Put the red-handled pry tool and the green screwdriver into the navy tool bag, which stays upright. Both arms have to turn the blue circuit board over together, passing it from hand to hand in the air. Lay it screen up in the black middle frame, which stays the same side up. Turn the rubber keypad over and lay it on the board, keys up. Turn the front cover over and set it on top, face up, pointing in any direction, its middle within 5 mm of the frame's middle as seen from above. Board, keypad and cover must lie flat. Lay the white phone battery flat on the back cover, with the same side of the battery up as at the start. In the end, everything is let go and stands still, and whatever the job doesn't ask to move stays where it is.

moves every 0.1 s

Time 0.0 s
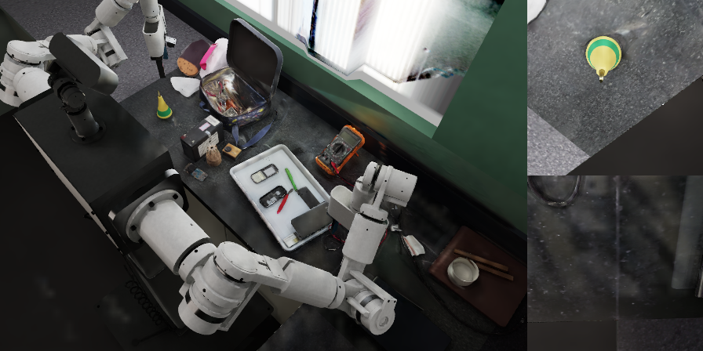C556 R559771374501600496570497428094e547729324 L411744530500600497506497400094e363709530

R500499500500500500460 L500499500500500500460
R502498499500500499460 L499499499499500500460
R502498499500500499461 L499500499499500500460e492492505
R503499499500501500475e506493494 L499501499500500500461e492493505
R503500499500501500488e505493494 L499502499500500500474
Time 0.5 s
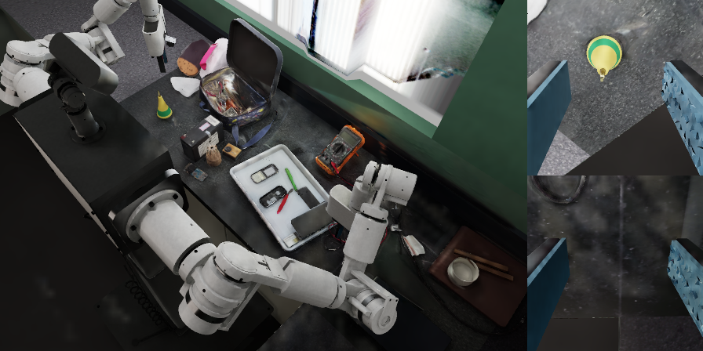C556 R558770374500600496570497428049e548728324 L411743530500600497506497400040e361707532

R503499498500500499495 L499502498499501500488
R502500498 L499501498
hold
hold
hold
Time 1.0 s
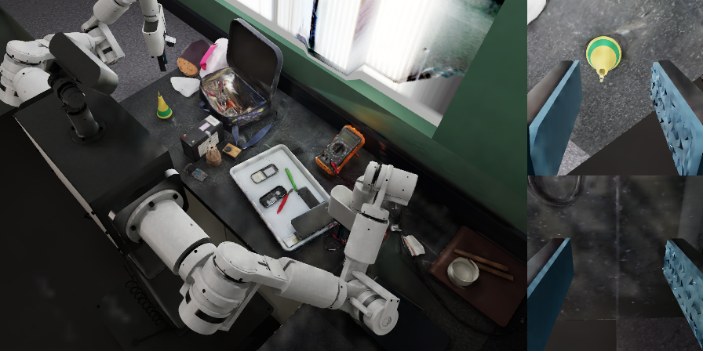C556 R559770374501600496570497428045e548728324 L411743530500600497506497400033e362707532

R496502503e499501502
R485509510500503500500e495505507
R471516519500505500500e489511513
R459521526500505500500e484515518
R450523528501506500500e481516519
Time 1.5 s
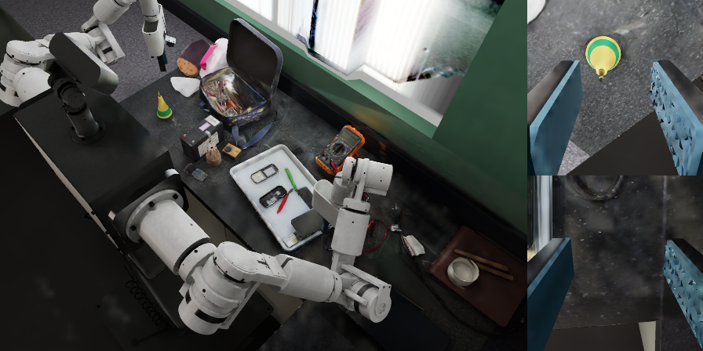C556 R546777382501600496563496422045e544732329 L411743530500600496506496400033e362707532

R446521527503506500500e480516518
R449517524503505501500e481514516
R458512519502504501500e484510514
R473507511e490506509
R489503504e496503503
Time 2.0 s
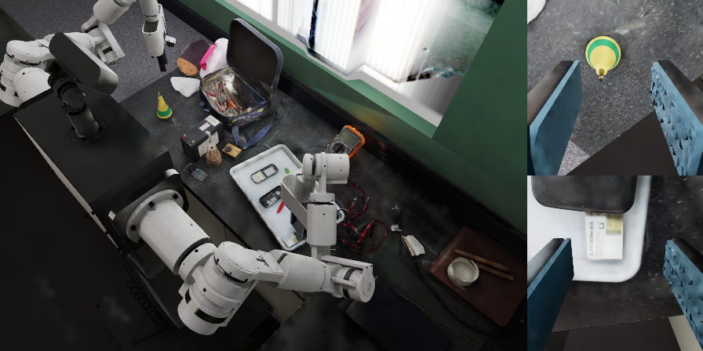C556 R526783392500600499557499418045e536738336 L411743530500600496506496400033e362707532

R498501501
hold
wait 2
R496512503501501501500e495506497
R487540509e485517493
R481560510e477523491
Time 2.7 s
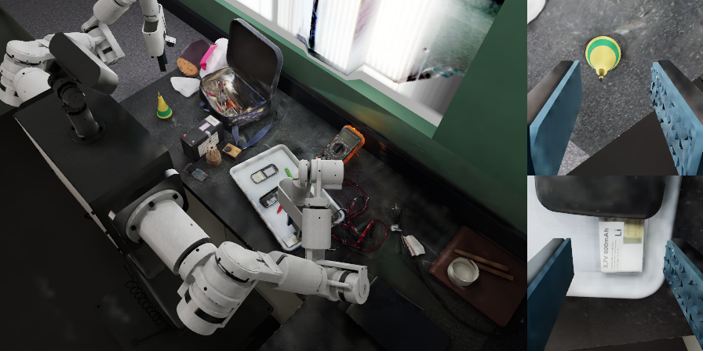C556 R522794395499600501556501417045e533741335 L411743530500600496506496400033e362707532

R483551506499499500500e480519493
R491523501e490508497
R497505499
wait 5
R500501500
hold
R499501502
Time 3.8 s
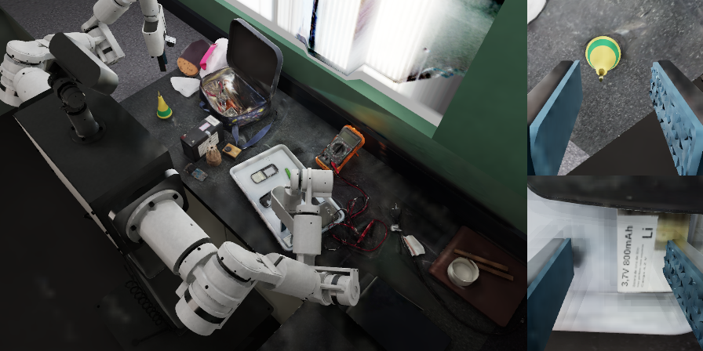C556 R519804396499600499557500418045e528746333 L411743530500600496506496400033e362707532

R498501503
R498500503
R498500503
R498500503
R498500502
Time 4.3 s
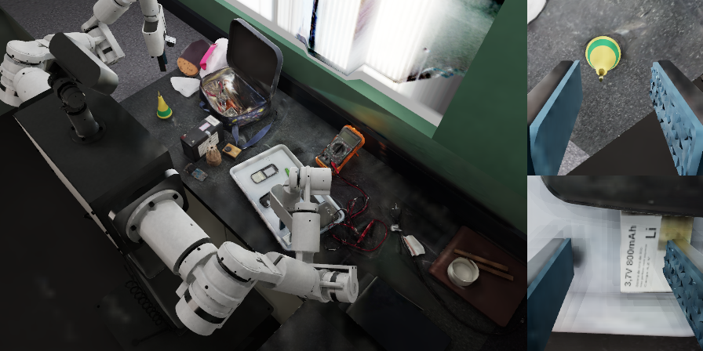C556 R518804397499600500557500418045e527746335 L411743530500600496506496400033e362707532

R499501502
R499501502e505496501
R498500502e505495501
R499500502
R499501502
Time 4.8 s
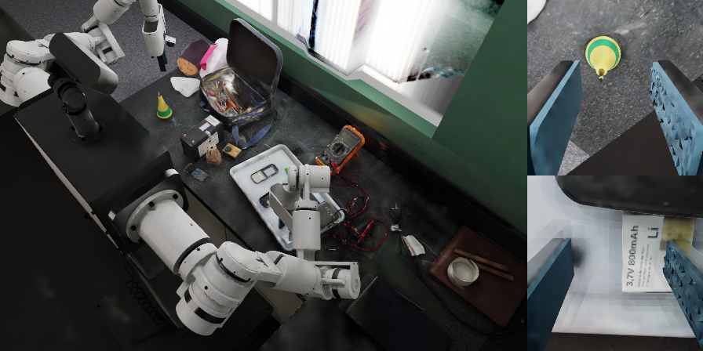C556 R517804398499600500557500418045e528745336 L411743530500600496506496400032e362707532

R499501502
R498500502
R498500502
R499501502
R499501502
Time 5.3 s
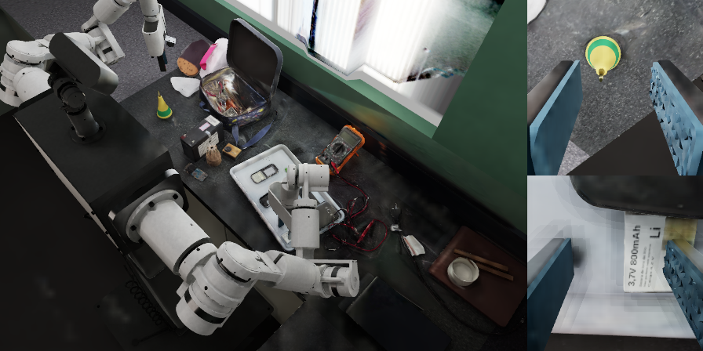C556 R517804400499600500557500418045e528744337 L411743530500600496506496400032e362707532

hold
hold
Re504497499
Re504497499
hold
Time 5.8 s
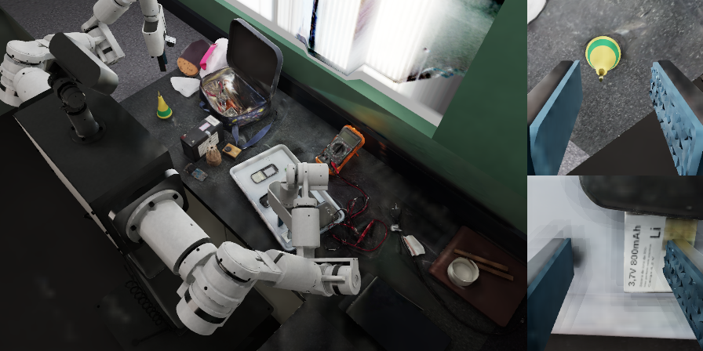C556 R516804400499600500557500418045e529744337 L411743530500600496506496400032e362707532

hold
hold
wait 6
R503498497e503499497
R510495490e508498490
R511494488e509497488
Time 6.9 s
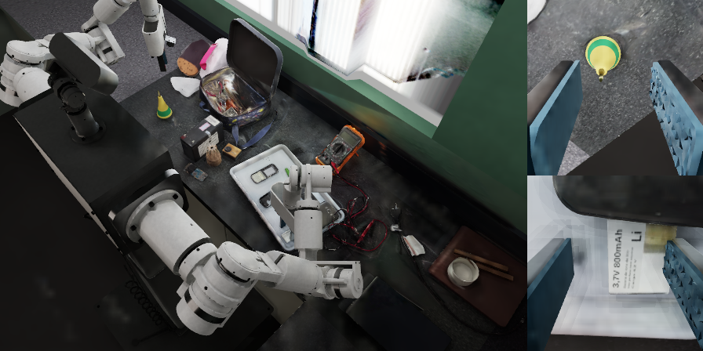C556 R519803398500600500557500418045e530744335 L411743530500600496506496400032e362707532

R506497493e505498493
R501500498
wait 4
R500502500
R500503500
R500502500
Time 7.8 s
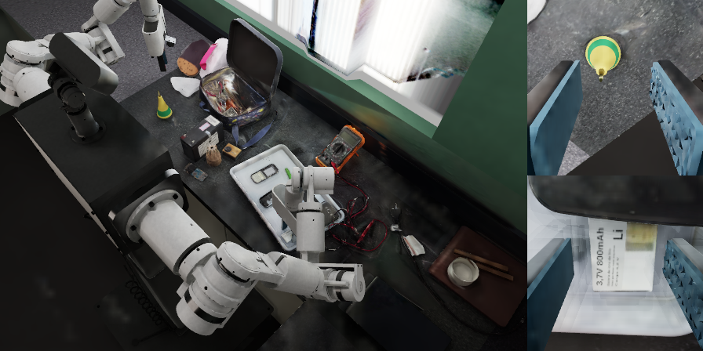C556 R520803397499600500557500418045e531743333 L411743530500600496506496400032e362707532

R500502500
hold
R500502499
R500502500e505496498
R501502500e505496498
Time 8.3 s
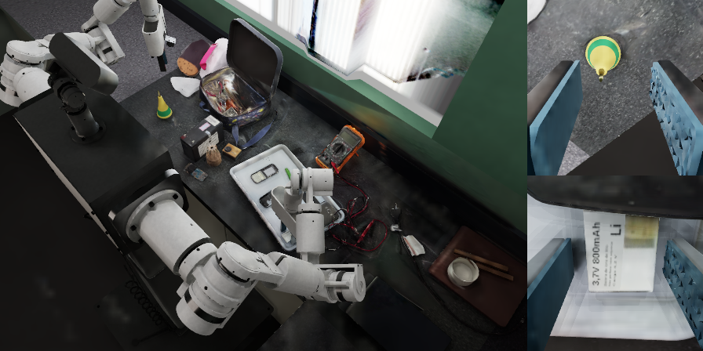C556 R519805396499600499557500418045e531743333 L411743530500600496506496400032e362707532

hold
R500502500
R500502500
R500502500
hold
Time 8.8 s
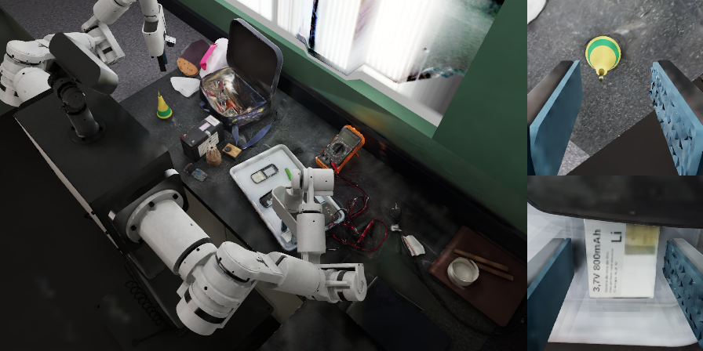C556 R519805396499600500557500418045e532743333 L411743530500600496506496400032e362707532

R500501500
R500501500
R500502500e505496499
Re505496499
R500500500
hold
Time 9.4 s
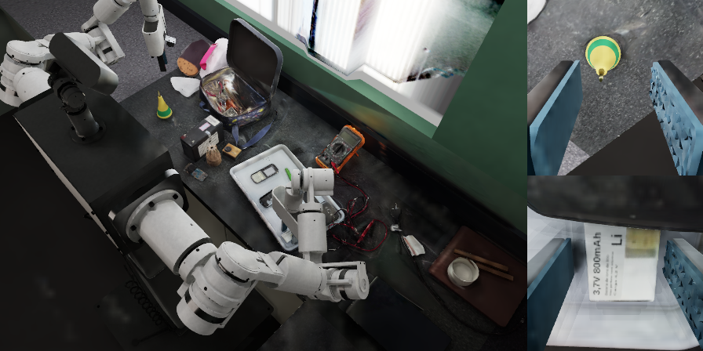C556 R520805396499600500557500418045e533742333 L411743530500600496506496400032e362707532

hold
R500499500
R500498499
hold
R500500500500500500481
R500500500500500500481
R500500500500500500490
R500500500500500500494
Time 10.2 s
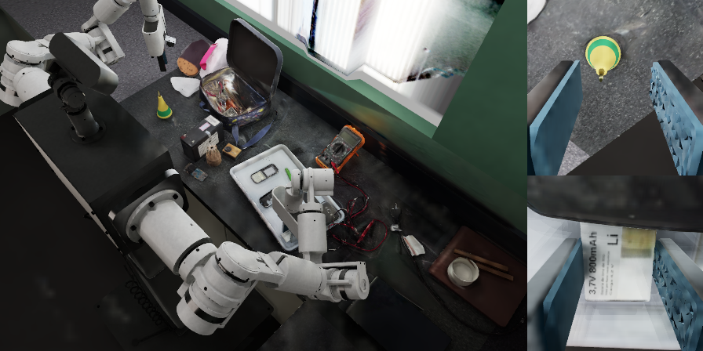C556 R520805396499600500557500418033e532742334 L411743530500600496506496400032e362707532

R500500500500500500494
R500500500500500500494
R492499513500500500504e494500514
R477497538e482499539
R472496543e478497543
R484496523e488498522
R497499505
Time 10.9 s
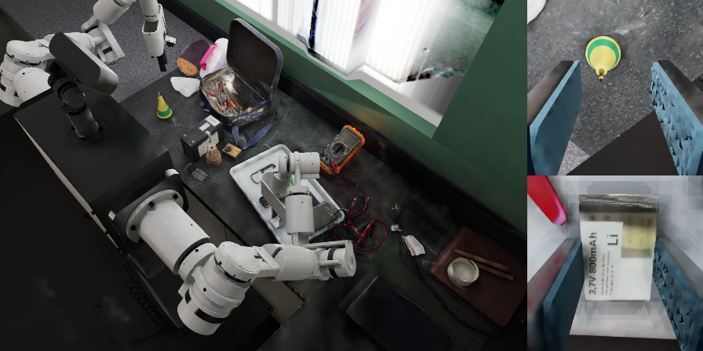C556 R511804409499600500557501418033e526741346 L411743530500600496506496400032e362707532

hold
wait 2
R501484506500492500500
R501469511500484500500
R502463520500482500500
R502463524500482500500
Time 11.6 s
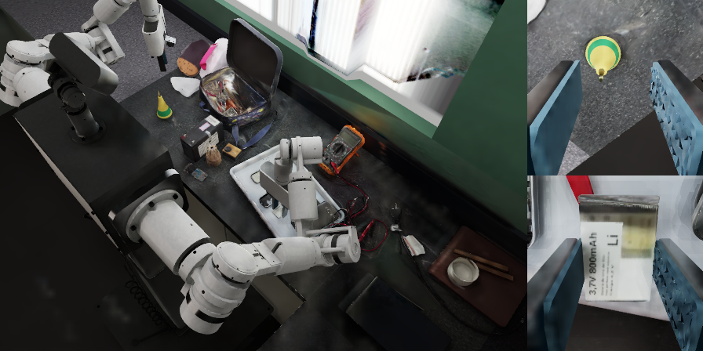C556 R512792414499600499574500432033e529734352 L411743530500600496506496400032e362707532

R501477515501466500500
R500493505501451500500
R501500500500448500500
R501500500500447500500
R501499500500471500500
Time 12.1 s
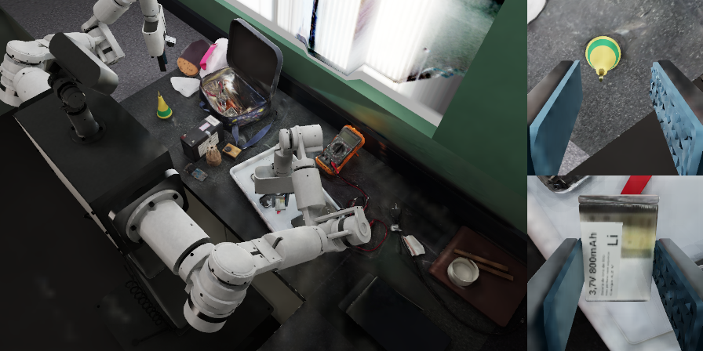C556 R512789416499600499599501511033e535725356 L411743530500600496506496400032e362707532

R501499500500494500500
hold
hold
R500501502500498500500e500498501
R500503507500493501500e501493505
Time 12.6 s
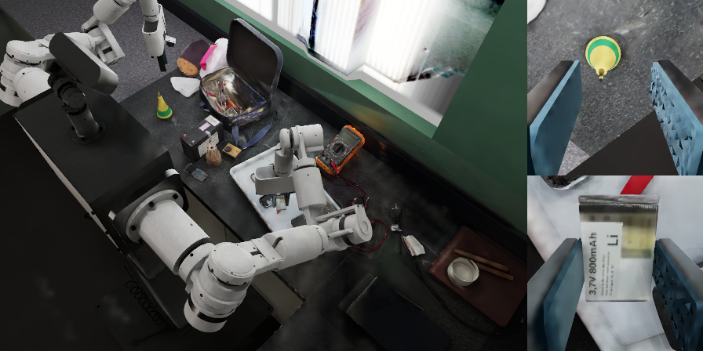C556 R512789417499600499599501517033e535723356 L411743530500600496506496400032e362707532

R501506512499487501500e503485509
R504507516499483501500e504478513
R510506520500481501500e504475513
R515505521501482500500e504474513
R518503520502486499500e503476511
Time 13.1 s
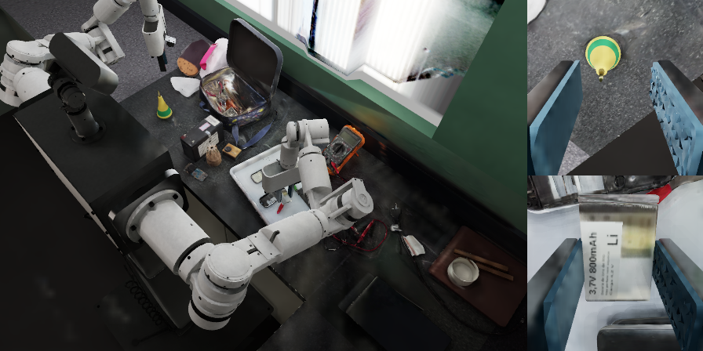C556 R517793426498600498588502547033e537713362 L411743530500600496506496400032e362707532

R518501516502489498500e502480509
R513500510501493498500e501487506
R506499505e500495503
hold
hold
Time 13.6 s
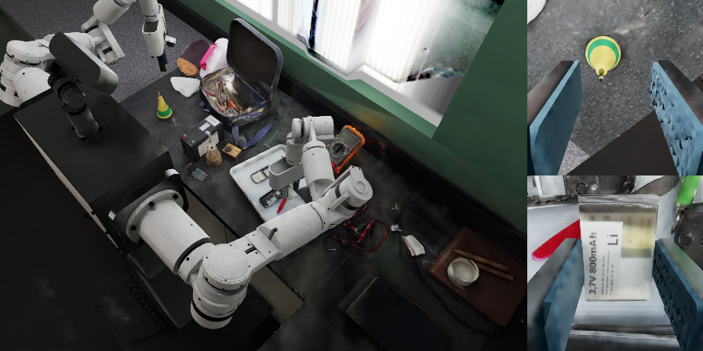C556 R521793430500600499584500554033e537708364 L411743530500600496506496400032e362707532

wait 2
R505503502e500501500
R517509506e498501501
R532516508500499500500e497501502
R539519506e497502503
R537518501500499500500e497502502
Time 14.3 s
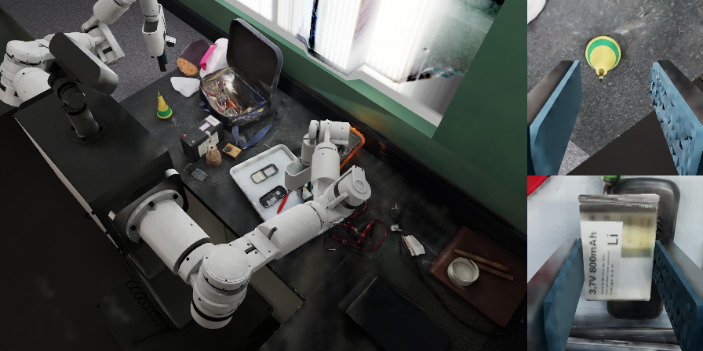C556 R535799433501600500583500556033e536708365 L411743530500600496506496400032e362707532

R525513499e498501502
R510506499e499500502
hold
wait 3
R500501500
R500502501
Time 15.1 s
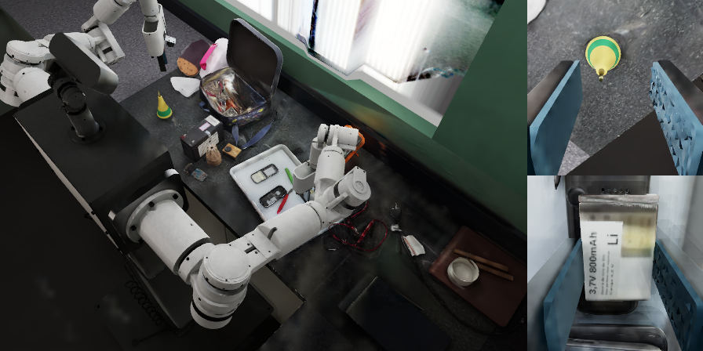C556 R540801432501600500583500556033e536708366 L411743530500600496506496400032e362707532

R500502501
hold
R500502500
R500502500
R500502500
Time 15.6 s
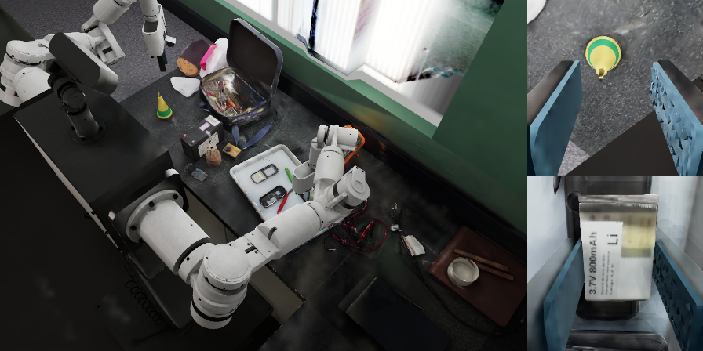C556 R539802433500600500583500556033e536708366 L411743530500600496506496400032e362707532

hold
R500502500
R500502500
R500502500
hold
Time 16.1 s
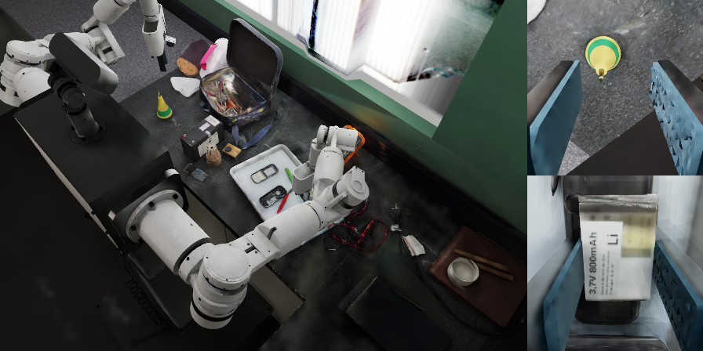C556 R539803433500600500583500556033e535709366 L411743530500600496506496400032e362707532

R500501500
R500502499
R500502499
R500502500
R500500500
R500500500
R501500499
R501499499
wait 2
R500500500500500500514
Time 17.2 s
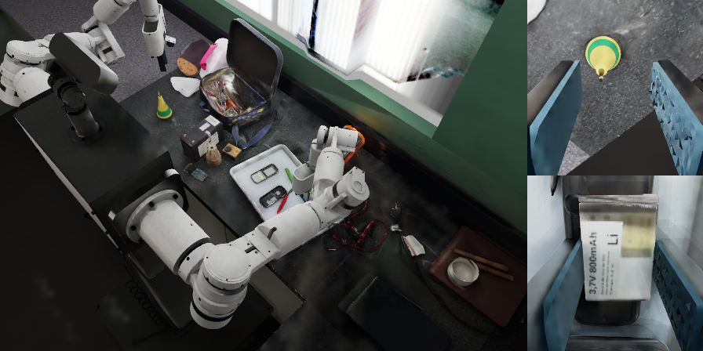C556 R539803433500600500583500556036e535709366 L411743530500600496506496400032e362707532

R500499500500500500508
hold
hold
R500495500
R500490500
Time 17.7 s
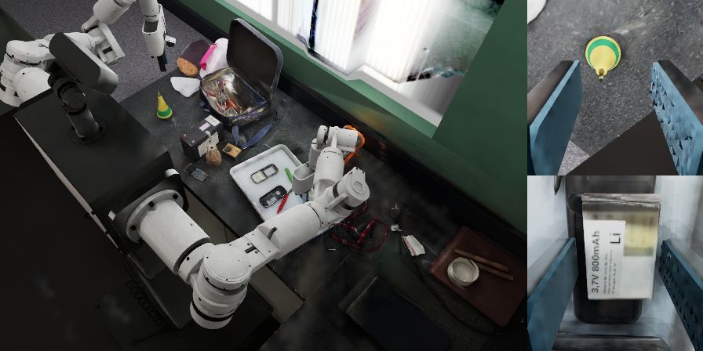C556 R539803432500600500583500556041e536708366 L411743530500600496506496400032e362707532

R500476500
R500463500
R501476501
R501493500
hold
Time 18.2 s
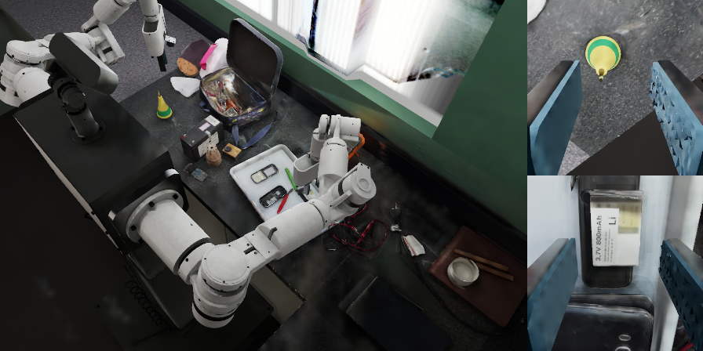C556 R539792433500600501583499556041e538704366 L411743530500600496506496400032e362707532

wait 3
R501498506501501499500e497500503
R502494521503504498500e489500512
R501489536505508498500e479499522
R495488542505511498500e470498529
R487491540504512499500e464497532
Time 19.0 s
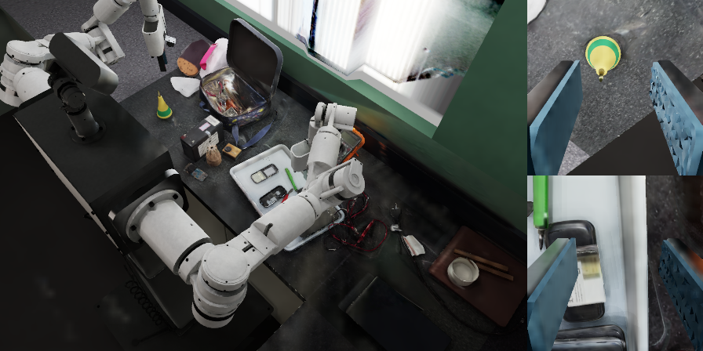C556 R539788447504600506590493544041e529703374 L411743530500600496506496400032e362707532

R477496531501511501500e460495531
R467503519498509502500e460493528
R461507508496507503500e464492523
R464507502495504504500e470493517
R476505499496501503500e480495511
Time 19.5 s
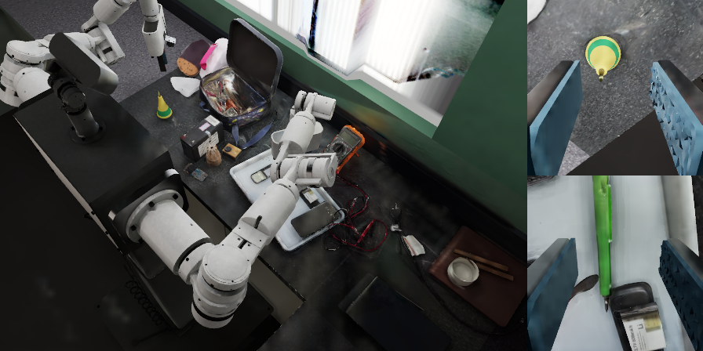C556 R524790454500600501595499532041e512700386 L411743530500600496506496400032e362707532

R489503499e493498503
hold
hold
hold
hold
R503515495e504516494
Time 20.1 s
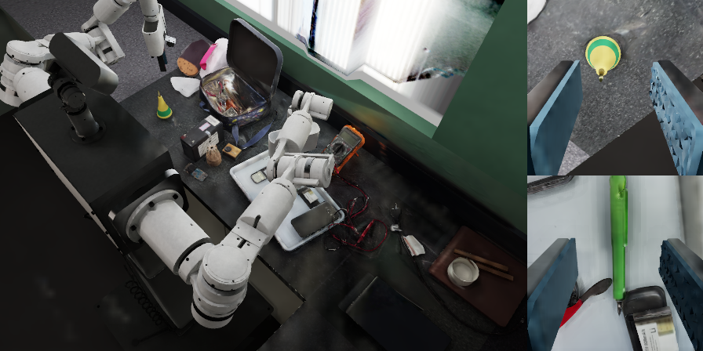C556 R522791454500600500595500532041e510700387 L411743530500600496506496400032e362707532

R506543485e508536485
R505550481e508538483
R502527489e504519490
R500507497
R504505501e503504497
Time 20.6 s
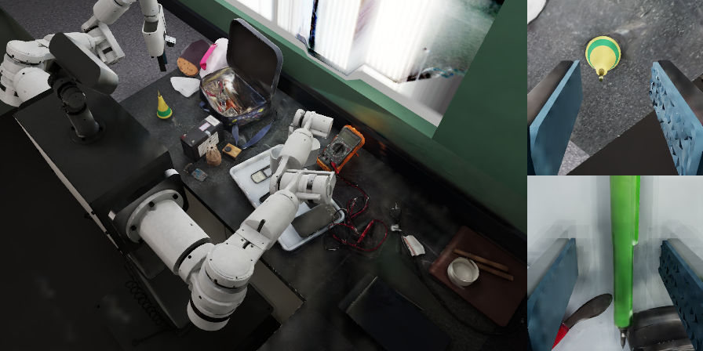C556 R524804449500600500595500532041e511710383 L411743530500600496506496400032e362707532

R501502500
hold
hold
hold
R500500500500501500460
R500500500500501500460
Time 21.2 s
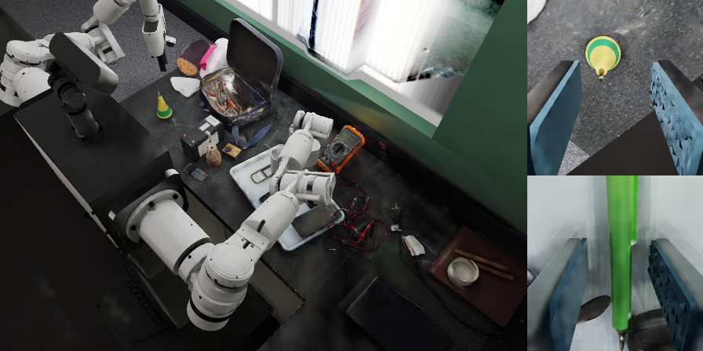C556 R524805449500600500595500531023e511711383 L411743530500600496506496400032e362707532

R500500500500500500470
R500499500500500500483
R500500500500500500491
R500500500500500500491
R500493500500500500491
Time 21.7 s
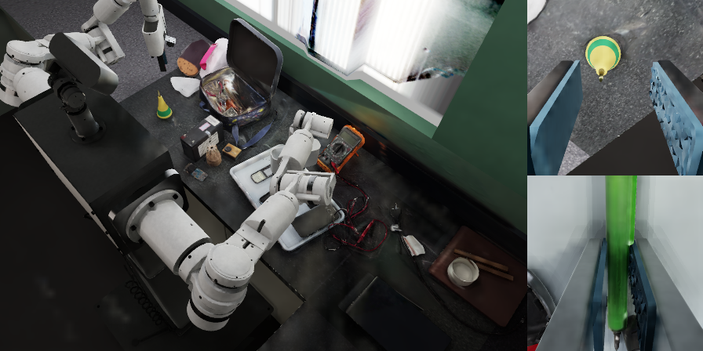C556 R524804449500600500595500532010e512711382 L411743530500600496506496400032e362707532

R500486500
R493477501502494501491
R486470503504488502491
R483469502504486502491
R481469503504486502491
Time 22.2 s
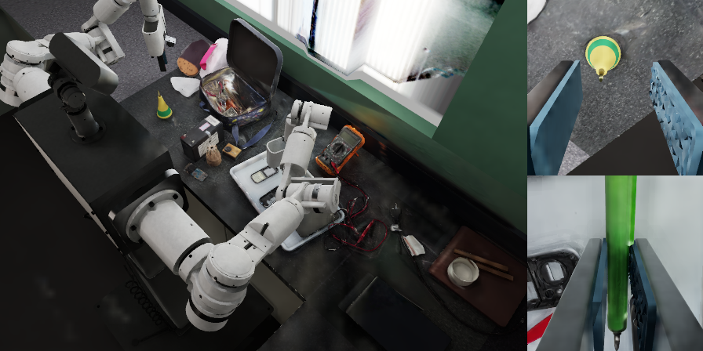C556 R518790450497600505588500547010e515715379 L411743530500600496506496400032e362707532

R479468503504486503491
R479468504503486503491
R477468505503486502491
R476467505504486502491
R473467505504486503491
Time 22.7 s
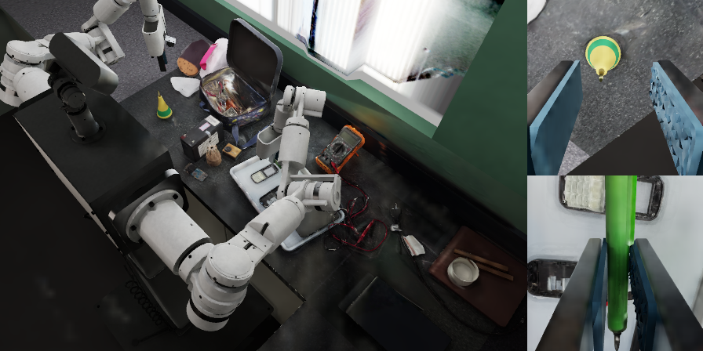C556 R505774452490599510573501568010e516714379 L411743530500600496506496400032e362707532

R473468505504486503491
R484481504503492501491
R496495501e504495500
Re504496499
hold
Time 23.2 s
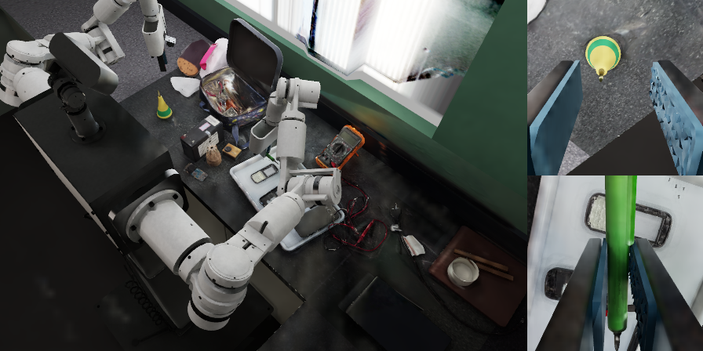C556 R499768453487598511566500575010e517711380 L411743530500600496506496400032e362707532

hold
hold
hold
hold
L505503497500501499500e502502499
L518510489497505496500e506508496
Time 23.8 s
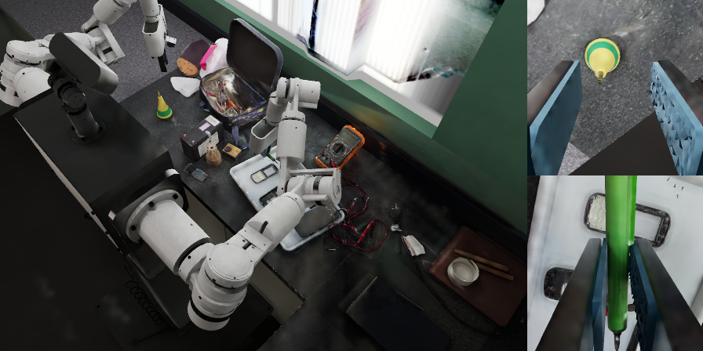C556 R500767453487598512566500575010e516711380 L413744529502600496503496400032e362709531

L535518477494511492500e511516491
L549524465491515488500e515524487
L560527454489518484500e517530482
L568527445488520480500e518534477
L572524439488520478500e518536472
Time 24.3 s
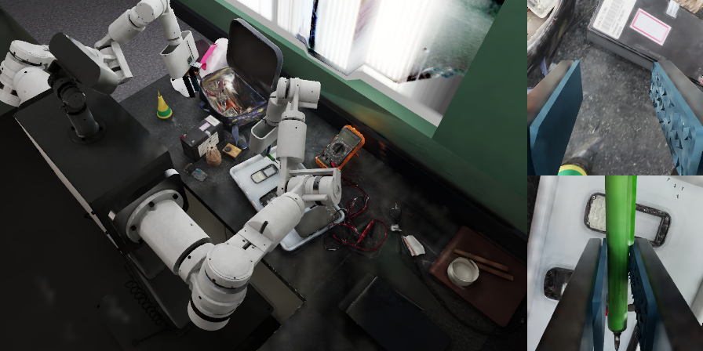C556 R500767453487598512566500575010e517711380 L443757506525593474468483407032e370722522

L572518436489519476500e518537469
L569512436490516474500e515536466
L564506438491513474500e513534464
L557500445493511476500e512530465
L548496453495508478500e510524467
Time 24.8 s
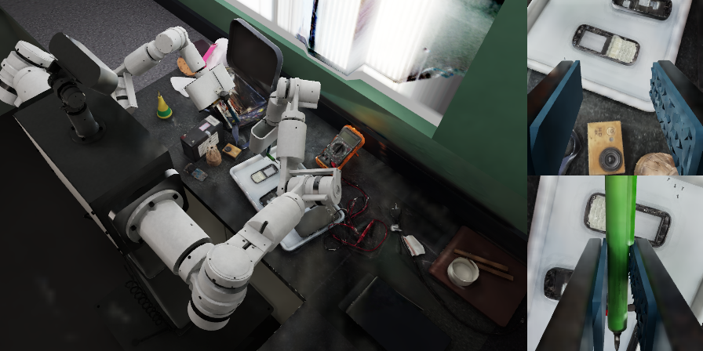C556 R500767453487598512566500575010e517711380 L477760475553569451437492422032e377739505

L539494463496505482500e507520472
L528494474497503487500e505514478
L516496485498501492500e502508487
L506499494499500497500e500504495
hold
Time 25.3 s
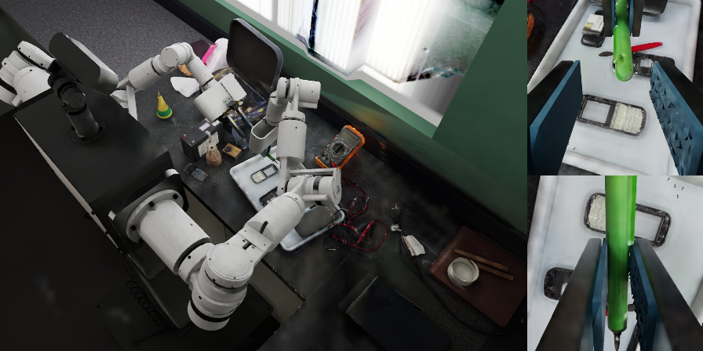C556 R500767453487598512566500575010e517711380 L487758466562557446434500425032e379745496

hold
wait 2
L509508492e505502493
L524524475e513506479
L526527470e515506476
L513514483e508503487
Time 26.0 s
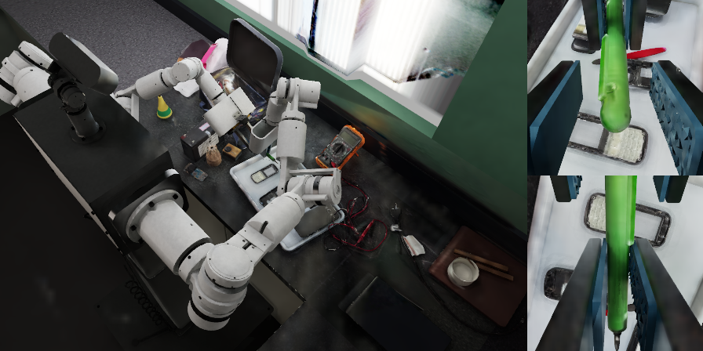C556 R500767453487598512566500575010e517711380 L494767457561557446434500425032e383747490

L503503496
hold
hold
hold
L500500500500500500467
L500500500500500500467
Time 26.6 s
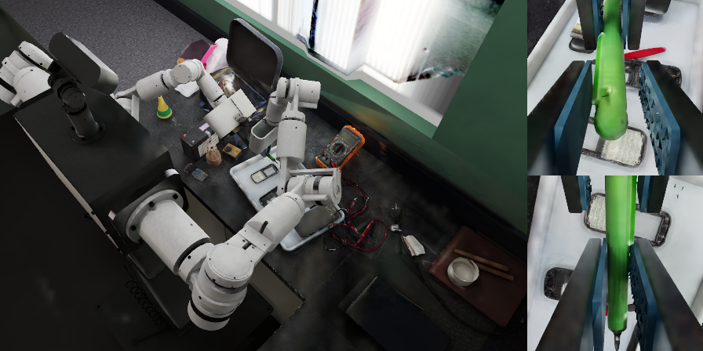C556 R500767453487598512566500575010e517711380 L495767457561558446434500425017e383747489

L500500500500500500478
L500500500500500500489
L500500500500500500490
L500500500500500500490
R500499500500500500518
R500499500500500500518
R500500500500500500512
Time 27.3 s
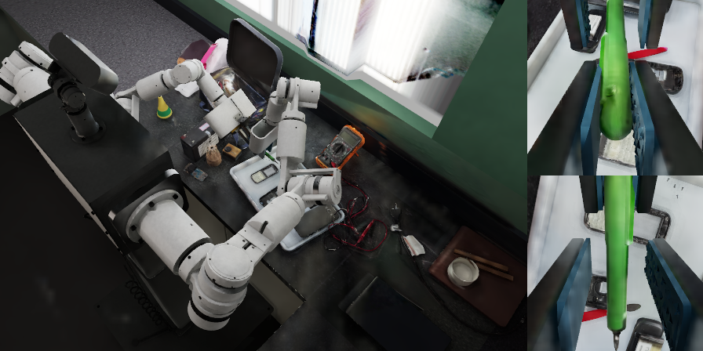C556 R500767453487598512566500575027e517711380 L495767457561558446434500425011e383747489

hold
R500495500
R500490500
R507478494
R515468487
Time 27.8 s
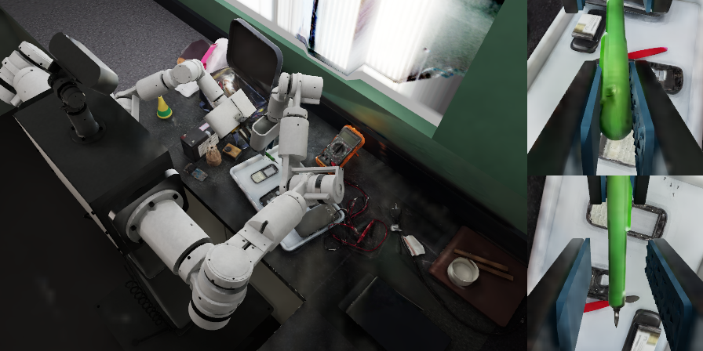C556 R502761451487598512566500575027e518709380 L495767457561558446434500425011e383747489

R511480491
R503495498
hold
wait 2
L498504511499498500490e495501504
L490514543498492501490e479505512
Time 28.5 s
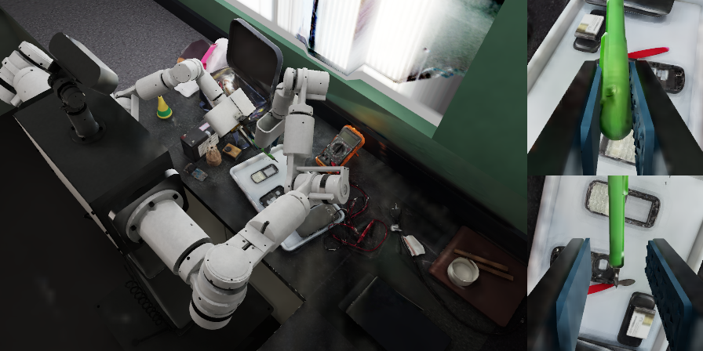C556 R504757450488599512566499575027e521706380 L494768461563557447436499423011e380747491

L478523583496483502490e460507522
L462527615496476502490e443507528
L448523633498473500490e434502529
L437513637500473499490e433496527
L435501626502475499490e439491523
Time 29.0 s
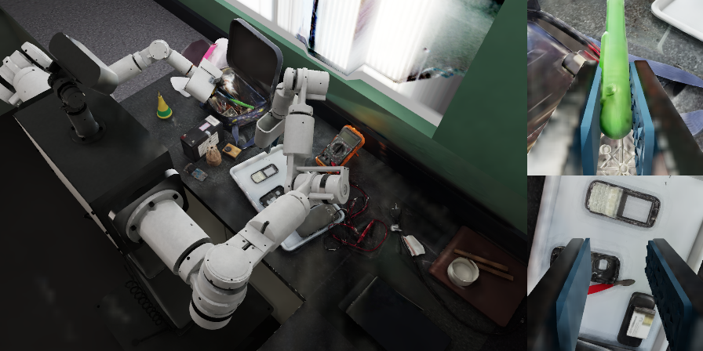C556 R504757450488599512566499575027e521706380 L470777524580555477475496403011e353748504

L443492600504480498490e451489517
L462492560504488499490e469492509
L484497523501495500490e488497503
L497499504
hold
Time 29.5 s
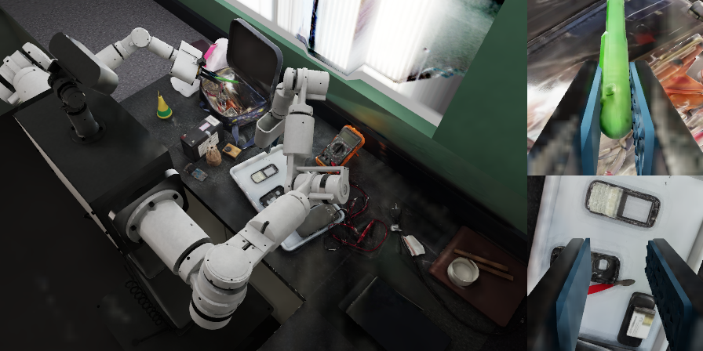C556 R504757450488599512566499575027e521706380 L458775546583555491490500401011e341745508

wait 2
L499510502e500502498
L497530506e501504495
L494545507e502506493
L494537505e502505494
L498516502e501502497
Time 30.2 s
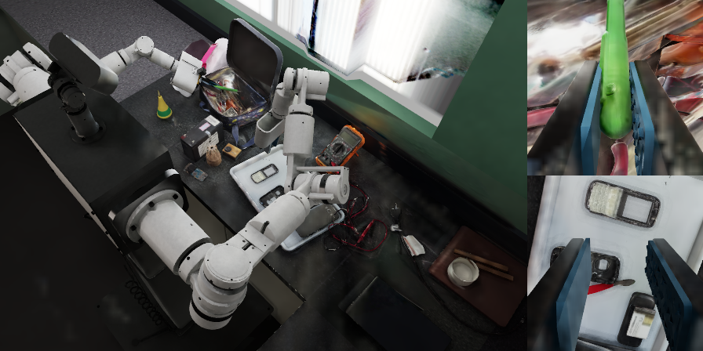C556 R504757450488599512566499575027e521706380 L456788549584554492490500401011e341747506

L500504500
hold
hold
hold
L500500500500500500522
L500499499500500500522
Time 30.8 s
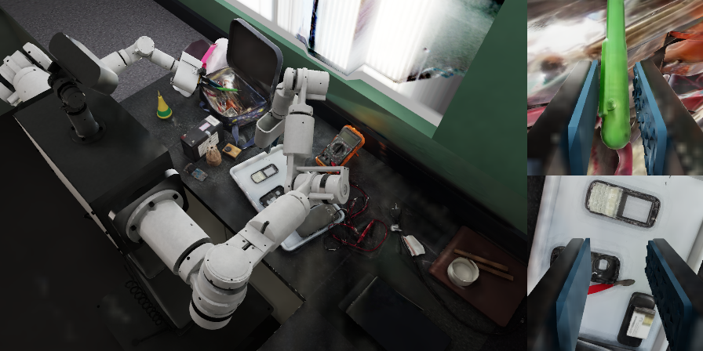C556 R504757450488599512566499575027e521706380 L456789549584554492490500400023e341747506

L500500499500500500515
hold
L500493500
L500485500
L500477500
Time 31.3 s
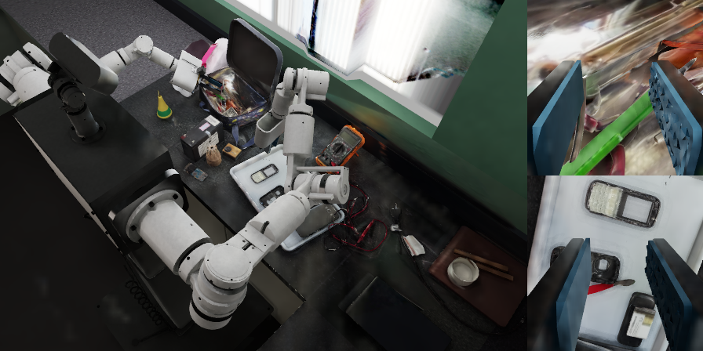C556 R504757450488599512566499575027e521706380 L456786548584554491490499400031e340747506

L500473501
L500470493
L499469486
L499471481
L499471479
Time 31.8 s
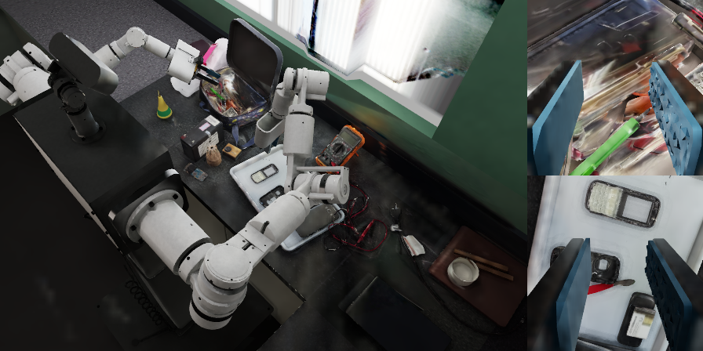C556 R504757450488599512566499575027e521706380 L456769542584554491490499400031e338746508

L499471477
L499471476
L500483486
L500496496
hold
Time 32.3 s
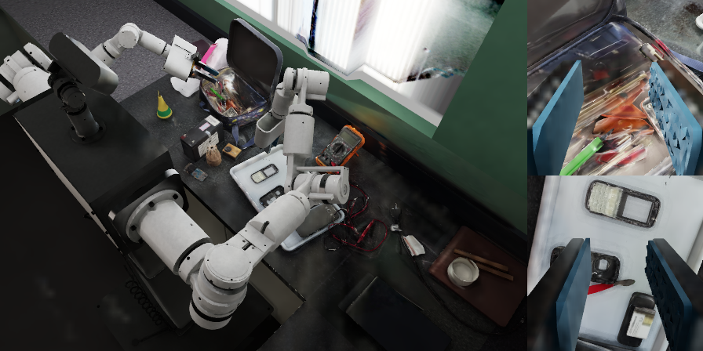C556 R504757450488599512566499575027e520707380 L456760535584554491490500400031e337746508

hold
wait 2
R500502499500502500500e499502500
R501509498499507500500e495510499
R502517497498515500500e489520498
R503525494498522500500e484530496
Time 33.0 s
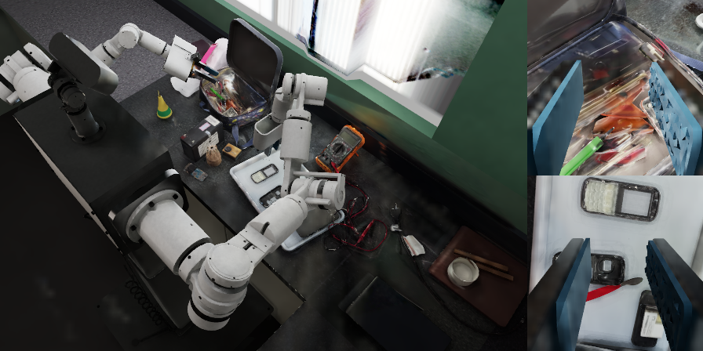C556 R505762449490599513578500563027e517713379 L456760535584554491490500400031e337746507

R504530490497528500500e480536493
R507534485496534500500e476539491
R510536479495538500500e473540488
R512537472495540501500e472539486
R512537467494540501500e471536484
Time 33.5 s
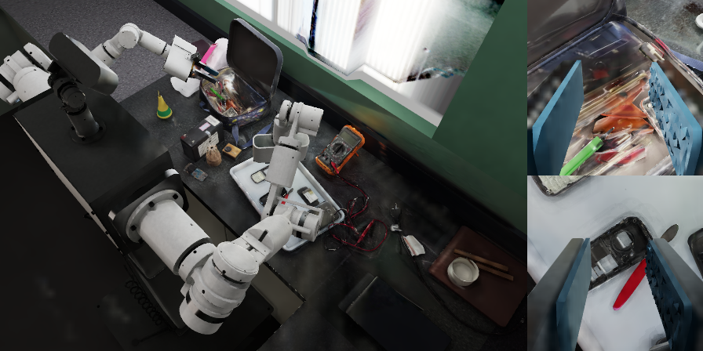C556 R511779439497600509600503500027e505732374 L456760535584554491490500400031e337746507

R511534464493538500500e472530485
R509529465493533499500e476524487
R506522470494525500500e481517489
R503513480496515500500e488510493
R500505492499505500500e495504497
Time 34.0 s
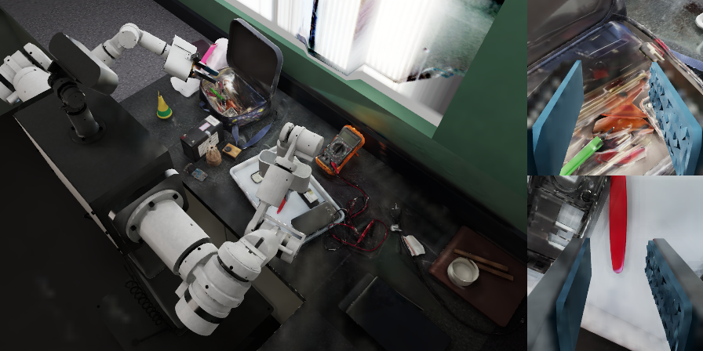C556 R514791425500600500589500455027e495742368 L456760535584554491490500400031e337746507

hold
hold
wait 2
R499512496e498506494
R496532488e493518481
R494536485500499500500e491519478
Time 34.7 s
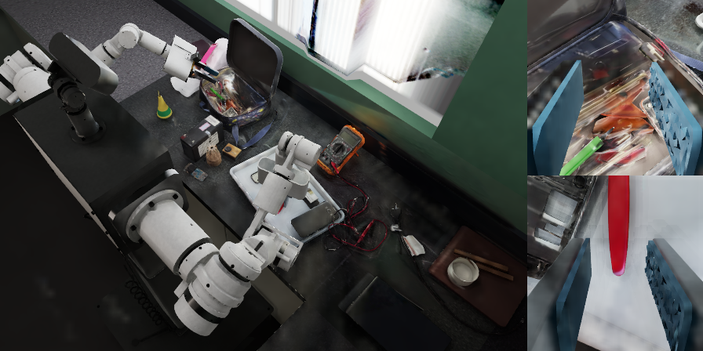C556 R513799421499600500589501455027e493746364 L456760535584554491490500400031e337746507

R496519491e495510488
R499504497
hold
hold
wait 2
R501504500e500500500
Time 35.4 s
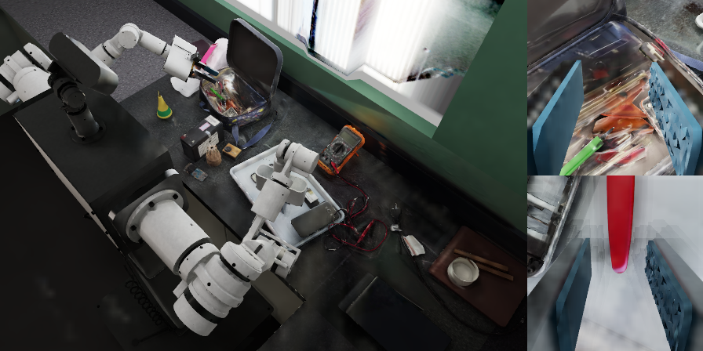C556 R512802420499600500590501456027e492748361 L456760535584554491490500400031e337746507

R502511500e499502497
R501513499e499503497
R500507499e500501498
hold
hold
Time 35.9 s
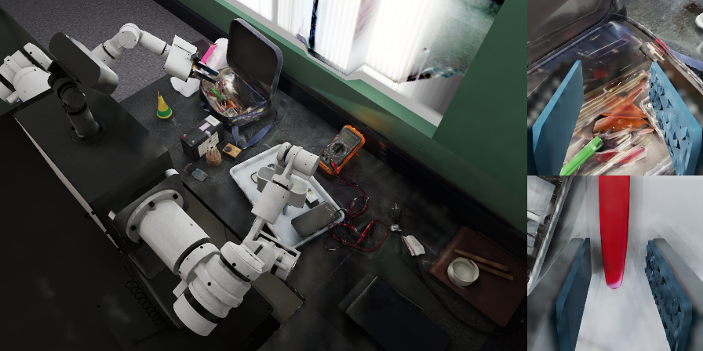C556 R513805420500600501590501456027e492749360 L456760535584554491490500400031e337746507

hold
hold
R500500500500500500473
R500500500500500500473
R500499500500500500483
R500499500500500500490e505499499
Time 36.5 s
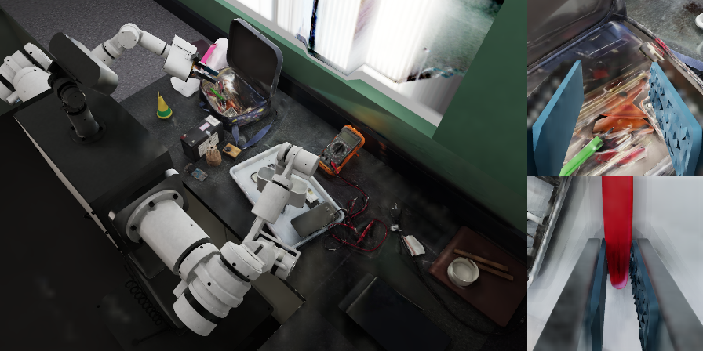C556 R513805420500600501590501456011e492749360 L456760535584554491490500400031e337746507

R500500500499500500490e505499499
R500500500499500500490
R500493500
R500486500
R498483507501492500490
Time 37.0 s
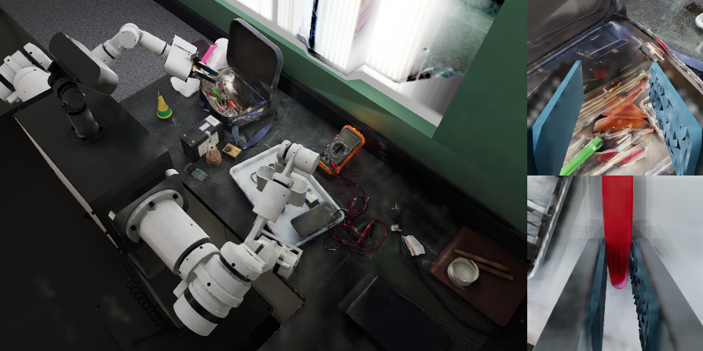C556 R512802420499600500591500458011e494748361 L456760535584554491490500400031e337746507

R495482514503485500490e517491506
R494481516503483500490e519489506
R496482515502483500490
R495481516502483501490
R495481516502483501490
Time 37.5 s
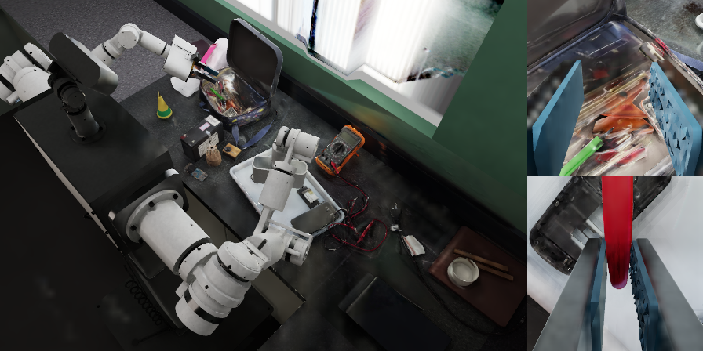C556 R509793429498600505599503489011e500742365 L456760535584554491490500400031e337746507

R495481516502483500490
R495482515502483500490
R494482515502483500490e516483509
R494481516502483500490e517482509
R496481515502483500490
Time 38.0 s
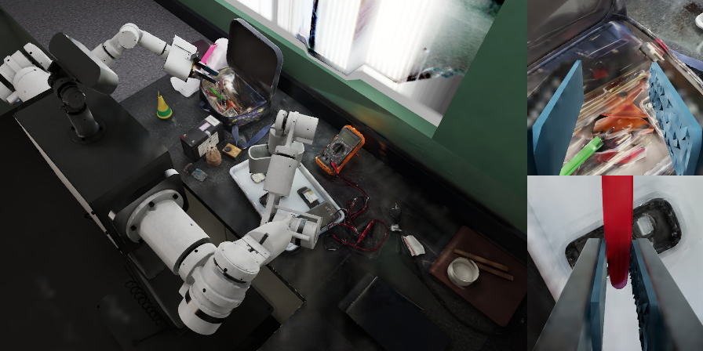C556 R506783437495600508598503522011e505734371 L456760535584554491490500400031e337746507

R495481515502483501490
R495482515502483501490
R495482516502484500490
R495481516502484500490
R495481515502483500490e512477510
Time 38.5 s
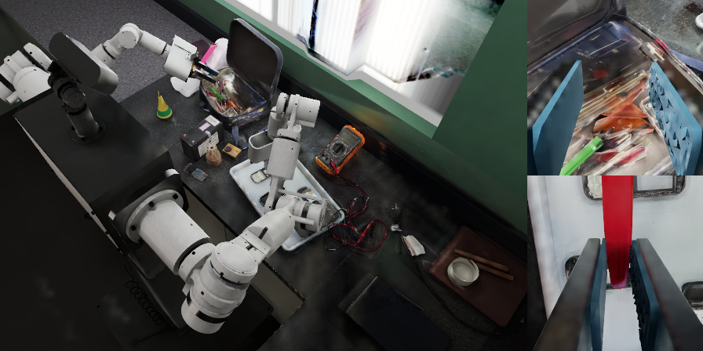C556 R502773445491599510585502552011e508725377 L456760535584554491490500400031e337746507

R495481515502483501490e512476509
R496481515502483500490
R496481515502484500490
R495481515502484501490
R497489508501491500490
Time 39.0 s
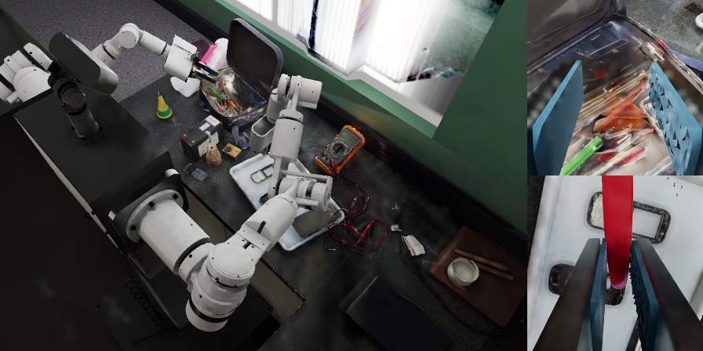C556 R500764453487598511565500576011e510714382 L456760535584554491490500400031e337746507

R500497502
hold
hold
hold
hold
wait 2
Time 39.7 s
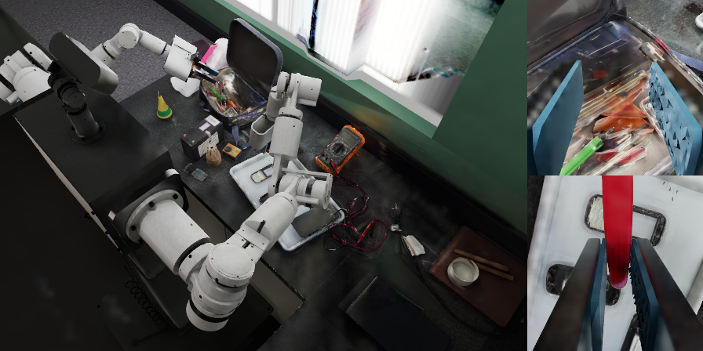C556 R500764453487599511565500576011e510712383 L456760535584554491490500400031e339746507

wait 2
L509501486499504500500e509501500
L533503450497513501500e531504498
L556501406497524501500e557504494
L564491376499532501500e574500489
L555482369502534500500e579493486
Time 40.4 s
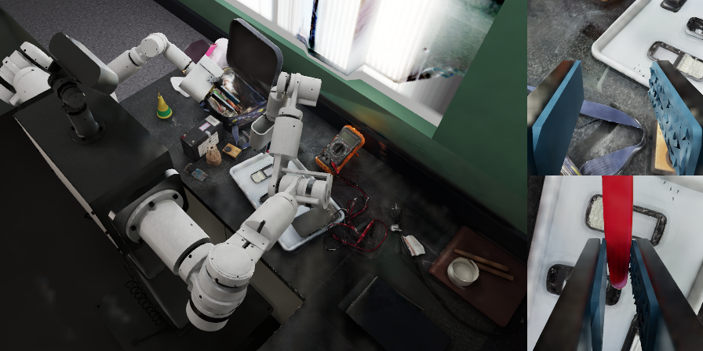C556 R500764453487599511565500576011e510712383 L477760492573555460454496411031e359747504

L538478387504530499500e568488485
L520483428504519500500e544489489
L507492472502507500500e518494496
L501498495
hold
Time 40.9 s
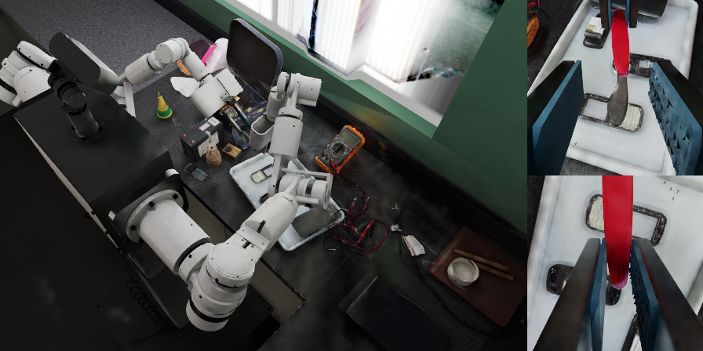C556 R500764453487599511565500576011e510712383 L484754467562557447435500424031e377743500

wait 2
L510509492e506502493
L526525475e515507479
L527528470e516508476
L513514484e508504487
L503502497
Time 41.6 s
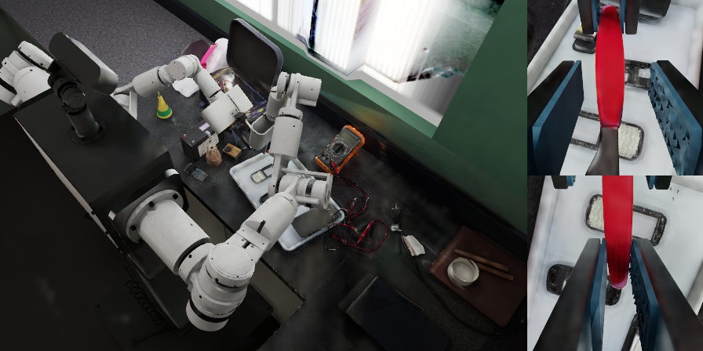C556 R500764453487599511565500576011e510712383 L492764458562557446435499424031e381746493

hold
hold
hold
L500500500500500500468
L500500500500500500468
L500500500500500500479
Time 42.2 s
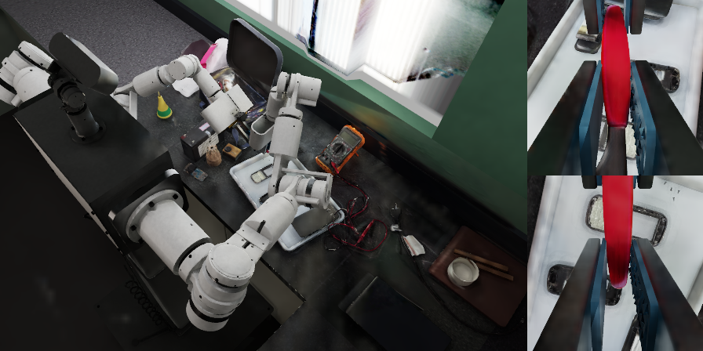C556 R500764453487599511565500576011e510712383 L493764459562557447435500424011e381746493

L500500500500500500489
L500500500500500500489
L500500500500500500489
R500499500500500500540
R500499500500500500540
R500499500500500500537
R500500500500500500524
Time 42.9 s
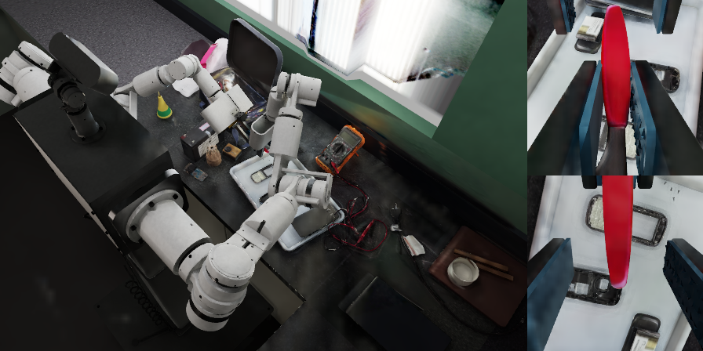C556 R500764453487599511565500576050e511712383 L493764459562557447435500424011e381746493

R500495500500500500510
R500490500
R507481494501504506500
R514475487502507511500e526499488
R519474484502508512500e529500485
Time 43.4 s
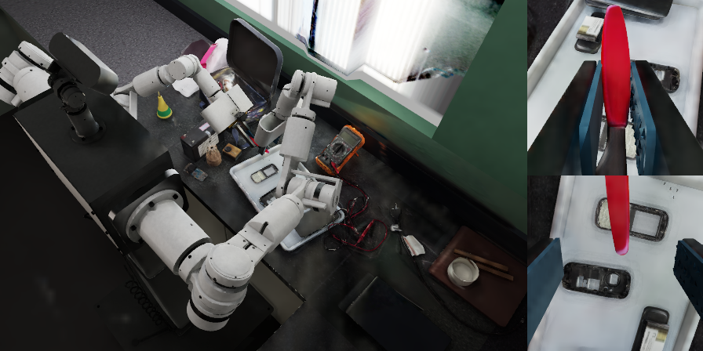C556 R503755450477596514570506572056e517711380 L493764459562557447435500424011e381746493

R519474485502508512500
R518474485502509512500
R518473484502508512500
R518473484502508512500
R518474485502509512500
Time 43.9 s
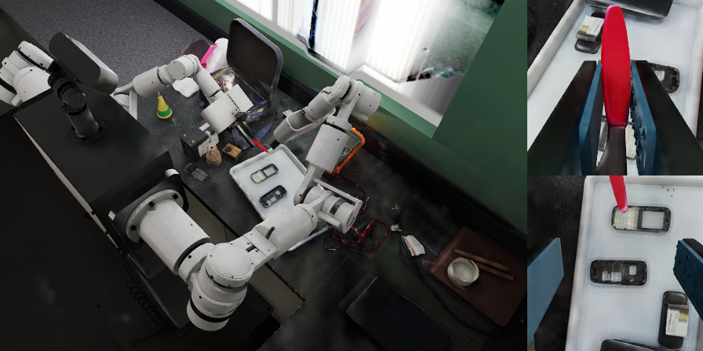C556 R513740442460589523577519561056e527711375 L493764459562557447435500424011e381746493

R511485491501505506500
R503496498e507498496
hold
hold
hold
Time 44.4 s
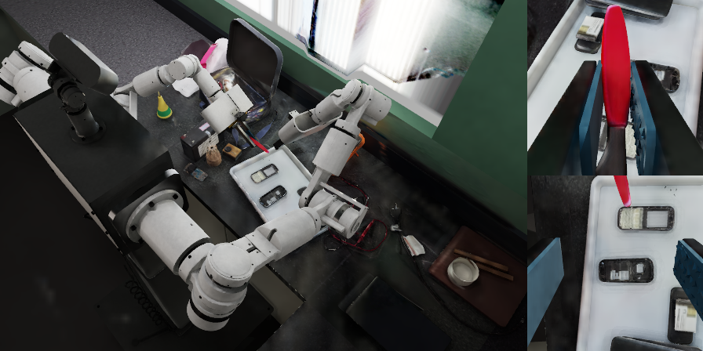C556 R514739440457587524578522559056e529711373 L493764459562557447435500424011e381745494

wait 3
L499504505501500501490e500499502
L495513521502500503490e497496509
L489523543503501505490e494492517
L482529562503500506490e490488523
L476528574502499506490e487485528
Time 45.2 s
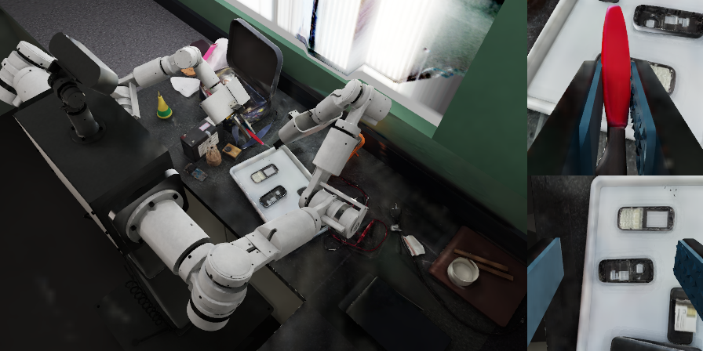C556 R514739440457587524578522559056e529711373 L487774479557564449434499425011e378741501

L470522580501499504490e485481531
L466512582499498502490e483479531
L465501579497497499490e482477530
L466491572496496496490e482477527
L469484563496496494490e483479523
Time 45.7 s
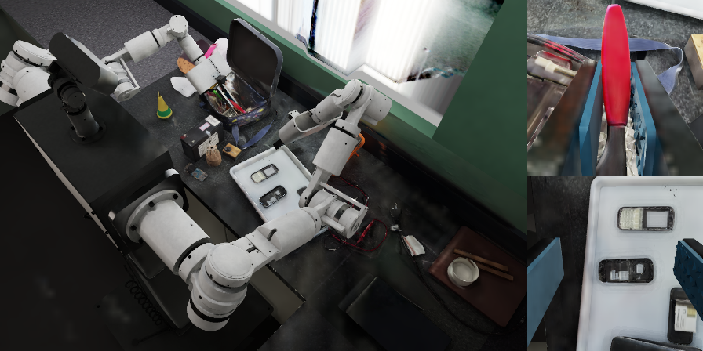C556 R514739440457587524578522559056e529711373 L470776519560561449437497422011e370731516

L475480551497496493490e486481519
L482481538498496493490e488486514
L489488522498498495490e493491508
L495495508e498496503
L500498501
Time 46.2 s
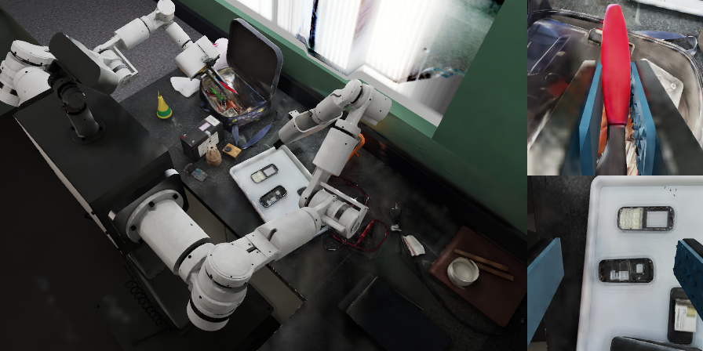C556 R514739440457587524578522559056e529711373 L463771533567555449440499420011e366725521

hold
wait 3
L500503501e501500500
L502510503e504498500
L503518504e508496500
L503524504e510494500
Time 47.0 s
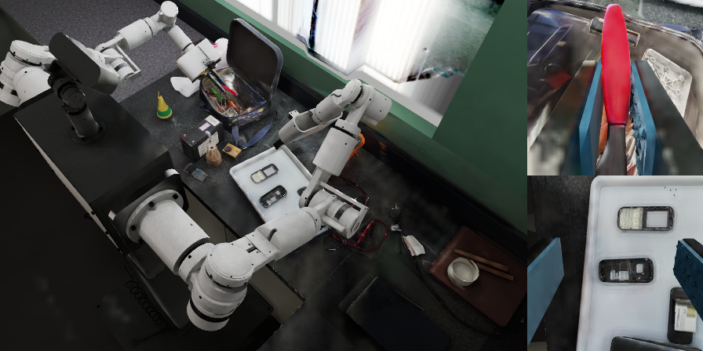C556 R514739440457587524578522559056e529711373 L463776534567554449440499420011e369723521

L502529502e511494499
L500530499e511494499
L498527496e509496498
L498521496e506498498
L498513497e503500499
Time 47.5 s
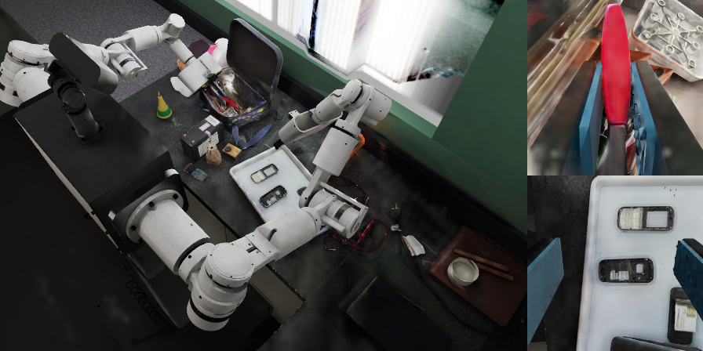C556 R514739440457587524578522559056e529711373 L463790533567554449440499420011e375719521

L499505499e499503499
Le498504498
Le497506498
Le496507498
Le496508497
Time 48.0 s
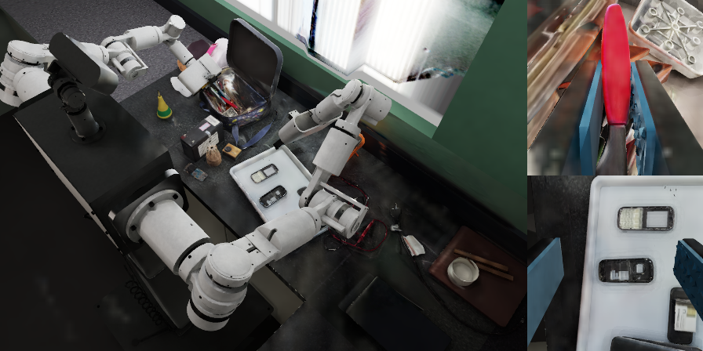C556 R514739440457587524578522559056e529711373 L462790533567554449440499420011e376718522

Le496509497
L500499500500500500539
L500499500500500500539
L500500500500500500531
L500500500500500500517e495508498
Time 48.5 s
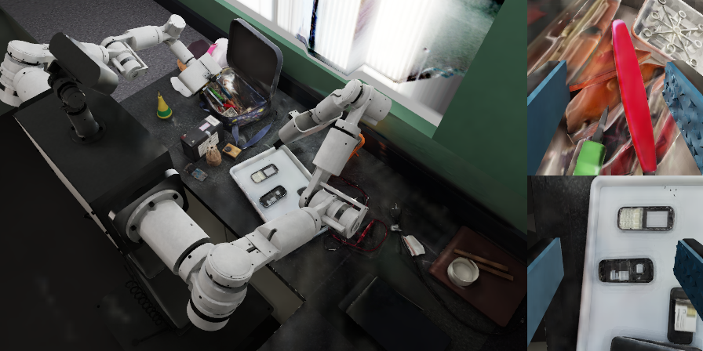C556 R514739440457587524578522559056e529711373 L463790533567554449440500420047e375718522

L500493500e486518496
L500485500e480523496
L499479499e478522496
L498475499
L501471487506501506500
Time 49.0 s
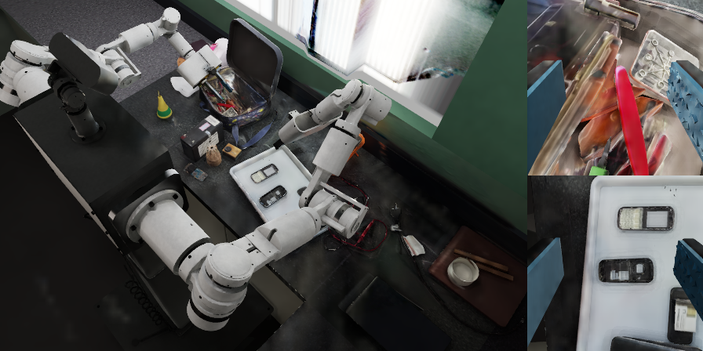C556 R514739440457587524578522559056e529711373 L464779532566556451440500420049e369724521

L505469475510502512500
L505471468512504513500
L505469470512504513500
L505468470512504513500
L506467470512503513500
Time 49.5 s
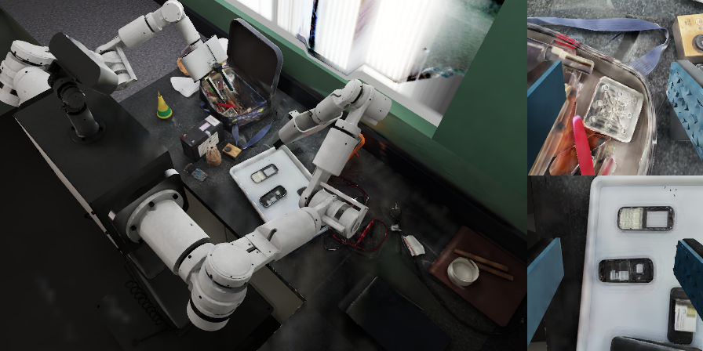C556 R514739440457587524578522559056e529711373 L466763517547579461437499422049e371722521

L507467470512503512500
L507466470512504512500
L506466470512503513500
L506465470512503513500
L507465470512504513500
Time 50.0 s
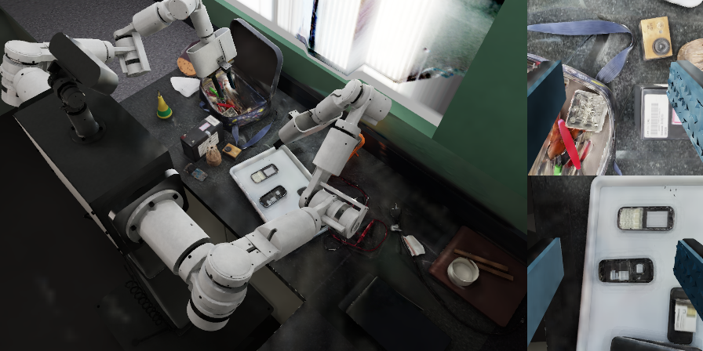C556 R514739440457587524578522559056e529711373 L469745501524595478433500426049e391705518

L507465470512503513500
L505479482507502507500
L502494494e510497492
Le502505497
hold
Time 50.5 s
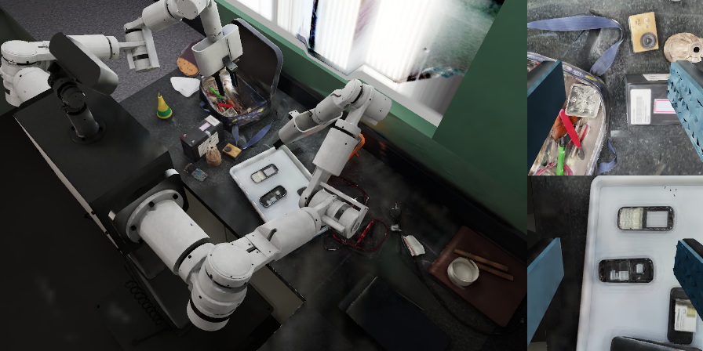C556 R514739440457587524578522559056e529711373 L470738495515598487432501427049e402696512

hold
hold
L498506498500500501500e501505498
L493523492502499504500e503517493
L487545483505499507500e504533485
L481560473506499509500e504547477
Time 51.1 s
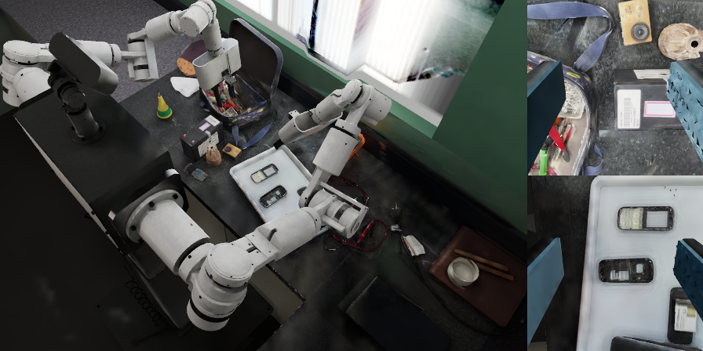C556 R514739440457587524578522559056e529711373 L467751491508599492433499426049e403705507

L476566463507498509500e502555469
L473565454506498508500e499559462
L472559447505499505500e494559456
L472548442503498503500e490555454
L474537442501497501500e488547454
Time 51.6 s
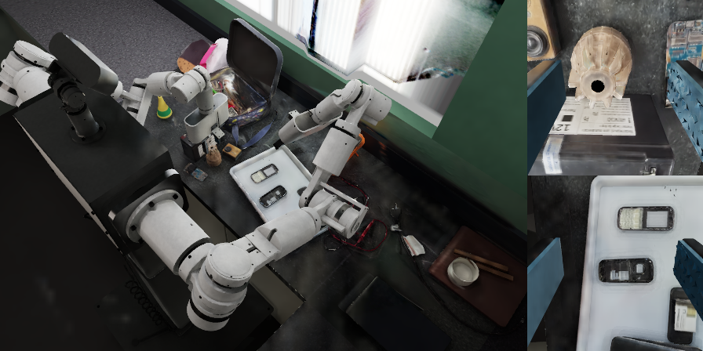C556 R514739440457587524578522559056e529711373 L453781465499600501436500423049e401733488

L478526449500497499500e487537459
L483516460499497499500e489527467
L490508476499498499500e493515480
L496503491e497506492
L499500498
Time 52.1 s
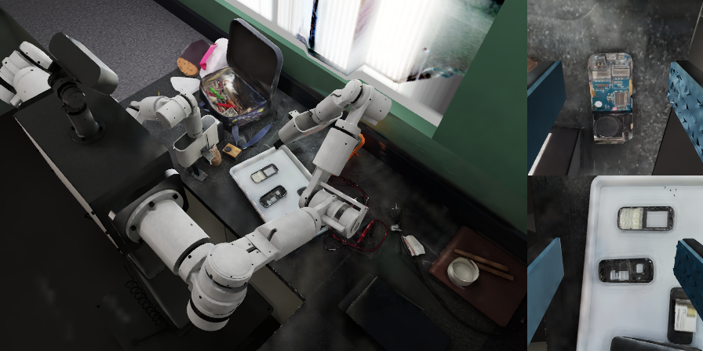C556 R514739440457587524578522559056e529711373 L446787451500600500439500421049e396745476

hold
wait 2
L496518505499499500500e488508505
L487552515499498500500e465521514
L481559518e460523516
L488531510e479511508
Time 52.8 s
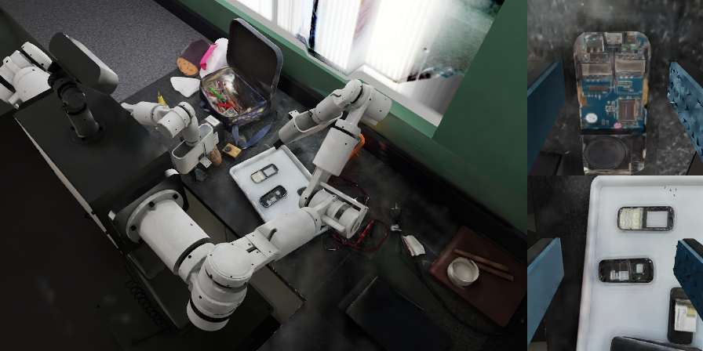C556 R514739440457587524578522559056e529711373 L441804456500600499441499419049e386751480

L497507501
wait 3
L500501500
L500502500
Le498507485
Le497508481
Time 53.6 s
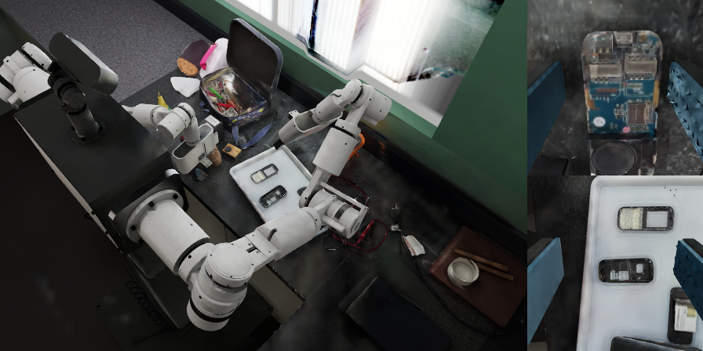C556 R514739440457587524578522559056e529711373 L442804456501600500440500420049e385752478

L499502499
hold
L500502500
Le498505485
L500502500e498506483
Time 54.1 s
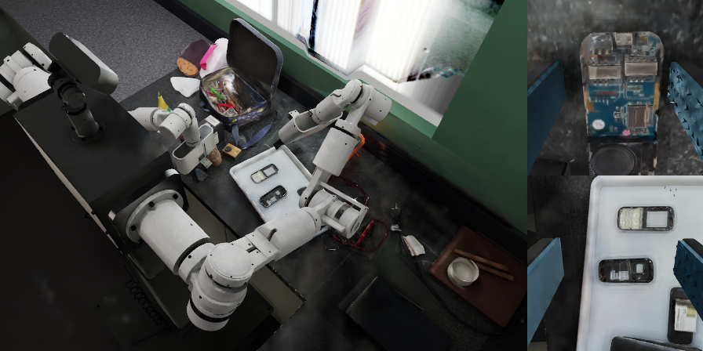C556 R514739440457587524578522559056e529711373 L442805457501600500440500420049e384754474

L500502499
L499502500
L499502500
L500502500
L500502500e499503490
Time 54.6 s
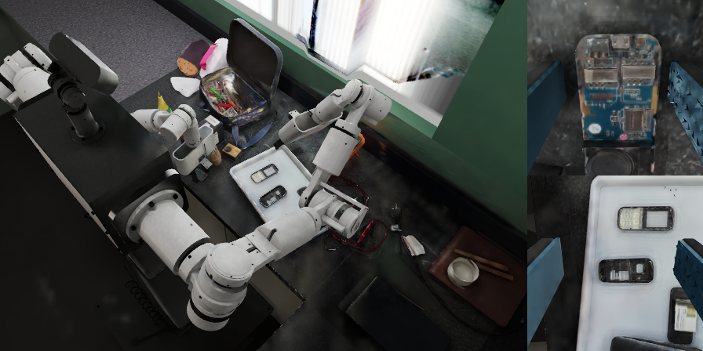C556 R514739440457587524578522559056e529711373 L442806456501600500440500420049e384754472

L499502500e498504488
L500500500
L500500500
hold
hold
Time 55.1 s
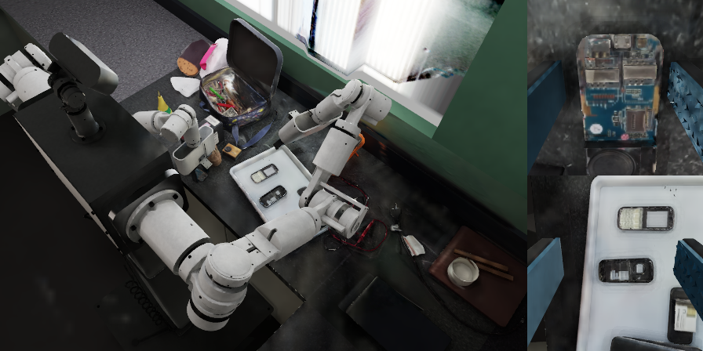C556 R514739440457587524578522559056e529711373 L442806456501600500440500420049e383755470

L499500500500500500481
L500500500500500500481
L500500501500500500490
L500500500500500500494
L500500500500500500494
L499500500500500500494
L500494500500500500504
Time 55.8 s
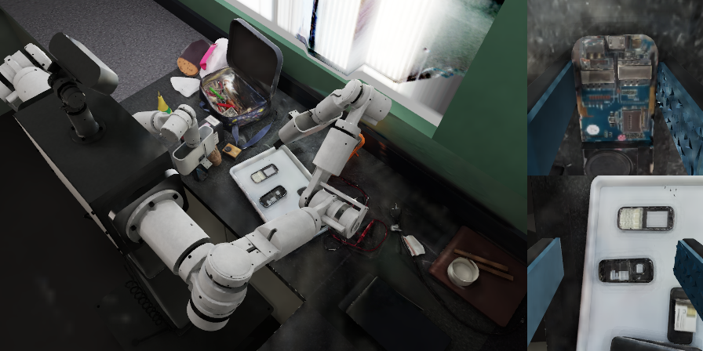C556 R514739440457587524578522559056e529711373 L442805456500600500441500420037e384755469

L500488500
L500477500
L500468500
L506471501493497498500
L512478502486494495500
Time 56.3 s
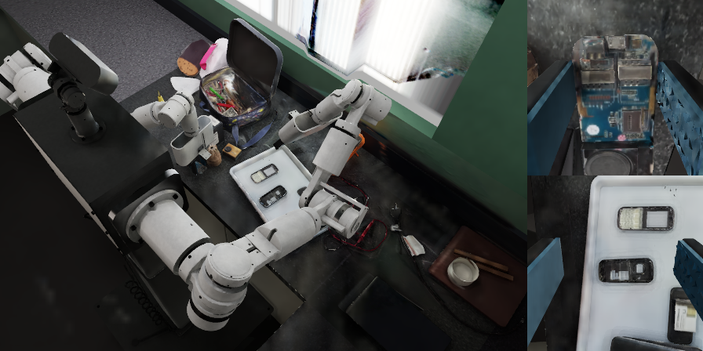C556 R514739440457587524578522559056e529711373 L443794456502600492443495418037e388752470

L513481503484493494500e498494523
L513481503484493495500e497493528
L513480505485493495500
L513480504484493495500
L513481503484493495500e493496520
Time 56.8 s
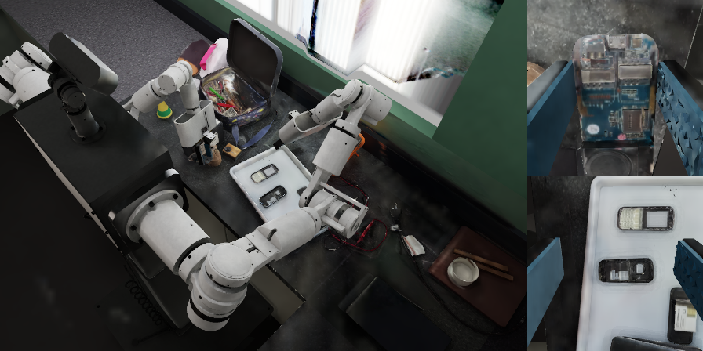C556 R514739440457587524578522559056e529711373 L450783458514592464452475416037e386750478

L514481503484492495500e491496523
L513481505484493495500
L514480505484493494500
L514480504484492494500
L514480504484493495500e491499513
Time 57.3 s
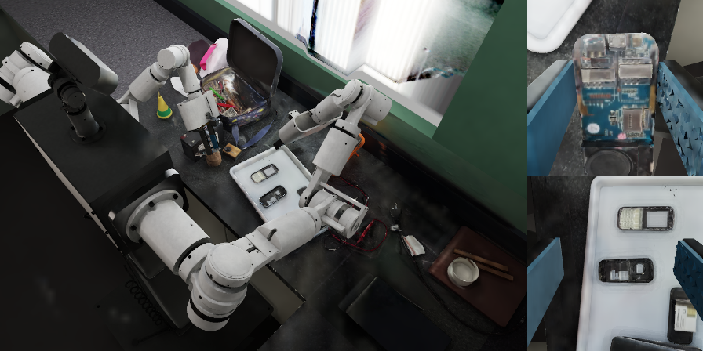C556 R514739440457587524578522559056e529711373 L458773459529576442460454421037e383749484

L514480504484493495500e490498515
L514480505484493495500
L515481504484493495500
L515480504484493495500
L515480505484493495500
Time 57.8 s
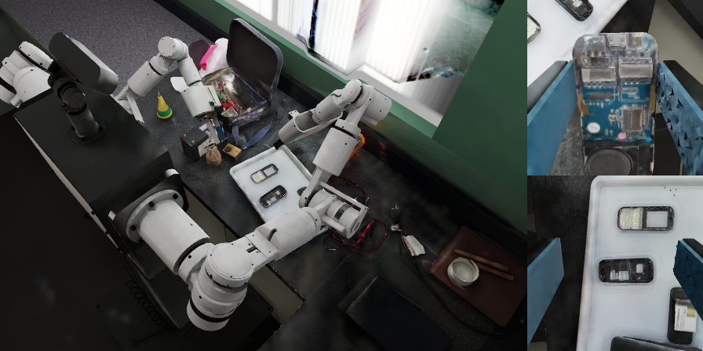C556 R514739440457587524578522559056e529711373 L465763462543553427465435432037e380749487

L515480505484492495500e492502503
L515480505484492495500e491503503
L514481505484493495500
L515481505484493495500
L516480505484493495500
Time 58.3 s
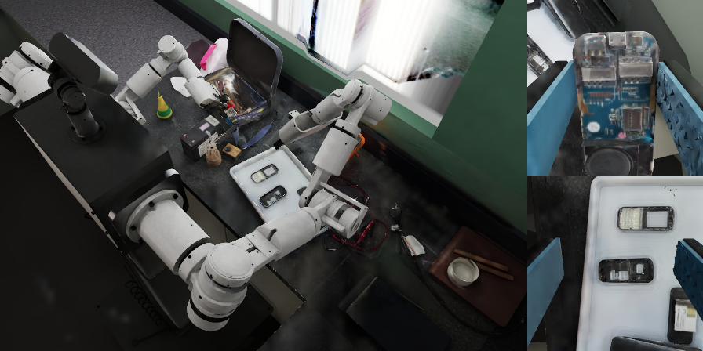C556 R514739440457587524578522559056e529711373 L474752464558526422466421449037e378751485

L516480505484493495500
L516479505484493495500e495505495
L516480505484493495500e493505496
L515481506484493495500
L515480506484493495500
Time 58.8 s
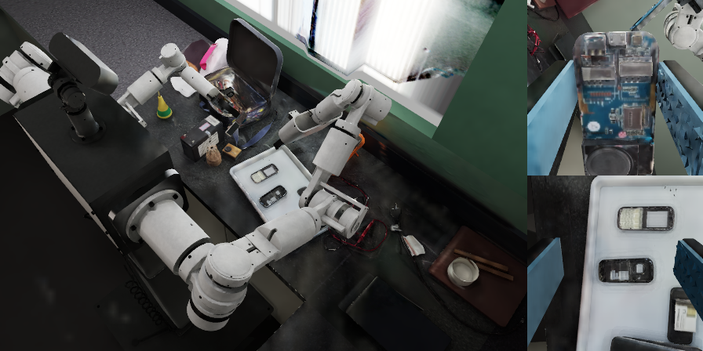C556 R514739440457587524578522559056e529711373 L482741467569497427464412469037e378753481

L516480505484493494500
L510489503491496497500e497504494
L502497500497499500500e494502502
hold
hold
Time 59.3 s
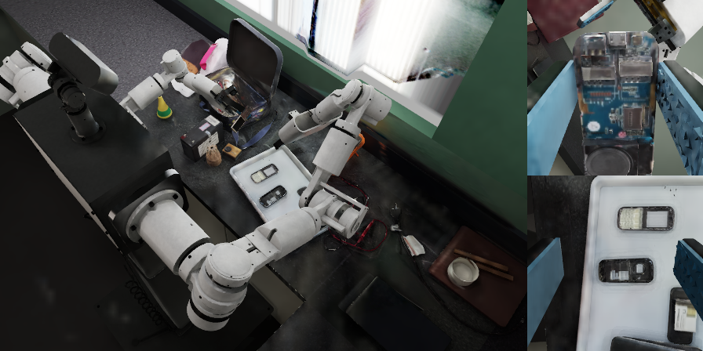C556 R514739440457587524578522559056e529712372 L486737468572486432462410478037e378754478

hold
R495503503501501503500e499506498
R481510511503506511500e495521494
R464515519506512522500e488539488
R453515522506516531500e480553481
R452508522505520538500e473558475
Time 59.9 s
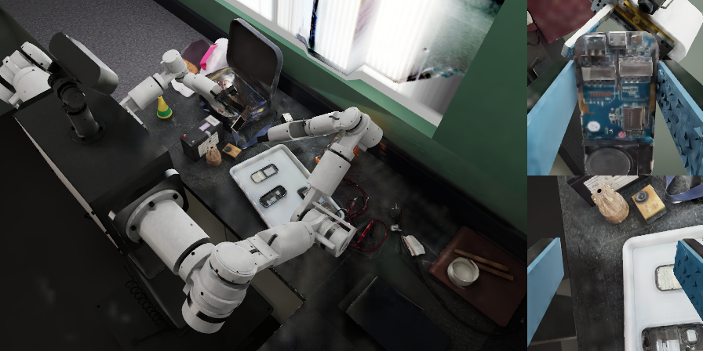C556 R499743449436565541576547545056e523727366 L485737468572486432462410478037e378754478

R458499519503523543500e468559469
R470493513500523544500e465554466
R484490506498520541500e466544468
R496491502498516533500e471532473
R500494500498510520500e482519483
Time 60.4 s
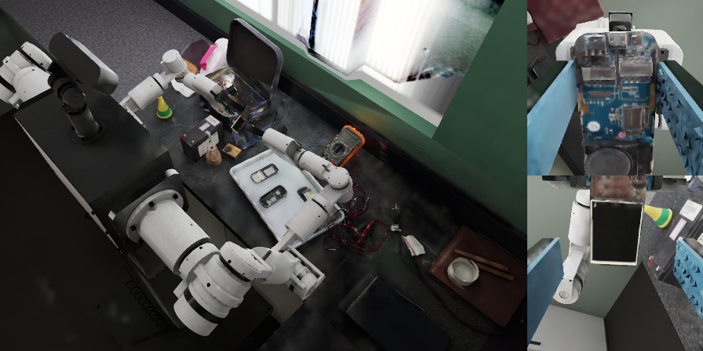C556 R488739454427516567539589522056e508750352 L485737468572486432462410478037e378754478

R500498500499503507500e493507493
hold
hold
hold
hold
R492502510e494499505
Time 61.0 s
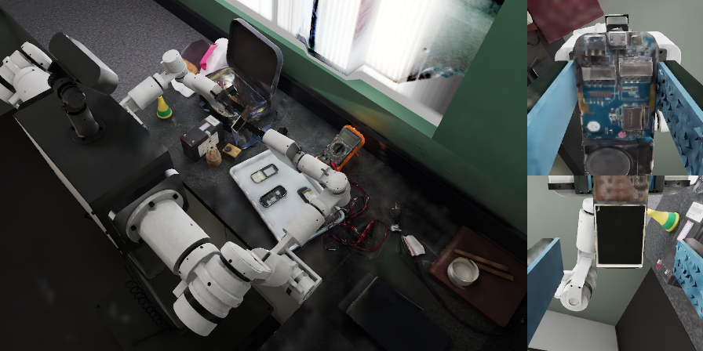C556 R488739455428513568536591521056e506751351 L485737468572486432462410478037e378754478

R474506529e485495517
R469505533e483494519
R483501517e491496511
R497500504
hold
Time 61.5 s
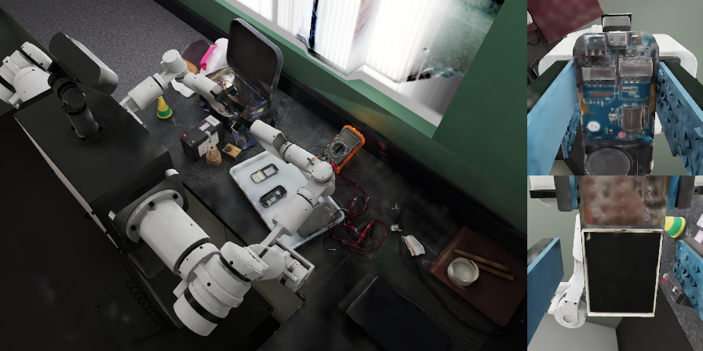C556 R479740464427513568536591521056e501750356 L485737468572486432462410478037e378754478

hold
hold
R500500500500500499475
R500500500500500499475
R500500500500500500484
R500500500500500500493
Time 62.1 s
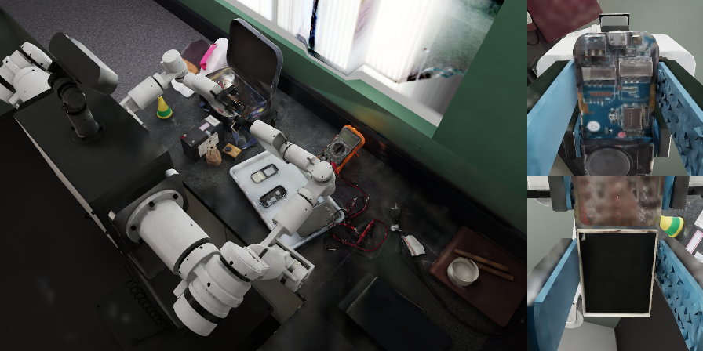C556 R479740464428514568537591521037e501750356 L485737468572486432462410478037e378754478

R500500500500500500494
R500500500500500500494
R500500500500500500504 L501500500500500500517
L500500500500500500517
L500500500500500500510
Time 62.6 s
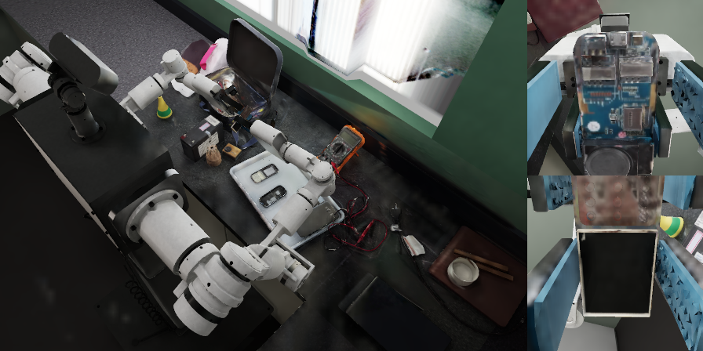C556 R479740464428514568537591521037e501750356 L485737468572486432462410478054e377754479

hold
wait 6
L487504513e492501507
L463508535e477502521
L457507540e474501523
L478503521e486500512
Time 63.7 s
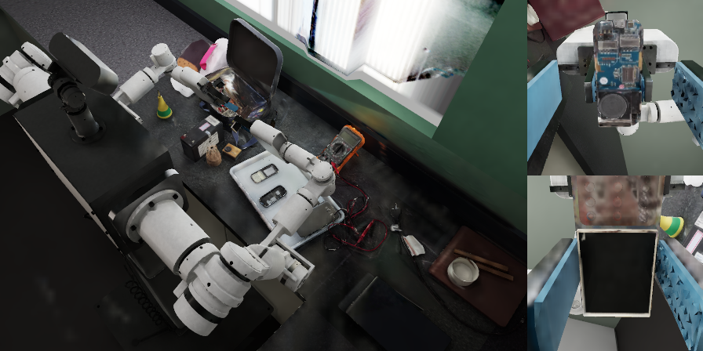C556 R479740464428514568537591521037e501750356 L473739480572487432462410478054e371754485

L495501504
hold
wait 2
R497502500498499500500e501499501
R490510500494498498500e501497504
R482521500488496496500e501495507
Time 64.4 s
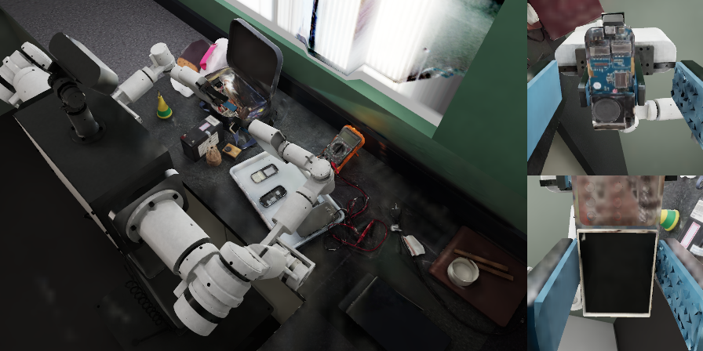C556 R477743464427519565538591515037e501749357 L473739480572486432462410478054e370754485

R476531499483495495500e502492510
R474539497478495492500e502490512
R476546493475496488500e502488514
R482550489473498485500e501487515
R492554486472502482500e501486515
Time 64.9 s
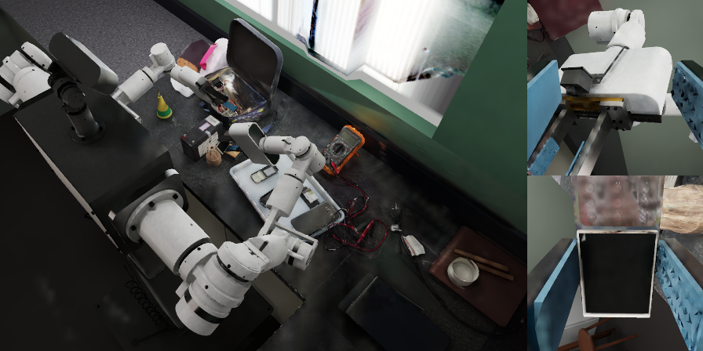C556 R465767460432559543555581477037e502743364 L473739480572486432462410478054e370754485

R504553484473505479500e502485515
R517549483475507476500e502483515
R530542483478510474500e502483516
R540533485481513473500e502483514
R546523488485514472500e501483514
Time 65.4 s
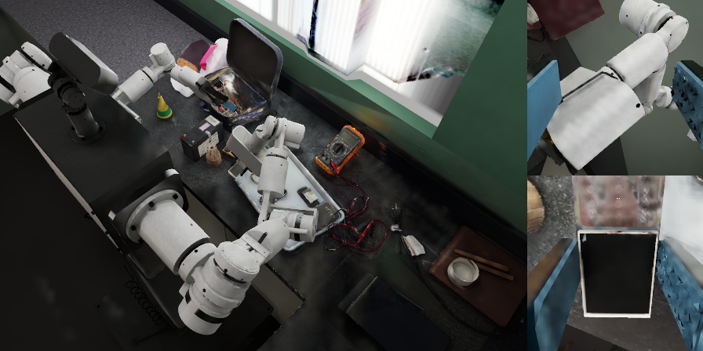C556 R479790451473595519572533438037e503735371 L473739480572486432462410478054e370754485

R549513492490514473500e501485512
R547505494494513477500e501487509
R541500496496511481500e501489508
R531497498498508485500e500491507
R518496500499505491500e500495504
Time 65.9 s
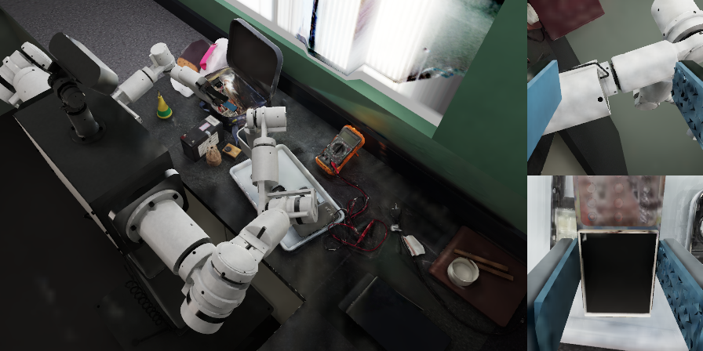C556 R499792449511599511563502422037e504729375 L473739480572486432462410478054e370754485

R506498500500502497500e500498502
hold
hold
hold
hold
R506508482497500504500e511508490
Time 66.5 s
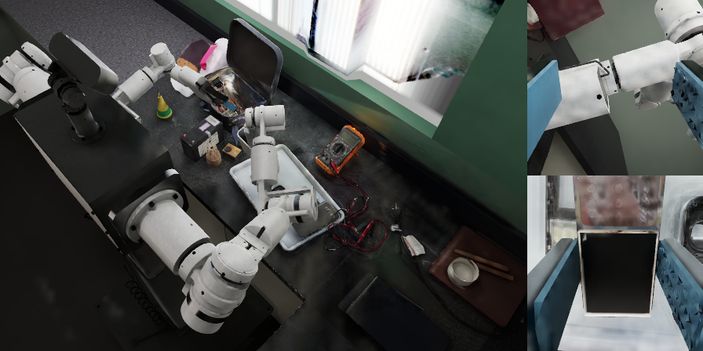C556 R500792448512599510562501422037e505729375 L473739480572486432462410478054e370754485

R516519447492499513500e530522468
R519519438491499514500e533524462
R512510466495500507500e517512479
R502502493
hold
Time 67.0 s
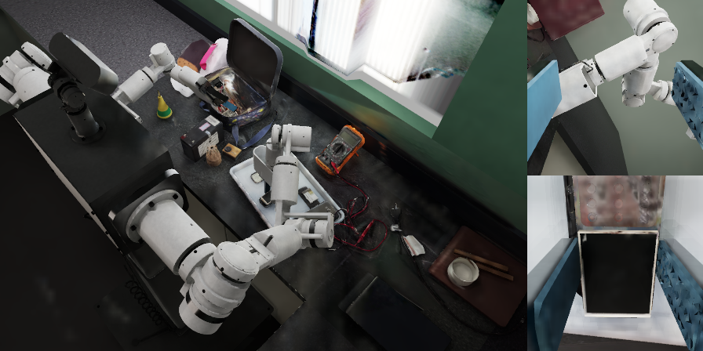C556 R505798430498600501563502422037e514736365 L473739480572486432462410478054e370754485

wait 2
R500503500e500502499
R500509500e498504497
R500511500e498504497
R500506499e499502498
hold
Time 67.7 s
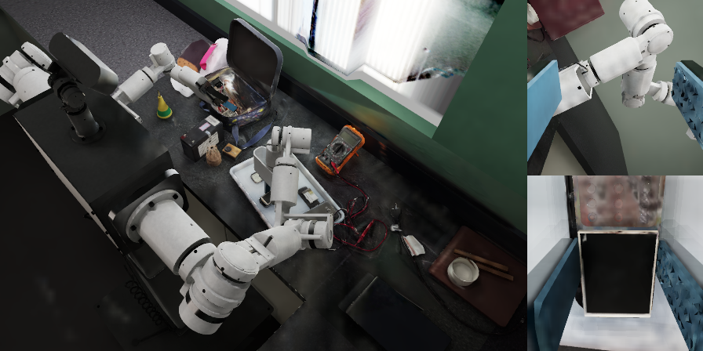C556 R506800431498600502563503422037e513737364 L473739480572486432462410478054e370754485

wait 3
R500501501
R499502502
R499501501
R499501501
R499502502
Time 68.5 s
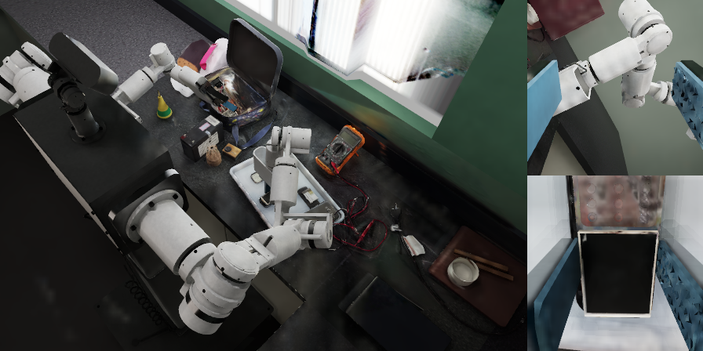C556 R506801431498600502563503422037e513737364 L473739480572486432462410478054e370754485

R499502501
R500502500
R500502500
hold
R500502500
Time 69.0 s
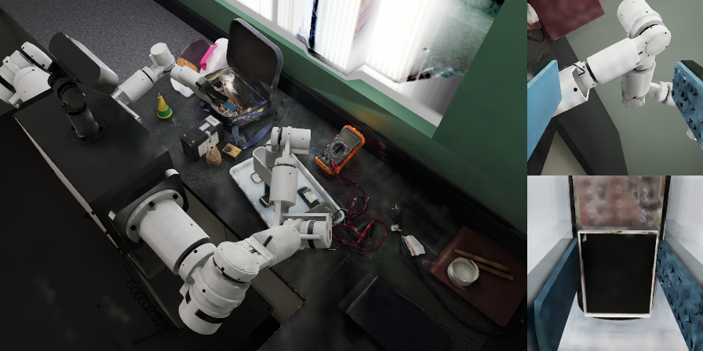C556 R505802432498600502563503422037e513737364 L473739480572486432462410478054e370754485

hold
R500502500
hold
R500502500
hold
R500500500
hold
R500500500
hold
R500499500
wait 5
R500499500500500500515
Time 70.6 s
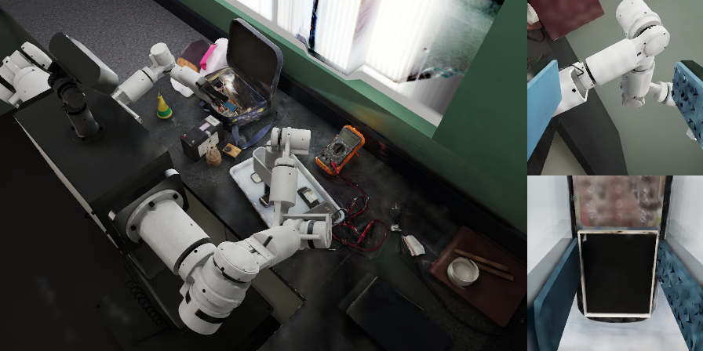C556 R505802432498600502563503422040e512737364 L473739480572486432462410478054e370754485

R500498500500500500515
R500499500500500500509
hold
R500494500
R500488500
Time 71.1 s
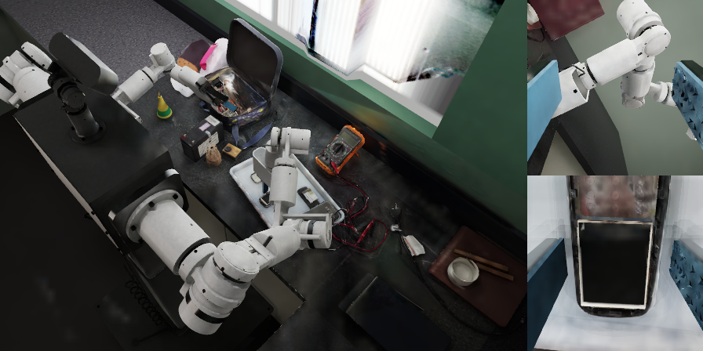C556 R505801431498600501563502423052e513737364 L473739480572486432462410478054e370754485

R503478496
R506471492
R510469490
R511470488
R512470486
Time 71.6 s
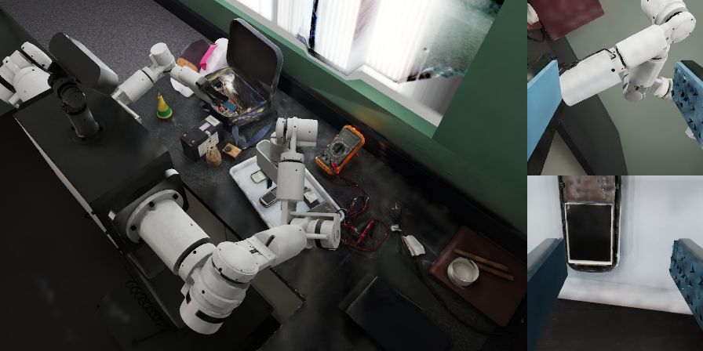C556 R509786426497600501563503423052e518733364 L473739480572486432462410478054e370754485

R513469485
R515469482
R516469481
R510483488
R504495497e508495497
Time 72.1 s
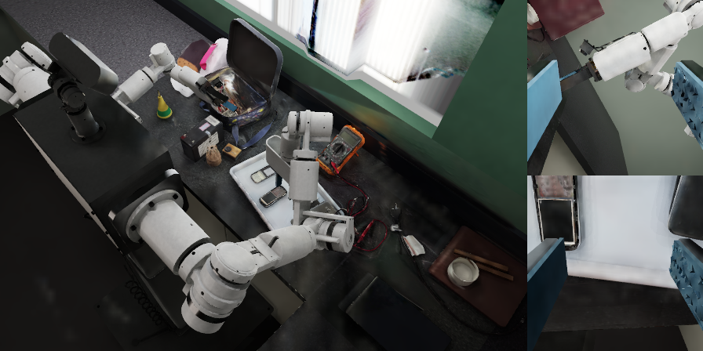C556 R515773419498600501563502423052e525729362 L473739480572486432462410478054e370754485

Re505497499
hold
hold
hold
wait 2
L500499500500500500472
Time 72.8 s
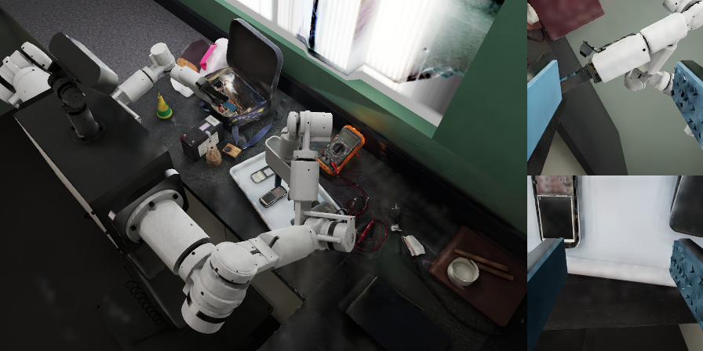C556 R515773419498600501563502423052e526729362 L473739480572486432462410478049e370754485

L500499500500500500472
L500500500500500500481
L500500500500500500494
hold
hold
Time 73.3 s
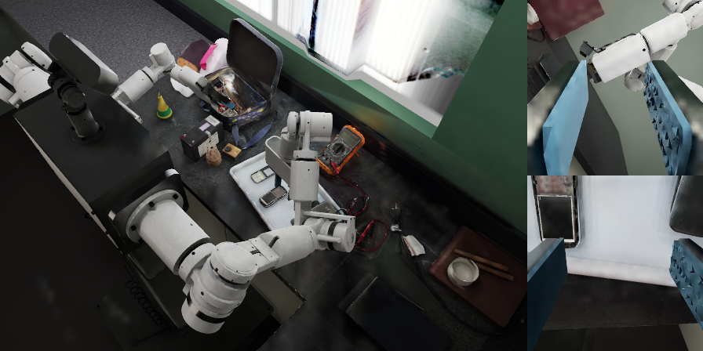C556 R515773419498600501563502423052e526729362 L473739480572486432462410478027e370754486

hold
L504504497502500500500e502499501
L516517491508500501500e506497503
L528534483517501502500e511494506
L536549477526503502500e516490508
L538560474534505501500e520488508
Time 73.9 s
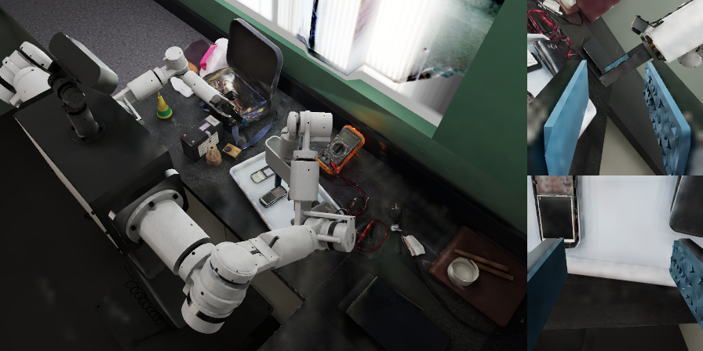C556 R515773419498600501563502423052e526729362 L485757472570509429462420453026e375751488

L536567476540507499500e522487508
L531569483543510496500e522486507
L526565491545512494500e522485507
L522556499543514493500e520486506
L517543505538514492500e518487504
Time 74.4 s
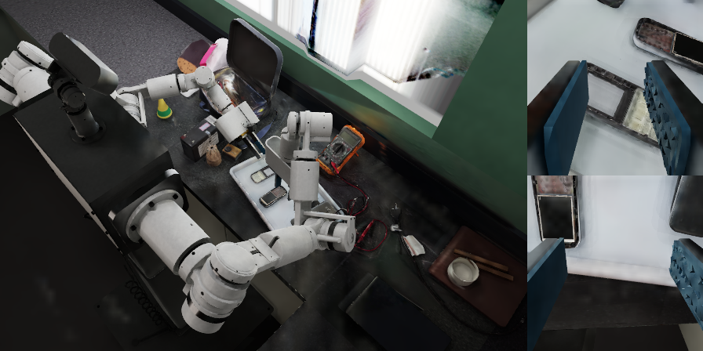C556 R515773419498600501563502423052e526729362 L499790466560555442442479421026e386744491

L513529508529512494500e513490502
L507517506518508496500e508493501
L503505502507503498500e502498501
hold
hold
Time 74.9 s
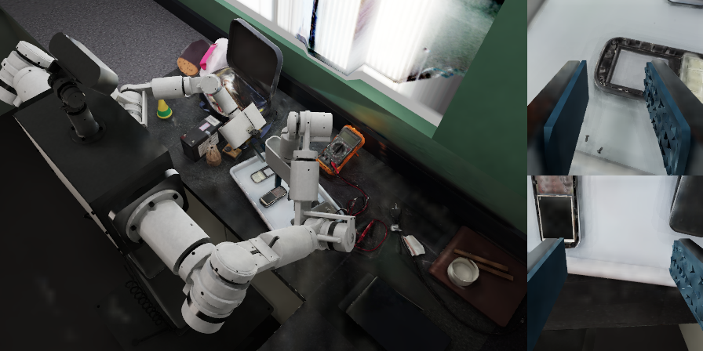C556 R515773419498600501563502423052e526729362 L502796468558564450434500425026e390741491

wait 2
L503502500e504498499
L511507498e512493495
L518511494e520489492
L520512491e523486490
L517512490e520487490
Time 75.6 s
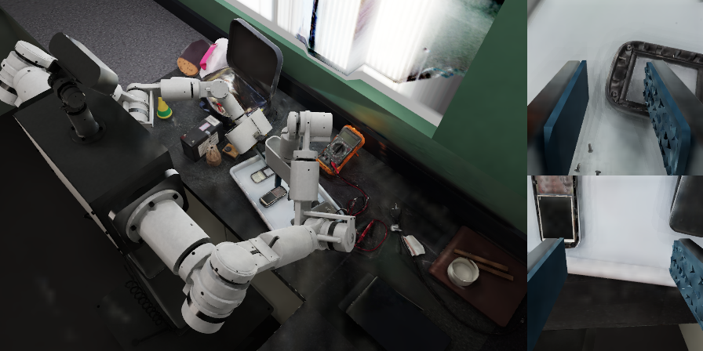C556 R515773419498600501563502423052e526729362 L508801466558565450434500425026e396737489

L511508492e513491493
L505502497e505497497
hold
hold
hold
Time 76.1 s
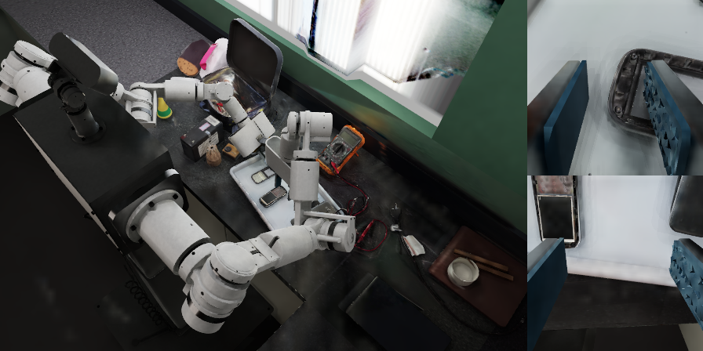C556 R515773419498600501563502423052e526729362 L511803464558564450435500424026e400735487

hold
L500500499
L500501499
hold
L500501500
L500502500e498498507
L500502500e498497508
L499502501
L499502500
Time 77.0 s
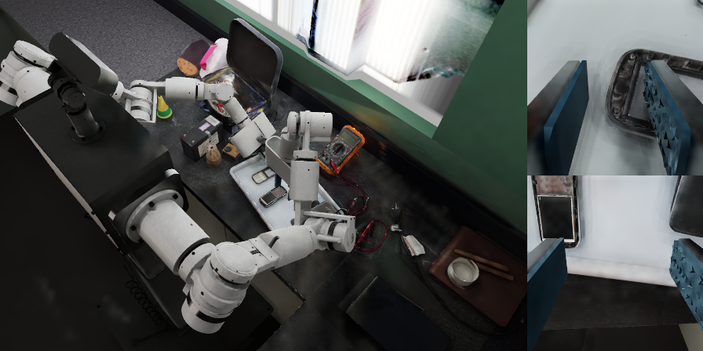C556 R515773419498600501563502423052e526729362 L511803464558564450434500424026e400733488

hold
L500502500
hold
hold
hold
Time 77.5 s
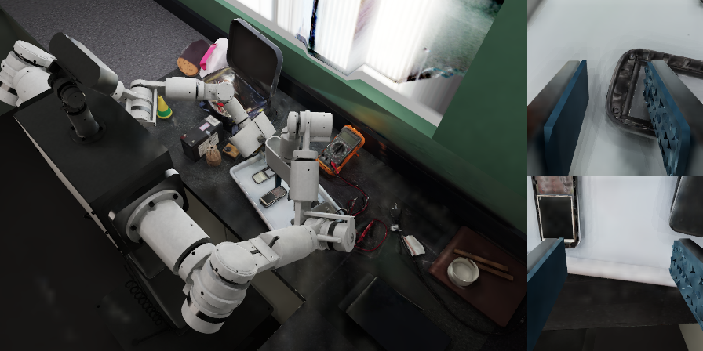C556 R515773419498600501563502423052e526729362 L511803464558564450434500425026e400733489

L500499500
L500498500
hold
hold
hold
L499500500500500500473
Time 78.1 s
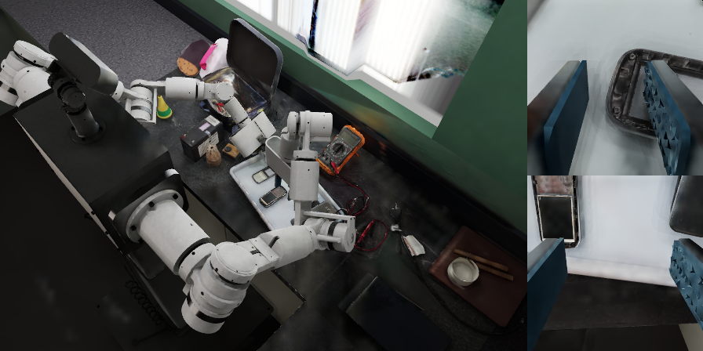C556 R515773419498600501563502423052e526729362 L511803464558564450435501424021e400733489

L500499500500500500473
L500500500500500500483
hold
hold
hold
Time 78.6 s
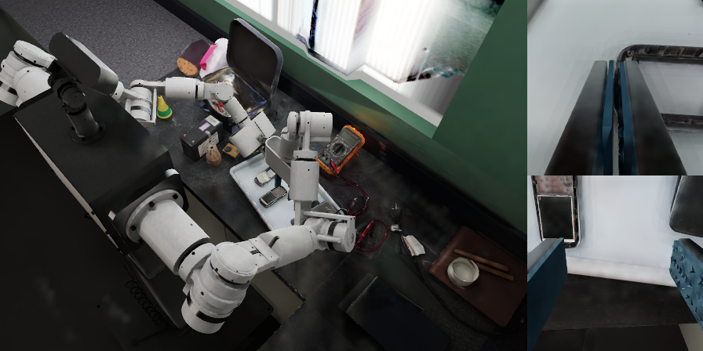C556 R515773419498600501563502423052e526729362 L511803464558564450435501424001e400733489

L500494500
L500488500
L496479500505500506499
L492472499510500511499
L489470498512501512499e508479517
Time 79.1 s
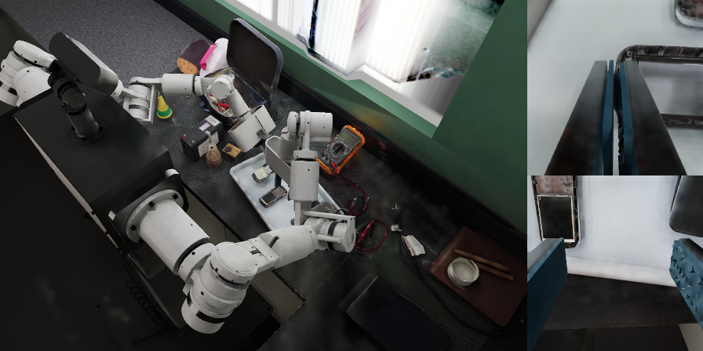C556 R515773419498600501563502423052e526729362 L508793463551574456435499424001e400731492

L487470497512501512499e513473514
L483469499512501512499
L481469497512501513499
L490482498498482515499
L499494499486462515499
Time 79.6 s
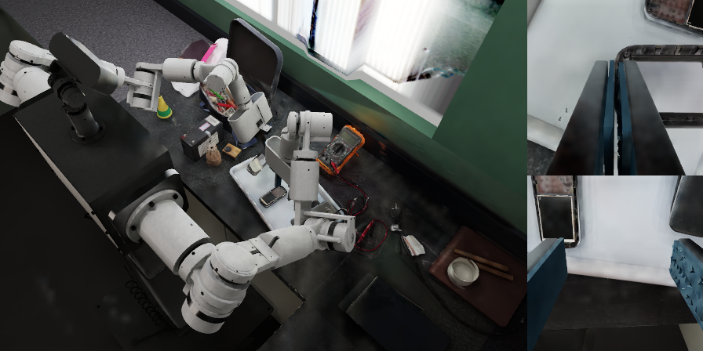C556 R515773419498600501563502423052e526729362 L502780463536588470452489413001e407720494

L500500500482456515499e500511489
L499501500482456515500
L499500499482456515500
L500500499482456516500
L500500499482456516500e501500498
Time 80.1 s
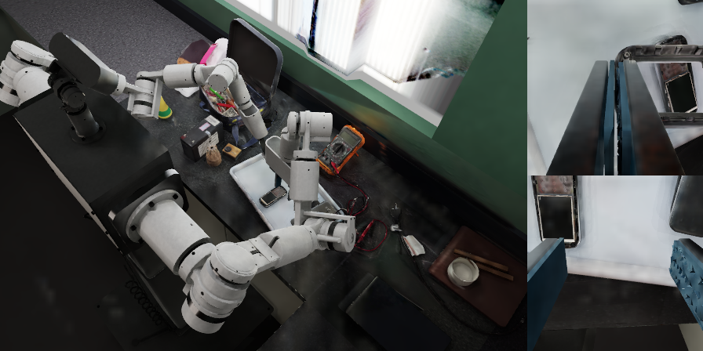C556 R515773419498600501563502423052e526729362 L502780462536588470540456420001e407725489

L500500499482456515500e500500501
L500500500483456515500
L500500500482456515500
L500500499482456515500
L500501500482456516500e500500500
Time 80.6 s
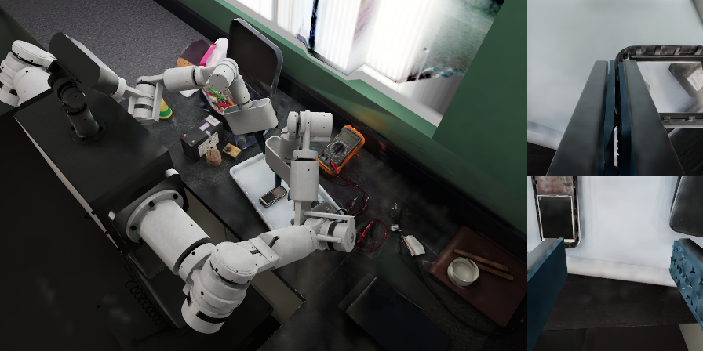C556 R515773419498600501563502423052e526729362 L501781462536588470592462497001e407726486

L500500499490476509500e499497506
L499500501499495501500
hold
hold
hold
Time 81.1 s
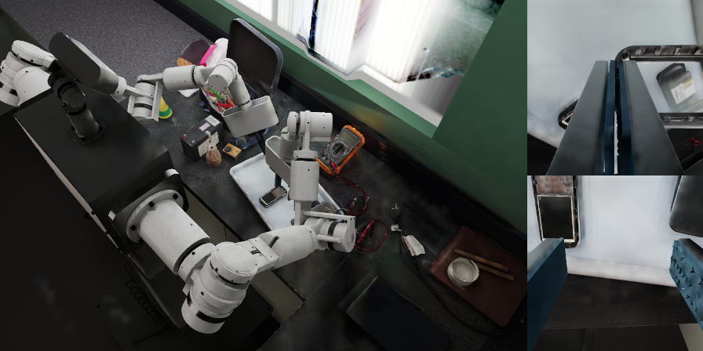C556 R515773419498600501563502423052e526729362 L502780462536588470593465511001e407727486

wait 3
L500503497499499501500e501500498
L497508490496494503500e499506494
L493515482493488506500e496514488
L491521475490485507500e494519483
L489524470489482509500e492522479
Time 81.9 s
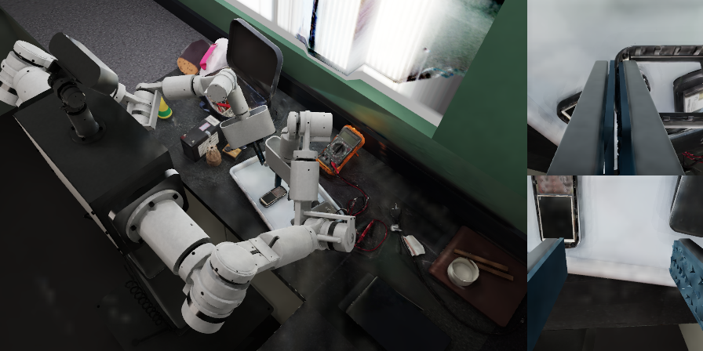C556 R515773419498600501563502423052e526729362 L498788454534588467592477533001e405732481

L488524468488480510500e492522477
L488521468488481509500e491521477
L489518472490483509500e491518479
L491514478492487507500e494513483
L495508486495492504500e495508490
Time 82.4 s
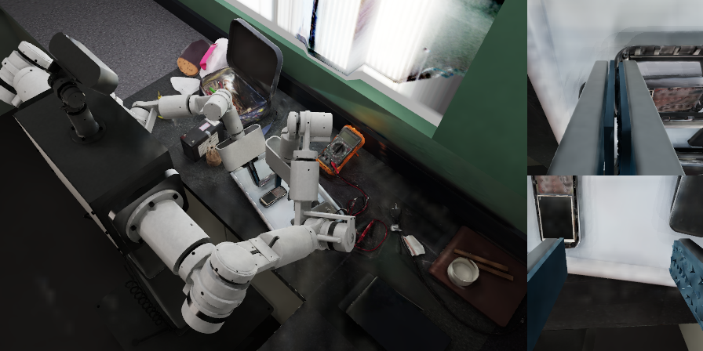C556 R515773419498600501563502423052e526729362 L493797441531587461579499561001e401741471

L498503494498497501500e498503496
hold
hold
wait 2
L499501498498501499499e497502501
L498505495491502495499e488510504
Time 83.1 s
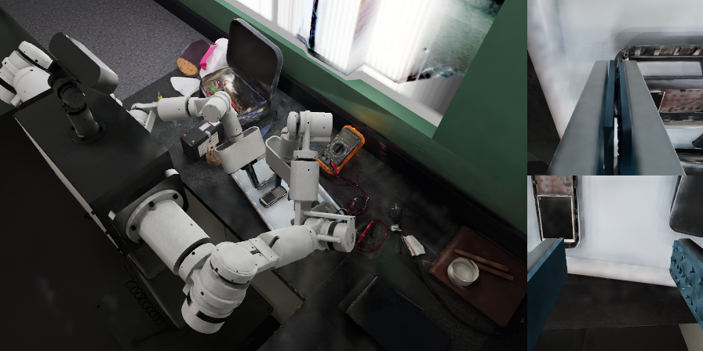C556 R515773419498600501563502423052e526729362 L493797439533584458579500561001e399743471

L498507495484502490499e477518506
L498505500482500487499e471521506
L500502506485497487499e472519505
L500500507491496491499e480512504
L500500504496498497499e492505502
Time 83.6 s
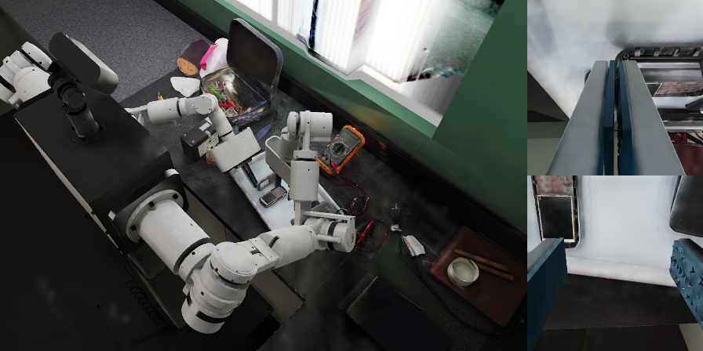C556 R515773419498600501563502423052e526729362 L492799440548565441578500563001e388751474

hold
hold
hold
hold
L502496498
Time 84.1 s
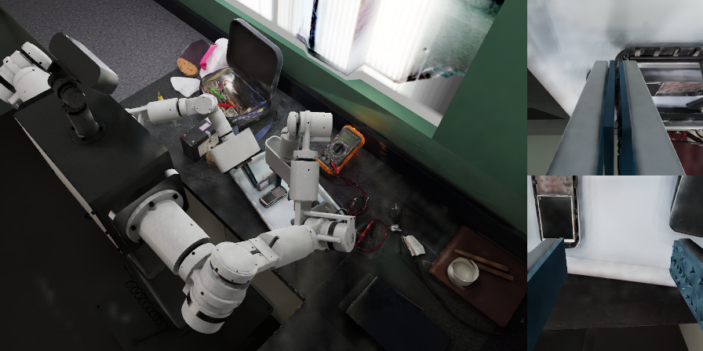C556 R515773419498600501563502423052e526729362 L493799440548564440578500563001e387751474

L504493495
L505491493
L505489493e501494517
L495480505497500497499e488499529
L484472519494500494499
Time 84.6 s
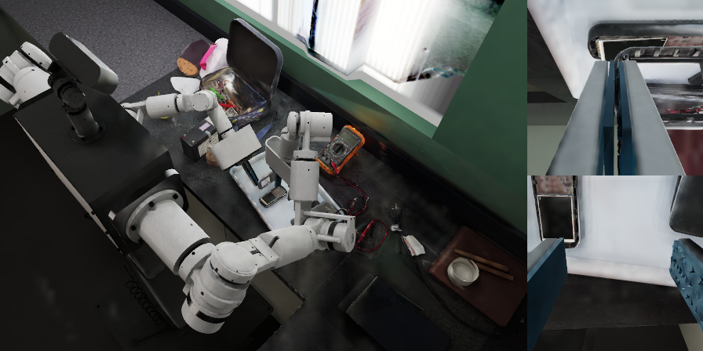C556 R515773419498600501563502423052e526729362 L493790439550560438578500563001e386750480

L480470523492500494499
L480470522492500494499
L480469521492500493499
L480469521492500493499e476501519
L480469522492500494499e478500519
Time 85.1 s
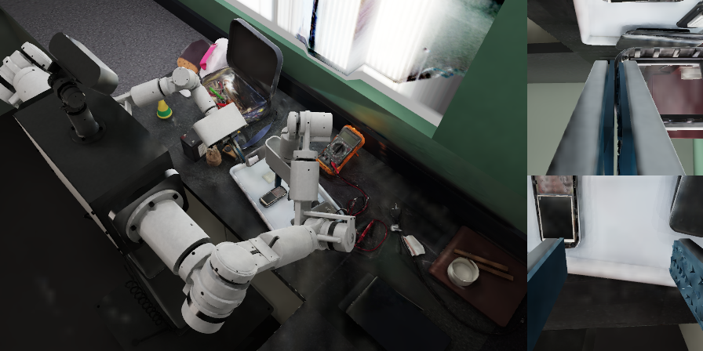C556 R515773419498600501563502423052e526729362 L482774451556544430578500562001e373752489

L480469522493500494499
L481468521492500494499
L481469521492500494499
L480469521492500493500
L480468521492500493500
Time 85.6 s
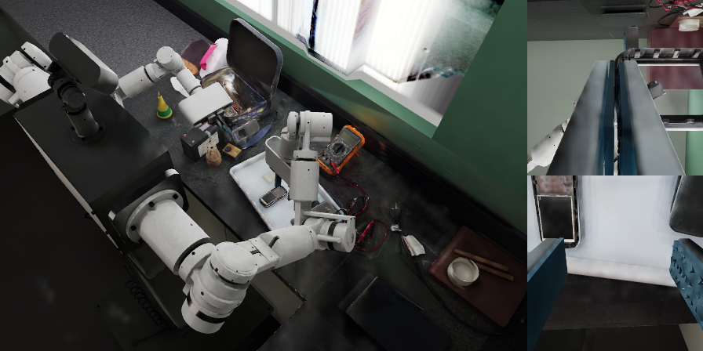C556 R515773419498600501563502423052e526729362 L472757462560526425578499562001e365752495

L480469522492500494500
L480468522492500494500
L489482513496500496500
L497496503
L500500500
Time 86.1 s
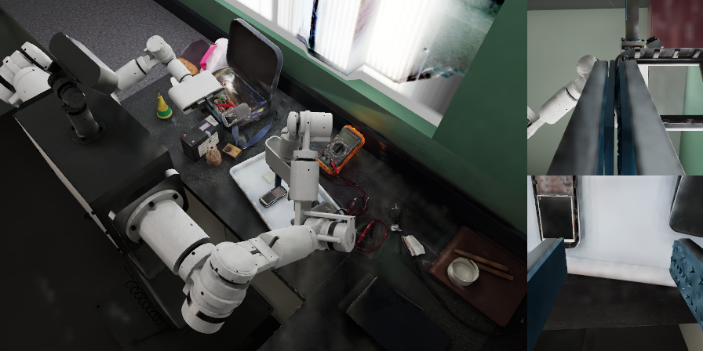C556 R515773419498600501563502423052e526729362 L466747468562516423578499562001e360751497

hold
R499501503e499500501
R499502511501501501500e496498505
R499503521501502502500e493496510
R498505529502503502500e490493515
R497507535502503501500e487491518
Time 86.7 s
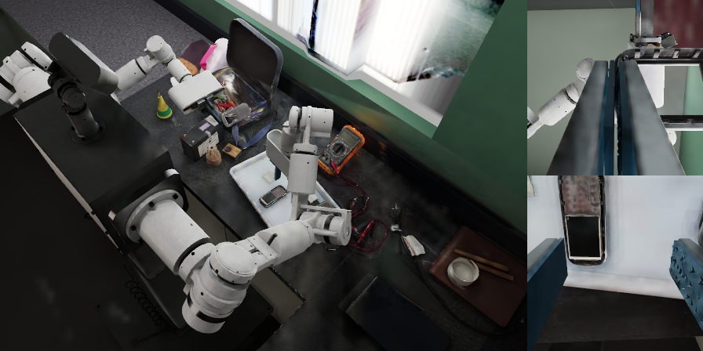C556 R514775428495600503560505421052e522727367 L466747468562516423578499562001e360751497

R496510538501503501500e483488522
R495512539501503501500e481486523
R493514537e480485523
R491516533e478484522
R490518528499499499500e477483521
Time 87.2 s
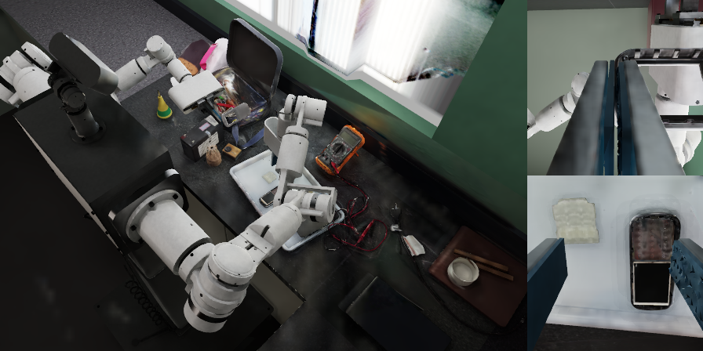C556 R511783447495600504558506419052e513720378 L466747468562516423578499562001e360751497

R489519522498498498500e478483520
R487518517498497497500e479484517
R487516512498496497500e481486514
R489513508498496498500e484488511
R491510504499497499500e488491508
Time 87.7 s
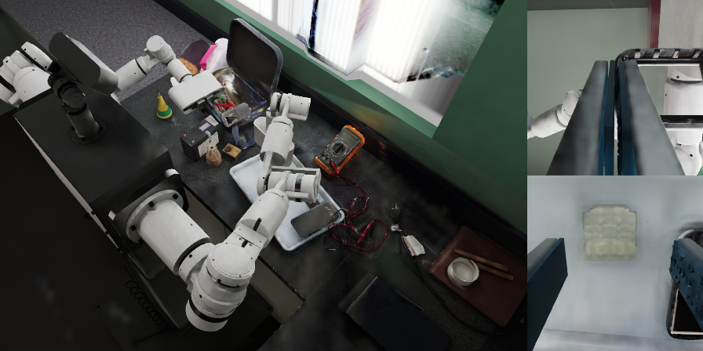C556 R506792454499600500563501422052e503712386 L466747468562516423578499562001e360751497

R494506502e493496504
R498502501e496497502
hold
hold
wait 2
R501508501e496495503
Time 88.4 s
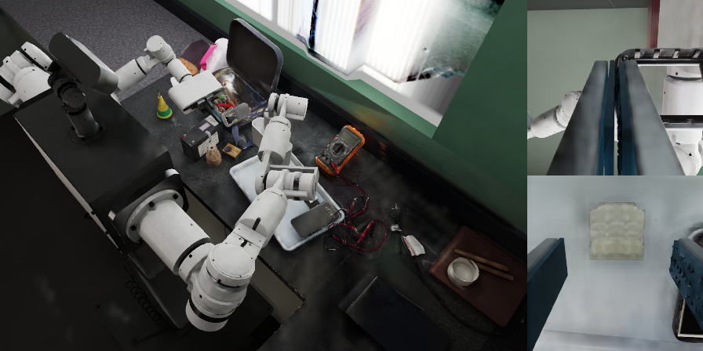C556 R505794454499600500563501422052e502712386 L466747468562516423578499562001e360751497

R502526503500501500500e493491506
R500538501e489488508
R497531498e490490507
R498513499e494495504
R501507499e495498502
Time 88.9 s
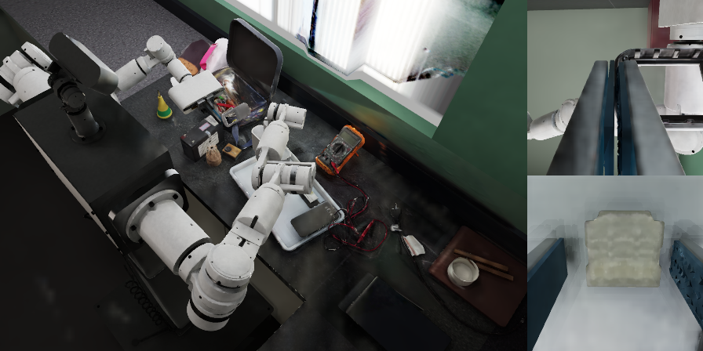C556 R504804455499600500563501422052e500708388 L466747468562516423578499562001e360751497

R503508500e495499502
R501503500e495499502
Re495499503
Re496492504
R500501500e496492504
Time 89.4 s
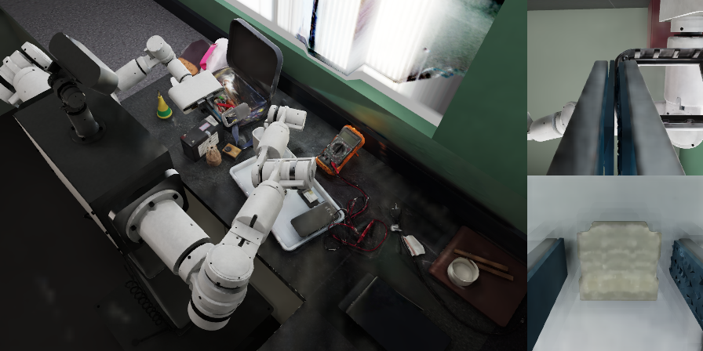C556 R505805455499600500562501422052e500706389 L466747468562516423578499562001e360751497

hold
hold
hold
hold
hold
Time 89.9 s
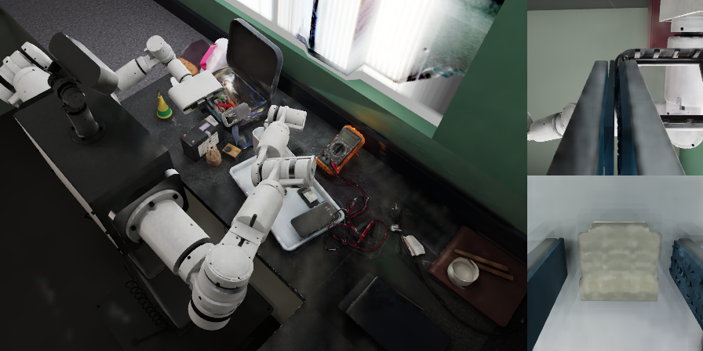C556 R505805455499600500562501422052e500705389 L466747468562516423578499562001e360751497

R500500500499500499478e496493503
R500500500499500499478e496493504
R500500501500500500487
R500501499500500500494
R500500499499500500494
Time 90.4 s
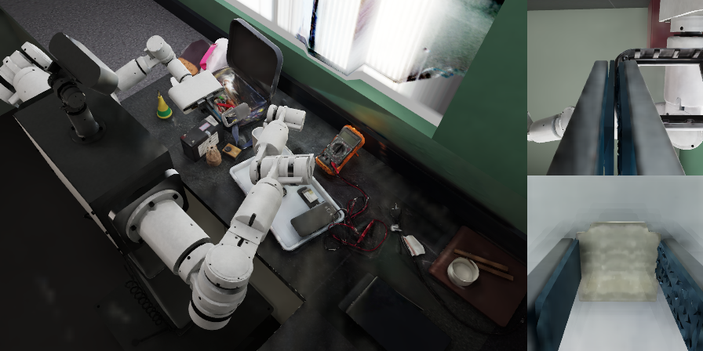C556 R505805455500600500563500422037e499704390 L466747468562516423578499562001e360751497

R500500500500500500494
R500500500500500500504
hold
hold
hold
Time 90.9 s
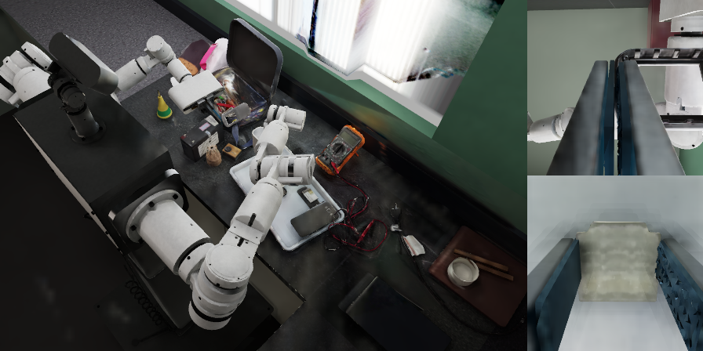C556 R505805455500600500562500422037e500704389 L466747468562516423578499562001e360751497

R500495500
R500490500
R499484495
R498479491e521532482
R496480483
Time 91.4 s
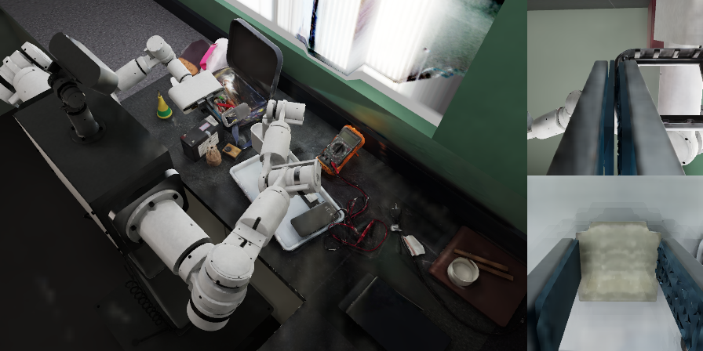C556 R504798453500600500563501422037e505712385 L466747468562516423578499562001e360751497

R497478483499499500500
R499488489
R500498496
hold
hold
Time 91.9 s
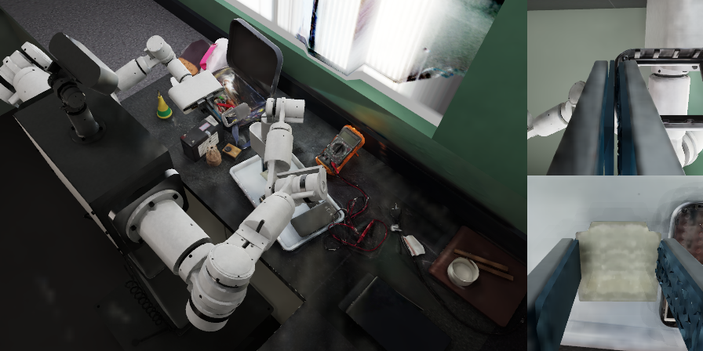C556 R503793449500600499563500423037e510716381 L466747468562516423578499562001e360751497

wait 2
R507502495e507506494
R521509480501501500500e522519479
R530515466e532528467
R525515467e525522471
R511507484e510509487
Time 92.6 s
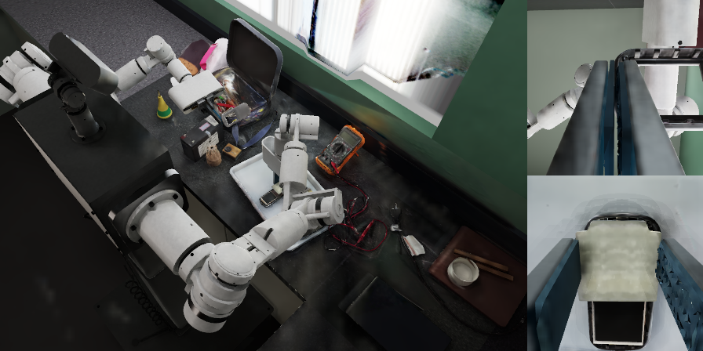C556 R513798438500600501563500422037e519724371 L466747468562516423578499562001e360751497

R502501496
hold
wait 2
R499504500e498500502
R500510500e497502501
R500511500e497502501
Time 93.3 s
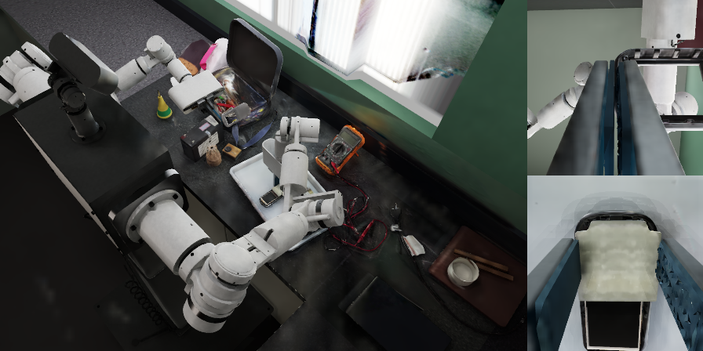C556 R513800438500600500562500422037e519725370 L466747468562516423578499562001e360751497

R500506500e498501501
hold
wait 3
R499500501
R498501501
hold
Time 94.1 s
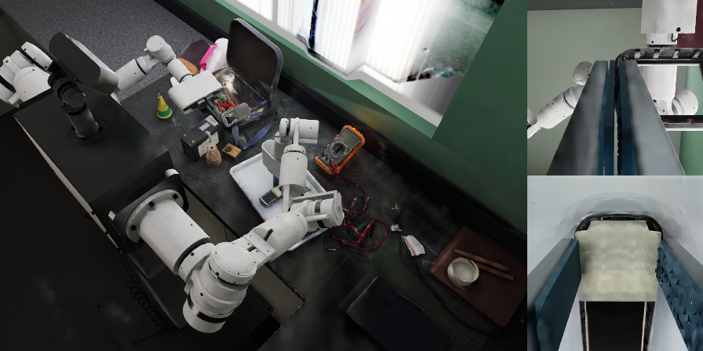C556 R513801438500600500563500422037e519726370 L466747468562516423578499562001e360751497

R500501500
R500502500
hold
R500502500
hold
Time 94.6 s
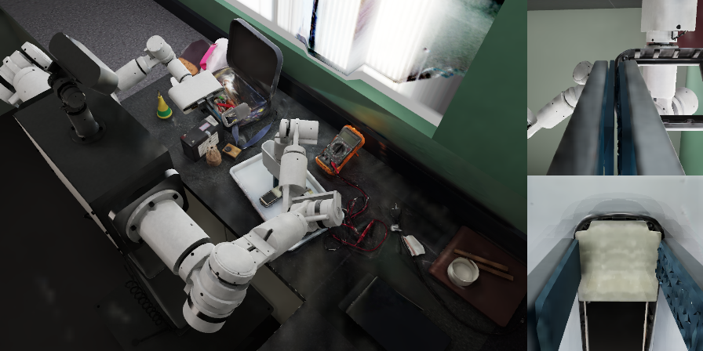C556 R513802438500600500563500422037e518726370 L466747468562516423578499562001e360751497

R500501500
R500502500
R500502500
R500502501
R500500500
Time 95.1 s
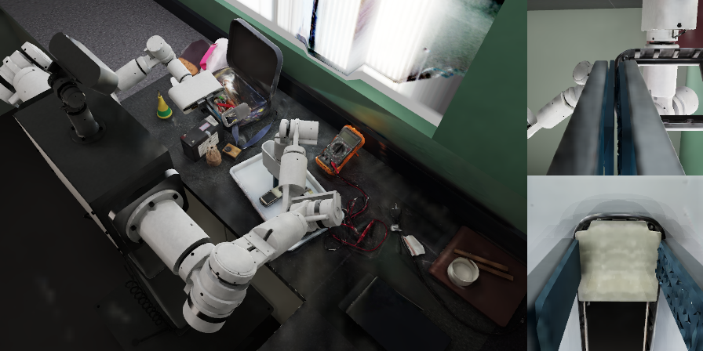C556 R513802438500600500563501422037e518726370 L466747468562516423578499562001e360751497

R500500500
hold
hold
R500500500
R500499500
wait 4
R500499500500500500527
R500498500500500500527
R500499500500500500518
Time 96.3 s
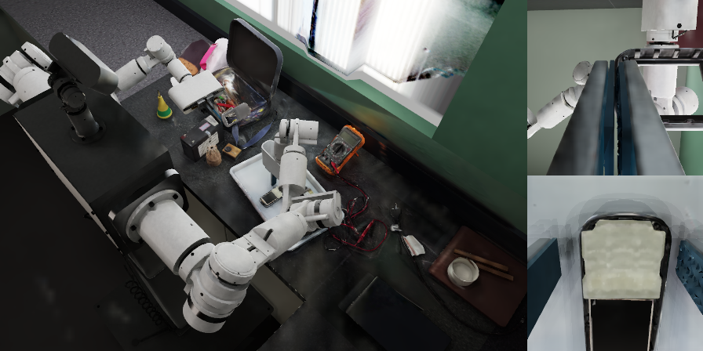C556 R513802438500600501563501422061e518726370 L466747468562516423578499562001e360751497

hold
R500494500
R500487500
R495476505505500504500
R490467511509500508500
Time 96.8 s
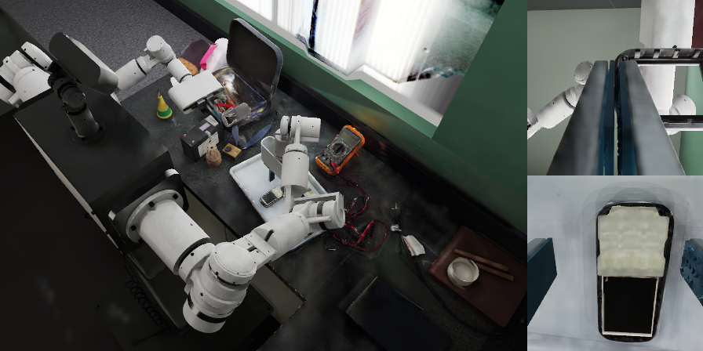C556 R511795440495600505563507422063e520726369 L466747468562516423578499562001e360751497

R488465512511500509500
R487464513511500508500
R487464514511500508500
R485464515511500509500
R484464515511500509500
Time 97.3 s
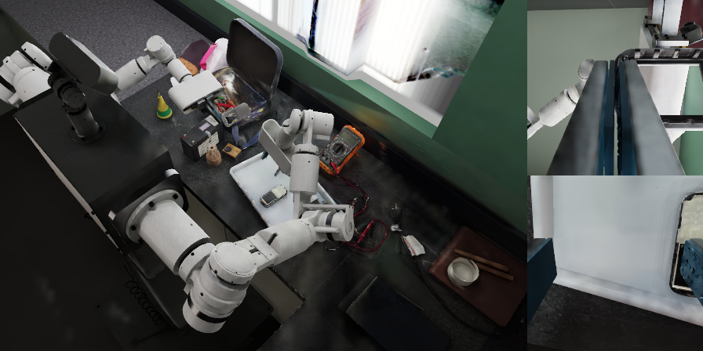C556 R503775448480595526560532427063e525726365 L466747468562516423578499562001e360751497

R483464516511500509500
R483464517511500509500
R482464517511500509500
R481464518511500509500
R480464519511500509500
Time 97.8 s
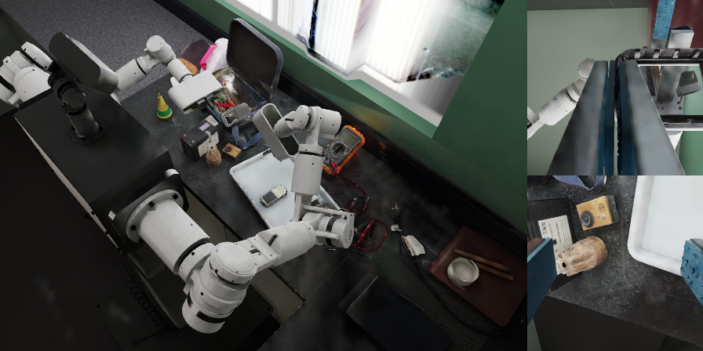C556 R494756456465583543553556436063e524727365 L466747468562516423578499562001e360751497

R479463521511499509500
R478463521511499509500
R477463521511500509500
R476464522511500509500
R486479513506500505500
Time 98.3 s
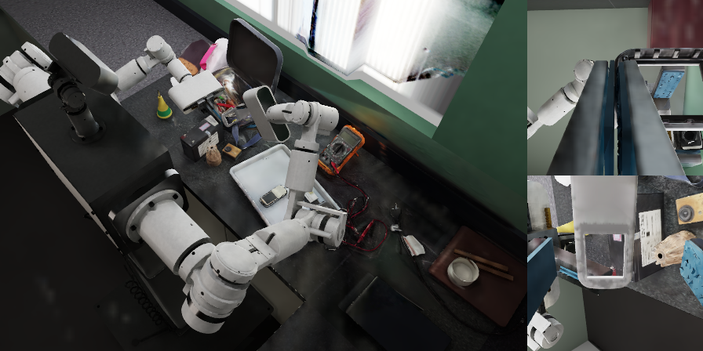C556 R483738467453567558543574449063e520728369 L466747468562516423578499562001e360751497

R496494503
hold
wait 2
R494510510e493503502
R483529527500501501500e480507507
R480533529e477507508
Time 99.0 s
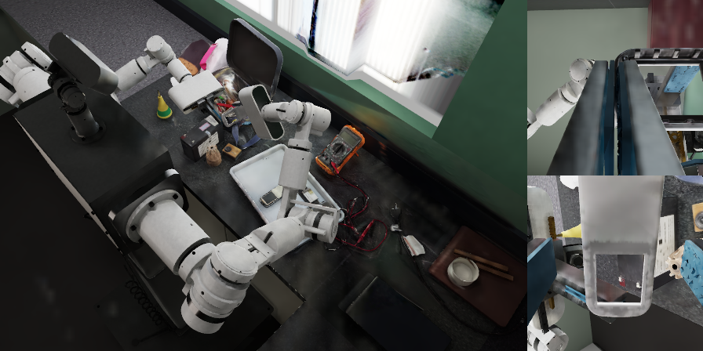C556 R478744474453566558541575449063e516729370 L466747468562516423578499562001e360751497

R488517514e488504504
R496502503
hold
hold
hold
R500500500500500500474
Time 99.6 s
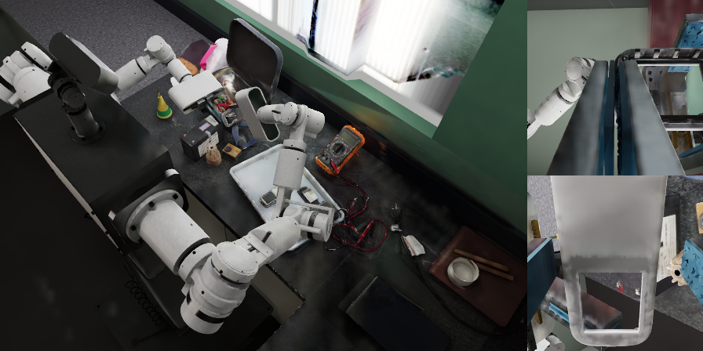C556 R476748476453566558541575448058e513730371 L466747468562516423578499562001e360751497

R500500500500500500474
R500500500500500500484
R500500500500500500494
R501500500500500500494
R500500500500500500494
R500500500500500500504 L500500500500500500517
L500500500500500500517
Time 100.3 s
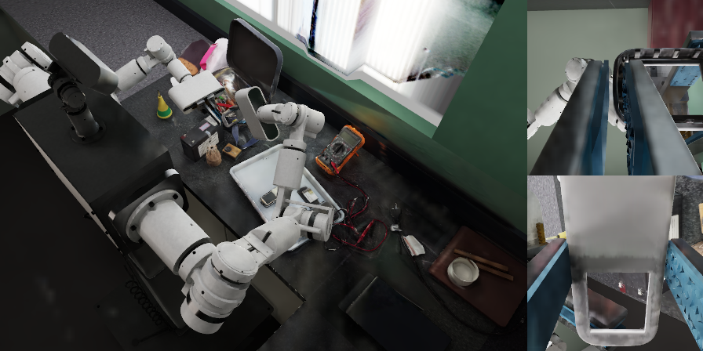C556 R476747477452566558541575449044e513730371 L466747468562516423578499562011e360751498

L500500500500500500511
hold
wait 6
L489499514e493497507
L468494540e481489521
L464490546e478486524
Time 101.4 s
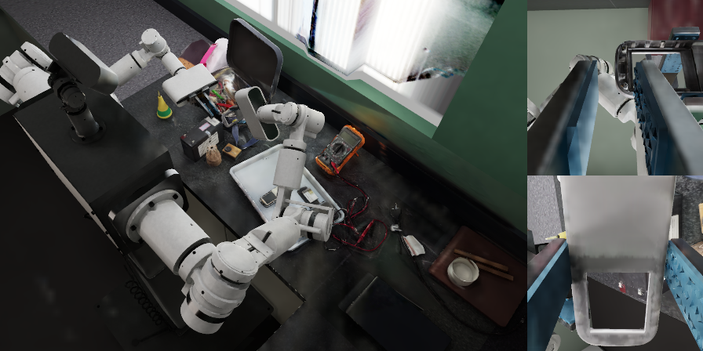C556 R476747477452566558541575449044e513730371 L458746478562516423578499562017e356749501

L481493524e489492513
L496498505
hold
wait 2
R499514496496500497500e499498501
R501548485486499488500e498494505
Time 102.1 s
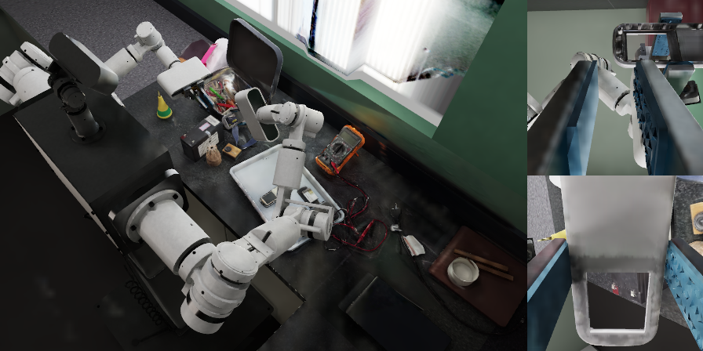C556 R477753475456571555544570445044e513729372 L455745482562516423578499563017e354748504

R513583469475499476500e497487510
R536594454469501466500e497483512
R559580448471503462500e497482512
R567553454477504465500e498485510
R550526470486503476500e499490507
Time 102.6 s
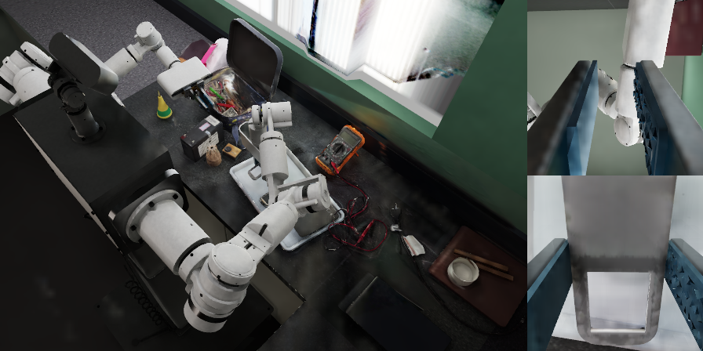C556 R500791452508599513563505423044e511722377 L455745482562516423578499563017e354748504

R521507489495501490500e500496502
R504500498
hold
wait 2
R505507482496500504500e510506491
R514517449490501512500e528516474
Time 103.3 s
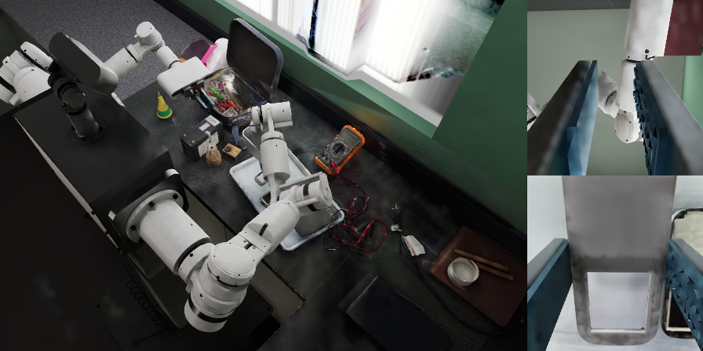C556 R504793445508599507563500422044e513722376 L455745482562516423578499563017e354748504

R518517442489501513500e532517469
R511509468494501506500e516509483
R501501493
R499500500
hold
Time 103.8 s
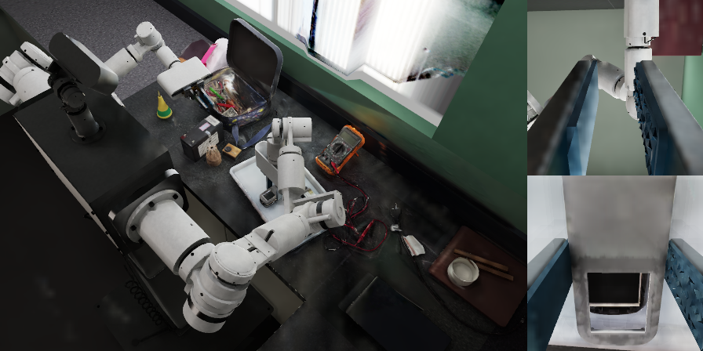C556 R508797433500600498562499422044e520726368 L455745482562516423578499563017e354748504

hold
R500503500e499501500
R500510500e498503499
R500511500e498504499
R500506500e499502499
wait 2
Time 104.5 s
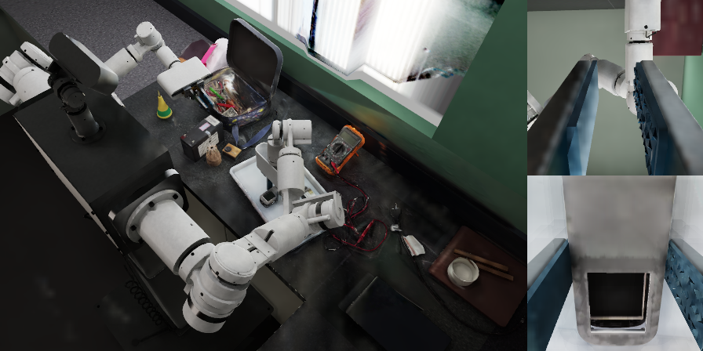C556 R508800434500600499562499422044e520727368 L455745482562516423578499563017e354748504

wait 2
R500501500
R500502500
R499502500
R499502500
R500502500
R500502500
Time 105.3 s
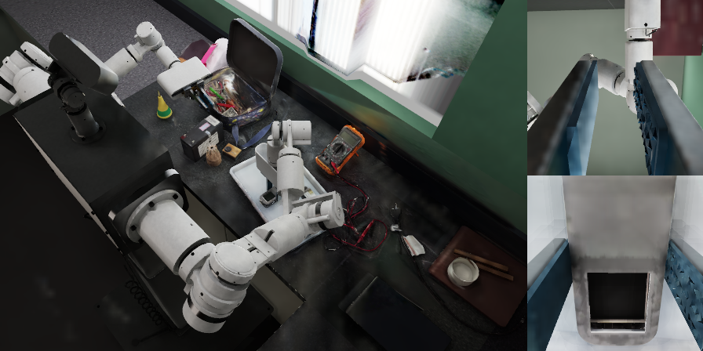C556 R508801434500600499562499422044e520727368 L455745482562516423578499563017e354748504

R500502500
R500502499
R500501500
R500502500
hold
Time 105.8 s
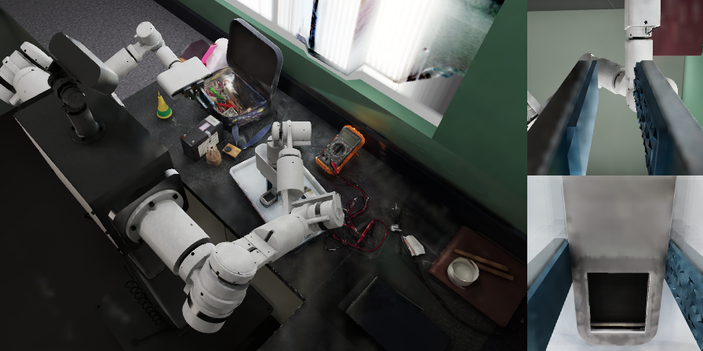C556 R508802434500600499562499422044e519727368 L455745482562516423578499563017e354748504

R500502500
hold
R500502500
hold
R500501500
R500502500
R500500500
R500500500
R500500500
R500498500
R500498499
hold
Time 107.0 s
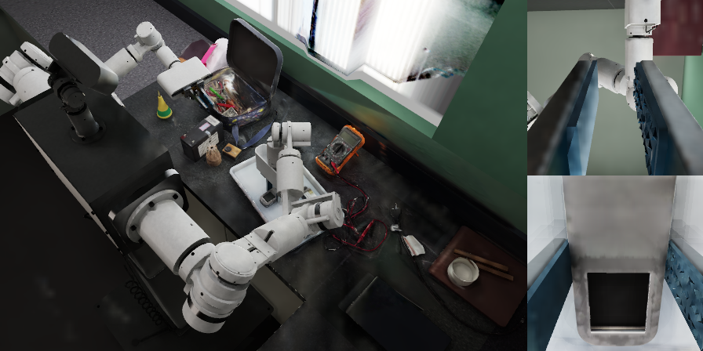C556 R508802434500600499562499422044e519728368 L455745482562516423578499563017e354748504

hold
hold
R500500500500500500516
R500499500500500500516
R500499500500500500509
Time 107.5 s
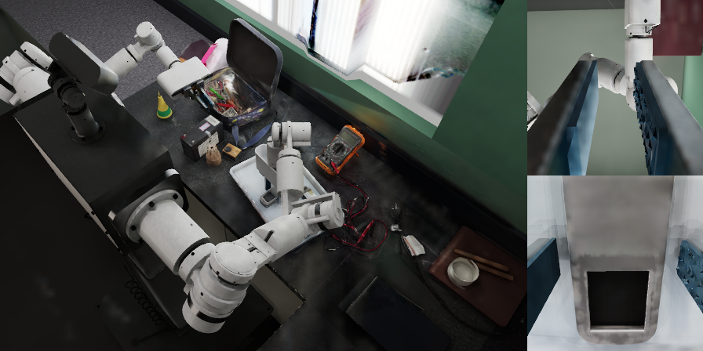C556 R508802434500600499562499422059e519728368 L455745482562516423578499563017e354748504

hold
R500494500
R500488500
R503477502
R505468504
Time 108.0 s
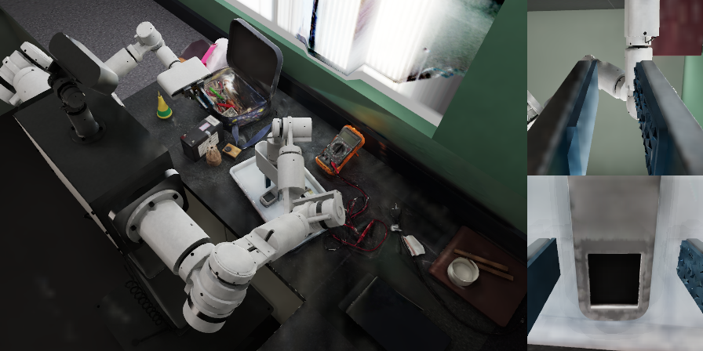C556 R508796433500600498562499422059e521725369 L455745482562516423578499563017e354748504

R508465507
R509465508
R511465509
R512465510
R507479506
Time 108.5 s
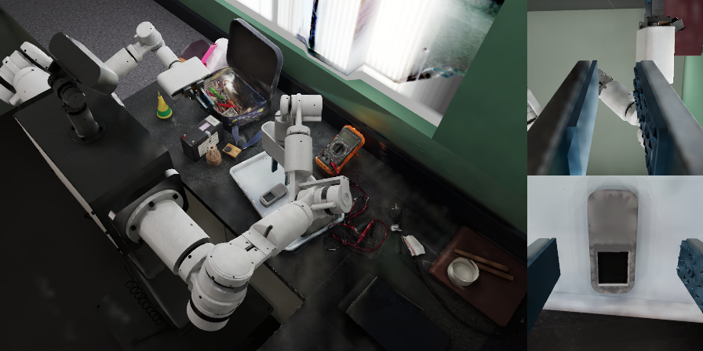C556 R514778438500600499562499422059e523715374 L455745482562516423578499563017e354748504

R502494502
hold
hold
hold
hold
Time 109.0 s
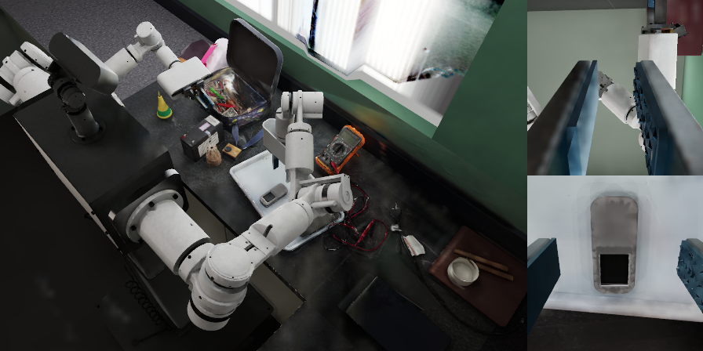C556 R514777438500600499562499422059e523714374 L455745482562516423578499563017e354748504

hold
hold
hold
hold
hold
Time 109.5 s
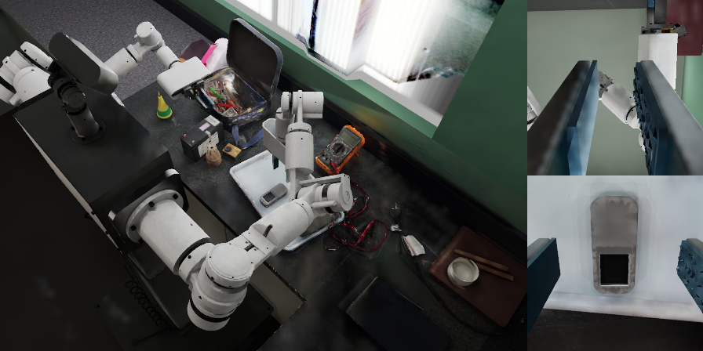C556 R514777438500600499562499422059e523714374 L455745482562516423578499563017e354748504

hold
hold
hold
hold
hold
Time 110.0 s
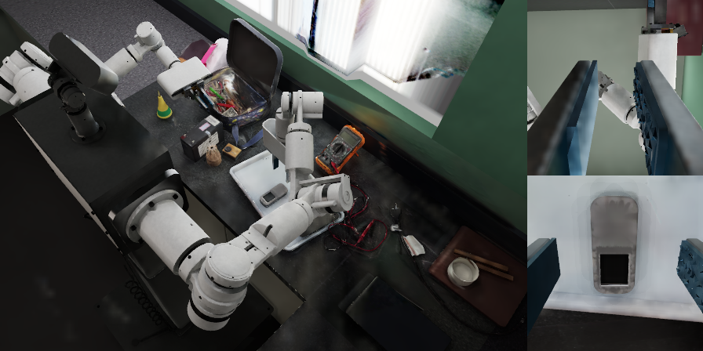C556 R514777438500600499562499422059e523714374 L455745482562516423578499563017e354748504

done
